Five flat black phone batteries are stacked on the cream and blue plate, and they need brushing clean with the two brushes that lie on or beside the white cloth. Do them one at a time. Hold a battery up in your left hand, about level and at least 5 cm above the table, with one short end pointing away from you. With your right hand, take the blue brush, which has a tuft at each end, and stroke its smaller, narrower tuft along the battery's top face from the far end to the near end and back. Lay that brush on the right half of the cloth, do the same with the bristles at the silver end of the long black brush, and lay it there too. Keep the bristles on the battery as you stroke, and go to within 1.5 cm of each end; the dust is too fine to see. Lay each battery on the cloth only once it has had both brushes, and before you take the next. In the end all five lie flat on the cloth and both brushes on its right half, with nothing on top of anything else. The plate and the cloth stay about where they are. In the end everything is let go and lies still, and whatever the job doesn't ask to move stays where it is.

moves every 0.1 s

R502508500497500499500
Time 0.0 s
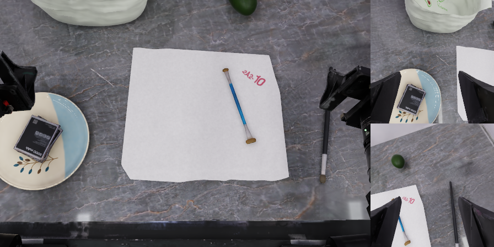C571 R577658327513526596596520482085 L434654328511539591597476499084

R503517500494499498500
R506534501488499496484
R509550501483498494484
R513564501478497492467
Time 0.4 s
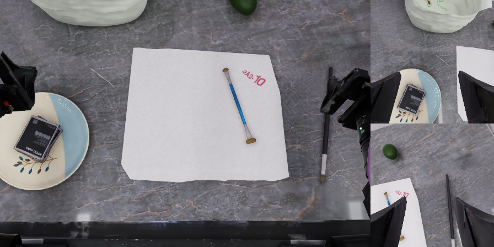C571 R578665328513534593597517481070 L434654328511539591597476499084

R515571500476496491478
R513564500478496491468
R511555501481496491482
R508534503488496493488
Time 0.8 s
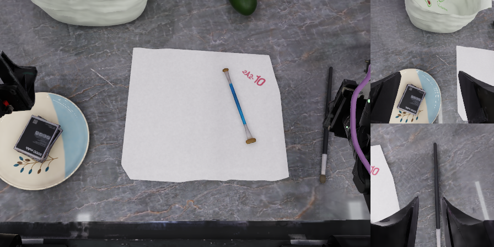C571 R582690326514561578598503481032 L434654328511539591597476499084

R508518505495497495500
R507505506500498496500
R505499505502499497500
R503497505503500498500
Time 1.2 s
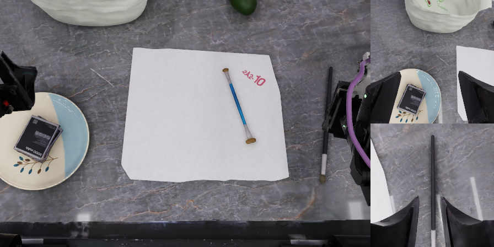C571 R583694327514564576599499483032 L434654328511539591597476499084

R503496505
R502497504
R502497504
R502498503
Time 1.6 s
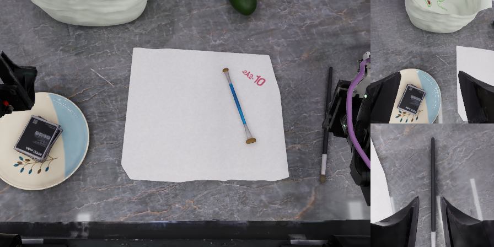C571 R583693327514562577599499483032 L434654328511539591597476499084

R502498502
R502499501
hold
R502501499
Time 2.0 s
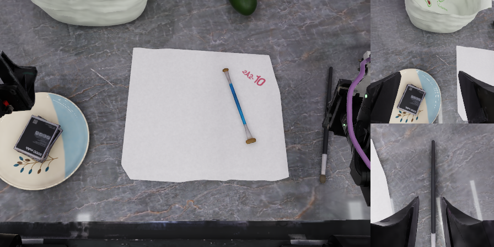C571 R583693328514561578599499483032 L434654328511539591597476499084

R502501499
hold
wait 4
R501506502492500502500
R501512504484499503500
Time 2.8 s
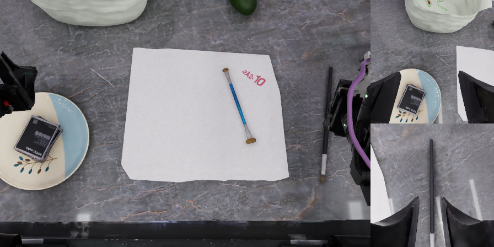C571 R584694328515564576598498482032 L434654328511539591597476499084

R502524508470499506500
R500528512460498509500
R498532505457498511500
R496534494457498511500
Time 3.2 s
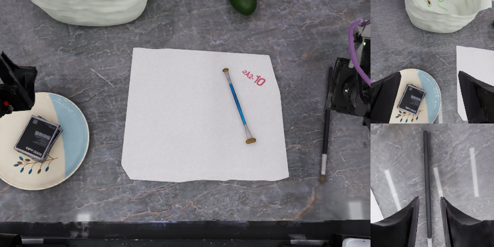C571 R587702335513584553598497481032 L434654328511539591597476499084

R492531475466498509500
R490526465473498507500
R490519464480498505500
R491515469485498505500
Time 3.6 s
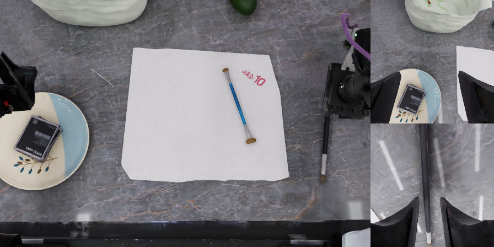C571 R586711330508596528598497483032 L434654328511539591597476499084

R492512476488498504500
R493508480491499504500
R494504485493499503500
R494503487494499503500
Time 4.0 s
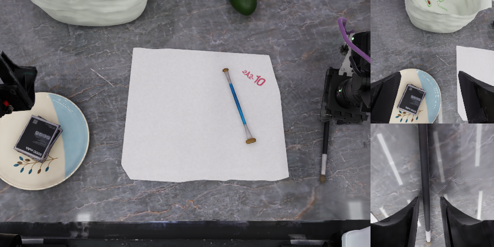C571 R586713328507597525599497483032 L434654328511539591597476499084

R494503487494499503500
R494503487494499503500
R495503488494499503500
R496502491495499502500
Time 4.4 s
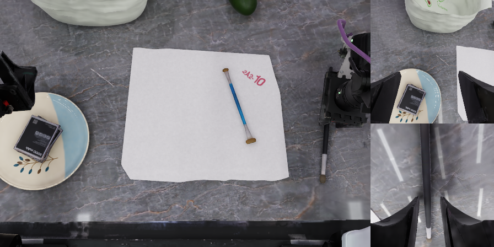C571 R585713325505598521599498484032 L434654328511539591597476499084

R497502495497500501500
hold
R500499502
R500498503
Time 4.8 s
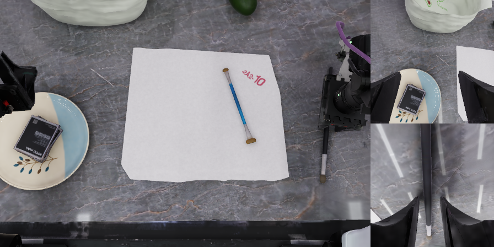C571 R584714324504598518599499484032 L434654328511539591597476499084

R500499503
R500499503
R500499503
R500499503
R500499503
R500499503
R500499503
R500499502501500500468
R501499502501500500468
R500499502501500500479
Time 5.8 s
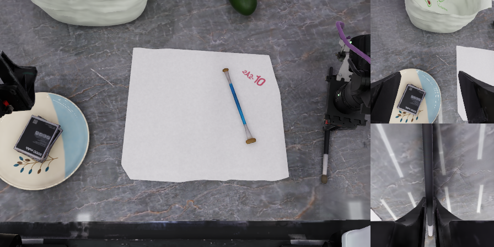C571 R584714324504598518599499484010 L434654328511539591597476499084

R500499502501500500490
R500499502501500500490
R501499502501500500490
R501490509505500500490
R501482516508500500490
R501469527514498499490
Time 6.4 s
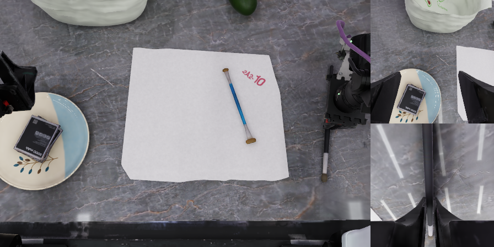C571 R585713325504598520599499484010 L434654328511539591597476499084

R500456535518497498490
R486458530517484499490
R472465522513472499490
R449480508506451499490
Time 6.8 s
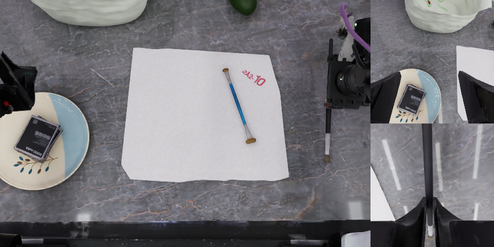C571 R580703333501594534600499497010 L434654328511539591597476499084

R434489500501437499490
R425491495499426498490
R421493492498421498490
R421498489497418496490
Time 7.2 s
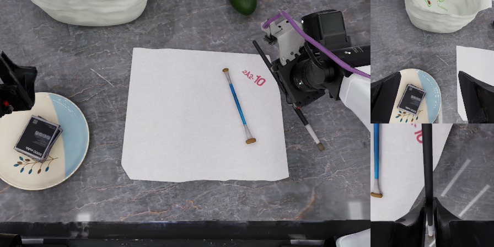C571 R557700334481594529579497561010 L434654328511539591597476499084

R422501486497417495490
R424501484499416494490
R425499484501416494490
R426499484504416493490
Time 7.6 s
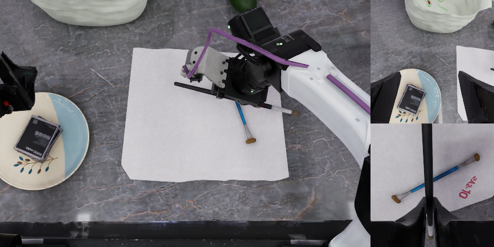C571 R531700333471595510510493599010 L434654328511539591597476499084

R427499484505416493490
R431500484506419493490
R436500485505422493490
R454507484502435492490
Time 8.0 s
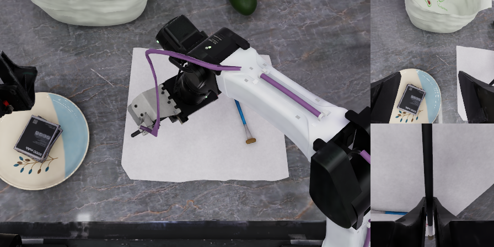C571 R506699331473596498439485577010 L434654328511539591597476499084

R470514483499447491490
R495525481495466490490
R510532482492479489490
R517530484492489490490
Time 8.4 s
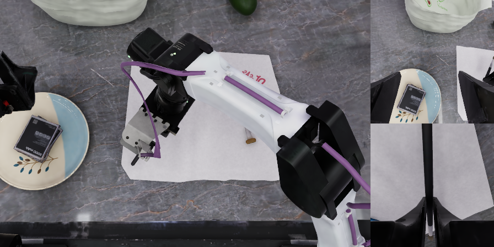C571 R499705328481598489415490552010 L434654328511539591597476499084

R518528484492493490490
R517522485493496492490
R515515487494497493490
R513510488495497494490
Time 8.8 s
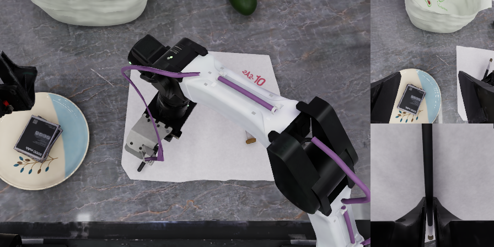C571 R500710327485598486414494550010 L434654328511539591597476499084

R511508490495498495490
R511508489495498495490
R511508489495498495490
R511506490496498496490
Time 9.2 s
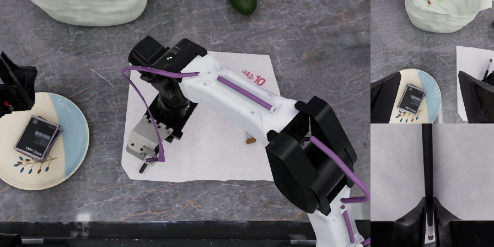C571 R501711326487598484413496549010 L434654328511539591597476499084

R509505492496499497490
R506503495498499498490
R502500499
hold
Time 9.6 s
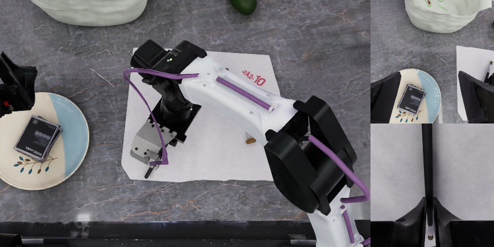C571 R503712324490598482412500548010 L434654328511539591597476499084

hold
hold
R500499501500501500522
R500499501500501500522
R500499501500500500521
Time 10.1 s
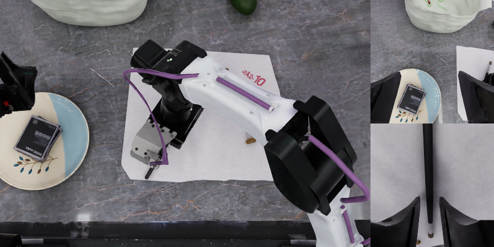C571 R503712324490598482412500548030 L434654328511539591597476499084

hold
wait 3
R498490502501501501500 L500510499493503503500
R497481504502501502500 L500521498486506506500
R496466506503503503500 L500543495472513512500
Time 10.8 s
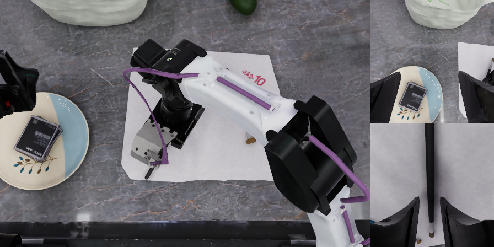C571 R503710324490598481412501548032 L434657328511545588598479498084

R496454508504506504500 L501559492461518517500
R502455507503516505500 L500574487451524522500
R509459505502527506500 L499583481444527524500
R518470503500542507500 L499579476446527523500
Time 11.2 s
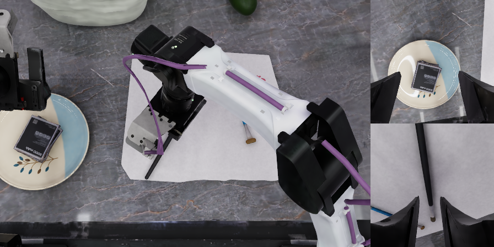C571 R505702327487598485419498559032 L434680329513583555599494486084

R522479501498553508500 L499571473449527522500
R523489501498561511500 L497547474462522518500
R520494503501565515500 L494528480473516514500
R516494506505567520500 L493511484484510509500
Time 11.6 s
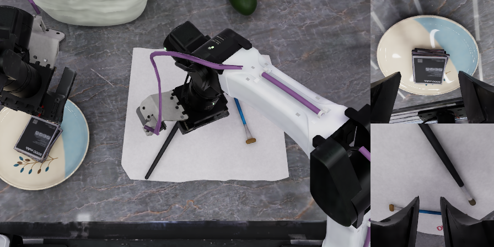C571 R517703324479597491461501592032 L434697325506598517595500468084

R512491510509568524500 L494501488491506506500
R508488516513567528500 L496497490494504504500
R505488522516566531500 L497497492495503503500
R506488525519565533500 L498497492496502502500
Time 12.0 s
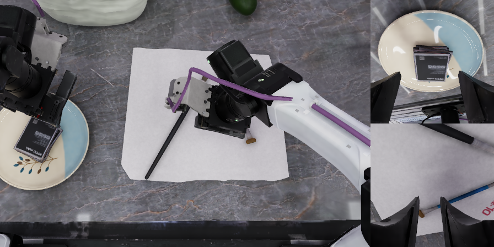C571 R527705321466593514522494597032 L433697324504599514594501465084

R507487528523564534500 L498498492496502502500
R507484530527563535500 L498499493496502501500
R507479533530562536500 L499499495497501501500
R506475536531557534500 L500500497
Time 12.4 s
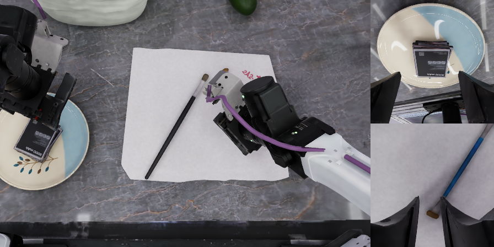C571 R534709320465583543567490574032 L433697323503599512593502464084

R505472537531552533500
R500470535528541528500
R497469530524532523500
R494468526520521518500
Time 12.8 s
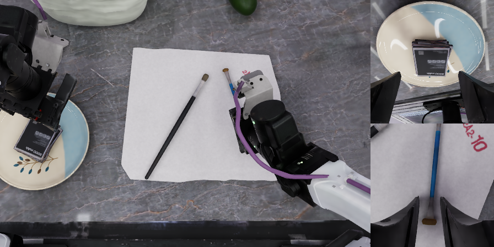C571 R538710324476567571593494536032 L433696322502599511593502463084

R493469522517513514500
R493473517514508511500
R493476514511505509500
R493478512510504508500
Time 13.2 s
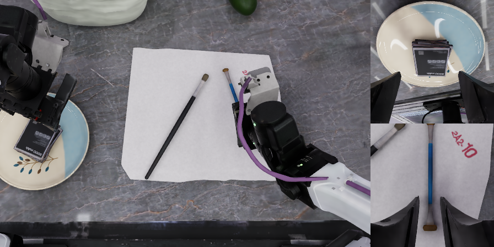C571 R538708327479562575595497530032 L433696322502599511593502463084

R493479511510503508500
R493481510509503507500
R494486508507502505500
R496491506505501503500
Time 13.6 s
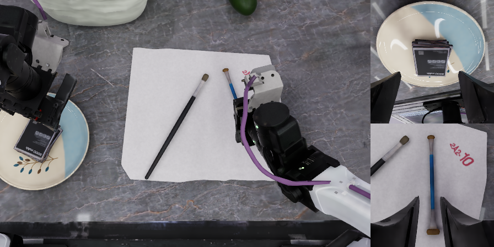C571 R537703329478556580596500527032 L433696322502599511593502463084

R498495504503500502500
R499499502
R500501500
hold
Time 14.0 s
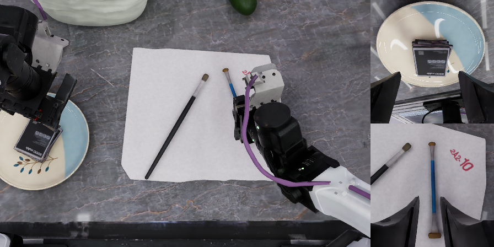C571 R536702330477553582596501527032 L433696322502599511593502463084

R500502498
R500502498
R500502499
R500502499
R500502499
R500502498
R500502498
R502509499497499498500 L499509500
R504516499496498497500 L498517501
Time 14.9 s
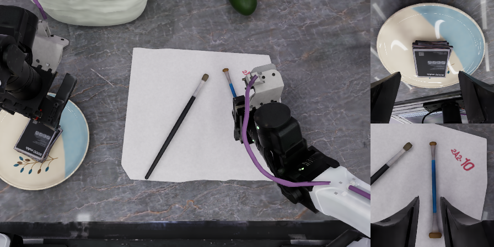C571 R536702330476553581596501528032 L433697322503599511593502463084

R506522494494498496500 L498526497497500500500
R509527491492499495500 L498531496496500500500
R508523490493499495500 L499527495495500500500
R507519492494499496500 L499521496496500500500
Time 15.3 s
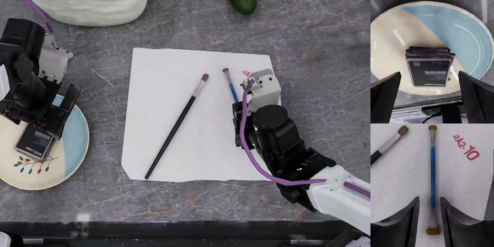C571 R537708327477559577596500529032 L433706320502600505593500463084

R506514494495499496500 L499511499
R506511496496500497500 L499505500
R505508498497500497500
R505507499497500497500
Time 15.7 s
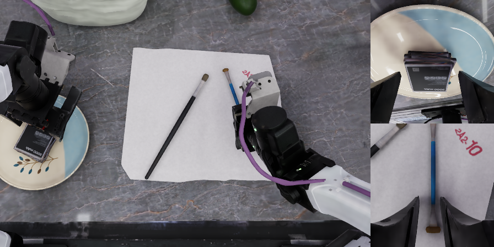C571 R537710326476560576596500530032 L433708320502600505593500463084

R505507499498500497500
R505507499498500497500 L498500499
R504505499
R503503499
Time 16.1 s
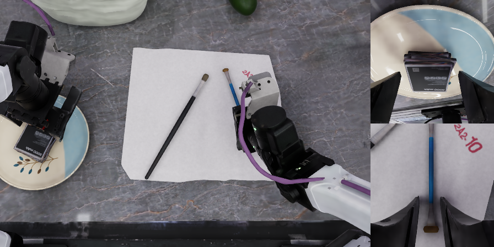C571 R538711326478562575595498530032 L433708320502600505593500463084

R502501500
hold
hold
hold
hold
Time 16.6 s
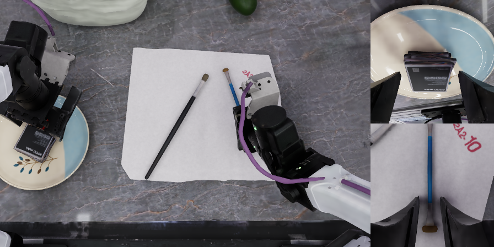C571 R538711326478562575595498530032 L433708320502600505593500463084

R500500500500500500468 L500500499499500500460
R500500500500500500468 L500500499500500500460
R500500500500501500479 L500500499500500500460
R500500500500501500495 L500500499500500500460
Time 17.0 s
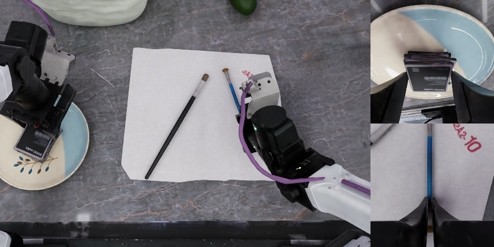C571 R538711326478562575595498530006 L433708320502600505593500463062

R500500500500500500495 L500500499500500500460
R500500500500501500495 L500500499500500500460
R498493503501501501495 L500490500
R497485506503501502495 L501480500
R494471510506501504495 L510470505500497500490
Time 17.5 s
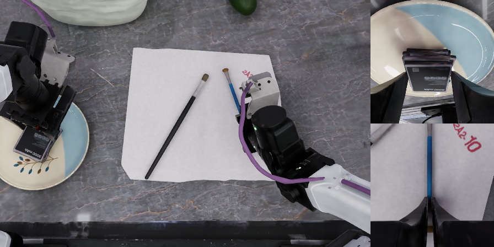C571 R539711326478563575595498530006 L433707319501600503593500463062

R490456514508502506495 L520462514501494500490
R481446505505503508495 L540467526503489499490
R473441494500504509495 L556480529501484500490
R464446471490505510495 L568494530498479500490
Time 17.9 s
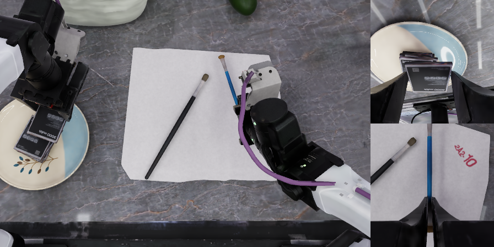C571 R533698327475558577596502529006 L444698327502600506595500470062

R461453452481507509495 L572499532497475501490
R463459441473509508495 L567497532499474501490
R466462436469511507495 L560494531501475501490
R469464436467512506495 L543493521501479501490
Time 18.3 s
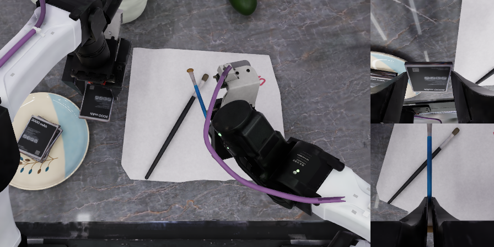C571 R518683314468567567594516528006 L463700336502600504599499486062

R468468435466513505495 L530493513500483501490
R458478443469512503495 L515494505500488502490
R448484451473510503495 L507494502500493502490
R438494470481509502495 L504495501501496502490
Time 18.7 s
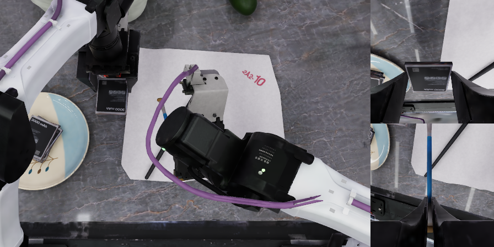C571 R499673298468582548595528515006 L469700339501600503600500498062

R433500485488507501495 L504495501502498501490
R442504505493506501495 L505495503
R450505519496505501495 L505495503
R468502522498504502495 L504495503
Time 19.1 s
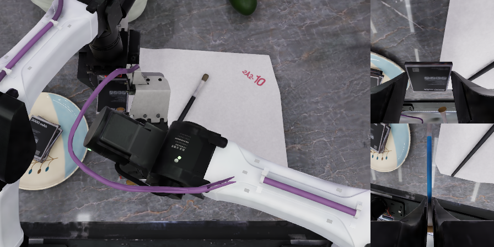C571 R480677299471586542596527510006 L470699339500600504600500500062

R478498521499503502495 L503496503
R490494512500502502495 L501498501
R494491506500501503495
R497491501
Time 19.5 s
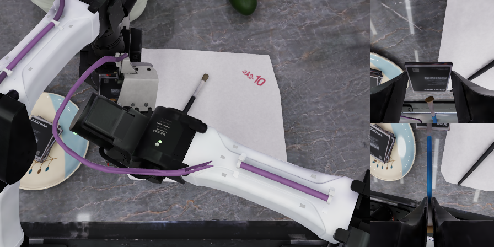C571 R477678303472586542596527508006 L471698340500600505600500500062

R498492500
R498492500
R498492501
R498492501
R499492501
R500494500
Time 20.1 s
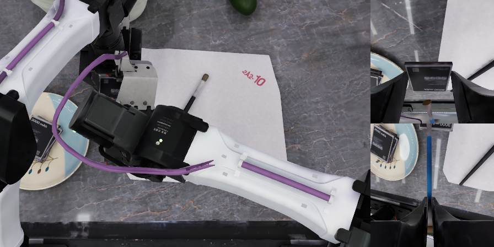C571 R476677303470586542595529508006 L471698340500600505600500500062

R501497499
R501498499
R501498500
R500498500
R500498500
R500498500
R500498500
R500498500
R500498500
R500498500
R500498500
R502502511
R504506521
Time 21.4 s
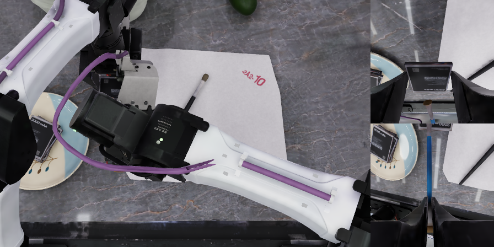C571 R477677304471586542595529507006 L471698340500600505600500500062

R503513531
R500520536
R495526531501496499495
R491533525500495498495
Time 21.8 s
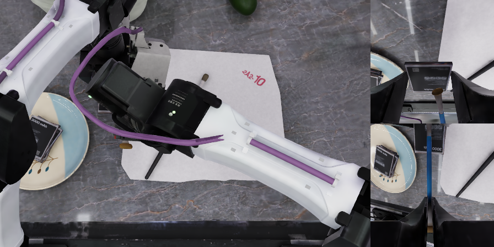C571 R479677314470585544595531504006 L471698340500600505600500500062

R490533514500495497495
R490529506500495497495
R492522496500496498495
R494521488500496498495
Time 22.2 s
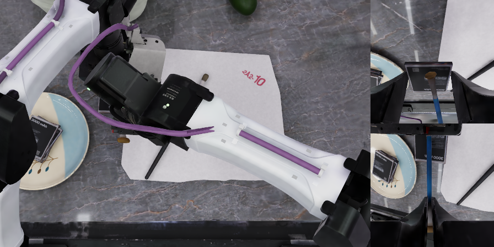C571 R477681317469585544595532505006 L471698340500600505600500500062

R496523477499496497495
R497521468499497497495
R497514462
R499510459
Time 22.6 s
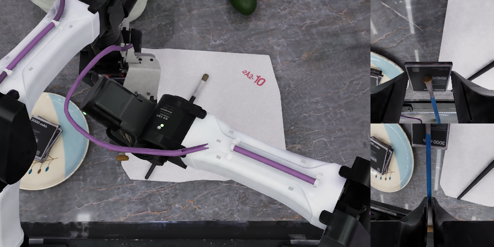C571 R476684308469586542595530508006 L470699339499600505600501500062

R500509465
R501509472
R502510481
R503511487501502498495
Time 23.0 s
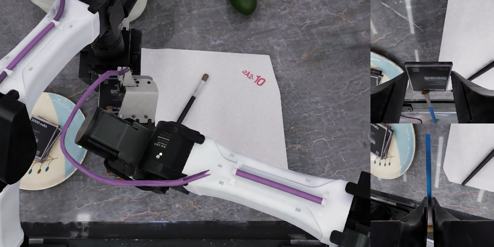C571 R476684299468586541595531509006 L470699339499600505600501500062

R503510493501502498495
R503511496
R503511497
R504511497501500497495
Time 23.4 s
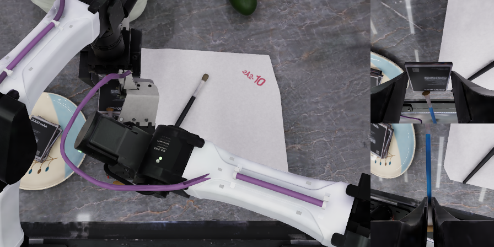C571 R475684299468585541595531507006 L470699339499600505600501500062

R504511497501500497495
R504511497501500497495
R503511497501500497495
R503510497
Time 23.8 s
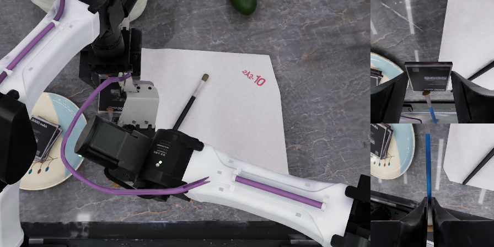C571 R475685299469585543595531508006 L470699339499600505600501500062

R503510500
R502509504
R502509514
R501509521
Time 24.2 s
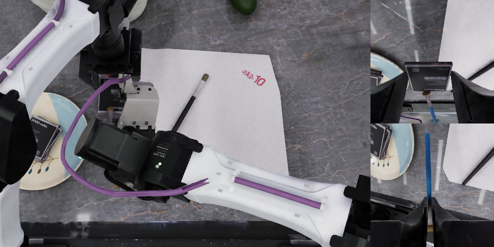C571 R476686299469585544595531507006 L471699340499600505600501500062

R500509532
R498508538
R494505538499497499495
R493503536499496500495
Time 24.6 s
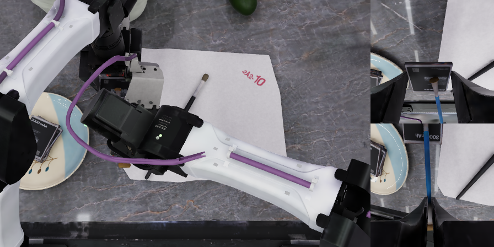C571 R477688309472586544596529504006 L471699340499600505600501500062

R493501529499495500495
R493501524499495500495
R493491511500495500495
R493481501500496500495
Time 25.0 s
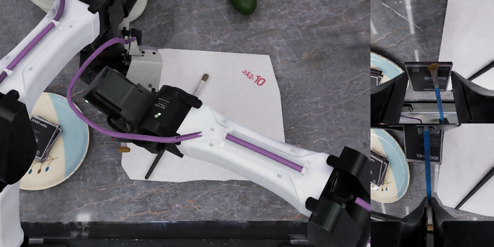C571 R477688315472586543596529505006 L470699339499600505600501500062

R494476481500496501495
R494474464500496501495
R499477448500497501495
R504476441
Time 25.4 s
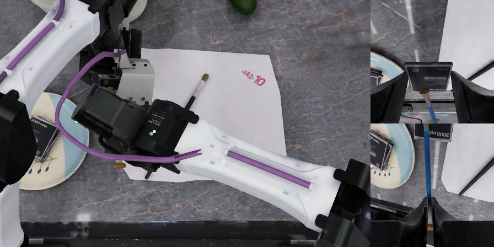C571 R475684307471586541596528509006 L470699339499600505600501500062

R523481457
R537487475501503501495
R558496498502504500495
R569499512503504500495
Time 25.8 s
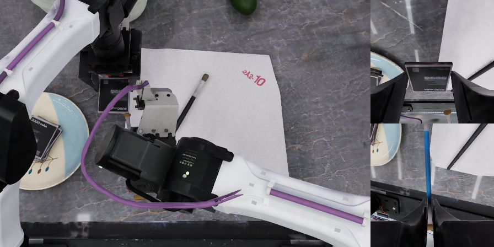C571 R488682293472587540596527508006 L470699339499600505600501500062

R568505532507504499495
R558508545512502498495
R543514558516501495495
R537521566519500492495
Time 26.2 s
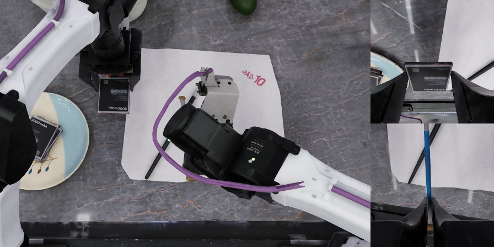C571 R510687304480585548598522502006 L470699339499600505600501500062

R534522574522500491495
R534522578524500491495
R532520578524500491495
R529519578523500490495
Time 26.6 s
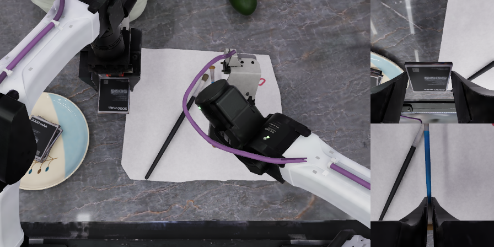C571 R524696322490578561599512501006 L470699339499600505600501500062

R523518563518498491495
R518516548514497492495
R510515526507496494495
R505515512502495495495
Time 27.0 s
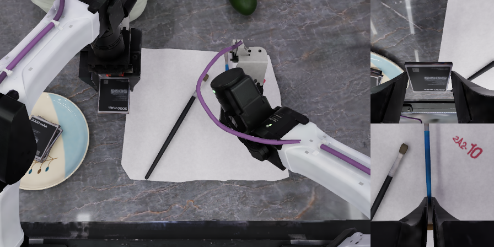C571 R530703332496574568600504502006 L470698339499600505600501500062

R503517503498496495495
R504520498496496495495
R504520496495496496495
R504519496494496496495
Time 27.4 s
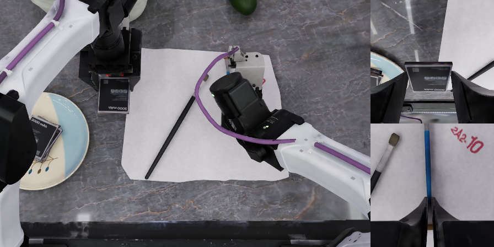C571 R532708330498576565600500504006 L470698339499600505600501500062

R501513499496497498495
R499508502497497499495
R499506503
R500505503
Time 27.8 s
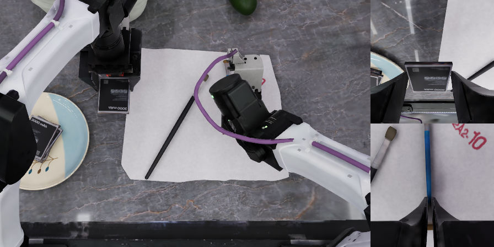C571 R532710330498577563600499504006 L470698339499600505600501500062

R500505503
R500505503
R499504503
R498501503
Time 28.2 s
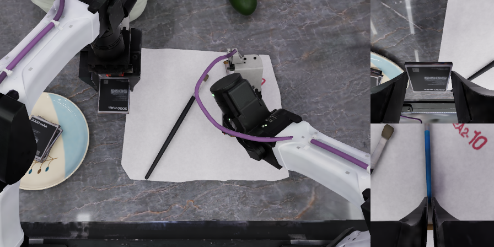C571 R533711330498578562600498506006 L470698339499600505600501500062

R498500502
R497499502
R497499502
R498498501
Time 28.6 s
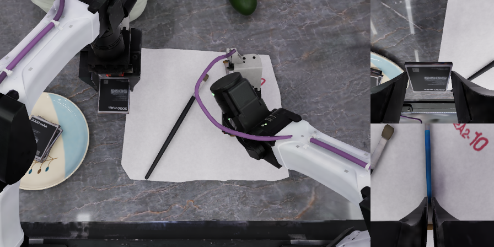C571 R533711330498578562600498506006 L470698339499600505600501500062

R498498501
R499498501
R499498501
R499498501
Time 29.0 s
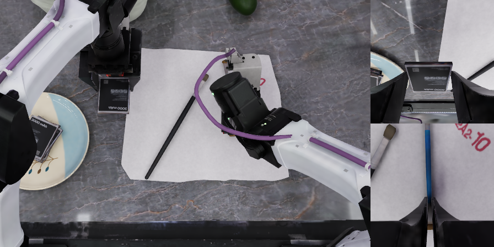C571 R532711330497579562600499507006 L470698339499600505600501500062

hold
R500498501
R501498501
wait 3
R501499501501501499527
R501499501501501500527
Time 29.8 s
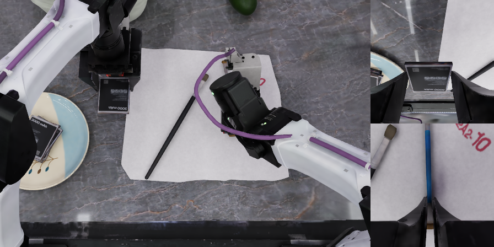C571 R532711330497579562600499507019 L470698339499600505600501500062

R501499501501501500524
hold
hold
hold
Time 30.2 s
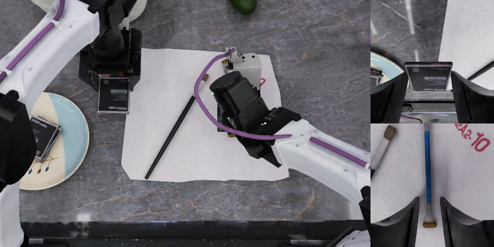C571 R532711330497579562600498507032 L470698339499600505600501500062

hold
R498490504503501501500
R496480507505501502500
R492468511508502503500
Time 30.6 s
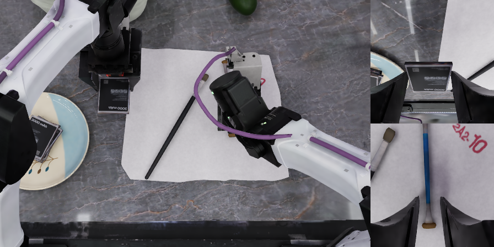C571 R532711331498578562600498506032 L470698339499600505600501500062

R487457515510504505500
R475464508512511504510
R464477500511518503510
R449496487512529501516
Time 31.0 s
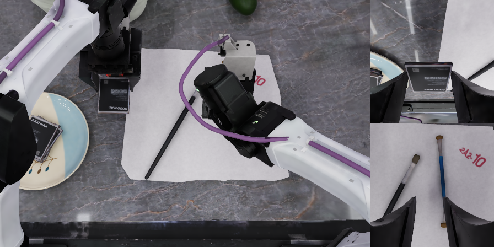C571 R523698334500569573600502498042 L470698339499600505600501500062

R443512482511539499510
R451519482511543498515
R465517483512542498509
R495516484508533495508
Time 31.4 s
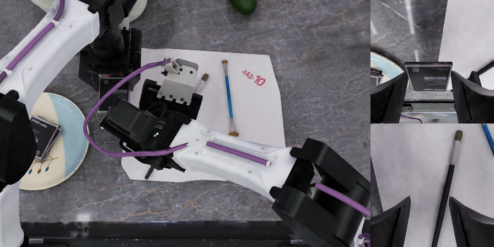C571 R498704329521563575595505469058 L470698339499600505600501500062

R516518486503525493500
R527520485498515491500
R526520486496509491500
R519514489497505493500
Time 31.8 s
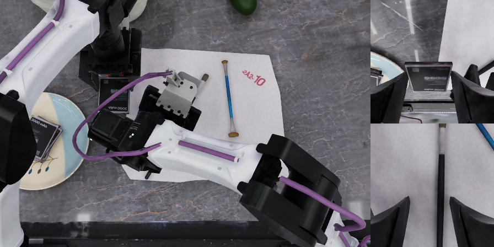C571 R501708327534562570589503454060 L470698339499600505600501500062

R514510492498503494500
R512508493498502494500
R511508493498501494500
R511507493498501494500
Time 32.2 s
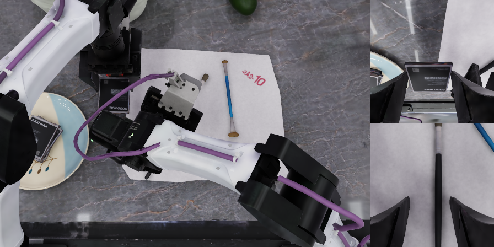C571 R501709327535562570588503453060 L470698339499600505600501500062

R510507494498500494500
R510506495498500494500
R508505496499500495500
R506503497499500497500
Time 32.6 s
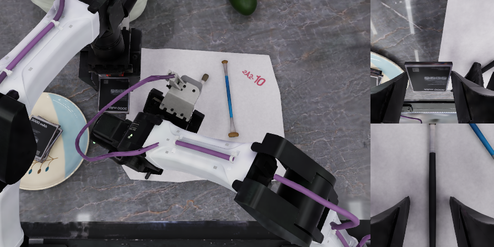C571 R503710326538562568588499452060 L470698339499600505600501500062

R504501499
R502500500
hold
hold
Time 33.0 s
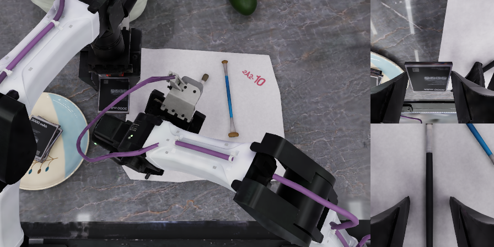C571 R504711325539562568588497452060 L470698339499600505600501500062

hold
R499499500500500500460
R499499500500500500460
R499499500500500500460
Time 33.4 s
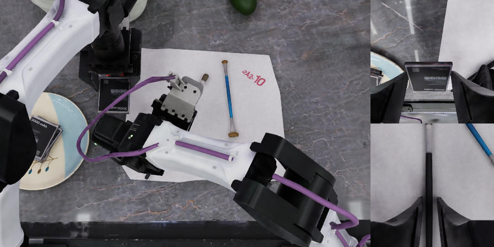C571 R504711325539562568588497452020 L470698339499600505600501500062

R499499501500500500477
R499499501500500500482
R499499501500500500490
R499499500500500501491
R498499501501500501491
R497490503502500502491
R496482505504500502491
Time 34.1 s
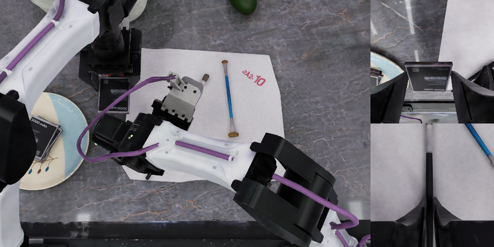C571 R505711325539562568588497452010 L470698339499600505600501500062

R494466505505499504491
R491451505507497507491
R493439488501490511491
R495430471496483516491
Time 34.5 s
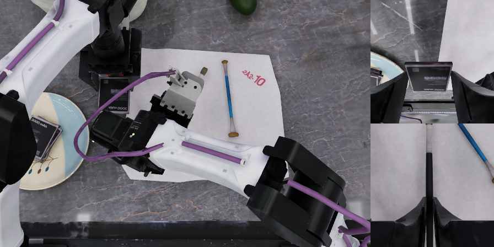C571 R504702325535561571589501455010 L470698339499600505600501500062

R500429450487473519491
R501438437480467521491
R499448434474461522491
R495454433471457522491
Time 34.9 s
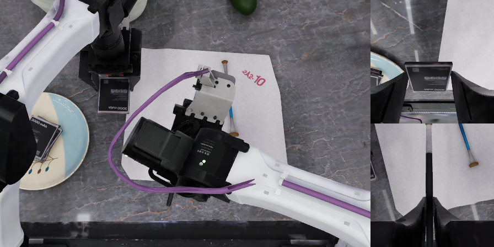C571 R508680309503574567597515479010 L470698339499600505600501500062

R476467443473460519491
R460477453476465515491
R438493470482475509491
R421499484488483507491
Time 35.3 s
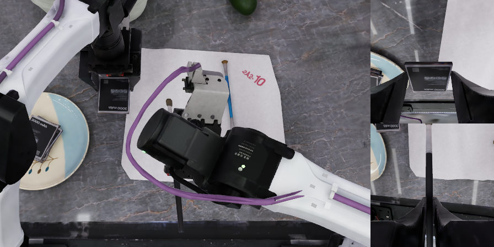C571 R498672299478584549597524501010 L470698339499600505600501500062

R424505501493489506491
R434507513495492505491
R455503518497496506491
R466497520498497507491
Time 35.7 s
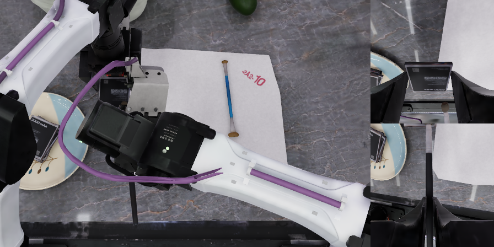C571 R481677302477587544597523505010 L470698339499600505600501500062

R480494512498497507491
R484491506499496507491
R487491502499496507491
R487491500499496507491
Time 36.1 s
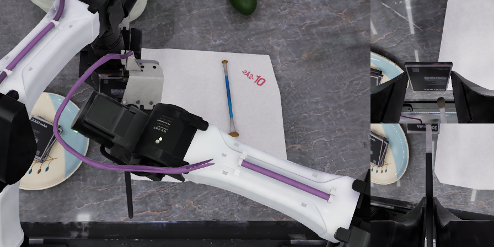C571 R480678304477587544597523505010 L470698339499600505600501500062

R487491500499496507491
R487491500499496507491
R488491501499497507491
R490492502500498506491
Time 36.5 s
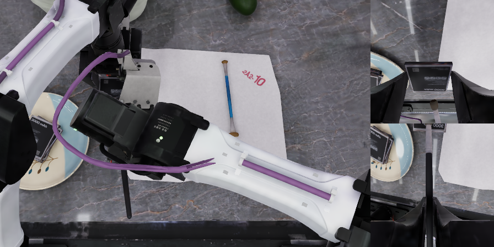C571 R478677304473587542596527507010 L470698339499600505600501500062

R494494502500499504491
R497496501
R499498500
hold
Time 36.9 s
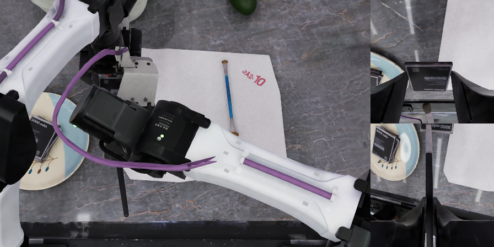C571 R476676304470586542595529508010 L470698339499600505600501500062

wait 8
R503506510
R505512519
R504519529
R502527533
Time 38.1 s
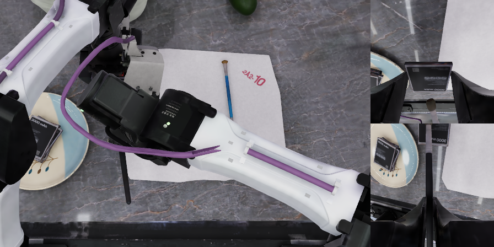C571 R478676311470584544595531506010 L470698339499600505600501500062

R498532527
R494536520498497498491
R494533509497496497491
R494527501497497498491
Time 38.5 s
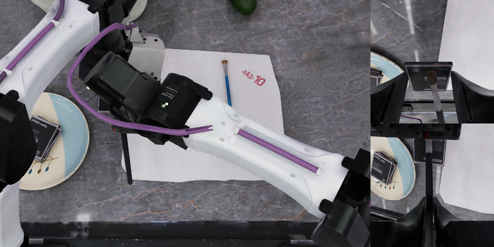C571 R477681318470584544595530506010 L470698339499600505600501500062

R495521491498497498491
R497519484498498498491
R498519473498498498491
R498514466
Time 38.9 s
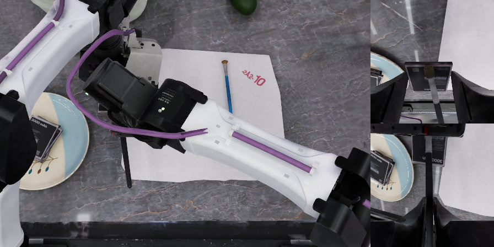C571 R477684316470584545595530508010 L471698339499600505600501500062

R499512457497499499491
R501509455497500499491
R502507461497501499491
R504506467498502499491
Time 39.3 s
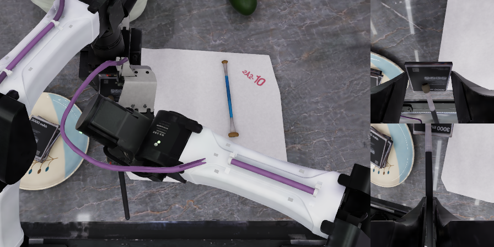C571 R475686304469585543595530510010 L471698339499600505600501500062

R504506476498503499491
R506507481499503499491
R506506487499503499491
R506507491
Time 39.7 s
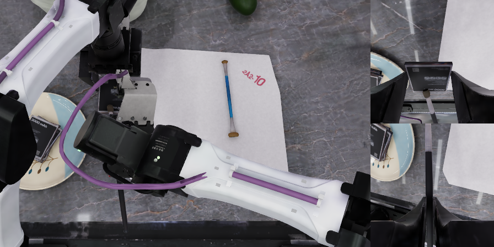C571 R475686300469585543595530509010 L471698340499600505600501500062

R505506493
R505506494
R505507493
R505507493
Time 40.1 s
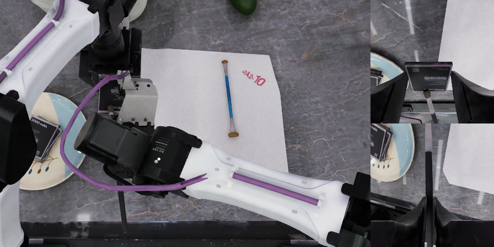C571 R475686300469585543595530508010 L471698340500600505600500500062

R505507494
R504506495
R503506500
R502507504
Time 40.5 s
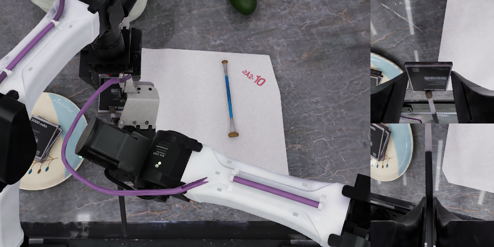C571 R476687299469584544595530507010 L471698340500600505600500500062

R502507513
R501507520
R500507531
R498507538499498498491
R494506539499497499491
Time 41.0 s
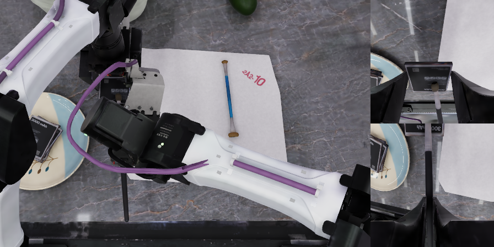C571 R477687307471585544595530504010 L471698340500600505600500500062

R493505537499496499491
R494504530499495499491
R494503525499495499491
R494494511499495499491
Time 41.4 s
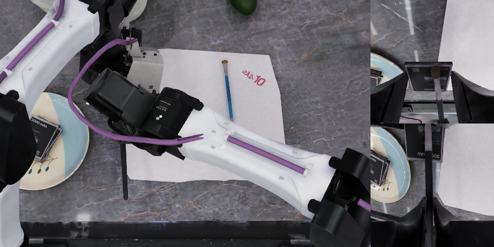C571 R477688315472585544595530504010 L471698340500600505600500500062

R494484501499495499491
R494479481500495500491
R495478465500496500491
R500481449500496500491
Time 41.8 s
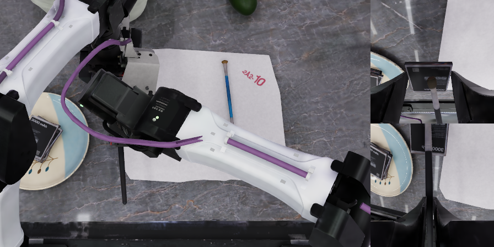C571 R476685313472586542596529506010 L470698339499600505600501500062

R505479441
R523483458
R536488476502503501491
R557496498502504500490
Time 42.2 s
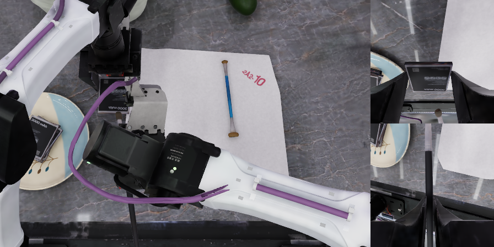C571 R483681293470587540595528510010 L470698339499600505600501500062

R569500512503504500491
R571504530507504499491 L506502494
R564506540510501498491 L511504487500501499490
R552511550514499496491 L523508473501503497490
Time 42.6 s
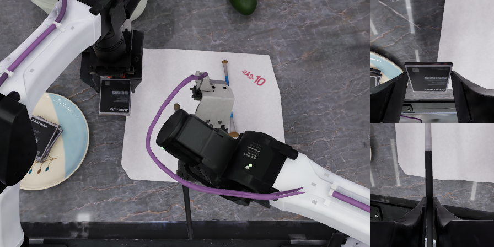C571 R508683300477586545597525502010 L472699337499600504600501498062

R547517557516498493491 L533512462502504496490
R546519563518497492491 L542513458504504494490
R547516567520497491491 L547513459506503492490
R548513571522497491491 L537519468504501494490
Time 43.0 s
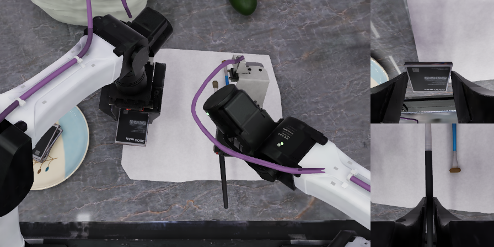C571 R526693314487583554599516500010 L482702322502600505599499489062

R547511573523497491491 L526524477502498496490
R545509572523497491491 L512526489500496500490
R542508570523497491491 L501528495499495502490
R532511556517495492491 L497527498498496503490
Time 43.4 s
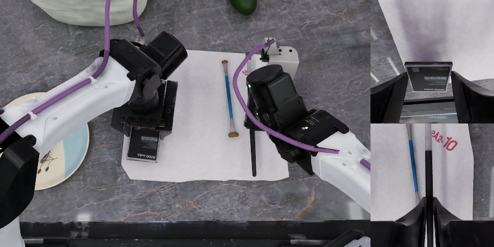C571 R542699330495575566600507499010 L486706317503600506599497489062

R524514541512495492491 L494528498498497504490
R512514523505494494491 L495525499498497504490
R504515510501493496491 L496522499498497504490
R501517502497494497491 L496519500498497504490
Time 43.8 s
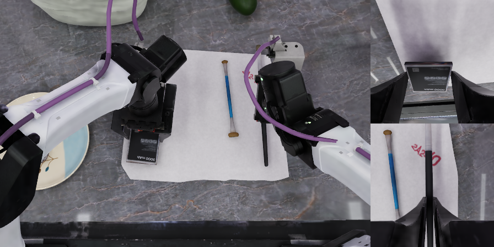C571 R548704335498573568600501501010 L486708316503600505599498490062

R501520496494494497491 L496518500498498504490
R501520496494495497491 L496517500498498504490
R502519495494496498491 L496517500498498504490
R502515497495497498491 L496515500499498503490
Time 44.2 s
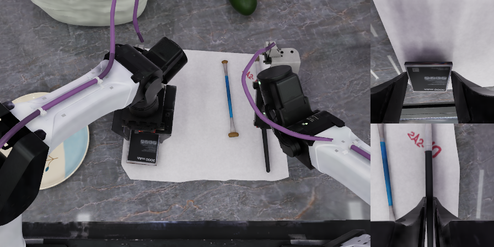C571 R548708332498577564600499503010 L485711316501600504600500491062

R501510500497497499491 L497509500
R500506503498497499491 L498503501
R500505503499497499491
R500505504499497499490
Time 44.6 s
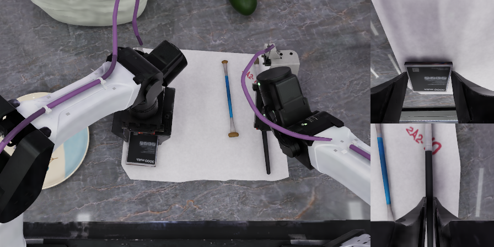C571 R548709332498577563600499504010 L485713316499600504600501492062

R500505504499497499491
R500504504
R499501504
R498500503
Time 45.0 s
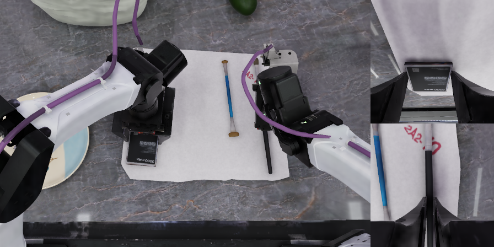C571 R549711332498578562600498506010 L485713316499600504600501492062

R498499502
R498499501
hold
hold
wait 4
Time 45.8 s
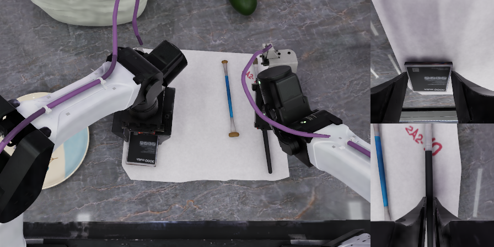C571 R549711332497578563600498507010 L485713316499600504600501492062

hold
hold
hold
R500499501500501500522 L500499500500500500514
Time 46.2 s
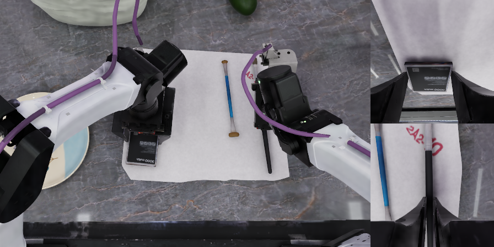C571 R548711332497578562600498507010 L485713316499600504600501492062

R500499501500501500522 L500499499500500500511
R500499501500500500521 L500499499500500500511
hold
hold
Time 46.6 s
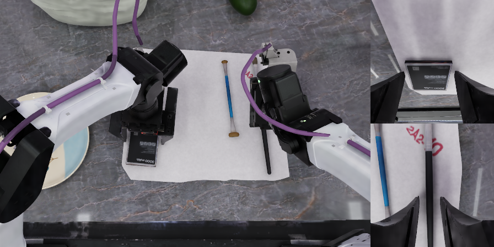C571 R548711332497578562600498507031 L485713316499600504600501492073

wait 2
R500495502502501500500 L500489500
R499489505503501501500 L500479500
R498480509505501501500 L493463501500501500500
R497470512507501502500 L488451503501502499500
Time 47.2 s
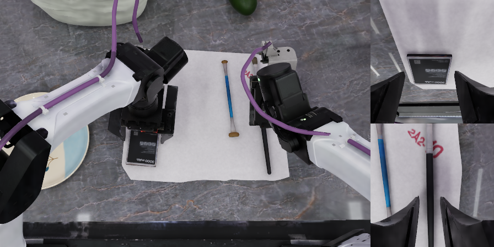C571 R548709334497578563600499507031 L484709316499600503600502492073

R495466513509501502500 L467455504502506499500
R494465511510502503500 L448465505502509500500
R488475506511501502500 L427483506502512501507
R483485502512501501500 L416497504501515502507
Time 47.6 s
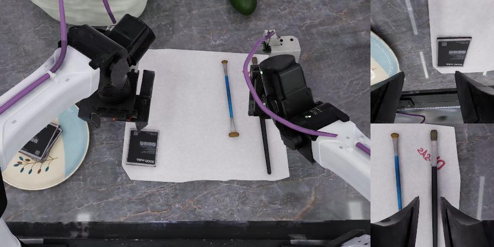C571 R545702337495573568600500507031 L470697319501600507599500489076

R474494498515501502500 L413506505502518503509
R469499497517501503500 L417506510504521501500
R472503496517503503500 L428505514506521500500
R474501500518504503500 L436504514506521499500
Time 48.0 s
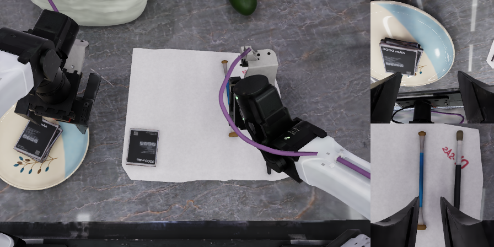C571 R535702334491565576599500512031 L443698320499600507598502479082

R483499504515505503500 L454504513505519499500
R490501504512505503500 L467505510504516499500
R498498504509505503500 L485504507503513499500
R502498504507505502500 L495504505503510498500
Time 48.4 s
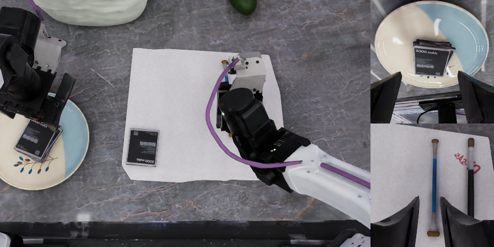C571 R530702334490557582599501511031 L432699322499600509595503469082

R504500502504504501500 L501503504502507498500
R504502500503503501500 L502503504502504498500
R504503499502503501500 L502503503502503498500
R504503499502503500500 L502503503502502498500
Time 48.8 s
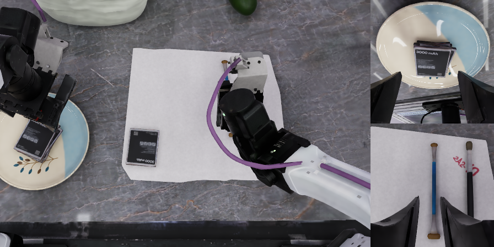C571 R530702335491555583599501510031 L432699322500600510594503466082

R503503498 L502502503502502498500
R502502499 L501501502
L501500502
hold
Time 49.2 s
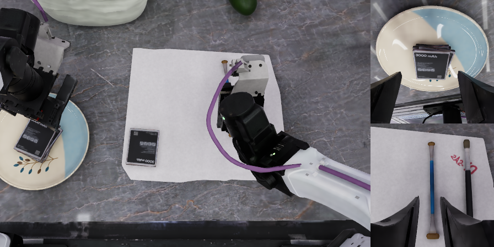C571 R531702335493554584600501508031 L433699323502599511593502464082

hold
hold
hold
R499507497498500500500 L498508499499501500500
R498514494497500500500 L498515499
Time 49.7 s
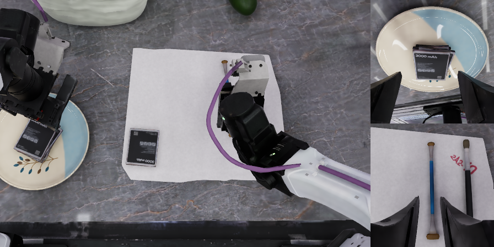C571 R531703335493554584600501507031 L433700323502599511593502464082

R500521490494499498509 L498523496497502500500
R502524487493498497509 L499527495495502500500
R503520488493498497509 L500525495494502500500
R503517488493498497500 L500523495493501500500
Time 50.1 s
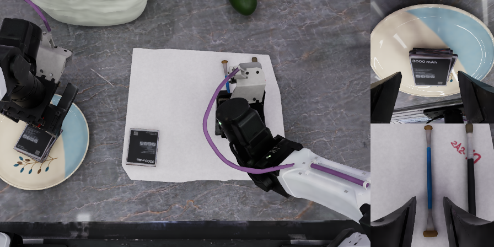C571 R532709332495559581600498507041 L432706321502600508593501462082

R501512491495498499500 L500517496495501500500
R500508492495498499500 L500511497496500500500
R499507493496498499500 L500507499
R498505494496498500500 L500506499
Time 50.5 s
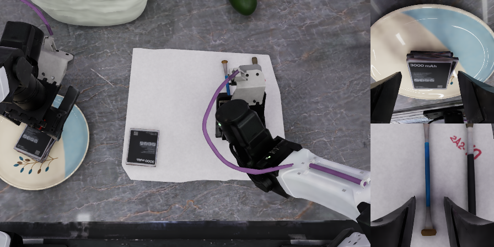C571 R532710331496560580600498507042 L432708320503600507593500462082

R498505495497498500500 L500506499
R498504495497498500500 L500506499
R499504496497498499500 L500505499
R499503496497498499500 L500503500
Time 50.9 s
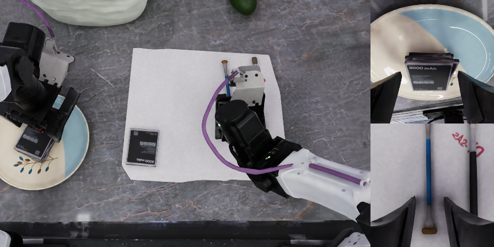C571 R532711330495562579600498508042 L432709320502600504593499462082

R500502498
hold
L500499501
L500499501
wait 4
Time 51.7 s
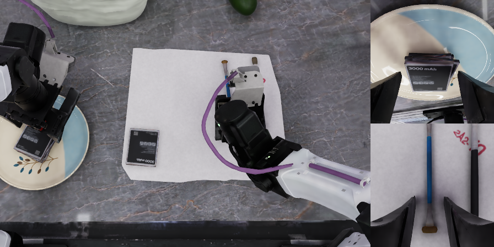C571 R532712330494562578600498509042 L432709320502600504593499462082

hold
hold
R500499500500500500460 L500499501501500500460
R500500500500500500460 L500499501501500500460
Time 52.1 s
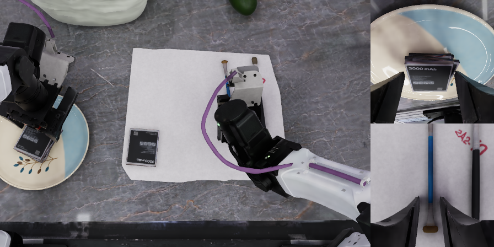C571 R532712330494563578600498510018 L432709320502600504593499462067

R501500500501500500470 L500499501501500500460
R500500500501500500495 L500499501501500500460
R500500500501500500495 L500499501501500500460
R500500500501500500495 L500499501501500500460
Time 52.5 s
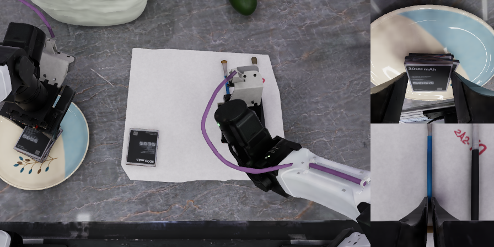C571 R532712330494563578599498510006 L432709320502600504593499462062

R500492503502501501495 L500490501
R499485506504502502495 L500481501
R496471510506502504495 L507469503500499500490
R494457513509503505495 L513460502500498501490
R491446505506503508495 L531466504499494501490
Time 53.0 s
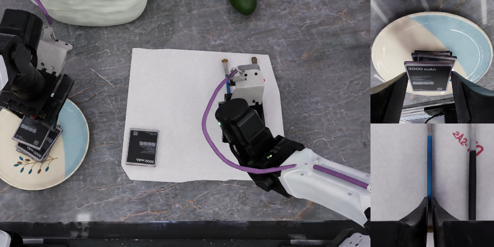C571 R532708330493562578600499510006 L434702324503600507593500463062

R489439495503503510495 L545477504497491501490
R491441472493501511495 L561489506496486501490
R493445452483500512495 L567500509494483502490
R496451437475498512495 L569505512493479502490
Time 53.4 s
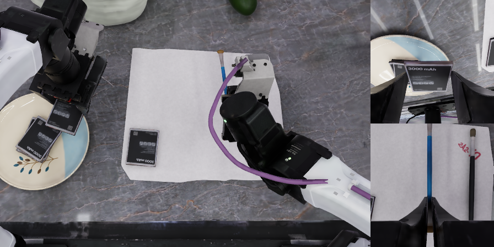C571 R527689324485563576599510512006 L453697330505600509595498468062

R498455429470498511495 L570505513494478503490
R497461427467498510495 L568502515496477503490
R494465427466498509495 L567502514496477503490
R479475440471499507495 L559502510496479504490
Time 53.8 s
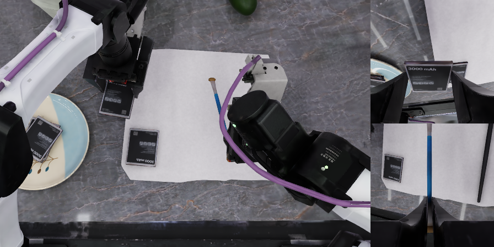C571 R524674306473578556596524512006 L477697338505600508598496483062

R465483452477500506495 L551503507495480505490
R447495474484501503495 L534504501495484506490
R437503492490504502495 L521504497495487506490
R441505513496505502495 L506504492495490506490
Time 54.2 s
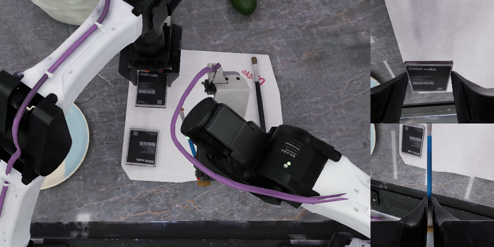C571 R508674296471587540596526512006 L490698342504600508600496495062

R448504527500506503495 L499503491496493506490
R464499532503506504495 L496503491497495506490
R472494531504506506495 L496504492498497505490
R483491524505505506495 L497504493498498505490
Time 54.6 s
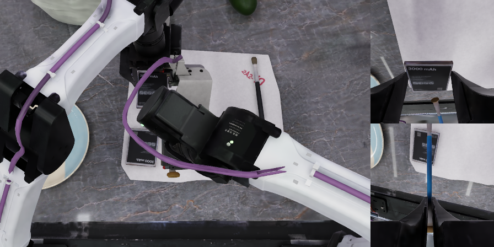C571 R498678301473589538596525510006 L490697341503600506600497499062

R489489518505505506495 L498504494498498504490
R491489514504504505495 L498504494498498504490
R492489512504504505495 L499503495499499503490
R493490512504504504495 L499502498
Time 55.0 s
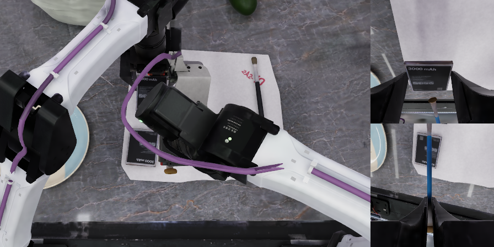C571 R497677302472588538596526510006 L489698340500600505600500500062

R493491512504504504495
R494492511504503504495
R496494509503503503495
R499498505
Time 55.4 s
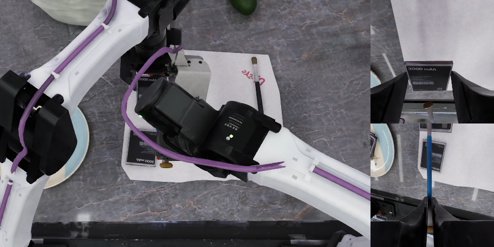C571 R496675305470586542595529508006 L489698340499600505600501500062

R500499502
hold
hold
hold
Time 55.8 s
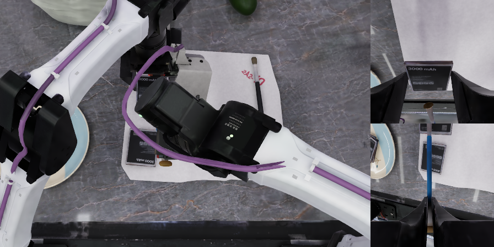C571 R496675305470585543595530507006 L489698340499600505600501500062

hold
R502506507
R503512515
R502520525
R501527530499497499495
R498530524498495498495
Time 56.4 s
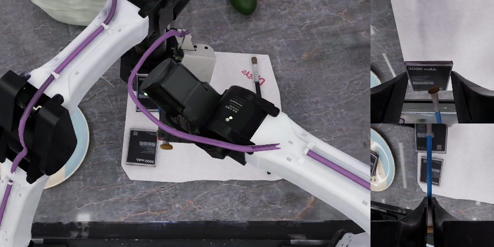C571 R497678314471585545595531503006 L489698340499600505600501500062

R497529518498494498495
R496522506498494499495
R496516498499494500495
R498512488498495500495
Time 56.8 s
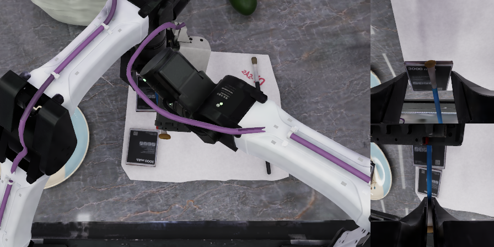C571 R495683319471585545595530504006 L489698340499600505600501500062

R499512480498495499495
R500511470498495499495
R501509461498496499495
R502508452497496499495
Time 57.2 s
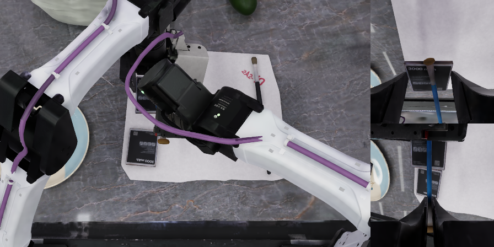C571 R495685317472583548595530505006 L489698338498600503600502500062

R504506445495496499495 L501500503
R504506446494496499495 L502501507503500499490
R507507455494498498495 L501500504
R509507468495500498495 L498500501
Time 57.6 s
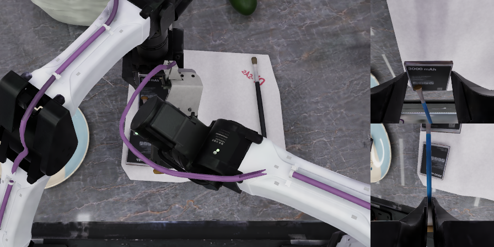C571 R492685304468584544594531509006 L491698340500600506600500500062

R511508476496500497495 L498500499
R512508482497500497495 L498500498
R512508485497500497495 L498500498
R511508486497499496495 L498500498
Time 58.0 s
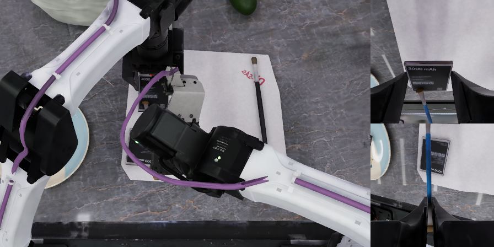C571 R493685302468584544594532507006 L491698340500600506600500500062

R510508487497499496495 L498500498
R510508488498499496495 L498500498
R510508488498499496495 L498500498
R511508488498499496495 L498500498
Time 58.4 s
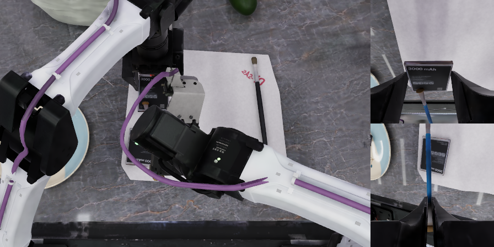C571 R493686301468584545594532507006 L490698340499600506600501500062

R511508489498499496495 L498500498
R510509493497499497495 L498500499
R507508499497499497495 L499500499
R505507510498499498495
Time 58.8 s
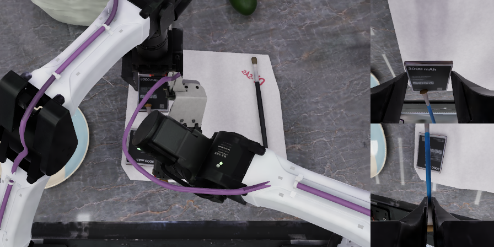C571 R494686300469584544595531508006 L490698340499600505600501500062

R503507518498499498495
R502507529498499498495
R499507535498498498495
R494503536499496499495
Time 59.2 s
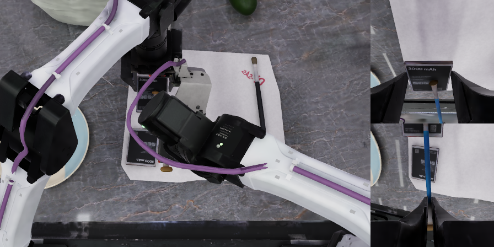C571 R496688308473586544596529504006 L490698339498600505600502500062

R493501535499495500495
R492499529500495501495
R492498524500495502495 L502499501
R492489512500495502495 L502499501
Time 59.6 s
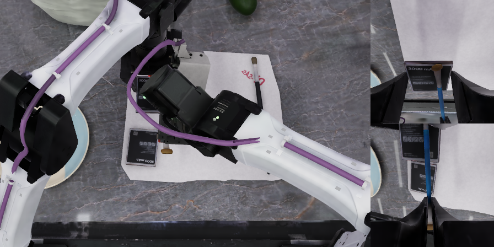C571 R497689315473586543596528504006 L489699339498600504600502500062

R491479503500495502495 L502499501
R492474486500496502495 L502499501
R493473470500496501495 L502499501
R498478452500497501495 L502499501
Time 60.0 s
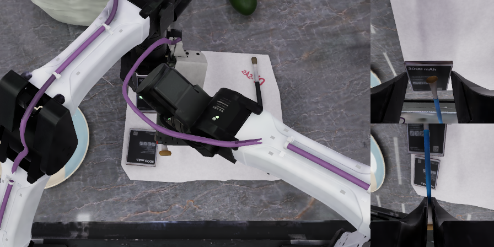C571 R495685311472587541596528507006 L489699339498600504600502500062

R501477443 L502499501
R517483454 L502499501
R531491469501503501495 L502499501
R550500491501504500495
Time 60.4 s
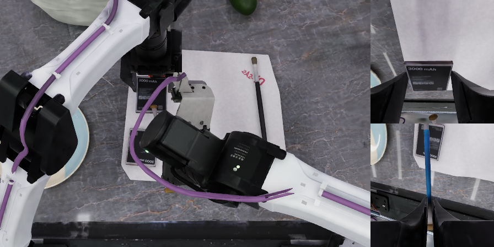C571 R498680295469586540595530511006 L489699339498600504600502500062

R563503505502504499495 L501499501
R562509524505504498495
R554512534509501496495
R534521550513499493495
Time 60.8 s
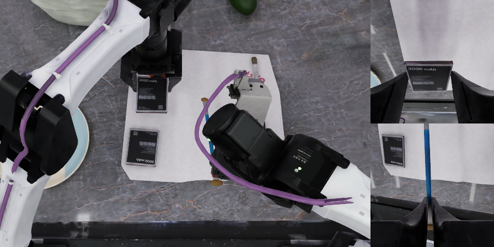C571 R521683300477586546597526502006 L490698339498600505600502500062

R519527564518498490495
R509528577522499490495
R507529585525500489495
R506524583525501490495
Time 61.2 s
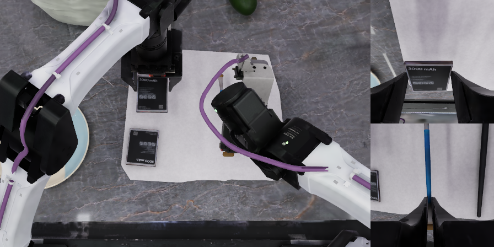C571 R527695317488581557599513502006 L490699339499600505600501500062

R506518581525501491495
R504514562520499493495
R505514545514498494495
R505514524507497495495
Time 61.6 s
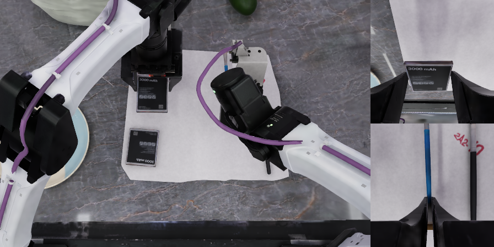C571 R530703332495574567600505503006 L490699339499600505600501500062

R504514511502497495495
R504516502499497495495
R505519497497497495495
R505519496496497496495
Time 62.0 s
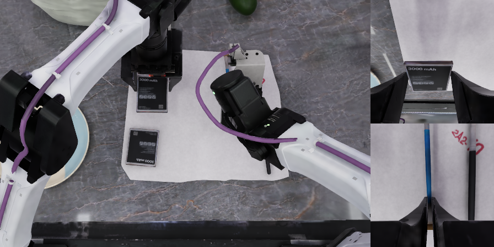C571 R532707331497576565600501504006 L490699339499600505600501500062

R504518496496497496495
R501512500497498498495
R500508501498498498495
R499506502
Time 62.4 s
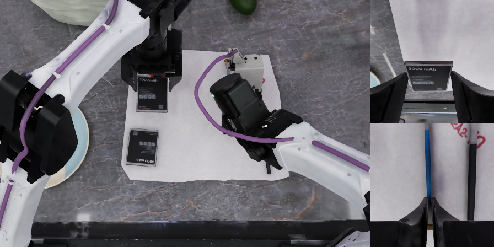C571 R532710330498578563600499504006 L490699339499600505600501500062

R499504502
R499504503
R499504503
R499503503
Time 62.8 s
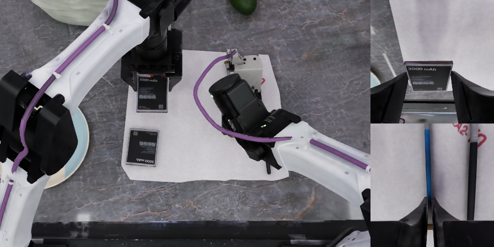C571 R533711329499579562600497505006 L490699339499600505600501500062

R498500504
R497497504
R497497504
R497497504
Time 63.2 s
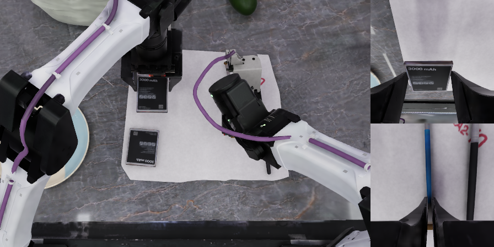C571 R533712329499579561600497506006 L490699339499600505600501500062

R497497503
R497497503
R498498502
R498498502
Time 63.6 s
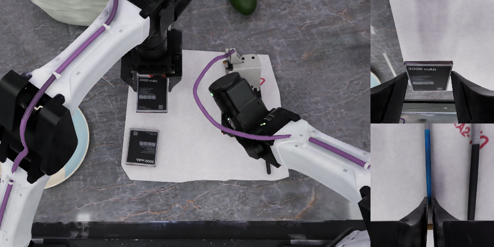C571 R532711330498579561600497506006 L490699339498600505600502500062

R499498502
hold
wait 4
R500500500501500500527
R500500500501500500527
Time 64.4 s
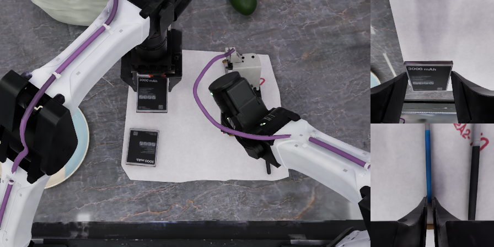C571 R532711330498578562600498506019 L490699339498600505600502500062

R501500500501500500523
hold
R502501498
R502501498
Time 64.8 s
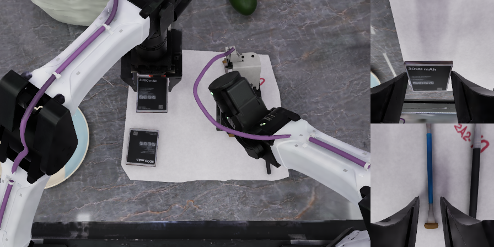C571 R532711331497578563600499506032 L490699339498600505600502500062

R502502498
R501492501501501500500
R499482505504501501500
R499470510507501503500
R499458515510502504500
R511464516515502504500
R526477515518502502500
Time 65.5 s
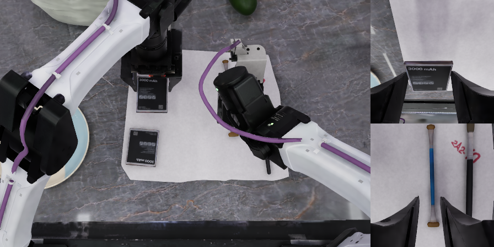C571 R532702334495571570600502505032 L490699339499600505600502500062

R542497510520501500505
R550510507520500499505
R536513504514498499505
R518509503509496499500
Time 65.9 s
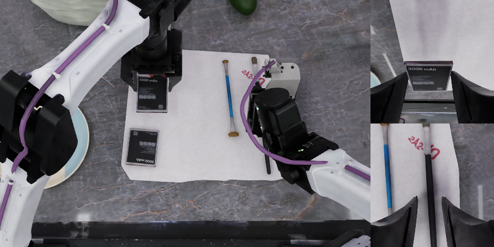C571 R548709332500563577600498502036 L490698339499600505600501500062

R500504502504494501500
R496507497500494501500
R498508496498496500500
R499508496498497500500
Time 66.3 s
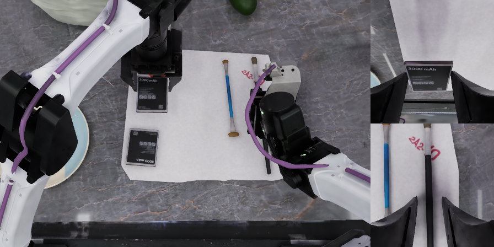C571 R548710332497562579600498505037 L490698339499600505600501500062

R499506497
R499505497
R499506497
R499505498
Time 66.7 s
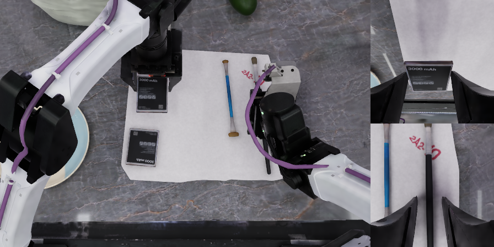C571 R548710332497562579600498506037 L490698339499600505600501500062

R499505498
R499503499
hold
hold
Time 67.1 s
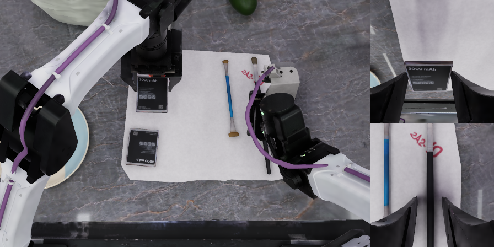C571 R548711332496563578600498507037 L490698339499600505600501500062

hold
hold
hold
R500500500500501500463
R500500500500501500463
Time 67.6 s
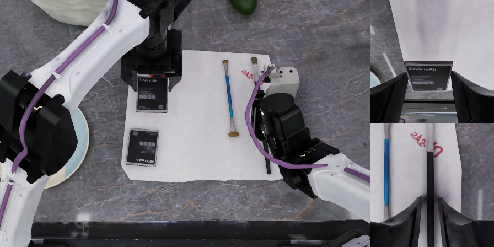C571 R548711332495563578600498507017 L490698339499600505600501500062

R500500500500501500475
R500500500500501500491
R500500500500501500491
R500500500500500500491
R500492503502501501491
R499484506504501501491
R496470510507502503491
R494456514509502504491
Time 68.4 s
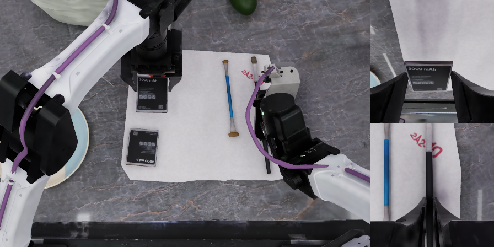C571 R548710332496562579600498507010 L490698339499600505600501500062

R488446504506501506491
R483444492501501508491
R477449466490499509491
R473456445480497510491
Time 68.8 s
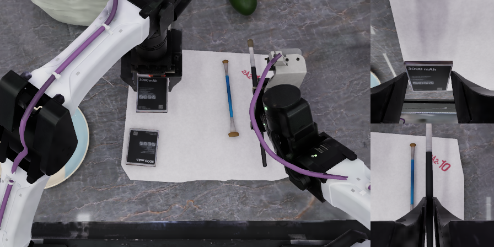C571 R542692331490558581599506508010 L490698339499600505600501500062

R473461430472496510491
R474465422468496510491
R475470418465496509491
R475473417464496509491
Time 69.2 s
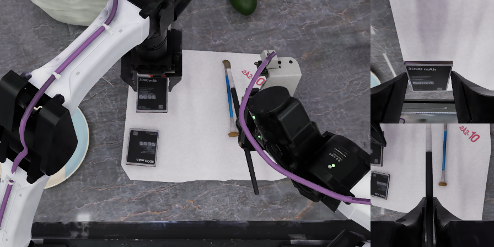C571 R530678314477572566597520513010 L490698339499600505600501500062

R465479428467497507491
R455484440471499506490
R441496461479500503490
R434503478485502501490
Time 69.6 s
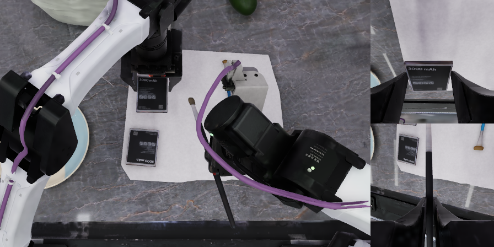C571 R513673299469583546595528513010 L490698339499600505600501500062

R441505501491504501490
R449503519496505501490
R467500525499505502490
R477496524501504503490
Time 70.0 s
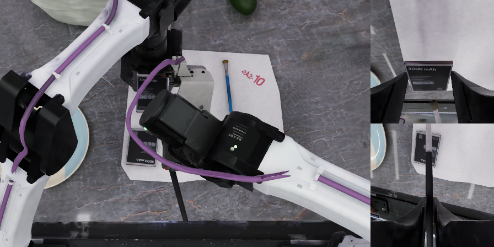C571 R498678301471587540596527510010 L490698339499600505600501500062

R488492517502503503490
R494489510502503503490
R496489506501502503490
R498490504501502502490
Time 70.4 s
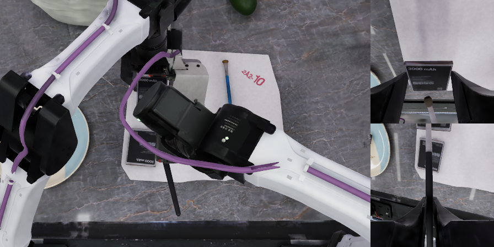C571 R496678304471587541596528509010 L490698339499600505600501500062

R498490504501502502490
R499491504
R500493503
R502497502
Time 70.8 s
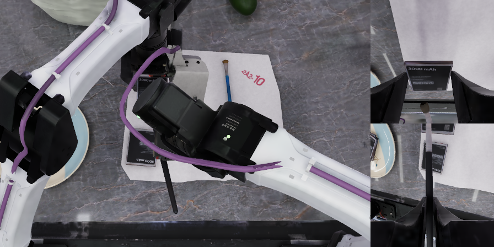C571 R495676305469585542595530509010 L490698339499600505600501500062

R502499500
R503500499
R503501499
R502501499
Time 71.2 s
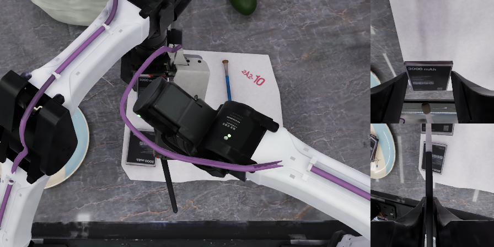C571 R495676305470586542595530508010 L490698339499600505600501500062

hold
hold
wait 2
R503506508
R506512516
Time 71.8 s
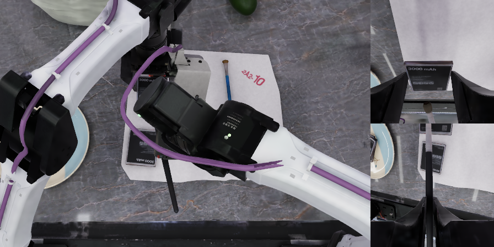C571 R496676306471586542595529507010 L490698339499600505600501500062

R505519526
R501526531
R495530526499495500490
R492530520499494500490
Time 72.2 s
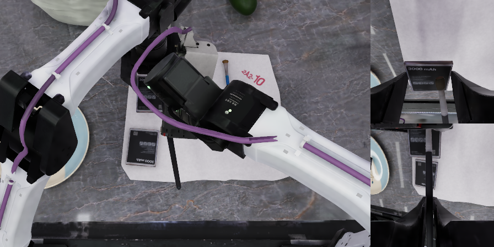C571 R498681316473586544596528503010 L490698339499600505600501500062

R491522509500494501490
R491516502500494502490
R493513492500495502490
R494512484499495501490
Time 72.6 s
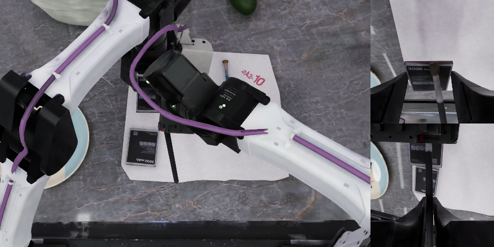C571 R497684318472585545595529505010 L490699339499600505600501500062

R496512473498496500490
R498510463498496500490
R499509453497496500490
R501508450496497500490 L501500502
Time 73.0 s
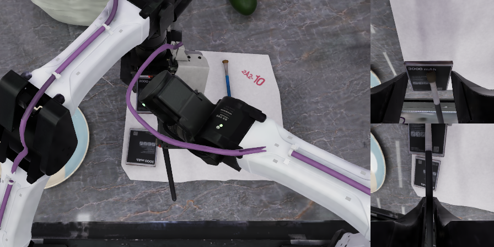C571 R496686311471585544595529508010 L489699339498600504600502500062

R501506458497499500490 L502500502
R503505465 L502499502
R505506473 L501500502
R506506478 L501500502
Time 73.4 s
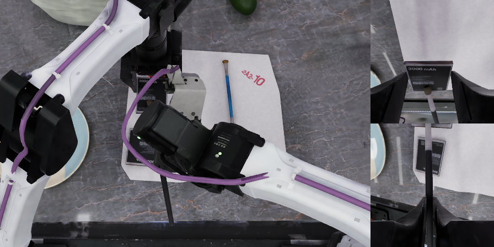C571 R494686302470585543595530508010 L490699339499600504600501500062

R506506485 L501499502
R506505489
R506505491
R506505491
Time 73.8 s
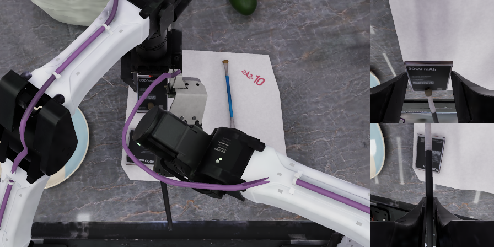C571 R494686301470585544595530507010 L490699339499600504600501500062

R506506491
R506506491
R505506492
R503505494
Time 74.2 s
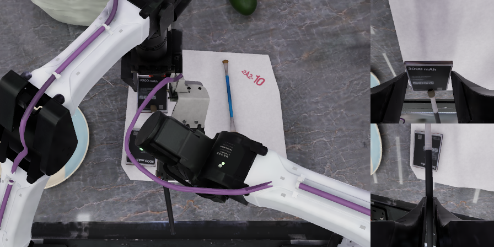C571 R496687299471585544595529507010 L490699339499600505600501500062

R501505500
R499506504
R499506513
R498506521
R497506532
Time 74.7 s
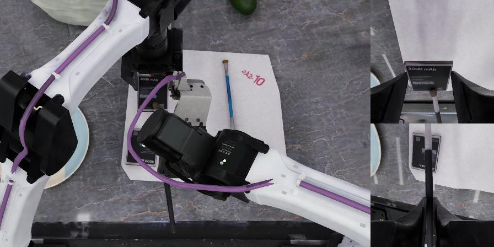C571 R497688301471585543596529506010 L490698340499600506600501500062

R495505539 L499501498
R492501540500497501491 L499502498
R491499538500496502491 L499502498
R490497532501495502491 L499502498
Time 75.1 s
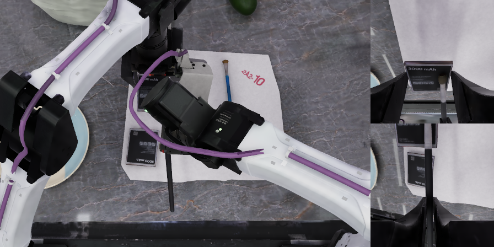C571 R498690311474587542596527503010 L490698340499600506600501500062

R489496528501495502491 L499501498
R489486516502495502491 L499501498
R489476506502495503490 L500501498
R492471485502496503490
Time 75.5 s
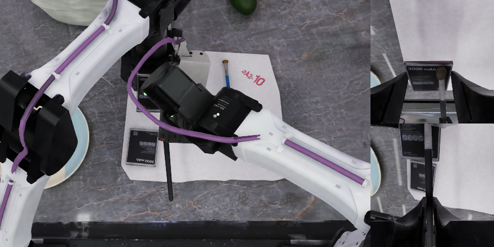C571 R497688315473587542596527504010 L490698339499600505600501500062

R493470468502496502490
R498472451502497502490
R503475444502499502490
R523486460
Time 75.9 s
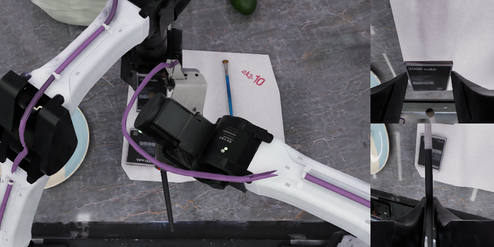C571 R496681299469586540595529511010 L490698339499600505600501500062

R538495477501504500490
R558501500502505499490
R570503513503504499490
R568508533508503497490 L506503492500501499490
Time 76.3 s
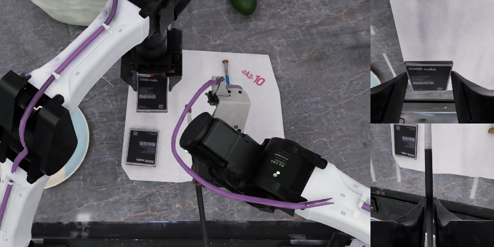C571 R514682296473586543596528504010 L490698339499600505600501500062

R560513544512500495491 L511505484
R544520557516498491491 L523509468500503497490
R534523568519497490491 L537507456502504494490
R529521578522497490490 L549504448504504491490
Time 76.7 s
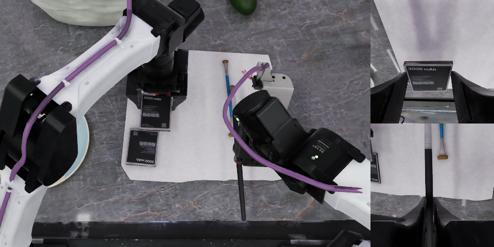C571 R532690309483584551598519501010 L493703328497600501600503495062

R530521585525498489490 L555503446505503488490
R529518585525498489490 L547507457505501490490
R527514583526498489490 L536513467504499492490
R520510567521497491490 L519518484502497497490
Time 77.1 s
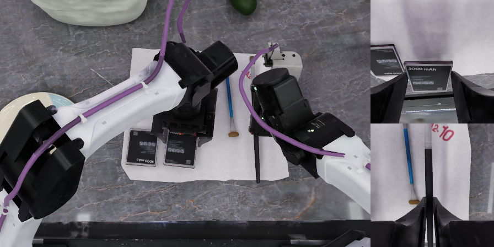C571 R543700328494578563600507501010 L505706312502600503599498488062

R516509552517496492490 L507522494501496500490
R510509530509496494490 L500519501501496502490
R506510516504496496490 L497522501500497503490
R504513506500497496490 L496519500500497503490
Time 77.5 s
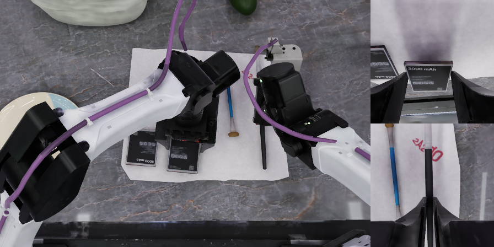C571 R547705333497575566600502503010 L506709311503600503599498489062

R504516500497497497490 L496518501500498503490
R504517499496497497490 L497515501500498503490
R503515499496497497490 L498513502501498503490
R501510501498497498490 L498513502500498503490
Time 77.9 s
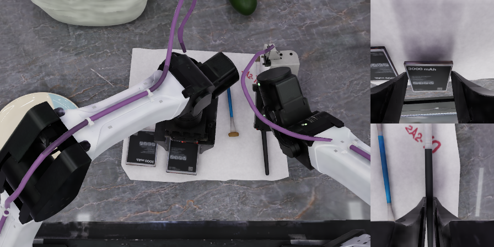C571 R548710331498578563600499504010 L506710310502600502599498490062

R500506503 L498513502500498503490
R500504504 L498512502
R499502505 L498509501
R499502506 L499503501
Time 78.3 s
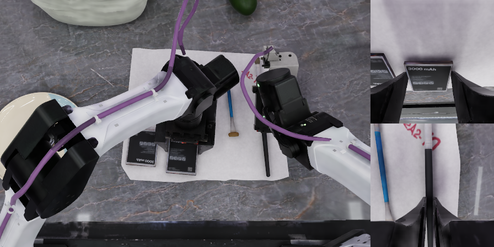C571 R548711331498579562600498505010 L505713311500600502600500491062

R499501506
R500500506
R500498506
R499497505
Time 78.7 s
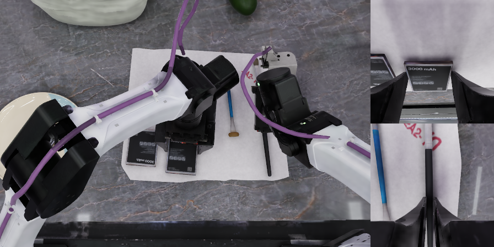C571 R549712331498579561600498507010 L505713311499600502600501491062

R499496505
R498497504
R498497503
R498497503
R499497503
R499497503
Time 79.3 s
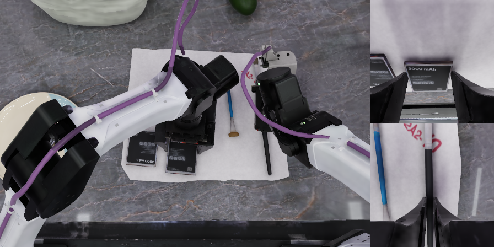C571 R549711332497579562600498507010 L505713311499600502600501491062

R499497502
R499498501
hold
hold
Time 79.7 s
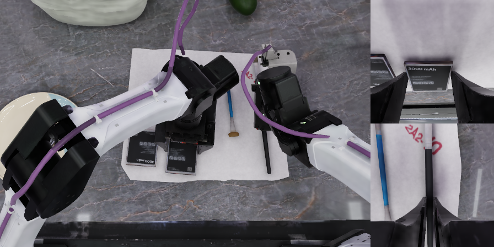C571 R548711332497578563600498507010 L505713311499600502600501491062

hold
hold
R500500499500501500522 L500499500500500499514
R500500499500501500522 L500499500500500499511
R500500499500501500521 L500499500500500499511
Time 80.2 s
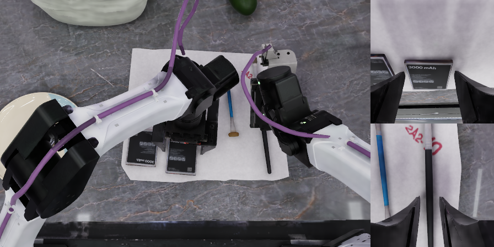C571 R548711332497578563600498507030 L505713311499600502600501491072

hold
hold
hold
hold
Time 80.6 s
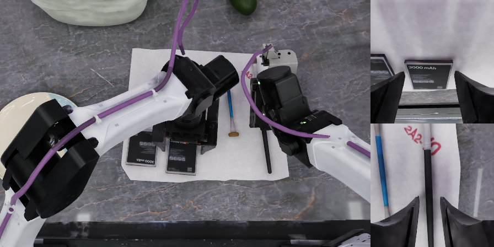C571 R549711332498578563600498506032 L505713311499600502600501492073

R500497501 L500490499
R500493502501500500500 L500481499
R499487505502500501500 L495465500501501500500
R499482506503500501500 L490450502501502499500
R498477507504500502500 L474450505502506499500
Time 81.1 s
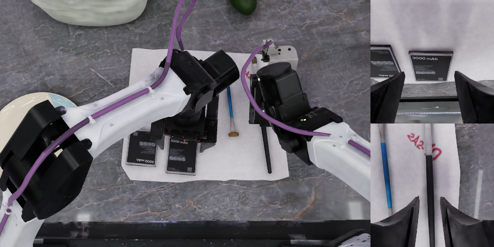C571 R548708334497577564600499505032 L504707311500600502600501492073

R497472508506500502500 L457457506502509499500
R496474506506500502500 L436474506502514501500
R494478504506500501500 L423491505501517502500
R490487501507500501500 L419500507502520503506
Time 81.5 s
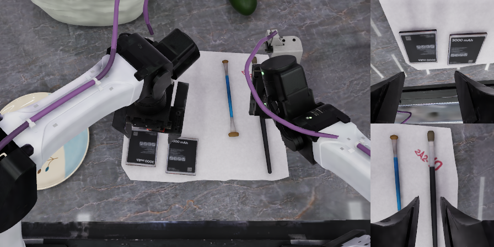C571 R546701337496572569600501505032 L485698313500600503599500485073

R485492499508500501500 L423503512504522501506
R479498497510500501500 L427502516506523499508
R476502496512500502500 L427502517506524499500
R476506495512500501500 L427502518506525499500
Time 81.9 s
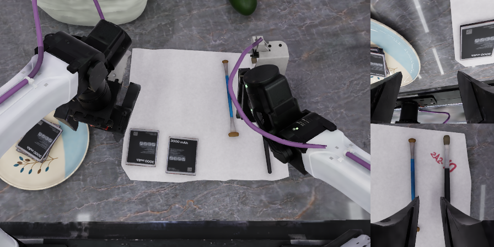C571 R539700336494566575600500508032 L460699317501600505596500471081

R477507496513501502500 L427502518506526499500
R481506499512502502500 L435503516505525500500
R485508499510503501500 L443503514505524500500
R491508500507503501500 L461502511504520499500
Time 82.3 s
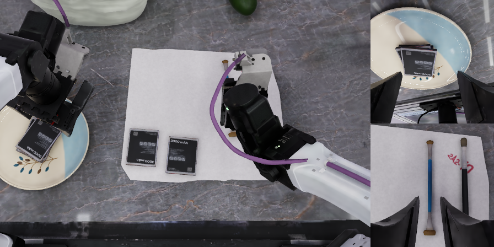C571 R532701335492558581600501509032 L438699321502600508590502457081

R495506501506502501500 L474503508503517499500
R500506500504502500500 L488502506502513499500
R503507498 L497501504502510498500
R503508497 L502501503501507498500
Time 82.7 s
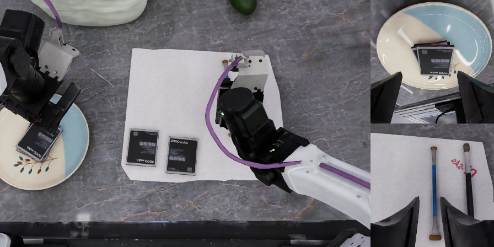C571 R530700336493554584600502507032 L433699322503600509585502448081

R504509496 L503501502501504498500
R504510495 L502501502501503499500
R503510496 L502501502
R501506497 L502501501
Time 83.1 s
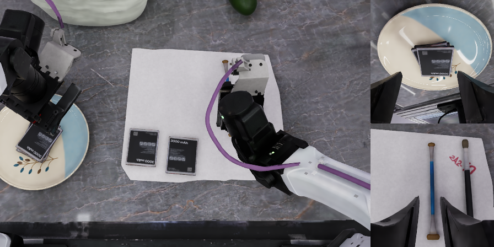C571 R531703335494554584600501507032 L433700322503600509584502446081

R500501500 L502501501
hold
hold
hold
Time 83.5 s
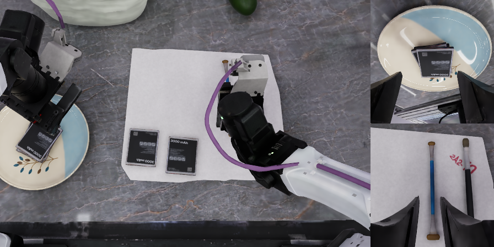C571 R531703335494554584600501507032 L433700323504599509584502446081

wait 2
R500506497498500500500 L502508499500498500500
R499513494497500500500 L503516499500496500500
R501520489494500498509 L502524496498495500500
R503526486492499497509 L502528494496494501500
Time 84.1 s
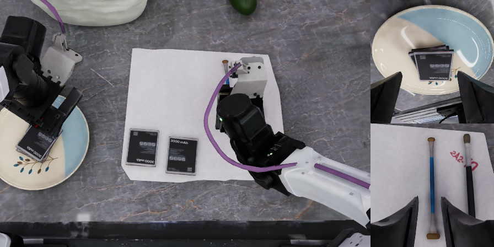C571 R531705334494556583600501506037 L433703321504600509584501447081

R504524486492498496509 L502526495495495501500
R505521486492498496500 L501525494494496501500
R503516489493498497500 L501518495495497501500
R501513491494498498500 L501512497497498501500
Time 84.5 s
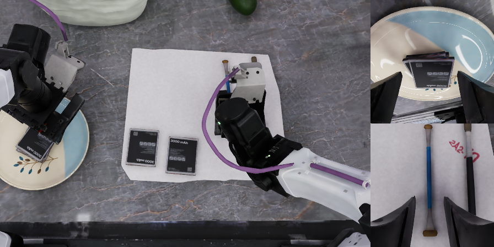C571 R532709332496559581600498506042 L433709320503600506585500448081

R500511492495498499500 L501508498498498501500
R500510492495498499500 L501507498498498501500
R500509493496498499500 L501507497497498501500
R500509493496498499500 L501506497497498501500
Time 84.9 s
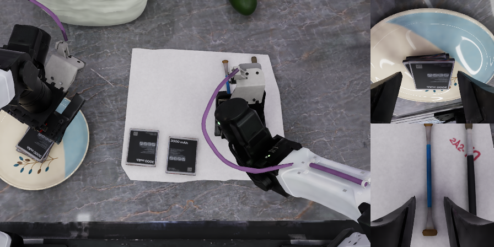C571 R532710331496560580600498507042 L433709320504600506586500448081

R500508493496498499500 L501506497497498501500
R500506495497499499500 L500504498
R500503497
hold
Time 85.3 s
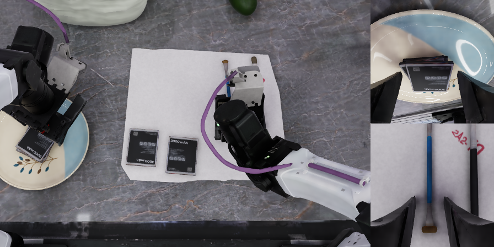C571 R532712330495562578600498508042 L434710319503600504586499450081

hold
hold
R500500500500500500460 L499499500500500500460
R500500500500500500460 L499499500500500500460
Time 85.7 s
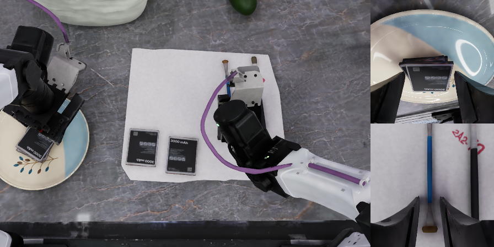C571 R532712330495562578600498508018 L434710319503600504586499450067

R501500501500500500470 L500499500500500500460
R501499501500500500495 L500499500500500500460
R501499501500500500495 L500499500500500500460
R500500500500500500495 L500500500500500500460
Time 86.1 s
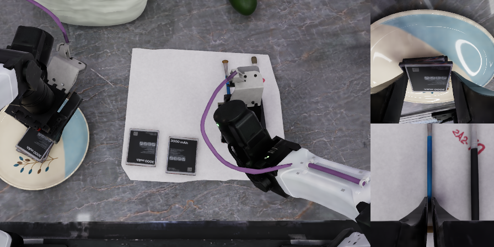C571 R532712330495562578600498508006 L434710319503600504586499450062

R499492503502500501495 L500491500
R498485505503501502495 L500482500
R496471510506502503495 L505468502500499500490
R493457513508502505495 L510456506501497500490
R490446504506502508495 L526460510501493500490
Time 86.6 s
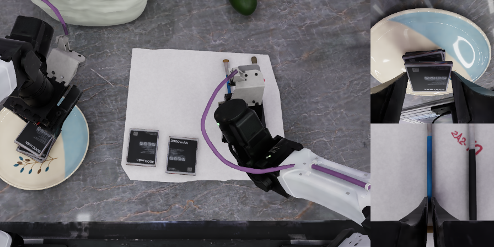C571 R532708330495562578600498508006 L436704322503600504587499451062

R489439495503502510495 L539469511501489500490
R491439472493500511495 L555483513499484500490
R493444452484498511495 L564494516497479501490
R496449437475497511495 L568500520497475501490
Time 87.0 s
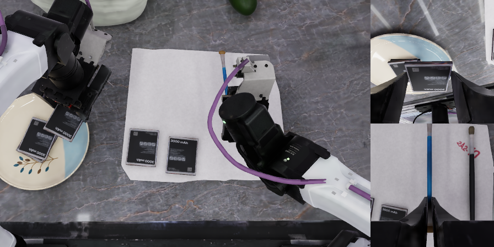C571 R528690324486563576599510509006 L453698327503600505591499459062

R498454428470496511495 L569499522498473501490
R497461426467496510495 L568497523499472501490
R495465425467495509495 L568495523500472501490
R480474437472496507495 L560496519499474501490
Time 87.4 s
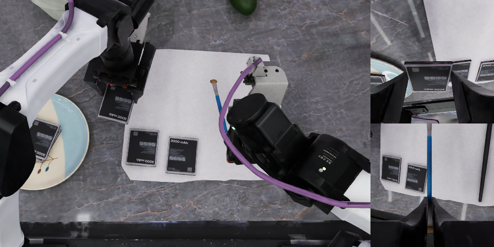C571 R524676305474579556597524511006 L476699336503600506598499480062

R465481451477497506495 L552497515498476502490
R448491473485500504495 L534497508498481502490
R437499492491502502495 L522497505498485503490
R441503512496504502495 L507497499498490503490
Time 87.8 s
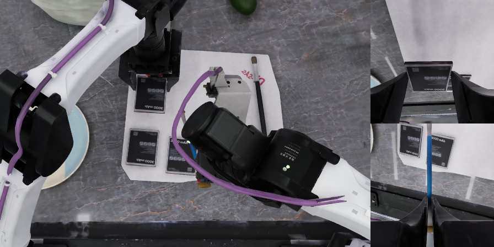C571 R509676296471587540596526511006 L490699340501600506600499496062

R449501526500504503495 L501495498499494503490
R464496531503505504495 L498496498499496502490
R473491530504504505495 L497497498
R484488523505503506495 L499497500
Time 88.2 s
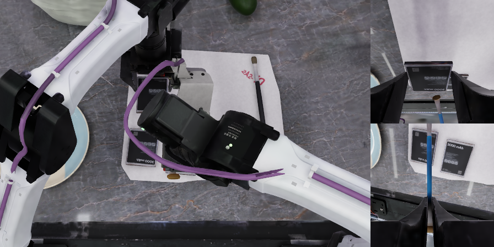C571 R498679301473589538596525509006 L490699339500600504600500500062

R490487517505503505495 L499497501
R493487513505502505495 L499497501
R494487511504502504495 L499498501
R494488511504502504495
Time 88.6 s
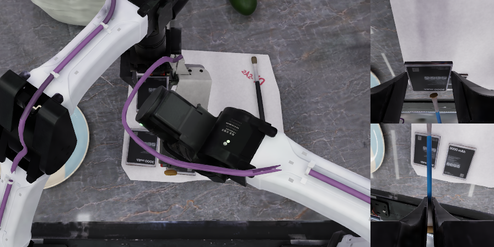C571 R498679302473588539596526508006 L489698340499600505600501501062

R494488511504502504495
R495489510504502504495
R497492508503501503495
R499496505
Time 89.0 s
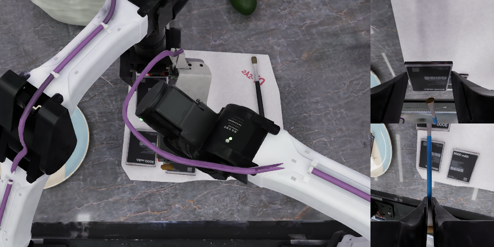C571 R496677304470586541595529508006 L489698340499600505600501501062

R500497502
R500498500
R500498499
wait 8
R501502507
R501506516
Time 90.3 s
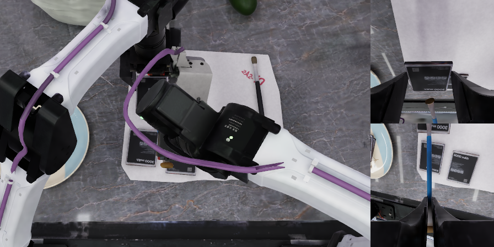C571 R496677305470586542595529507006 L489698340499600505600501501062

R501513527
R499521534
R495527531499497499495
R492530525498496499495
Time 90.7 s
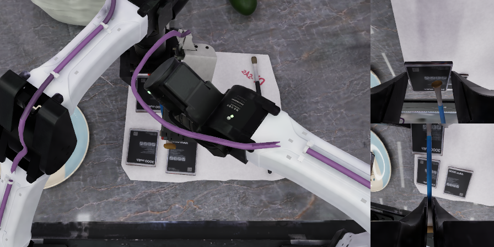C571 R497680314471585544595529505006 L489698340499600505600501501062

R492524513498496500495
R492518506498496500495
R495514495498497500495
R497516487497497499495
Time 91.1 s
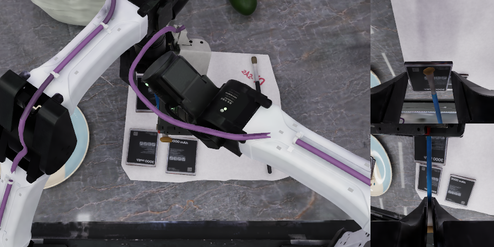C571 R496682317470584545595531507006 L489698340499600505600501501062

R498517475497497499495
R500518466497498498495
R502514460497499499495
R503510458497501499495
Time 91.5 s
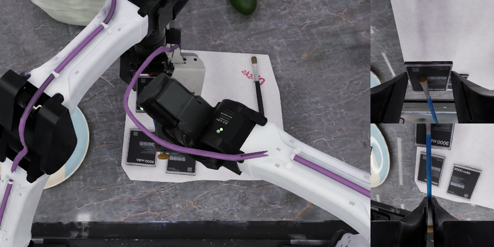C571 R494684309468584543595530511006 L489698340499600504600501501062

R505510465497502499495
R506511470498503498495
R508513478497503497495
R509514483497503497495
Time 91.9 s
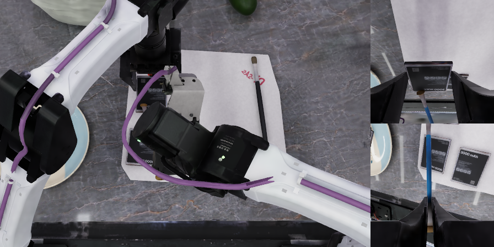C571 R493684301467584543594532511006 L489698340499600504600501501062

R509513489497503497495
R510513492498503497495
R509512493498502497495
R509513494498502497495
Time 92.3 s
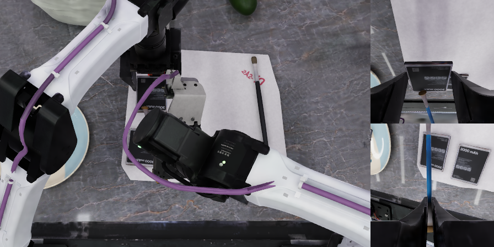C571 R494684299467584543594532510006 L489698340499600504600501501062

R508513494498502497495
R507513494498502497495
R507512494497501496495
R506512495497501496495
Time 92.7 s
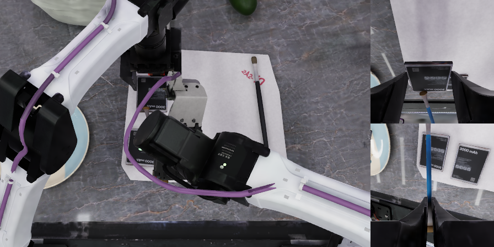C571 R494684299467583544594532509006 L489698340499600505600501501062

R506513498497500496495
R506514502497500496495
R505514511497500496495
R504514519497500496495
R503515529497499497495
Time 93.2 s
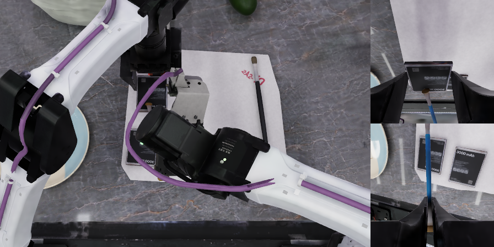C571 R495686302469584545595531507006 L490698340499600505600501501062

R500513534497498497495
R497509534498497498495
R496506532498496499495
R495505526498495499495
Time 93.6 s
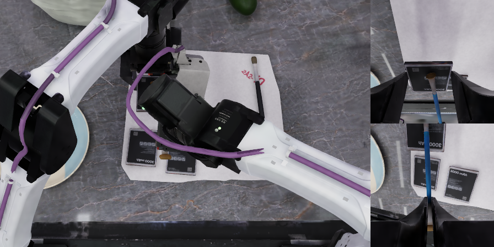C571 R496687313472585544595529505006 L490698340499600505600501501062

R495504522498495500495
R495495510499495500495
R495486500499496500495
R496480481499496500495
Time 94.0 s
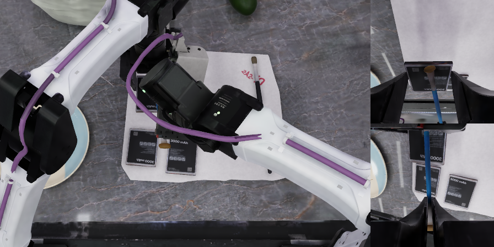C571 R495686316471585544595529506006 L489698340499600505600501501062

R497478465498497500495
R502481447498497499495
R506482439
R523490451
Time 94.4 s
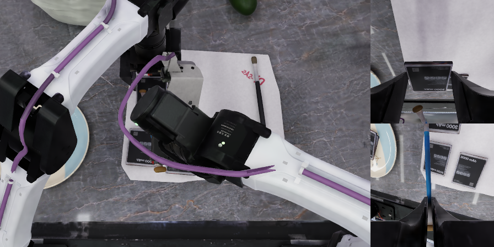C571 R493678301466584542594531512006 L489698340499600504600501501062

R537500465498503498495
R557508487498505497495
R569511501499504496495
R567516520503504495495
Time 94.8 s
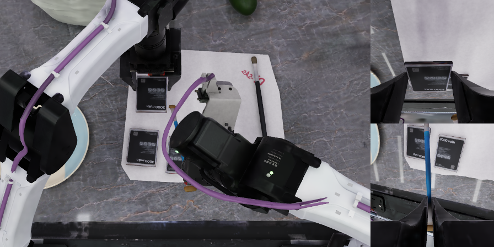C571 R509679297469584544595531507006 L489698340499600504600501501062

R559520531506502493495
R539529546511500490495
R523535560515500488495
R514536572520500487495
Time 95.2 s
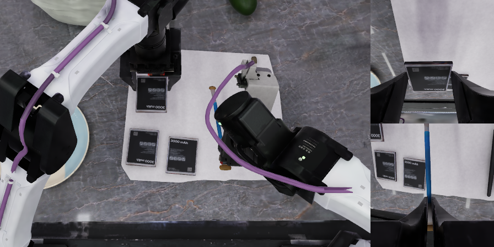C571 R524686309480583552597522503006 L489698340499600504600501501062

R511536580523501487495
R511532579523501488495
R511526576522502489495
R509522557517500491495
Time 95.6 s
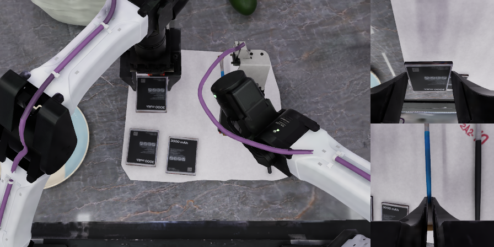C571 R528698328491575566600510502006 L489698340499600504600501501062

R508521539511499492495
R508522517504498493495
R508522504499497493495
R509525496495497493495
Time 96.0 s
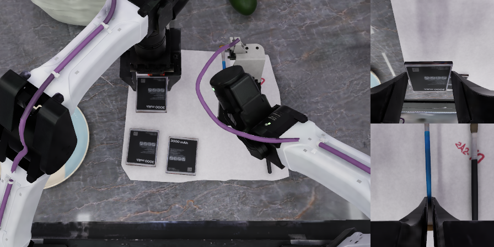C571 R529703334494572569600504504006 L489698340499600504600501501062

R510527491493497493495
R510527490492498494495
R510526489492498494495
R508521491493498496495
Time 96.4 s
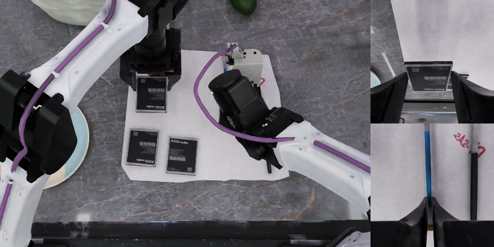C571 R531707332496575566600501505006 L489698340499600504600501501062

R507517493494498496495
R506515494495498497495
R506514494495498497495
R505514495495498497495
R505514495496498497495
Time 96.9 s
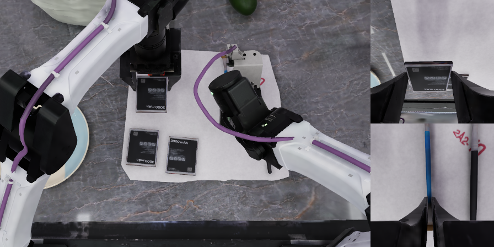C571 R531708331497576565600500505006 L489698340499600504600501501062

R505512495496498497495
R503508496497499498495
R501502499
hold
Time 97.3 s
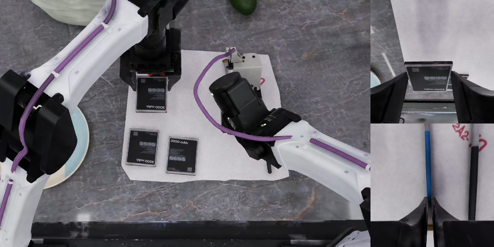C571 R532711330498578563600498506006 L489698340499600504600501501062

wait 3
R500501499499500500527
R500501499500500500527
R500500500500500500523
R499496502
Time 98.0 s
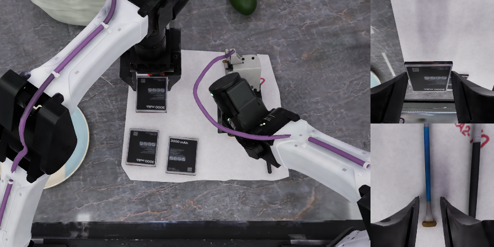C571 R533712330498579561600497506032 L489698340499600504600501501062

R498496503
R498496503
R498496503
R497486506504501502500
R495476510506501503500
R495464515510502504500
R495453520513502505500
R509460521518502505500
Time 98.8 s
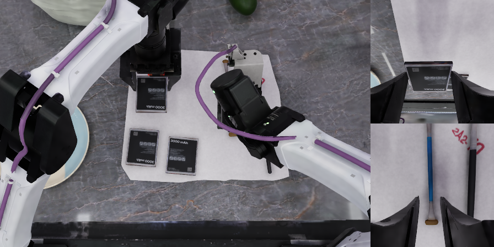C571 R532706332496576565600500506032 L489698340499600504600501501062

R524474519520501504500
R541493515522501502505
R549504512523500500505
R533507508518498500505
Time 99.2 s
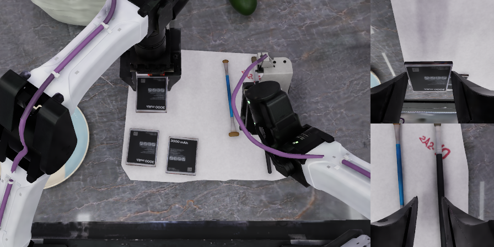C571 R544707332498568574600499503036 L489698340499600504600501501062

R515504506512495500500
R498499506508494501500
R495501503504495501500
R497502501502497501500
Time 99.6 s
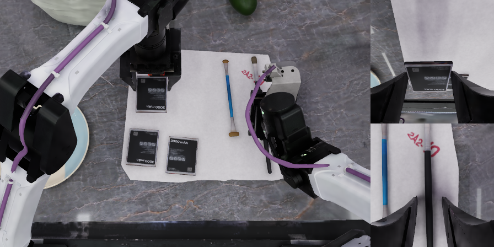C571 R549711331497563577600497506037 L489698340499600504600501501062

R498502501
R497500502
R498500503
R498500502
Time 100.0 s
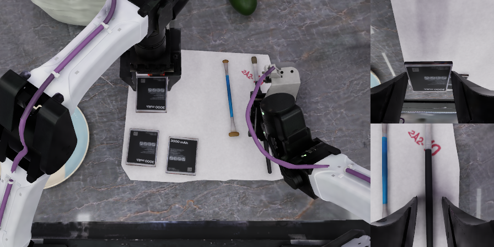C571 R549711331496563577600497507037 L489698340499600504600501501062

R498500503
R498500502
R499500502
hold
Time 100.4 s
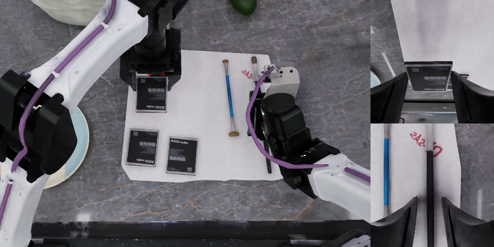C571 R548711332495562578600498508037 L489698340499600504600501501062

hold
hold
hold
hold
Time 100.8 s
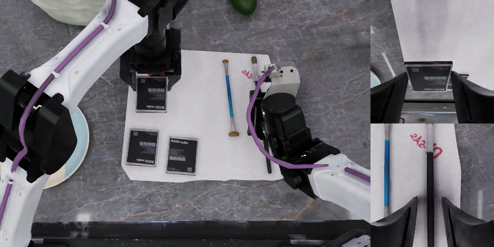C571 R548711332495562578600498508037 L489698340499600504600501501062

R500501499499500500463
R500500499499500500463
R500500499499500500475
R500500499499500500491
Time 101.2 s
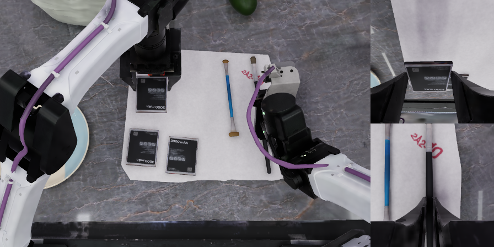C571 R548711332495562578600498508010 L489698340499600504600501501062

R501500499499500500491
R501500499500500500491
R500492502502501500491
R499485505503501501491
R497470509506501502491
R494456514509502504491
R487446505506502506491
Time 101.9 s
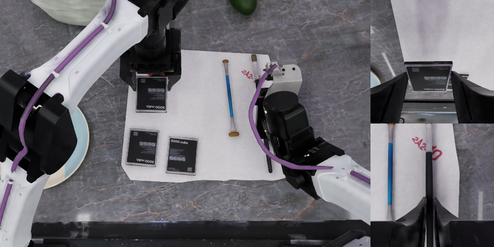C571 R548706333494560579600499508010 L489698340499600504600501501062

R482444493502501508491
R476449467491500509491
R473455446482498510491
R472459433474498510491
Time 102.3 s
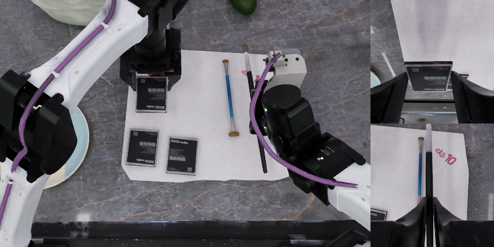C571 R539688327485561578599509511010 L489698340499600504600501501062

R473463425469497510491
R473468422466497510491
R473471420465497509491
R463478430469499508491
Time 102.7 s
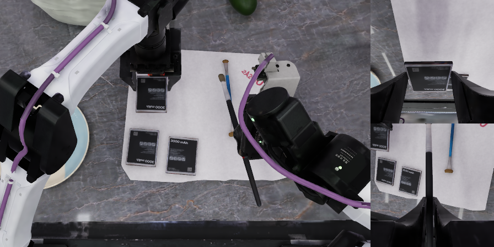C571 R528675308473577558596523514010 L489698340499600504600501501062

R452482441473500506491
R439495464481502503491
R431502482487504501491
R437505505494506501490
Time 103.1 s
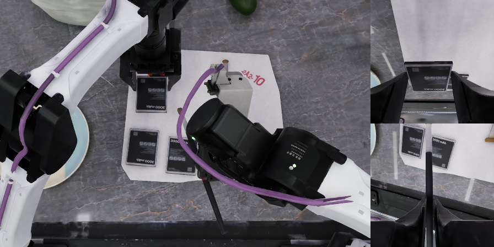C571 R509674296469586541595527514010 L489698340499600504600501501062

R446505522498506502491
R463501528501506503490
R473496528503505504491
R483492520504504504490
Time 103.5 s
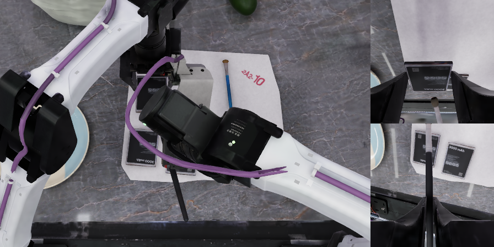C571 R498678302472588538596526510010 L489698340499600504600501501062

R489489513504503504490
R492490508503503503490
R494491507503503503491
R494491507503503503491
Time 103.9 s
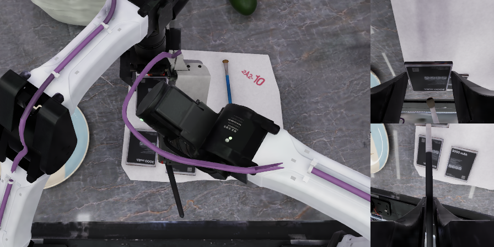C571 R497677303471587539596527510010 L489698340499600504600501501062

R495492506503503503491
R495493506503502502490
R496494505502502502491
R498497503
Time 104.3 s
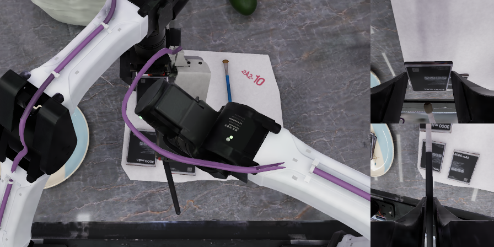C571 R496675304470586542595529509010 L489698340499600504600501501062

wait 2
R501502499
R501502499
R501502499
R501502499
R501502499
R501502499
R501502499
R501502499
R503508508
R505515517
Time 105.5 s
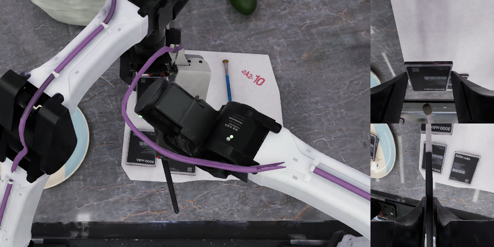C571 R495675305469585542595530508010 L489698340499600504600501501062

R505522527
R503527531
R497524526500496500490
R493521521500495500490
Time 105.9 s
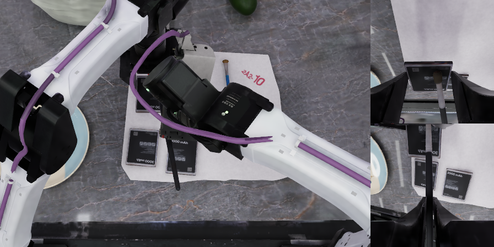C571 R497683316472586544596529504010 L489698340499600505600501501062

R493514510500494501490
R494512503499495500491
R497509491498495500491
R499508483498496499491
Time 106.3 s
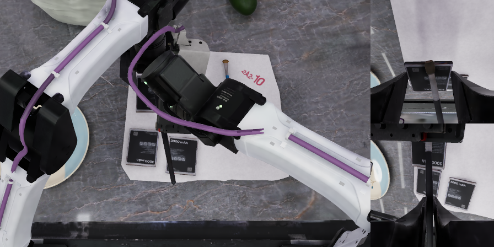C571 R495685319471584545595530506010 L489698340499600505600501501062

R501508471498496499490
R503507462497496499491
R504504453497497499491
R504502451496498499490
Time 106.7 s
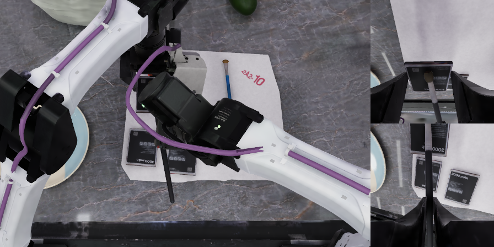C571 R495687311470584544595530509010 L489699339499600504600501501062

R504500457497499500491
R506500464
R508500474
R508500480
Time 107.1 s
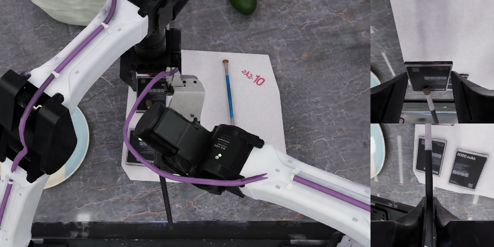C571 R494688302468585543595531510010 L489699339499600504600501501062

R507500486
R508500489
R507500491
R508500491
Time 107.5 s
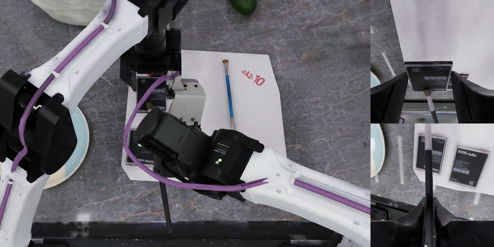C571 R494688301469584543595531509010 L489699339499600504600501501062

R507500491
R507500491
R507501492
R505501495
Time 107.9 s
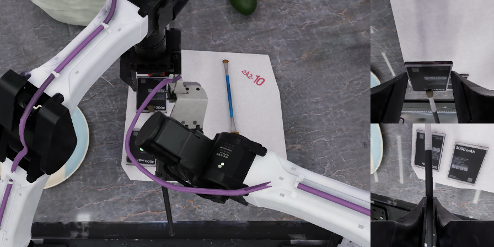C571 R495688299469585543595530509010 L489699339499600504600501501062

R503502500
R500503505
R499504515
R498504523
R497504533
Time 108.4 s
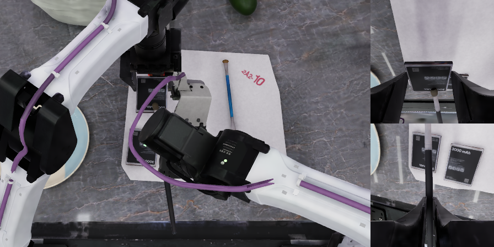C571 R497688301471585543595530507010 L489699340499600504600501501062

R494504539
R491502540500497500491
R490500539500496501491
R490499533501496501491
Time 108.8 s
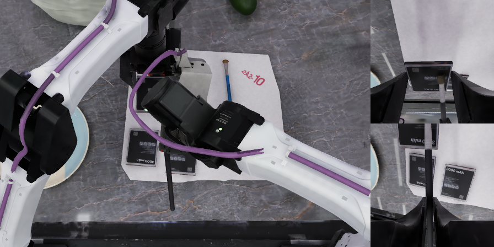C571 R497690312473586542596528504010 L489699340499600505600501501062

R490498527501495502491
R490488514501495502491
R490478506501496502491
R491473486501496502491
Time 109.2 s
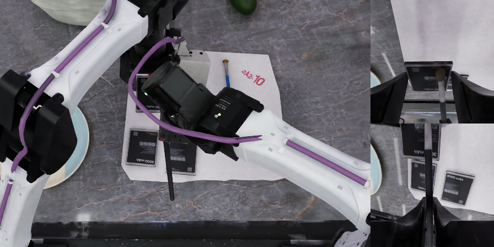C571 R497687315472587542596528505010 L489699340499600505600501501062

R492473468501497502491
R498477451501497502490
R503478444502499502490
R523487460
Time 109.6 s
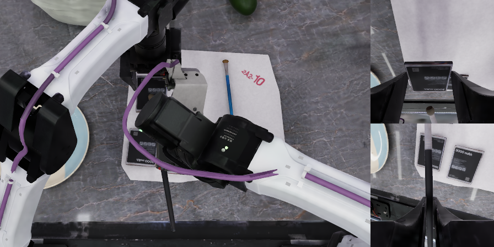C571 R496681299468586540595529512010 L489698340499600505600501501062

R537494478501504500490
R556502500502505499490
R568504514503504499490
R567510533508503497491 L500508500501503498490
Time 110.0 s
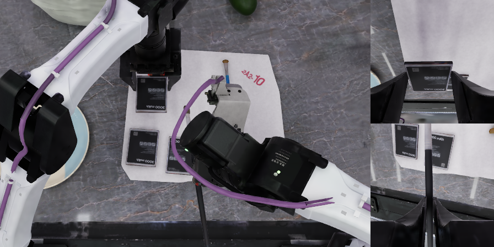C571 R514682296473586543596528505010 L489698340499600505600501501062

R560515544512500495491 L499515500503506496490
R544521557516498492491 L497526499502508496490
R534525568519497490491 L497532500503509495490
R528523578522497490491 L500529504503507496490
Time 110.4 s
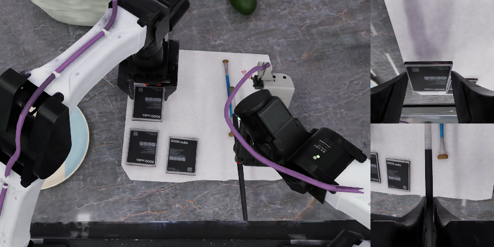C571 R533690309483584551598519501010 L487706337500600503600501494062

R529522586525498489491 L499527505502504498490
R529520585526498489491 L499520506501502499490
R528516583526498489491 L497519504500501500490
R520512567521497491491 L495518501
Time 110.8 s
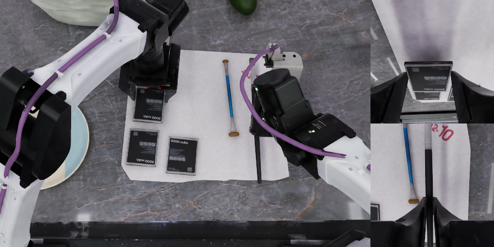C571 R544700327494578563600507501010 L488709338501600505600499492062

R515510553516497493491 L495517500
R508510531510496494490 L495515500
R506512516504496495490 L496514500
R504515505500497496490 L496514500
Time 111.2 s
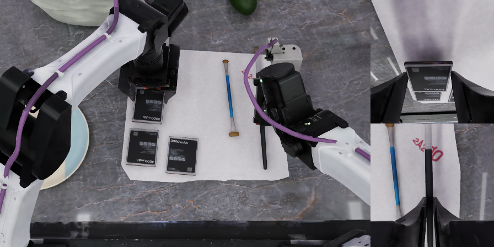C571 R547705333496575566600502504010 L488710338501600505600499492062

R504517500497497496490 L496514500
R504517499497498497490 L496514500
R503516499497497497490 L497512499
R502511502498498498490 L498509499
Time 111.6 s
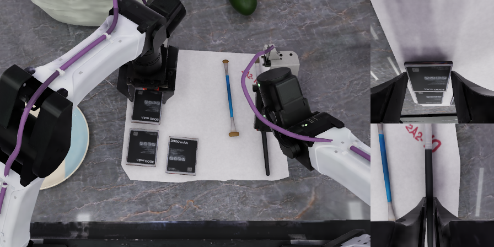C571 R548710331498578563600499504010 L487712338501600504600500492062

R501507505 L499505499
R500504506 L500501499
R500503506
R500503507
R500503507
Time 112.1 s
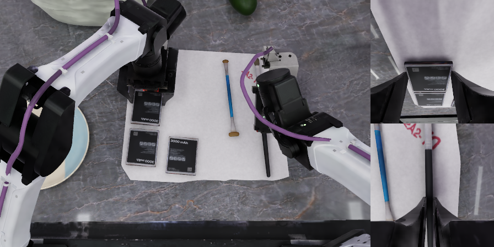C571 R549711330499579561600498505010 L487713338500600503600500492062

R499502507
R498499507
R497498505
R498498504
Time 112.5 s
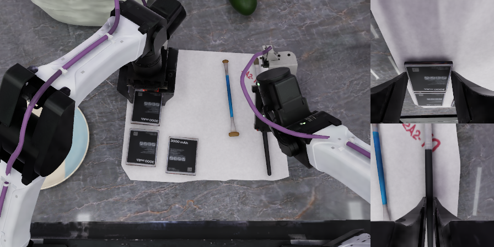C571 R549711331498579562600498506010 L487713338500600503600500492062

R498498503
R498498503
R499498502
R499498502
R499498501
R499498501
R499498501
R499498501
R499498501
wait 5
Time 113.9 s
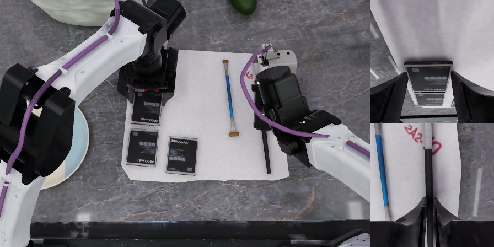C571 R548711332498578562600498506010 L487713338500600503600500492062

R500500500500500500522 L500499500500500500514
R500500500500500500522 L500499500500500500511
R500500500500500500521 L500499500500500500511
hold
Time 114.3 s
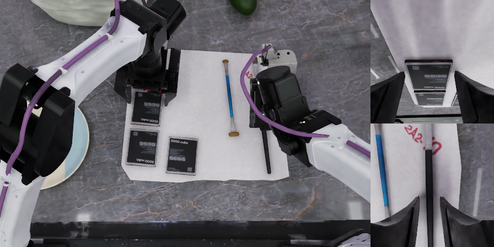C571 R548711332498578562600498506031 L487713337500600503600500492073

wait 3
R500495502501500501500 L500489501
R499490504502500501500 L500478501
R498480507504500502500 L494462499501501500500
R497472510506501502500 L488449499502502499500
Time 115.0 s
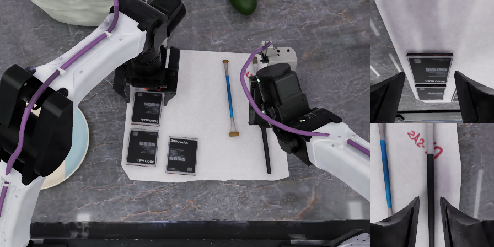C571 R548709334497577564600499506031 L486709337499600502600501491073

R496468510508501502500 L466455492503504500500
R495469509508501502500 L446462488505505499500
R489479503509501501500 L427478483505507500507
R485488499510501501500 L419491484506509500507
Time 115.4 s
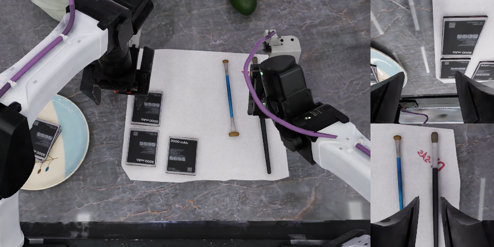C571 R545701337495571570600501507031 L469699330499600501599501489076

R475497496512501501500 L420501488508511499508
R471502495515502501500 L422506490509513499500
R473506495516503501500 L429505494510513499500
R476507497515504502500 L436503498510513499500
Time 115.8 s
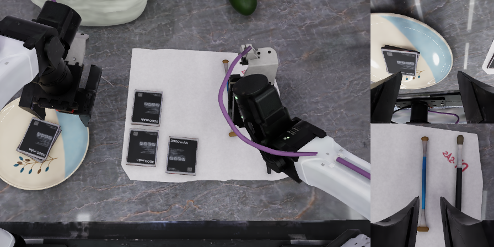C571 R534701335491563577599501511031 L444700322500600504599501484081

R486507500512505502500 L453502503509512499500
R493505502510505501500 L466502504507511500500
R500502502507505501500 L483502506506509500500
R503502501505504500500 L493502507504507499500
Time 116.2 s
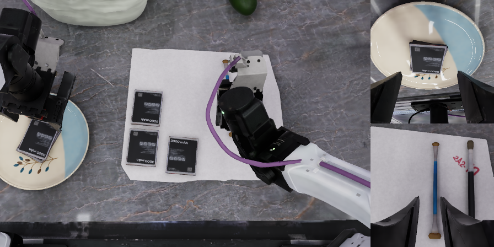C571 R530701336491556583600502510031 L433700321500600508597501477081

R505504499502504499500 L498501507504504499500
R506507497501503499500 L499501508504502499500
R506508496500503498500 L499501507503501499500
R506508496 L499501507503501499500
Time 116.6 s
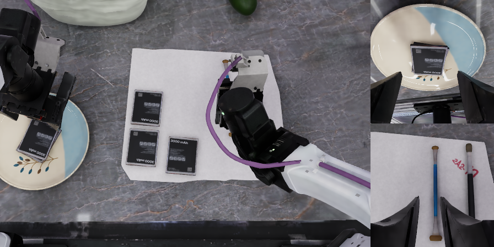C571 R530701336492554584600502508031 L433700322501600509597501474081

R505508495 L500500505
R504505497 L500500504
R502502499
hold
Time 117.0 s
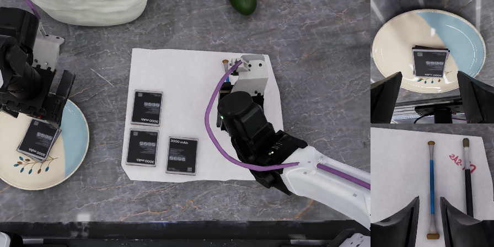C571 R531703335494555584600501506031 L433700323502599511597501474081

hold
hold
hold
R499507496498500500500 L499509499500501501500
R499514493497500500500 L497518499500503501500
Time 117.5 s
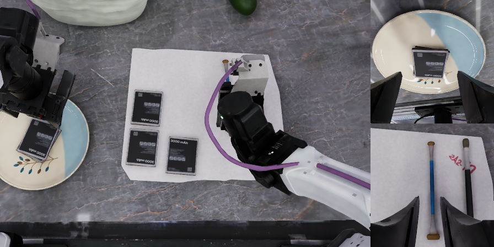C571 R531703335495555584600501506031 L433701323502599511596501473081

R500521489495499499509 L497527496497503501500
R503524487493498497509 L497530495496503501500
R503519489493498497509 L498527496495502501500
R502515490494498498500 L499526494494502501500
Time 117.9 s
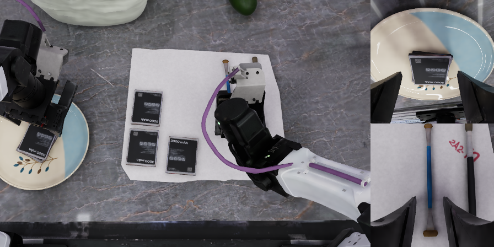C571 R532709332496559581600498506041 L432708321502600508596501471081

R500510492495498499500 L499519496495501500500
R500509492495497499500 L500512498497501500500
R499506494496497499500 L500508499
R499506494496497499500 L500507499
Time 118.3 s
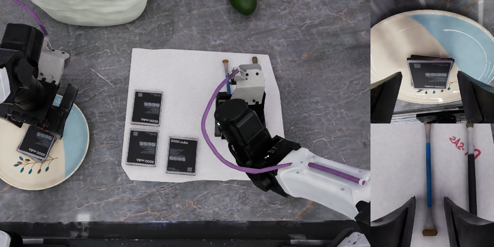C571 R532710332496560580600498506042 L432710321502600508596500470081

R500505494496498499500 L500507498497500500500
R500505494496498499500 L500507498497500500500
R500505495497498499500 L500506498497500501500
R499503497 L500505498
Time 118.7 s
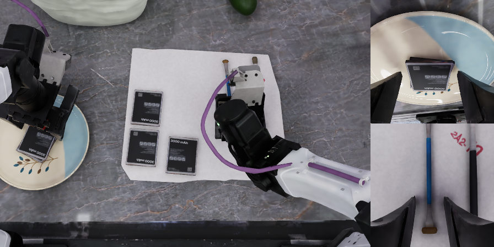C571 R532711330495562578600498508042 L432711320502600505596500470081

R499501498 L500502499
hold
hold
hold
R500501499500500500460 L500499500500500500460
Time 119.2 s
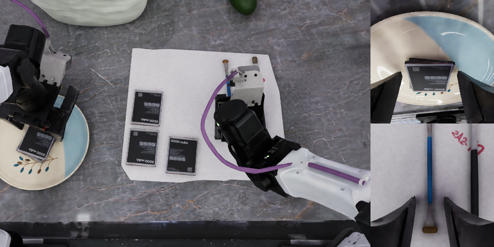C571 R532712330495562578600498508036 L432712320502600505596500470077

R501501500500500500460 L500499500500500500460
R501501500500500500470 L499499500500500500460
R502500500500500500495 L500499500500500500460
R501500500500500500495 L500499500500500500460
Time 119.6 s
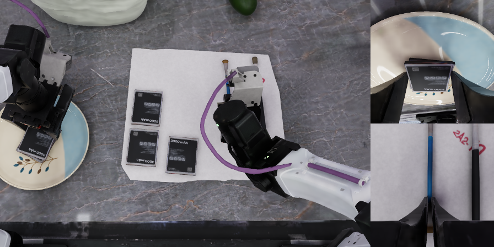C571 R532712330495562578600498509006 L432712320502600505595500470062

R501500500500500500495 L500499500500500500460
R500493502501500500495 L500490500
R498486505503501501495 L500480500
R496472509505502503495 L504466502
R494458512508503505495 L508453505501499500490
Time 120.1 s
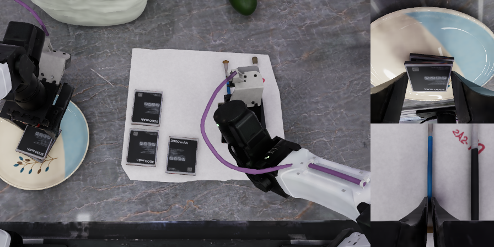C571 R532711329495563578600497509006 L432708321502600503595500470062

R491446504505502508495 L524455510501496500490
R488438497503502510495 L539464510501493500490
R489437475493501512495 L558478512499490500490
R489442455484499512495 L568491514497487500490
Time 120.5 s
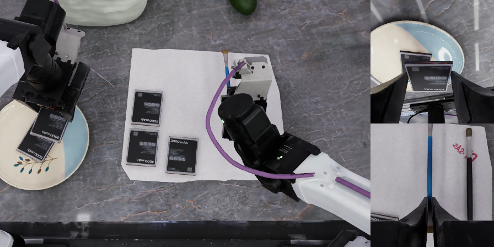C571 R529695327490561578599506509006 L445698326503600507596499471062

R493448438476497512495 L572499518496483501490
R496452429471496512495 L573500520497481501490
R496458427468496511495 L573496521499480501490
R493461428467496510495 L572495522500480501490
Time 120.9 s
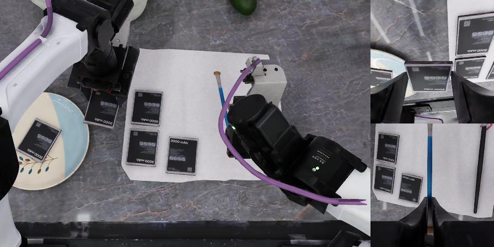C571 R526679310477575562597521512006 L469699334502600506598499482062

R477471441472497508495 L564495518499481502490
R462479452477499506495 L556496515498482502490
R445491474485501504495 L538497508497485503490
R435498492490503502495 L524497503498488503490
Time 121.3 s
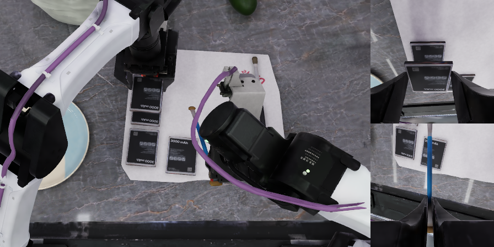C571 R513675296471586543596527512006 L488699340502600506600498494062

R440501514496505503495 L509496497498491504490
R448499528500505504495 L501495496498494503490
R463494531503505505495 L499495497499496502490
R472490530504504506495 L499496498500497502490
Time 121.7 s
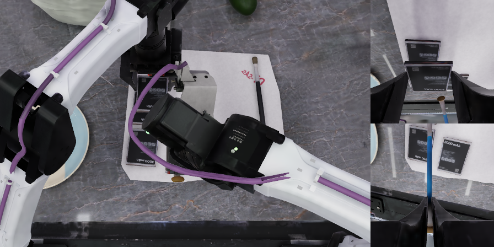C571 R500680300474589538597524510006 L490699340501600505600499498062

R481486523505504507495 L499497499500497502490
R487485517504503506495 L499498499
R490485513504503506495 L500498500
R491485512504502505495
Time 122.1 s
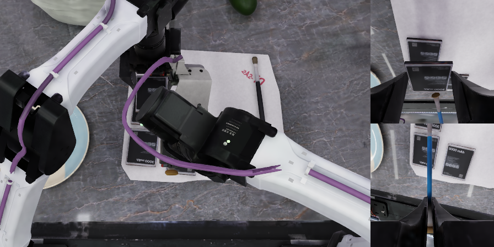C571 R498680302473588539596525509006 L489698340499600505600501500062

R492486512504502505495
R492486511504502505495
R492488510503502504495
R495492507502502503495
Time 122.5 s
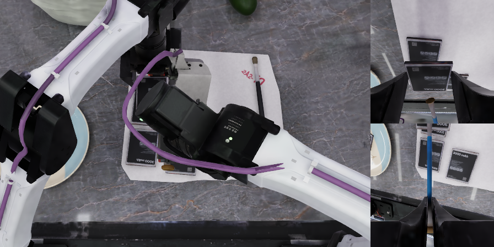C571 R496676304470586541595529509006 L489698340499600505600501501062

R498497504
R501501502
R502502501
R501502500
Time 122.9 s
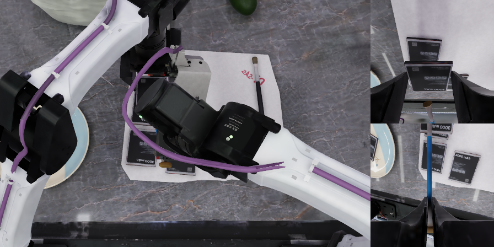C571 R495676305470586542595530508006 L489698340499600505600501501062

R502502500
R501502500
R501502500
R501502499
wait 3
R502506507
R503510515500498499495
R503517526
R501523531
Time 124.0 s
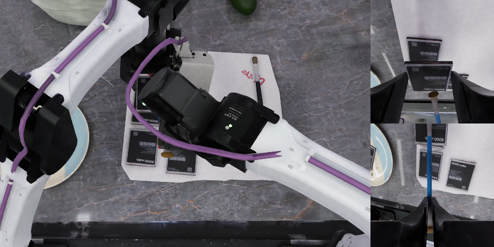C571 R497678311472585544596529505006 L489698340499600505600501501062

R497524525499496500495
R494522519499495501495
R493516509500494501495
R494512501500494501495
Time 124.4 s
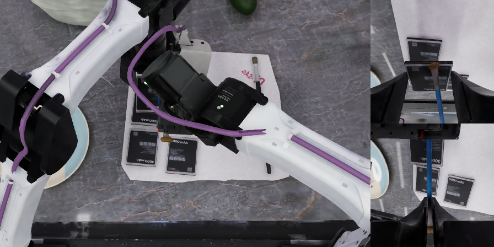C571 R496684318472585544596529504006 L489699340498600505600502501062

R496510490499494500495
R497508482498495500495
R498507471498495500495
R500505462498496499495
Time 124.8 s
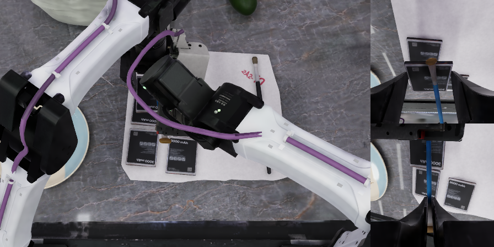C571 R496686318472584546596529506006 L489699339498600504600502501062

R501503453497496500495
R502501447495496500495 L501499503
R502500447494496500495 L501500508504500498490
R502501452494496500495 L500500509504499499490
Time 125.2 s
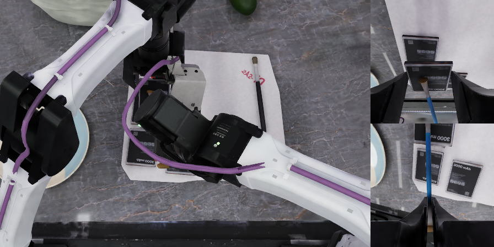C571 R494687306470584545595529509006 L491699339499600505600501499062

R505501467496499500495 L497499503
R506501476497500500495 L495499498
R507500484 L495499495
R507499489 L496499495
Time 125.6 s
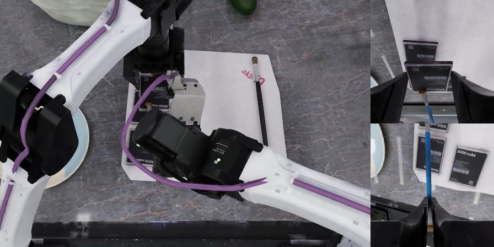C571 R494688301469585544595530508006 L491699340500600507600500500062

R506500490 L496499495
R506500491 L497499495
R506500491 L497499495
R506500491 L497498495
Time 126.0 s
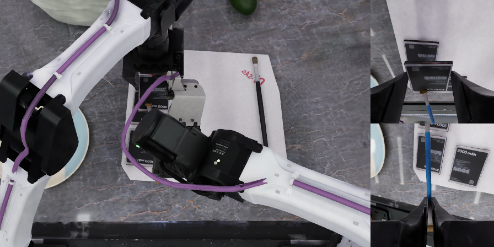C571 R494688300469585544595530508006 L490699340499600506600501500062

R506500491 L498498496
R506500491 L499498497
R506501495 L500498499
R504503501 L501498500
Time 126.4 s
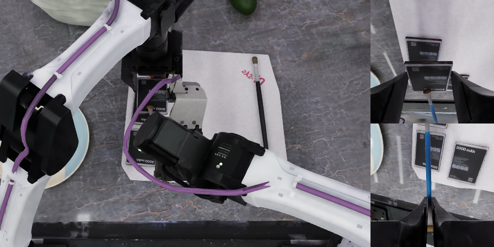C571 R495688299470585543595530508006 L490699339498600504600502500062

R502503512 L501498501
R500503520 L501498501
R500504531 L501498501
R496503537 L501498501
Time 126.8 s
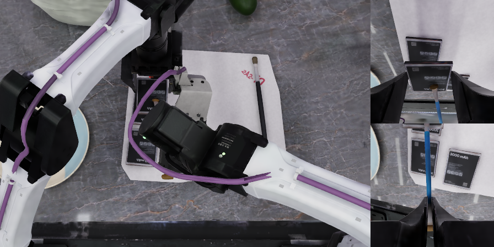C571 R497689304472586543596529505006 L490699339498600504600502500062

R492501538499496500495 L502497501
R490500537500495501495 L502497501
R490498531500495501495 L502497501
R491498525500495502495 L502498501
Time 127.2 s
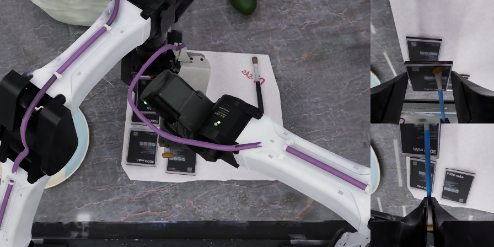C571 R497689314473586543596528504006 L490699339498600505600502500062

R490489514501495502495 L501498501
R491480504501495502495 L501499501
R491475486501496502495
R493473470500496501495
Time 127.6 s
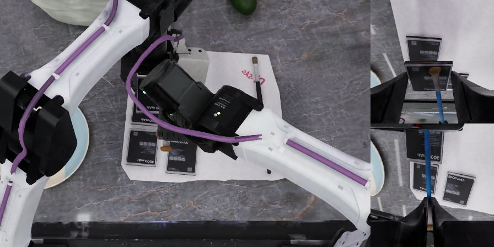C571 R496686314472586542596528506006 L490698339498600505600502500062

R497475452500497501495 L501502501
R501475444 L501502501
R517482456 L501502501
R531492469501503500495 L501502501
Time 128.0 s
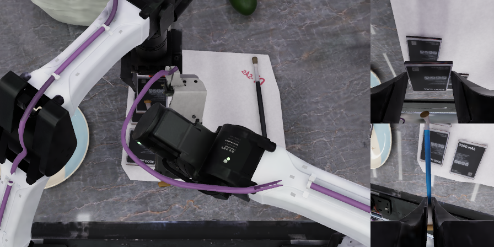C571 R496680297468586541595530512006 L490698339498600505600502500062

R551501491501504499495 L501502501
R563504504501504499495 L501502501
R563509523505504498495 L501502501
R554513535508501496495 L501502501
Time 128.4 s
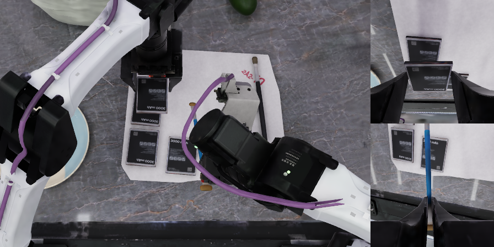C571 R516682298474585545596528503006 L490698339498600505600502500062

R534522550513499492495
R518528564517498490495
R509529576522499489495
R507529585525501489495
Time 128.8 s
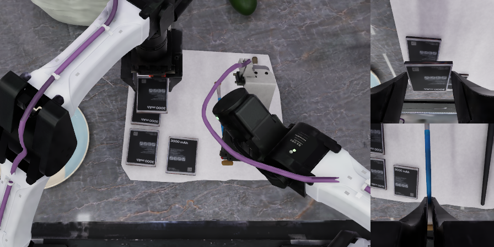C571 R526692312484583554599517503006 L490698339498600505600502500062

R507524584525501490495
R506519581525501491495
R505515563520500492495
R505515545514499493495
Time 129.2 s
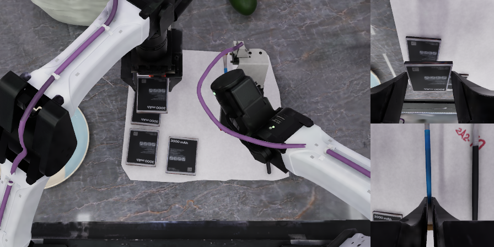C571 R529702330494575566600506502006 L490698339499600506600501500062

R504514524507498494495
R505515511502497495495
R505517502498497495495
R506520497496497495495
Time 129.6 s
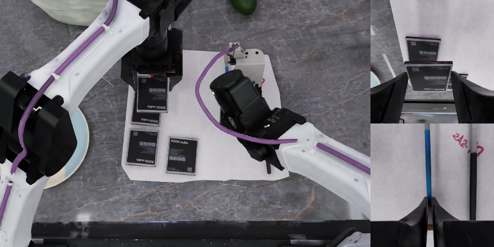C571 R531706332496575566600502504006 L490698339499600506600501500062

R505520497495497496495
R505519496495497496495
R503514499496498498495
R501509500497498498495
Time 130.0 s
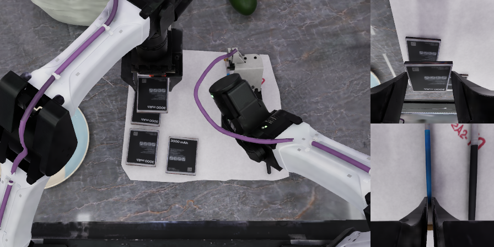C571 R532710330498577564600499504006 L490698339498600506600502500062

R500507501498498499495
R500506502
R500506502
R500506502
R500505502
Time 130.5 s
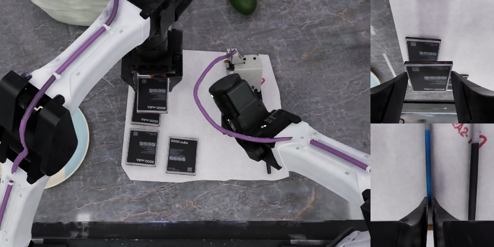C571 R532711330498578563600498505006 L490698339498600505600502500062

R499502503
R498499503
R498498503
R498498503
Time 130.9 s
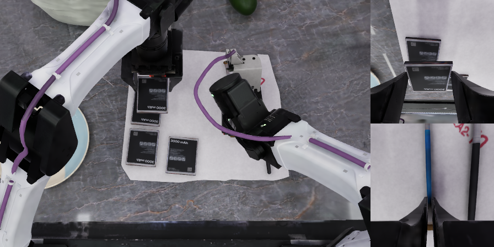C571 R533712330498579562600498506006 L490698339498600505600502500062

R498498503
R498498502
R498498502
R499498502
R499498501
R499498501
R499498501
R499498501
R499498501
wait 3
R499498501
hold
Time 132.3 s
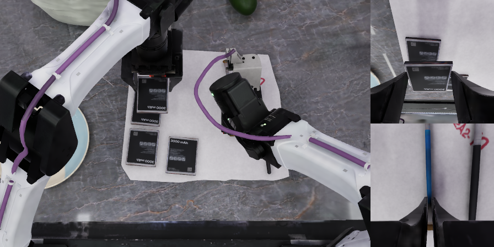C571 R532711330497578562600498506006 L490698339498600505600502500062

hold
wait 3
R501500500500500500527
R501500500500500500527
R501500500500500500523
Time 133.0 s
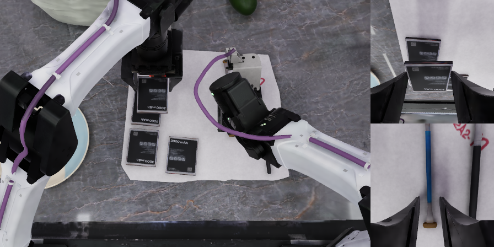C571 R532711330497578562600498506031 L490698339498600505600502500062

hold
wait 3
R499490504502500501500
R497480507504501502500
R497468512508501503500
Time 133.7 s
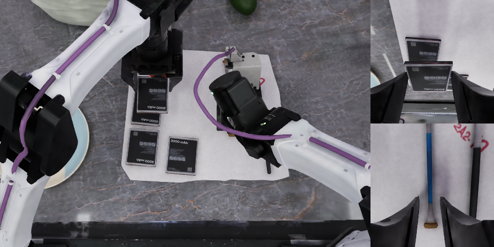C571 R531710331497577563600499506031 L490698339498600505600502500062

R498459516511502504500
R514469513514502503500
R529484511516502501500
R545502507518502499505
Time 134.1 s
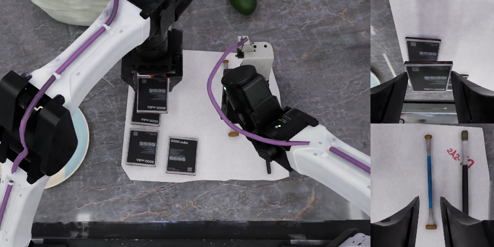C571 R535701335495568573600503504032 L490698339498600505600502500062

R553515504520501498505
R539518501514498497505
R522515499509496498500
R504508499504494499500
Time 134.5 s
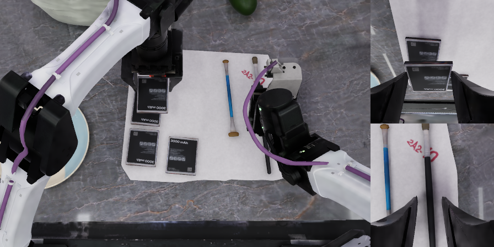C571 R548708333499561579600499502037 L490698339498600505600502500062

R499511495500494499500
R500512493498496499500
R501512493497497499500
R501511494497497499500
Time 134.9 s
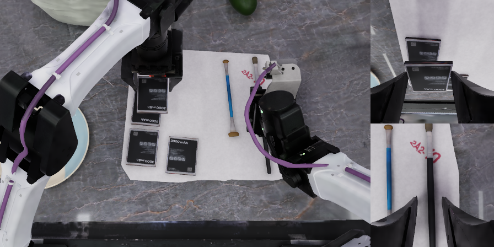C571 R548709333497560580600498504037 L490698339498600505600502500062

R501510494497497499500
R501510494497498499500
R501510494497498499500
R502509495
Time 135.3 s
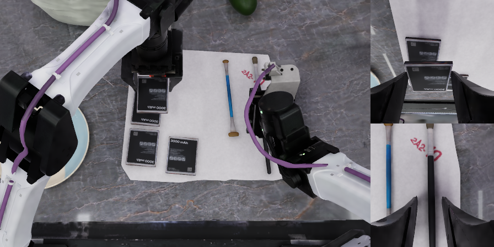C571 R548710333497561579600498505037 L490698339498600505600502500062

R501507496
R500503499
hold
hold
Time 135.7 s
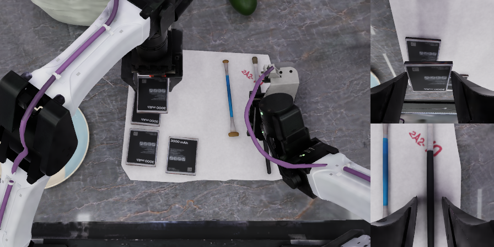C571 R548712332496563578600498507037 L490698339498600505600502500062

hold
hold
R500499500500500500463
R500499500500500500463
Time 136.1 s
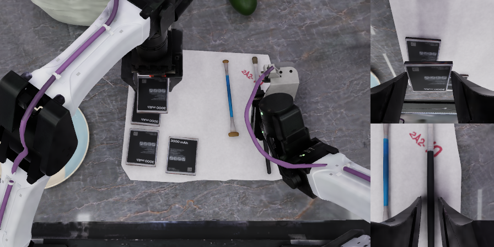C571 R548711332496563578600498507017 L490698339498600505600502500062

R500499500500500500475
R500499500500500500491
R500499500500500500491
R500499500500500500491
R499492503502501501491
R499484506504501502491
R496469510507501503490
R494455514509502505490
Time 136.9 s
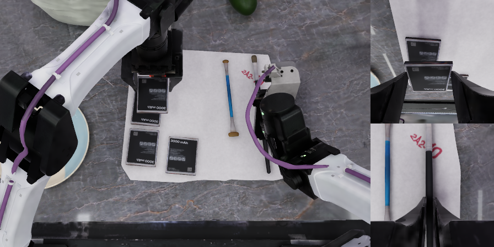C571 R548709332496561579600499507010 L490698339498600505600502500062

R488448504505501506490
R483448491500501507490
R478453464489499508490
R474459443480498509490
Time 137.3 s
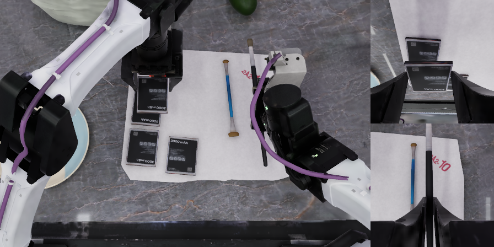C571 R542692331489558581599506509010 L490698339498600505600502500062

R474463430472497510491
R475466423468497510490
R476472420465497509490
R476475419463497508490
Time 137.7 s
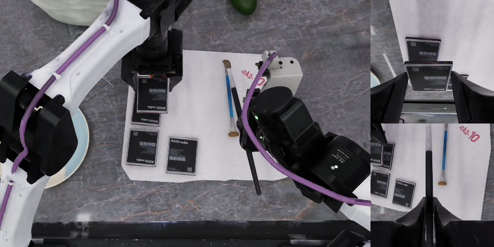C571 R530678313476572565597520514010 L490698339498600505600502500062

R465481429467498507490
R455485440471500505490
R441498461479502502490
R434505479486504500490
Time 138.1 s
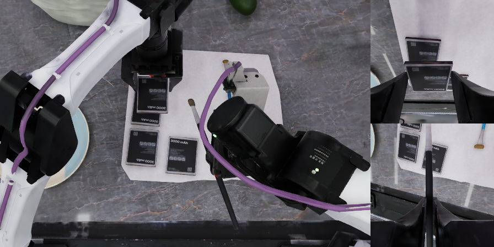C571 R514673298468584545595528515010 L490698339498600505600502500062

R441508503492506500490
R449507521497507501490
R466502528500507502490
R475497527502506503490
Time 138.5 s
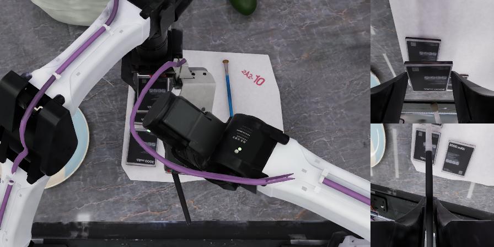C571 R498678300470587539596527512010 L490698339498600505600502500062

R487493519502505503490
R492492512502504503490
R496493508502503502490
R497494506501503501490
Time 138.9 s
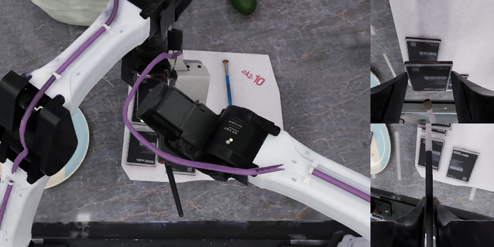C571 R496677303470586540595528511010 L490698339498600505600502500062

R498494506501503501490
R498494505501503501490
R499495504501503501490
R501498502
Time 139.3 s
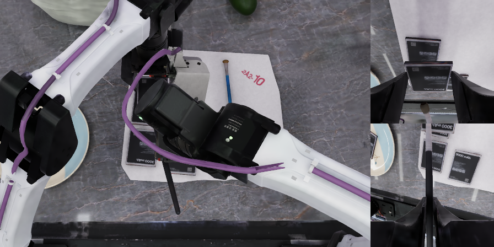C571 R495676304469586541595530510010 L490698339498600505600502500062

R502499501
R502500501
hold
hold
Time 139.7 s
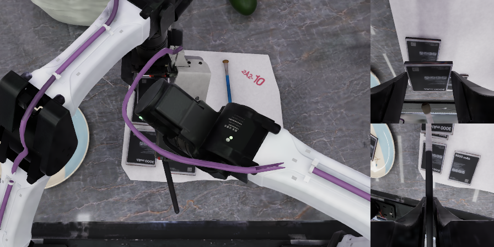C571 R496676305470585542595530508010 L490698339498600505600502500062

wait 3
R503507507
R505513515
R504520525
R501527530
R496531525499495499490
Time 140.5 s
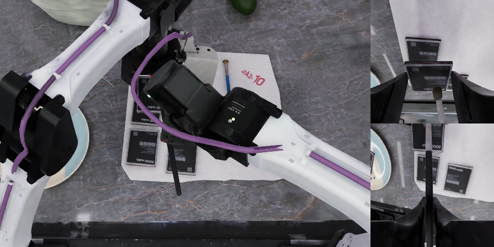C571 R498679313472585544596529503010 L490698339498600505600502500062

R493530519499494500490
R491522508500494501490
R492516501500494502490
R494513490499494501490
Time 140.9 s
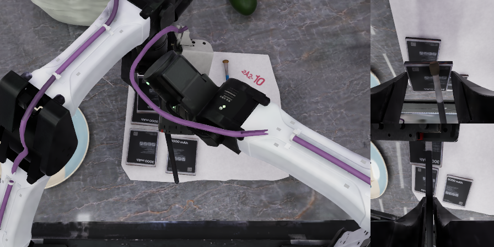C571 R497684318472585544596529504010 L490698339498600505600502500062

R496512483499495500490
R497512472498495500490
R499511462498496500490
R500510452497496500490
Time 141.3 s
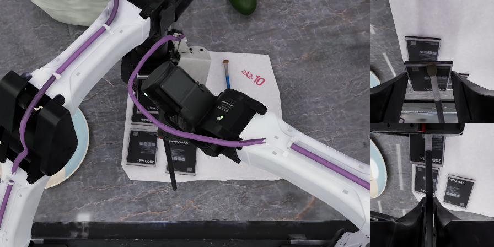C571 R496686314471584546595529507010 L490698339498600505600502500062

R501509448496496500490
R502507456497498500490
R504506464
R505506472
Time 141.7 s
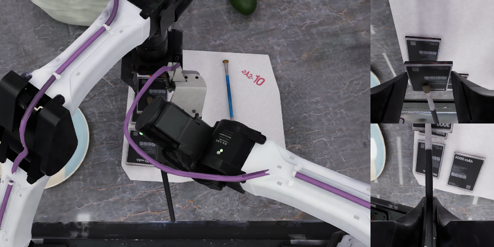C571 R495687304469585544595530509010 L490698339498600505600502500062

R506506477
R507506484
R507506488
R507506490
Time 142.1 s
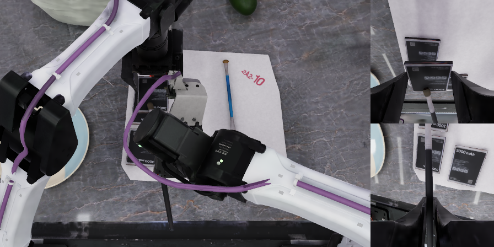C571 R495687300469584544595530508010 L490698339499600505600501500062

R507506490
R506506490
R506506490
R505506491
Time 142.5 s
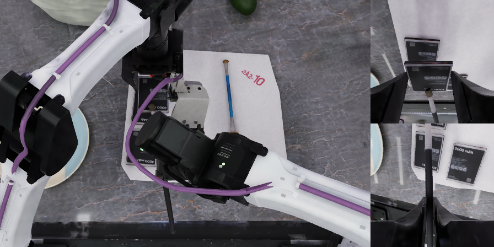C571 R495687299470585544595530508010 L490698339499600505600501500062

R503505494
R501505499
R500506504
R500506513
R499506521
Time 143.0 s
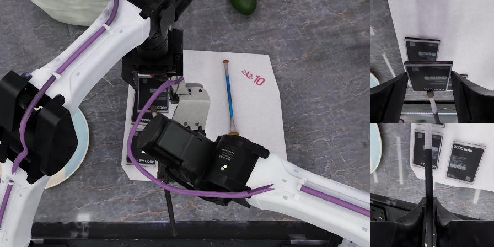C571 R496688299470585544595530508010 L490698339499600506600501500062

R498506532
R496505539
R492502540500497500490
R491499539500496501490
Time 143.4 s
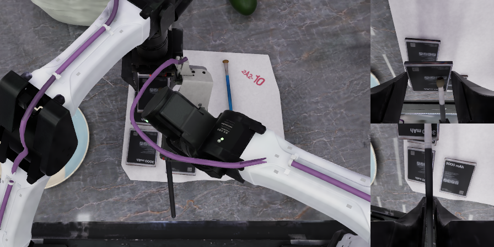C571 R498690309473586542596528504010 L490698340499600506600501500062

R490497533501496502490
R490496528501495502490
R490486515502495502490
R489476506502496502490
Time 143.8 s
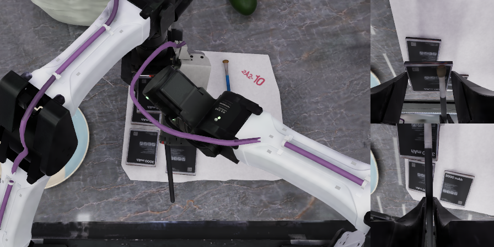C571 R497690314473587541596528505010 L490698339498600505600502500062

R491471486502496502490
R493470468502497502490
R499473451502498502490
R505475445502500502490
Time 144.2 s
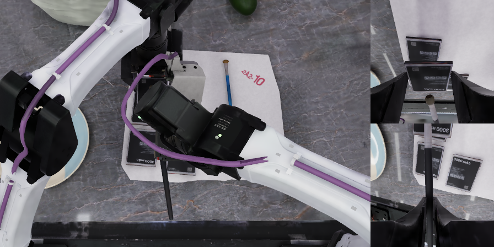C571 R495683303469586540595529510010 L490698339498600505600502500062

R524485461502502501490
R538493479501504500490
R558501501502505499490
R570503514504504499490
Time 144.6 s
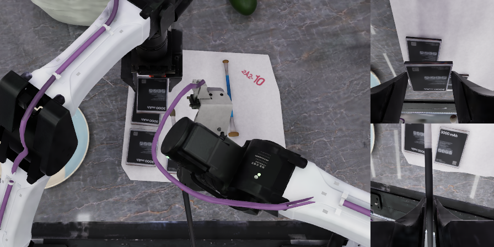C571 R504682293470587540595529509010 L490698339498600505600502500062

R568508533508503497490 L509502498500501498490
R559512544512500494491 L519505496501503498490
R544518559516498491491 L536510493501505496490
R535523569519497490491 L552516490502506494490
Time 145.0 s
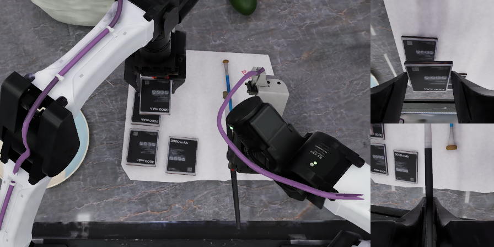C571 R528687303479586547597523501010 L491698338499600505600501498062

R531521578523497489490 L557522489502506494490
R530520585526498489490 L552526488501504495490
R528517585526498489490 L532528493500501499490
R528513584526499489490 L516528499499499501490
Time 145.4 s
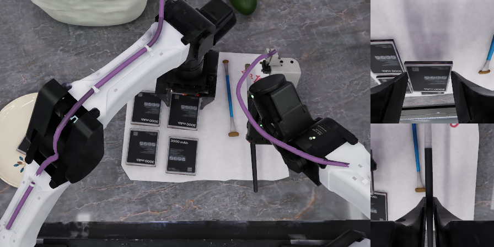C571 R541699323491580560599510501010 L507706332502600505599499489062

R521509568521498491490 L505526502499498502490
R516508552517497492490 L500523503499497503490
R510508530510496494490 L500516504
R506510515504496495490 L500512503
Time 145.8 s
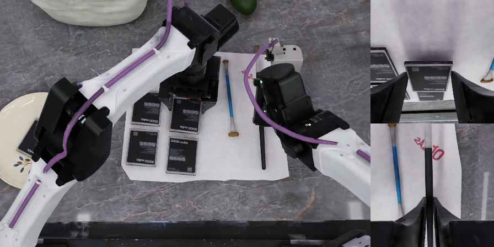C571 R547705333496574567600503503010 L507711332500600503599500489062

R505513506500497496490 L500510503
R505516501497497496490 L500508503
R504516499497498497490 L500507503
R504514499497498497490 L500507503
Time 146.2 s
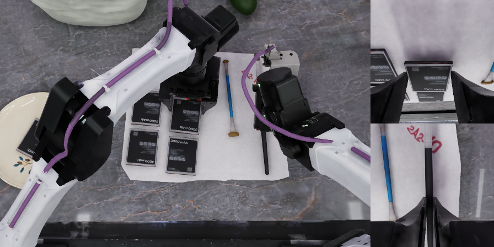C571 R548709331498577563600500504010 L508711332500600503600500490062

R502509502498498498490 L500507503
R501505505 L499505502
R500502507 L499503502
R500501507
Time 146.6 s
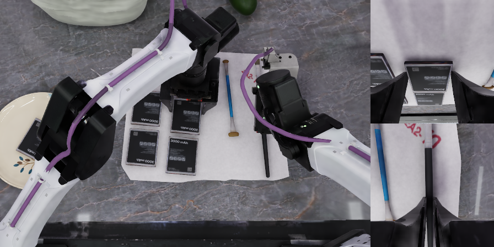C571 R548711330498579562600499504010 L508713333499600503600501491062

R500501507
R500501507
R499500507
R499498507
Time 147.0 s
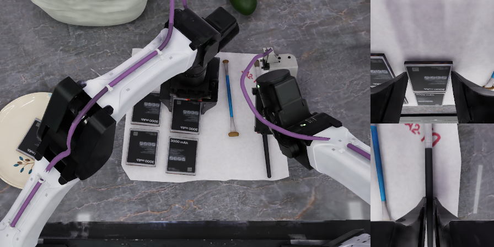C571 R549712330498580561600498505010 L508713333499600503600501492062

R498496507
R498496506
R498496506
R498496505
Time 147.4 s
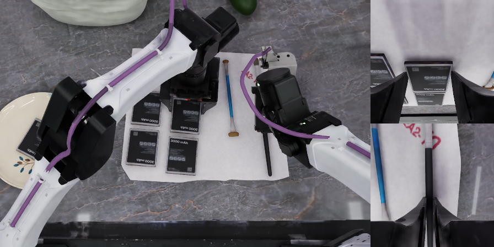C571 R549712331498579561600497507010 L508713333499600503600501492062

R498496504
R498496502
R499497501
hold
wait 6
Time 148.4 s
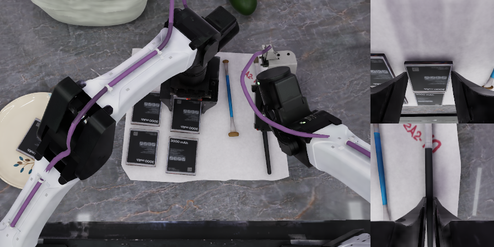C571 R549711332498579562600498506010 L508713333499600504600501492062

R499499500501500501522 L499500499500501500514
R499499500501500501522 L499500499500501500511
R499499500501500501521 L499500499500501500511
hold
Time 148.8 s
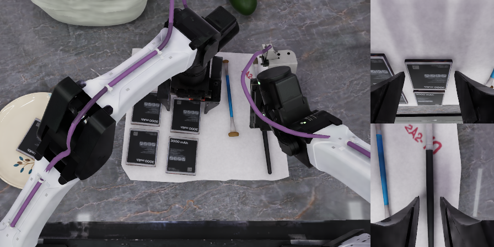C571 R548711332497578563600498507031 L508713333499600504600501492073

hold
R501502498
R501502498
R501499499 L499490499
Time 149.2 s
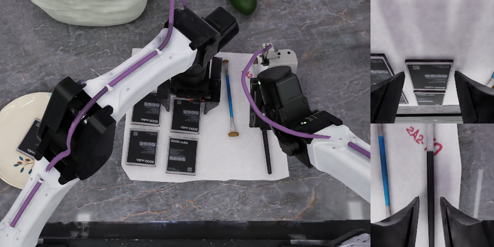C571 R548710332497578563600499507031 L507713333499600503600501492073

R500496500500500500500 L500480500
R500489503502501500500 L495464499
R499483506503501501500 L490450500501501499500
R498478508504501501500 L470455495501504500500
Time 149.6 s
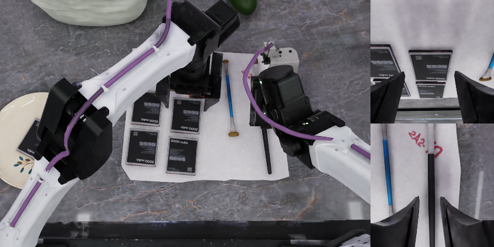C571 R548708333496576565600500507031 L506708333499600503600502491073

R498474510505501501500 L453460492501506500500
R496477509505501500500 L434469489503509499500
R495481506505502500500 L429477494506510496500
R491489503505502499500 L428488498508512495506
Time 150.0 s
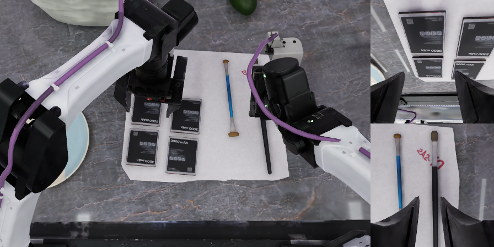C571 R546701336494571570600502506031 L484700327496600499599504486073

R487494501506502499500 L430495501509514495506
R480499500509501499500 L432499503509515496508
R476502500512502500500 L432500502509516496500
R476507499512503500500 L431499503509517496500
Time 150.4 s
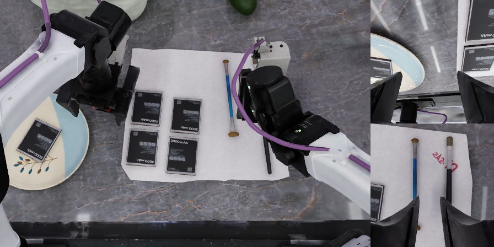C571 R539700336492565575600502509031 L460701324498600502597502477081

R478510498512504500500 L430498502509517497500
R483510501510504500500 L437498502509517497500
R487510502509505499500 L444499502508516497500
R493509503507505499500 L461499503507514498500
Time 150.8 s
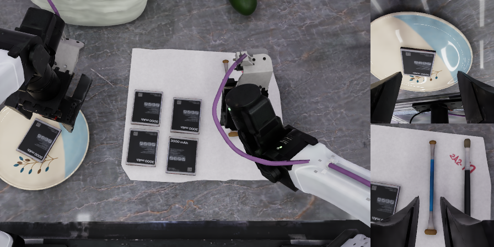C571 R531701335490558581599503510031 L437701322499600507595503468081

R496508502506504499500 L474499505505512498500
R501508501503504498500 L490499506504510497500
R503509500501503497500 L499499506504507497500
R504509499500503497500 L504498505503505497500
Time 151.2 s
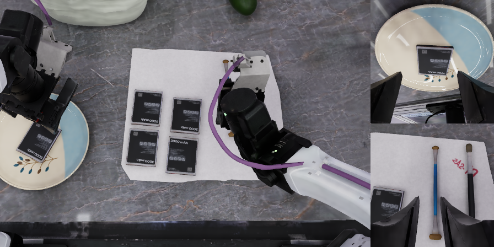C571 R530700336491554584600504508032 L432701322500600508592503461081

R504510499499503497500 L505497504503503497500
R504510498499502497500 L505497505503502497500
R504511498499502497500 L505497504503501497500
R503510498499502497500 L505497504503500497500
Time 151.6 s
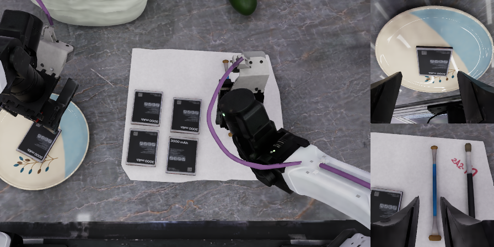C571 R530701336493554584600502507032 L432701323501600509591503459081

R503507498 L504497503502500498500
R502503499 L502499501
R502500499
hold
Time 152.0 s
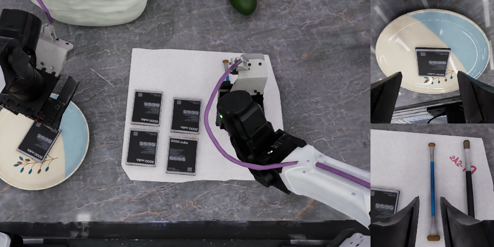C571 R531703335495554584600501506032 L433701323503599511591502459081

hold
hold
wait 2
R499506496499500500500 L500510499
R498512493497500500500 L499519498500501500500
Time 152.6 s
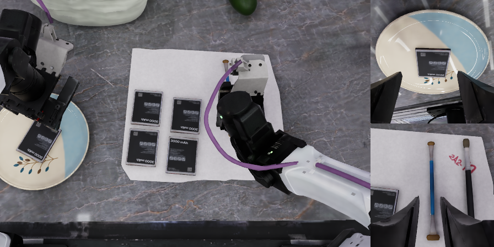C571 R531703335495555584600501506032 L433702323503599511591502459081

R500519489495499499510 L499529494498502500500
R503524487493499497510 L498534492496502501500
R505524488492498496509 L499529494495502501500
R504521488492498496500 L499526494494501501500
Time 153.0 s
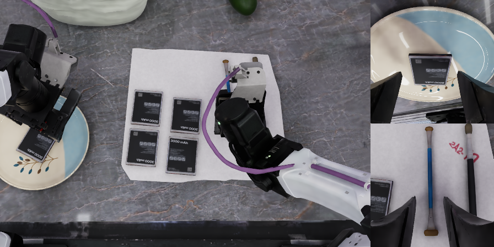C571 R532708332496558581600499506042 L433709320503600507591501458081

R502515491494498498500 L499518496496501501500
R501512492495498498500 L499511498
R500511493495498498500 L500507499
R499509494496498499500 L500505499
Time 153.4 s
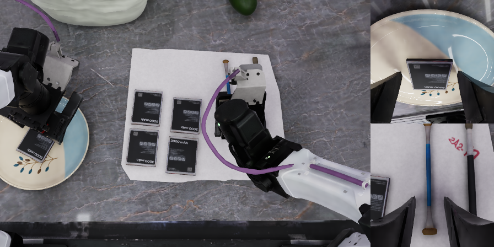C571 R532709331496559580600498506043 L432712320502600506591500458081

R499509495496498499500 L499505498
R500508495496498499500 L499505498
R500508495496498499500 L499505498
R500506496497499499500 L499504498
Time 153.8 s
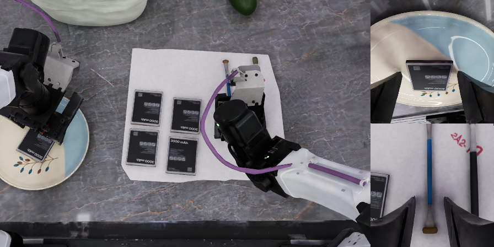C571 R532711330495561579600498507043 L432713320502600505591500458081

R500503498 L500502499
hold
hold
hold
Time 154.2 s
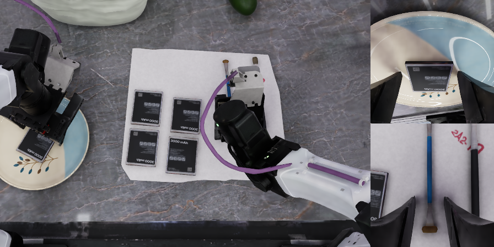C571 R532712330496562578600498507043 L432713319502600505591500458081

R500500500500500500460 L499500500500500500460
R500500500500500500460 L499500500500500500460
R501500500500500499469 L499500500500500500460
R501500500500500500495 L500500500500500500460
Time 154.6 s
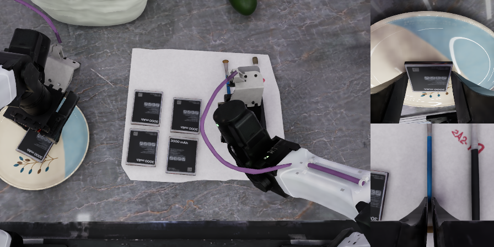C571 R532712330495562578600498507006 L432713319502600505590500457062

R501500500500500500495 L500500500500500500460
R501500500500500500495 L500500500500500500460
R499493503501500500495 L500490500
R498485505503500501495 L500480500
R495471509506501503495 L503464501
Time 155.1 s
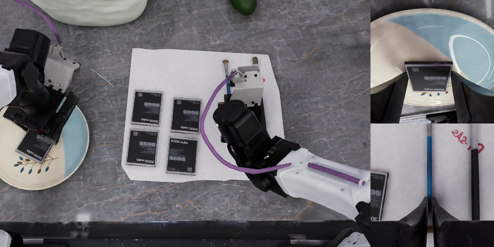C571 R532711330496562578600498507006 L432712319502600503590500457062

R493458513508502505495 L507449504501499500490
R491446504506502508495 L522450510502495500490
R489439495503502510495 L536457511501491500490
R491440471493500511495 L555474512499486500490
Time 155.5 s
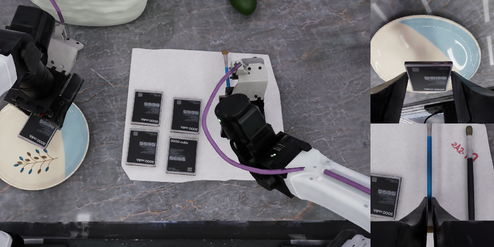C571 R530700329493560579600503507006 L439700324503600507591500458062

R492445452484498512495 L566487514497481500490
R495450437476496512495 L572496518496477500490
R498455428471495512495 L575498520497475501490
R497461426468495511495 L575494523499473501490
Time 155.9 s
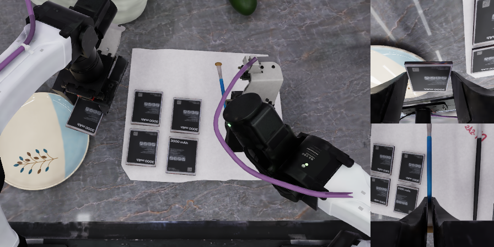C571 R526682315480571568598518510006 L462700331503600505595499470062

R494465426467495510495 L574493524500473501490
R478474438472496508495 L566493520499474502490
R463481451478497506495 L557494516499476502490
R446493473485499504495 L539494508498480503490
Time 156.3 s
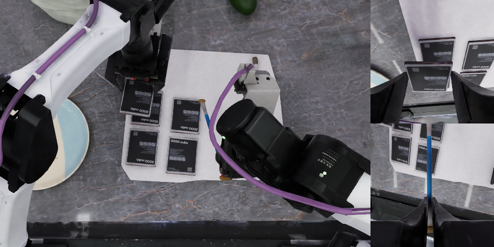C571 R518674298471584546596527511006 L485700339503600507599498488062

R436501492491502502495 L525494503498484503490
R441504513496504502495 L510493499498488503490
R448502527500505504495 L502493497498491503490
R463496531503505505495 L499493497499494503490
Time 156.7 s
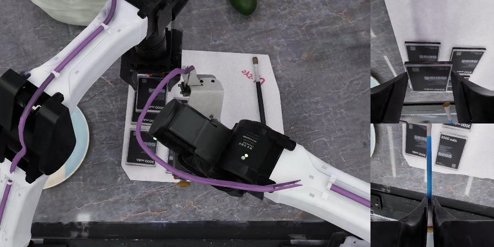C571 R502679297474589537597524509006 L490700340501600505600499497062

R472492530505504506495 L499494498500496502490
R482488523505503506495 L499495499500497502490
R488487517505502506495 L500495499500497501490
R492487514505502506495 L500495499
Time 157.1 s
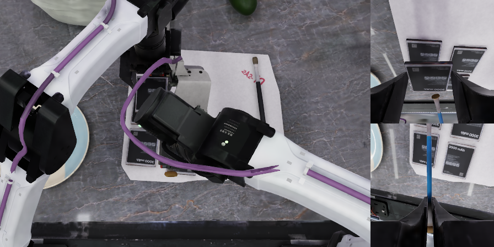C571 R498680301474589538596525508006 L489699340500600504600500499062

R493488512505502505495 L501497499
R493488512505502505495
R494488511505502505495
R494489511504501504495
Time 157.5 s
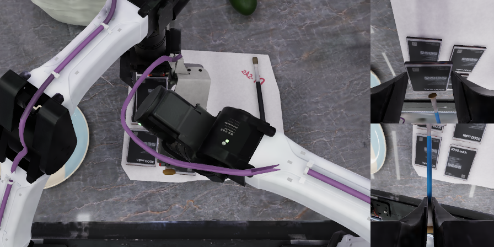C571 R497679302472588539596527508006 L489698339499600504600501500062

R496490509504501503495
R498492506503501502495
R500497502
hold
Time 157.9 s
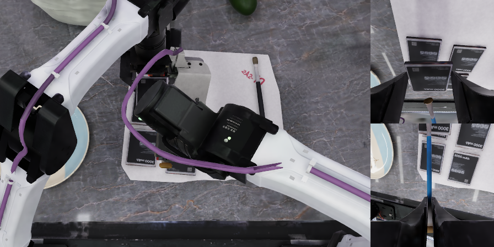C571 R496677305470586542595529507006 L489698339499600504600501500062

R502500499
R502500498
R501500498
R501500498
R501500498
R501500498
R501500498
R501500498
R501501498
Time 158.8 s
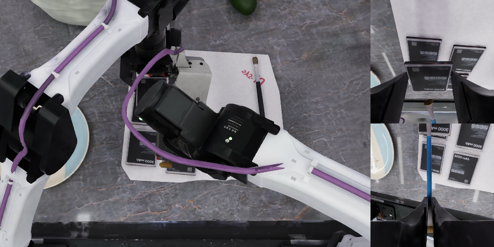C571 R496676305470585543595530507006 L489698339499600504600501500062

R501502498
R501502498
R501502498
R502506507
R503509514
R502517524
R501524533
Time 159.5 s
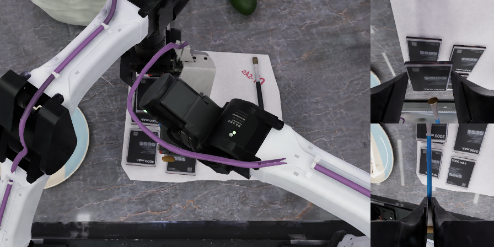C571 R497676309471585545595530506006 L489698339499600504600501500062

R496529531498497499495
R492532526498496499495
R491526515498495500495
R491519507498496501495
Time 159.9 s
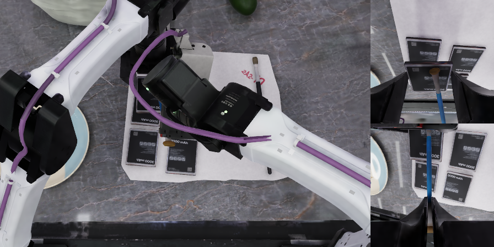C571 R497683316472585544596529506006 L489698339499600504600501500062

R493514497498497501495
R494513489498497500495
R496514478498498500495
R497512469498498499495
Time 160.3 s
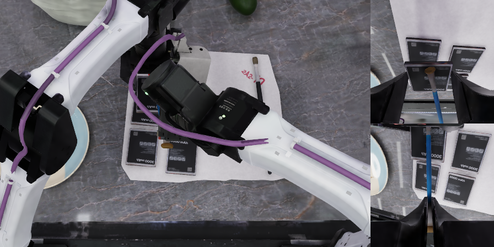C571 R496685314470584545595529508006 L490698340499600505600501500062

R498510461497499500495
R498506461497500500495
R501505467497502500495
R502505472498503500495
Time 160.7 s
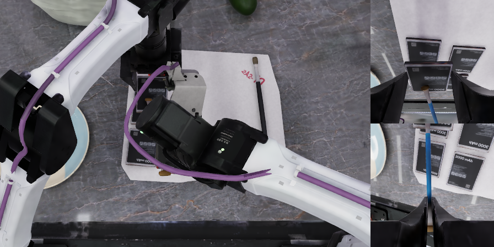C571 R495686302468585543595530511006 L490698340499600505600501500062

R503506480498503499495
R504506485498503499495
R503506492498503499495
R504506495499502498495
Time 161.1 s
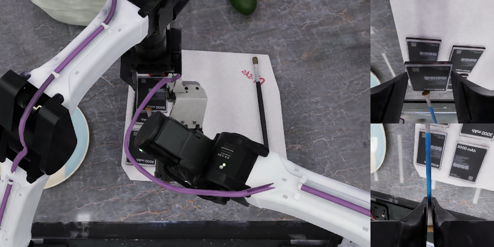C571 R495686299468585543595531510006 L490698340499600505600501500062

R503506497
R503506497
R503506497
R503507497
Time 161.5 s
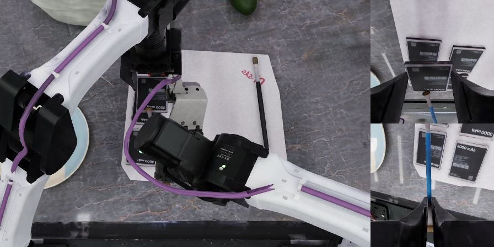C571 R495686298469584543595530509006 L490698340499600505600501500062

R503507497
R503507498
R502507501
R502508504
R502508513
R501509521
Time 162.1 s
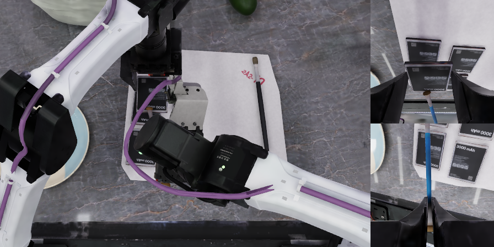C571 R495686299470584544595530508006 L490698340499600505600501500062

R500509532
R496508537
R492504537498497500495
R491501536499496501495
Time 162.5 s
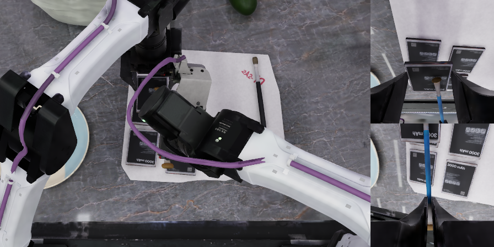C571 R497689308473586544596528504006 L490698340499600505600501500062

R491499529499495502495
R491498524500495502495
R490489513500495502495
R489479504500495502495
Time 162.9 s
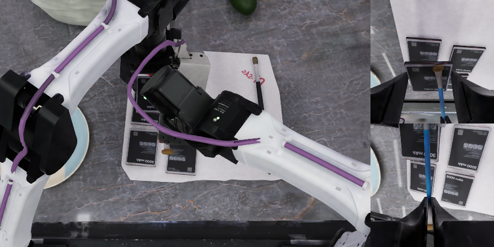C571 R497688315473586543596528505006 L489698339499600504600501500062

R491474486500496502495
R493474469500496502495
R498479451499497501495
R502478442
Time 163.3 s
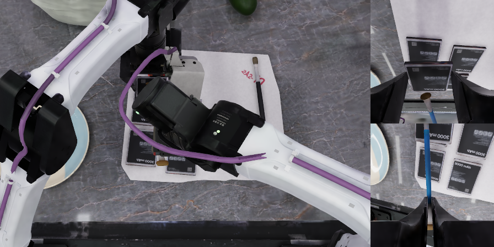C571 R494682305470586542595529510006 L489698339499600504600501500062

R519486454
R532494468
R552501490500504499495
R564504504501504498495
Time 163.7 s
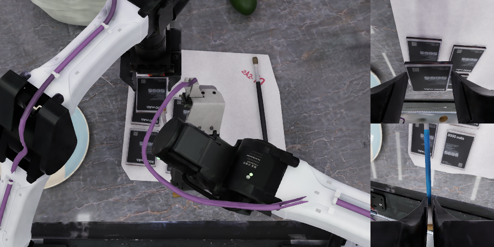C571 R504680294470586542595530508006 L489698339499600504600501500062

R563509523505503497495
R555514534508501495495
R535523550512499492495
R519529563516499490495
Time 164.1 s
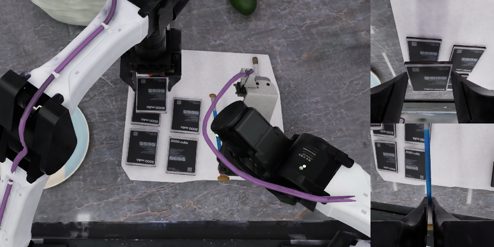C571 R523685303479585549597523502006 L489698339499600504600501500062

R509529576521499489495
R507529584524500489495
R507525583524500490495
R507519581524501491495
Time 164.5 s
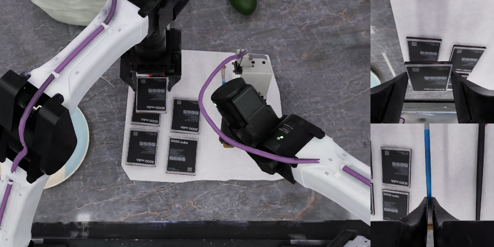C571 R528698322491579561599511502006 L489698339499600504600501500062

R505516562519499492495
R504516545514498493495
R504516523507497494495
R505516510501497495495
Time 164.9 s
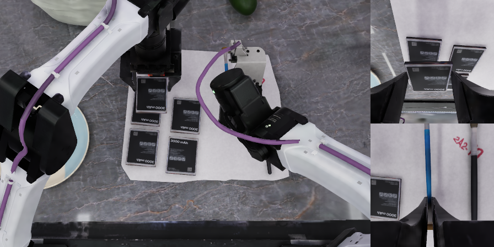C571 R530704332495573568600504503006 L489698339499600504600501500062

R505517501498497495495
R506520497495497495495
R506521495494497496495
R505520495494497496495
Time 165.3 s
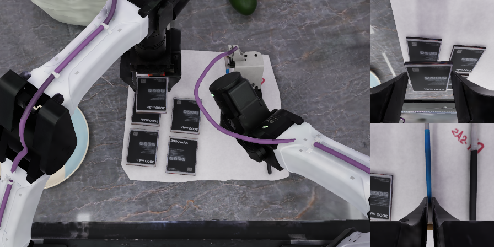C571 R532708331497576565600500504006 L489698339499600504600501500062

R503515497495497497495
R501511499497498498495
R501508500497498499495
R501507501497498499495
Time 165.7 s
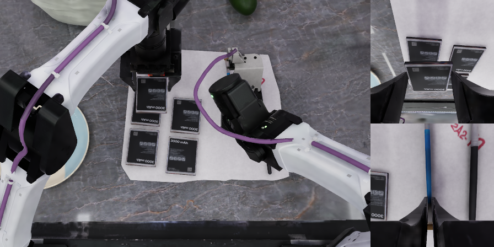C571 R532709330498577564600499504006 L489698339499600504600501500062

R501507501498498499495
R501507501498498499495
R500506501
R499503501
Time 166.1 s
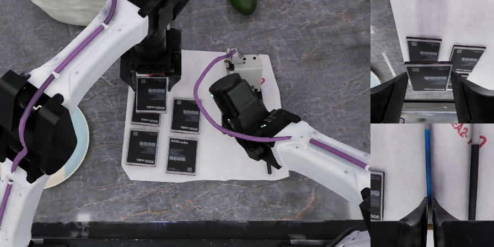C571 R533711330499578562600498505006 L489698339499600504600501500062

R498500502
R498499502
R498498502
R498498502
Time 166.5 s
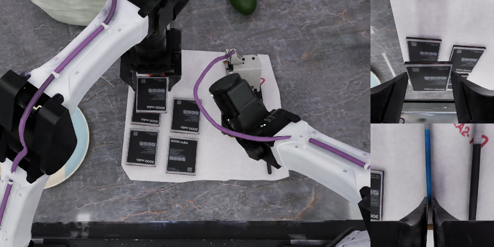C571 R533712330498578562600497506006 L489698339499600505600501500062

R499498502
R499498502
R499499502
hold
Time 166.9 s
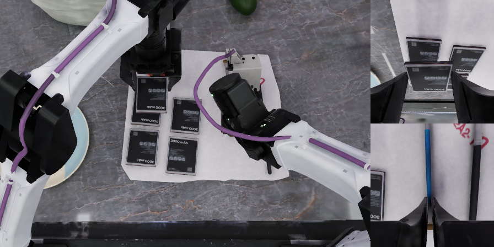C571 R532711330498578562600498506006 L489698339499600505600501500062

hold
hold
hold
R500500500500500500527
R500500500500500500527
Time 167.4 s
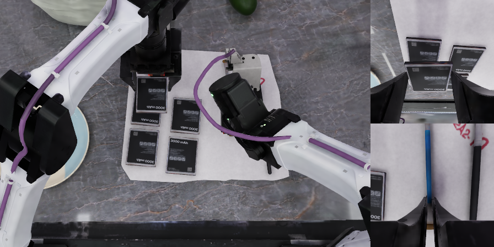C571 R532711330498578563600498506019 L489698339499600505600501500062

R500500500500500500523
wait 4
R499490504502500501500
R497479508504501502500
R497468513507501503500
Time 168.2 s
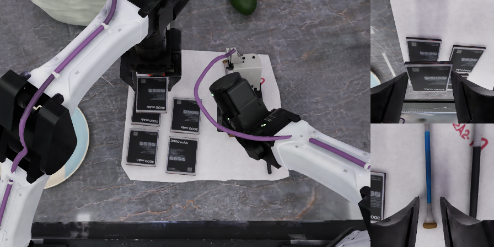C571 R532711331497578563600498506031 L489698339499600505600501500062

R497456517511502504500
R511462516516501504500
R527474513519501503500
R543492509521501501505
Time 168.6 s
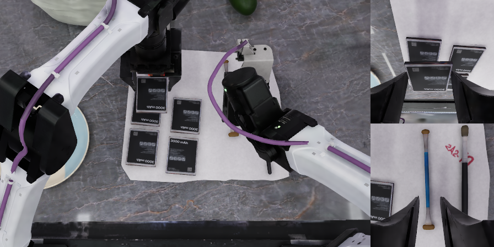C571 R536704334495569572600502505032 L489698339499600505600501500062

R551505507522501499505
R535508504516499499505
R518506502511496499500
R500500502506494500500
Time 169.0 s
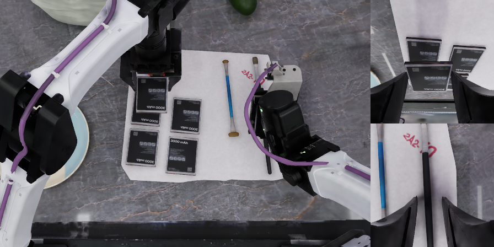C571 R549711332499563578600498503037 L489698339499600505600501500062

R496502499502495501500
R498503497500497500500
R499503497
R499503497
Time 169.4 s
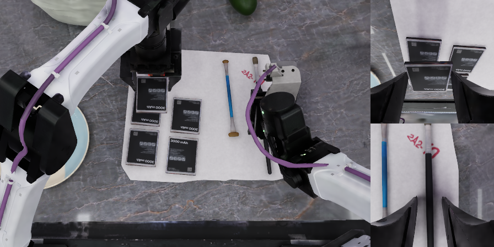C571 R549711332497562578600498505037 L489698339499600505600501500062

R499502498
R499502498
R499502498
hold
hold
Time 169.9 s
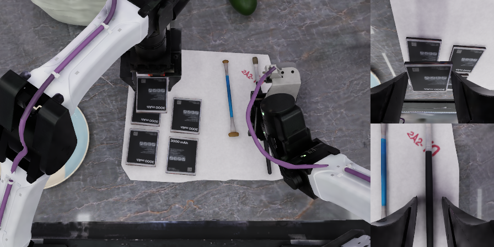C571 R549711332497563578600498506037 L489698339499600505600501500062

hold
hold
R499500500500499500463
R500500500500499500463
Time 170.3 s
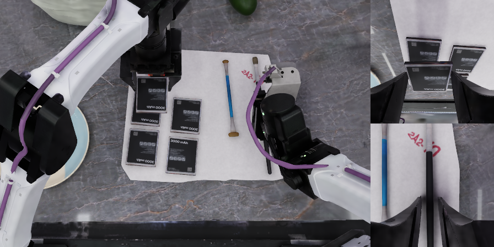C571 R549711332496562578600498507018 L489698339499600505600501500062

R500500500500500500475
R500500500500500500491
R500500500500500500490
R500500500500500500490
R500492503502501501490
R499484506504501502490
R496470510506502503490
R494455514509502505490
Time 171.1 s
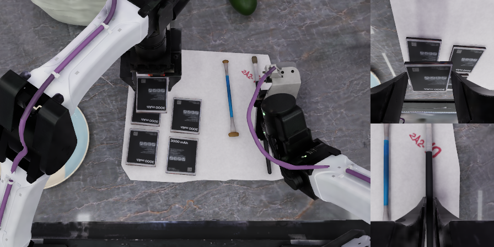C571 R548710332495561579600498507010 L489698339499600505600501500062

R488447503505502506490
R483444491500501508490
R478449465490500509490
R474455445480498510490
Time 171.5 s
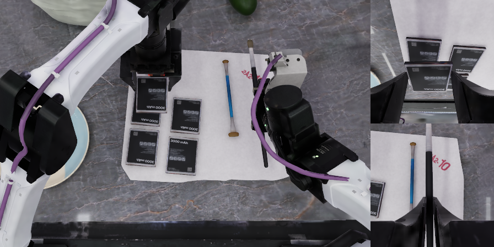C571 R542692330489558581599506509010 L489698339499600505600501500062

R474461430473497510490
R475465422468497510490
R477470419465498509490
R477472418464498508490
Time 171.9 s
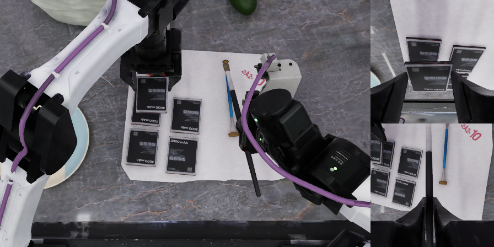C571 R530678313475572565597520515010 L489698339499600505600501500062

R467477429468499506490
R456482440472500505490
R443495462479502502490
R436502480485505500490
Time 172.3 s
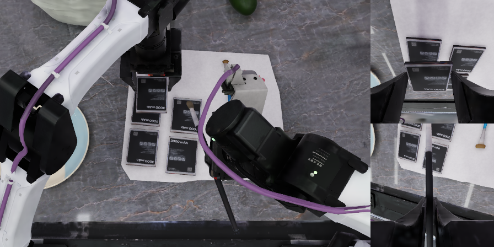C571 R513673297468583545595528515010 L489698339499600505600501500062

R443505504492507500490
R450504520496507501490
R468500526500507502490
R477495527502506503490
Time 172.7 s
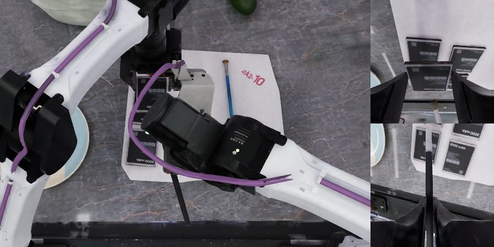C571 R498678300471587539596527512010 L489698339499600505600501500062

R488491519502505503490
R494489513502504503490
R497489508502504502490
R499490505502503502490
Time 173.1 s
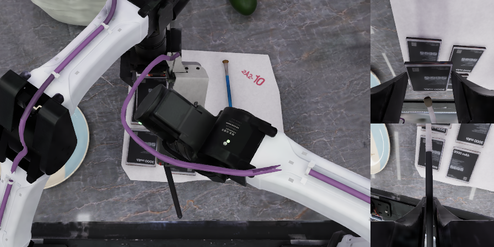C571 R496678303470587540595528511010 L489698339499600505600501500062

R499490505502503502490
R499490505502503502490
R500491505501503501490
R501493504501503501490
R503497502
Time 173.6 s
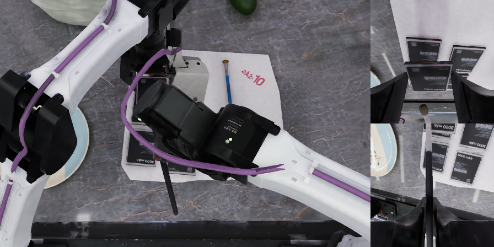C571 R495675304468585542595531509010 L489698339499600505600501500062

R504502499
R504503498
R504503498
R503502498
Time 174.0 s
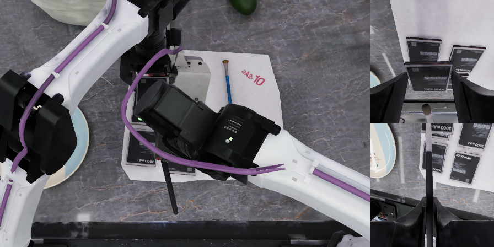C571 R495675304469585543595530508010 L489698339499600505600501500062

R502502498
R502501499
R501501499
hold
R502507508
R504514518
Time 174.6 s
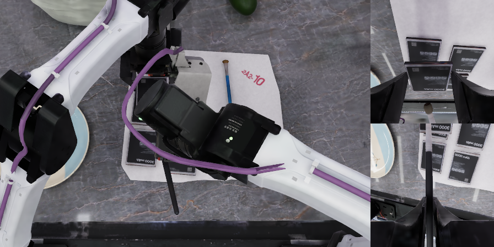C571 R496676305471586543595529507010 L489698339499600505600501500062

R504521528
R499525533
R491526529500495501490
R487525523500494501490
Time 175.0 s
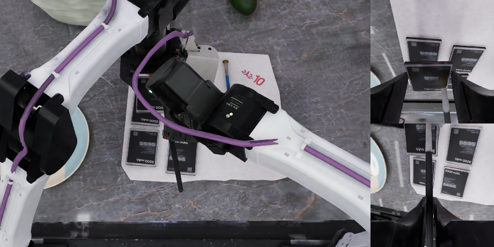C571 R499682315474586543596528503010 L489698339499600505600501500062

R487519512500494502490
R488514505500494502490
R491512494500495501490
R493511487499495501490
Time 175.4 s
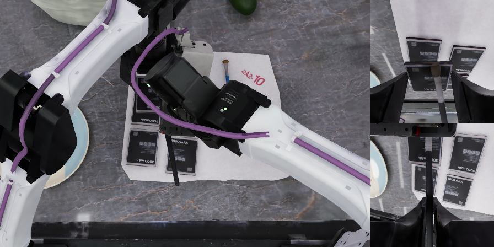C571 R497684317472585544595529505010 L489698340499600505600501500062

R494511475499496500490
R496509466498496500490
R497507457498497500490
R497504456498498501490
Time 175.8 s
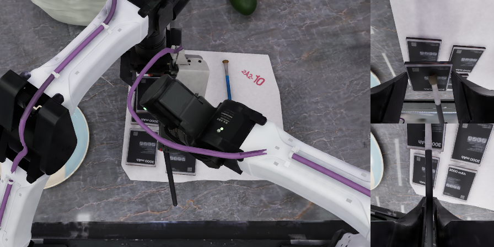C571 R496687309471585543595529508010 L489698339499600505600501500062

R499502462
R499502468
R500502478
R501502483
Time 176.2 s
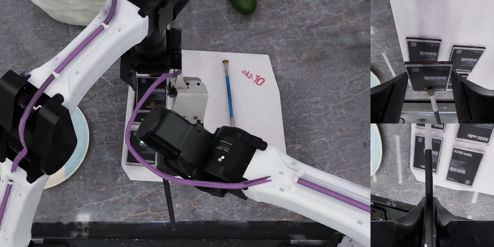C571 R496687301470585543595529509010 L489698339499600505600501500062

R501502489
R501502492
R501502494
R501502494
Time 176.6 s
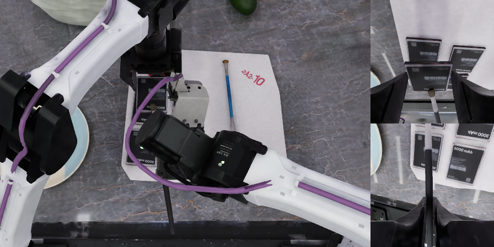C571 R496688300470585543595530508010 L489698339499600505600501500062

R501502494
R501502494
R500502494
R500502496
R499503500
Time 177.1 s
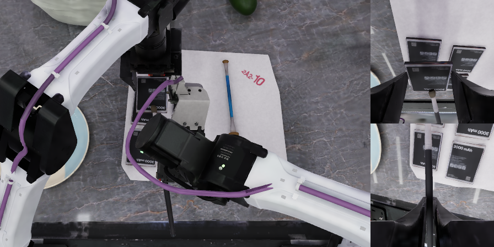C571 R496688299470585544595529508010 L489698339499600505600501500062

R499504504
R499505514
R498505522
R497505532
R495505538
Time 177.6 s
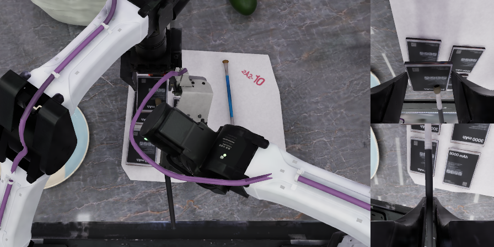C571 R497689304472586543596529505010 L490698340499600505600501500062

R492502539500497500491
R491499539500496501491
R490498533501495501491
R490497528501495501491
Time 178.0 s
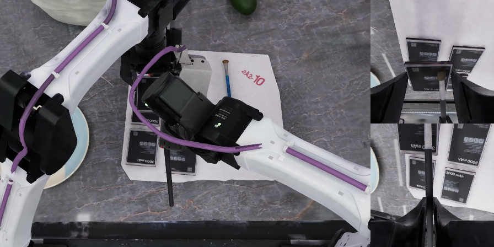C571 R497690313473586542596528504010 L490698340499600505600501500062

R491487515501495501491
R491477505501496502491
R493472485501496502490
R495472467501497501490
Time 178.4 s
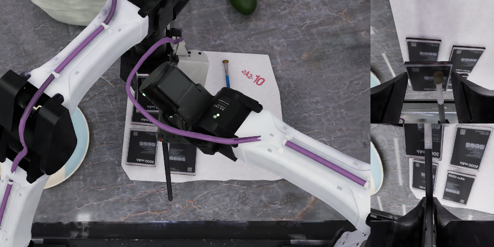C571 R496687313472587541596528506010 L490698340499600505600501500062

R499473451501497501490
R504475444
R524485459
R540495477501504499490
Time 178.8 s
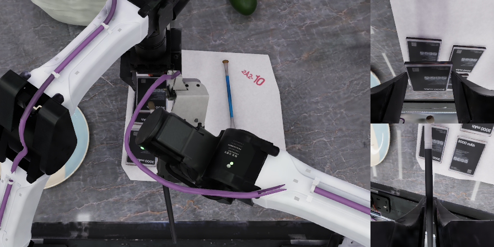C571 R497680295468586540595530512010 L489698339499600505600501500062

R560502499502505499490
R572504513503505498490
R570509533508504496490 L499501500500492500490
R560513544511501494491 L498501500500484500490
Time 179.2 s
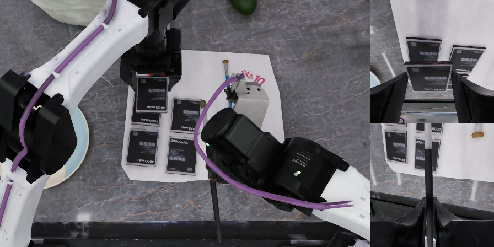C571 R520683299475585545596527502010 L490699339499600504600501502062

R546521557515498491491 L496502500500467500490
R536525567518497489491 L495502500500453500490
R531523576522497489491 L494499503502440499490
R530521584525497488490 L494494508505431498490
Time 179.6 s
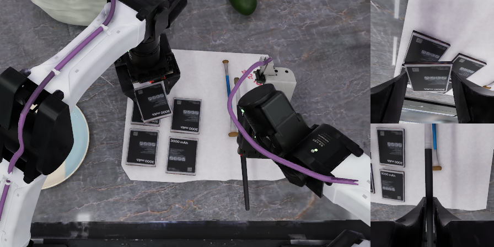C571 R535693314486583555599517501010 L488703336494600498592506539062

R530519584525498489490 L495491512507427498490
R529515583525498489490 L496491514507425498490
R522512566520497491490 L499495522507433497490
R517511551516497492490 L500499528507441497490
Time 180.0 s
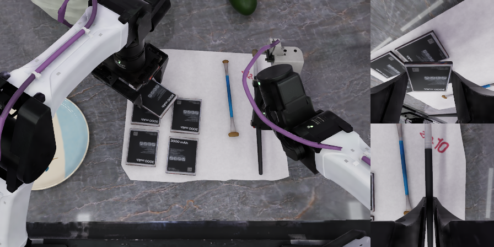C571 R545702331495575565600506501010 L486702338494600498551505586062

R510510529509496494490 L505501544508458494490
R507512514504496495490 L507504555509472493490
R505514504499497495490 L507510555507484494490
R505517499496497496490 L506519550505491496490
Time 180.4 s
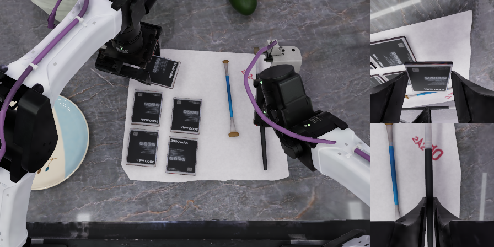C571 R547706333496575566600502504010 L488702352499600505526495596062

R505517498496498496490 L499528526499495500490
R505517496495497496490 L495530509496497503490
R504512499497498497490 L494525500496498504490
R502508502498498498490 L493522498496498504490
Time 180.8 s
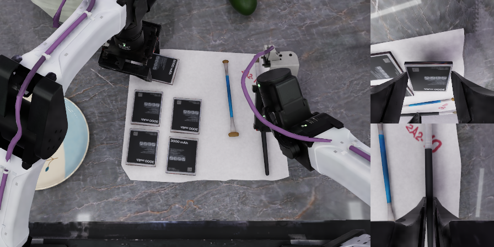C571 R548710331498578563600500504010 L488709355497600502524499597062

R501505503 L494517499497498503490
R501504504 L494515499498498503490
R501504504 L494514499498498503490
R501504504 L494512500498498503490
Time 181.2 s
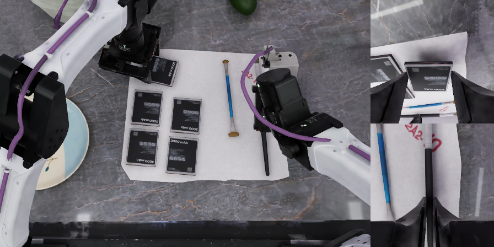C571 R548711331498578562600499505010 L487710354497600501524500597062

R501503504 L495511501499498502490
R500499505 L495511501499498502490
R499497505 L495510501499498502490
R498497505 L496508502
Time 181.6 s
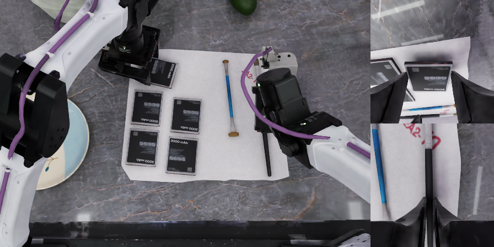C571 R549712331498579561600498506010 L487712354496600500524501597062

R498496505 L497504502
R498497505 L499501502
R498497504
R499497504
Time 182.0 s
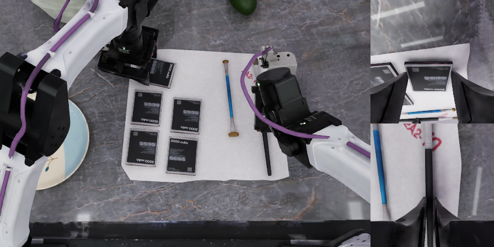C571 R549712331498579562600498507010 L486713354494600500522502597062

R499497503
R499497502
R499497502
R499498501
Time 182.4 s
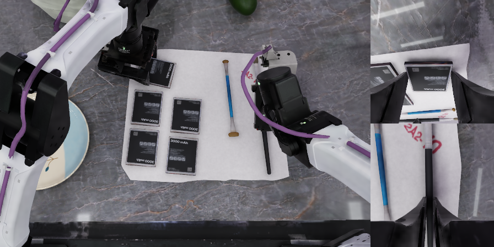C571 R548711332497578562600498506010 L486713354494600500522502597062

hold
hold
hold
R500500499500500500522 L500499500500500500514
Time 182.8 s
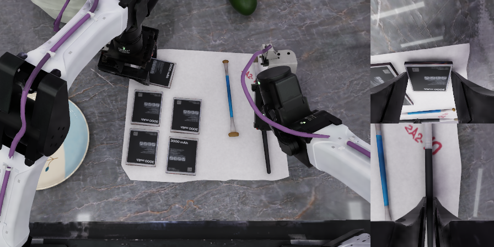C571 R548711332497578562600498506010 L486713354494600500522502597062

R500500499500500500522 L500499500500500500511
R500500499500500500521 L500499500500500500511
hold
hold
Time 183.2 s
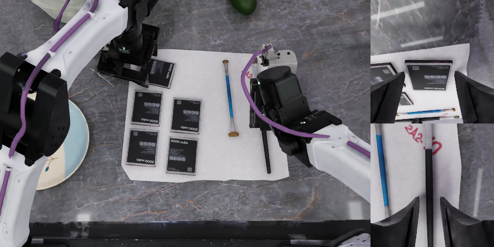C571 R548711332497578562600498506031 L486713354495600500522502597073

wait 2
R499491504503500501500 L500489500
R497481510506501502500 L500479500
R498464517511502503500 L496462495501505501500
R498447524515502505500 L490450489502510502500
R513444514514503504500 L475451472504526505500
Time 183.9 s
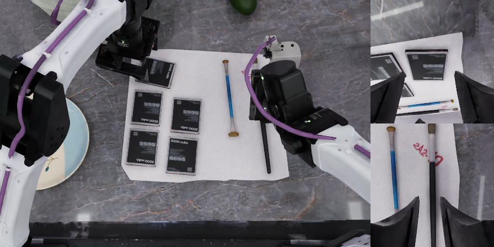C571 R547702337495571570600502506031 L486707354494600501526501597073

R528450500510503502500 L462449460508541507500
R551465476502503498500 L450453449511555508500
R561477459495501495500 L446459450515563508500
R562491449490498494500 L445469456517568508500
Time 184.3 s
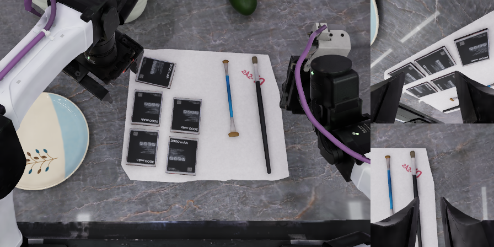C571 R562684335499562579600504498031 L471694336490599509565500576073

R556501446486496494500 L445477459518570509500
R538511454485494495500 L451481467517566509500
R524516462486493496500 L457482472516562509500
R507518473488492498500 L469486484514549507500
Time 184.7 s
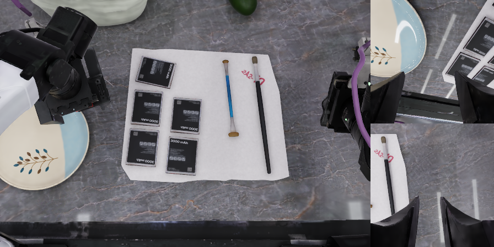C571 R576681325504566575600499495031 L455687321495597526596497527073

R501516481491493499500 L478491492511539506500
R497514487493494499500 L488497500507525505500
R497512490494496500500 L495500504505516503500
R498511491495497500500 L500501506504510501500
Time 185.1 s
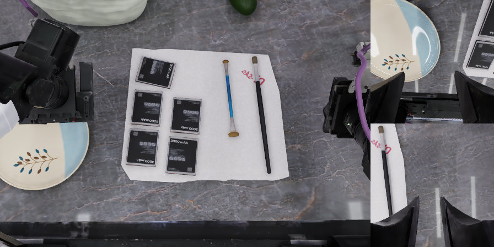C571 R576682323502569572600498499032 L451686319498595531600501504073

R498510492496497500500 L501501506503506500500
R499509493496497500500 L501500506503504499500
R499508495497498500500 L502500505503503499500
R500504498 L502500505503503499500
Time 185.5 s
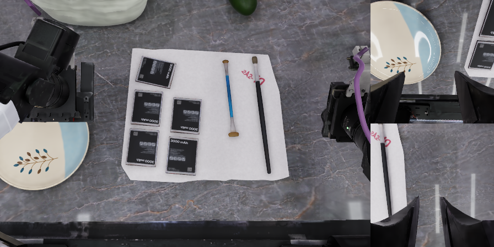C571 R576685321500571570600498501032 L450686320498595532600501501073

L501499503
L501498502
L501498501
hold
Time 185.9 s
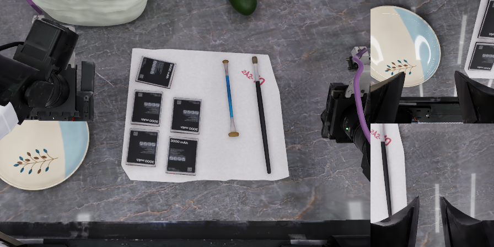C571 R576685321500572570600499502032 L451686321499594534600501499073

hold
hold
hold
hold
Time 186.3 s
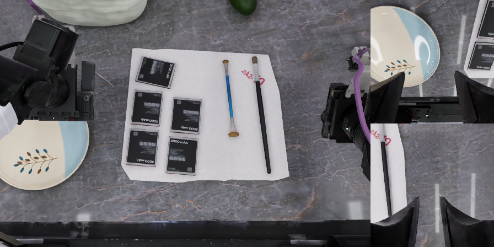C571 R576685321500572570600499502032 L451686321500594534600500499073

hold
hold
hold
hold
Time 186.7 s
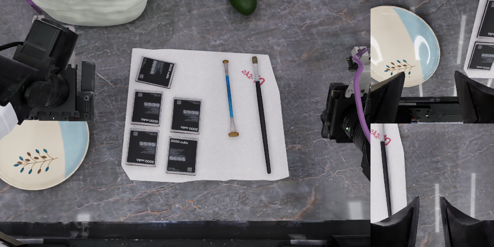C571 R576685321500572570600499502032 L451686321500594534600500499073

hold
hold
hold
hold
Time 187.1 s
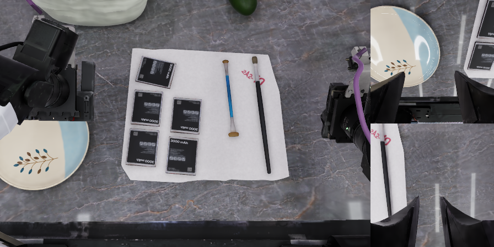C571 R576685321500572570600499502032 L451686321500594534600500499073

hold
hold
hold
hold
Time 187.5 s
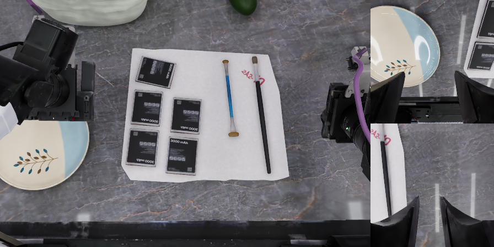C571 R576685321500572570600499502032 L451686321500594534600500499073

done
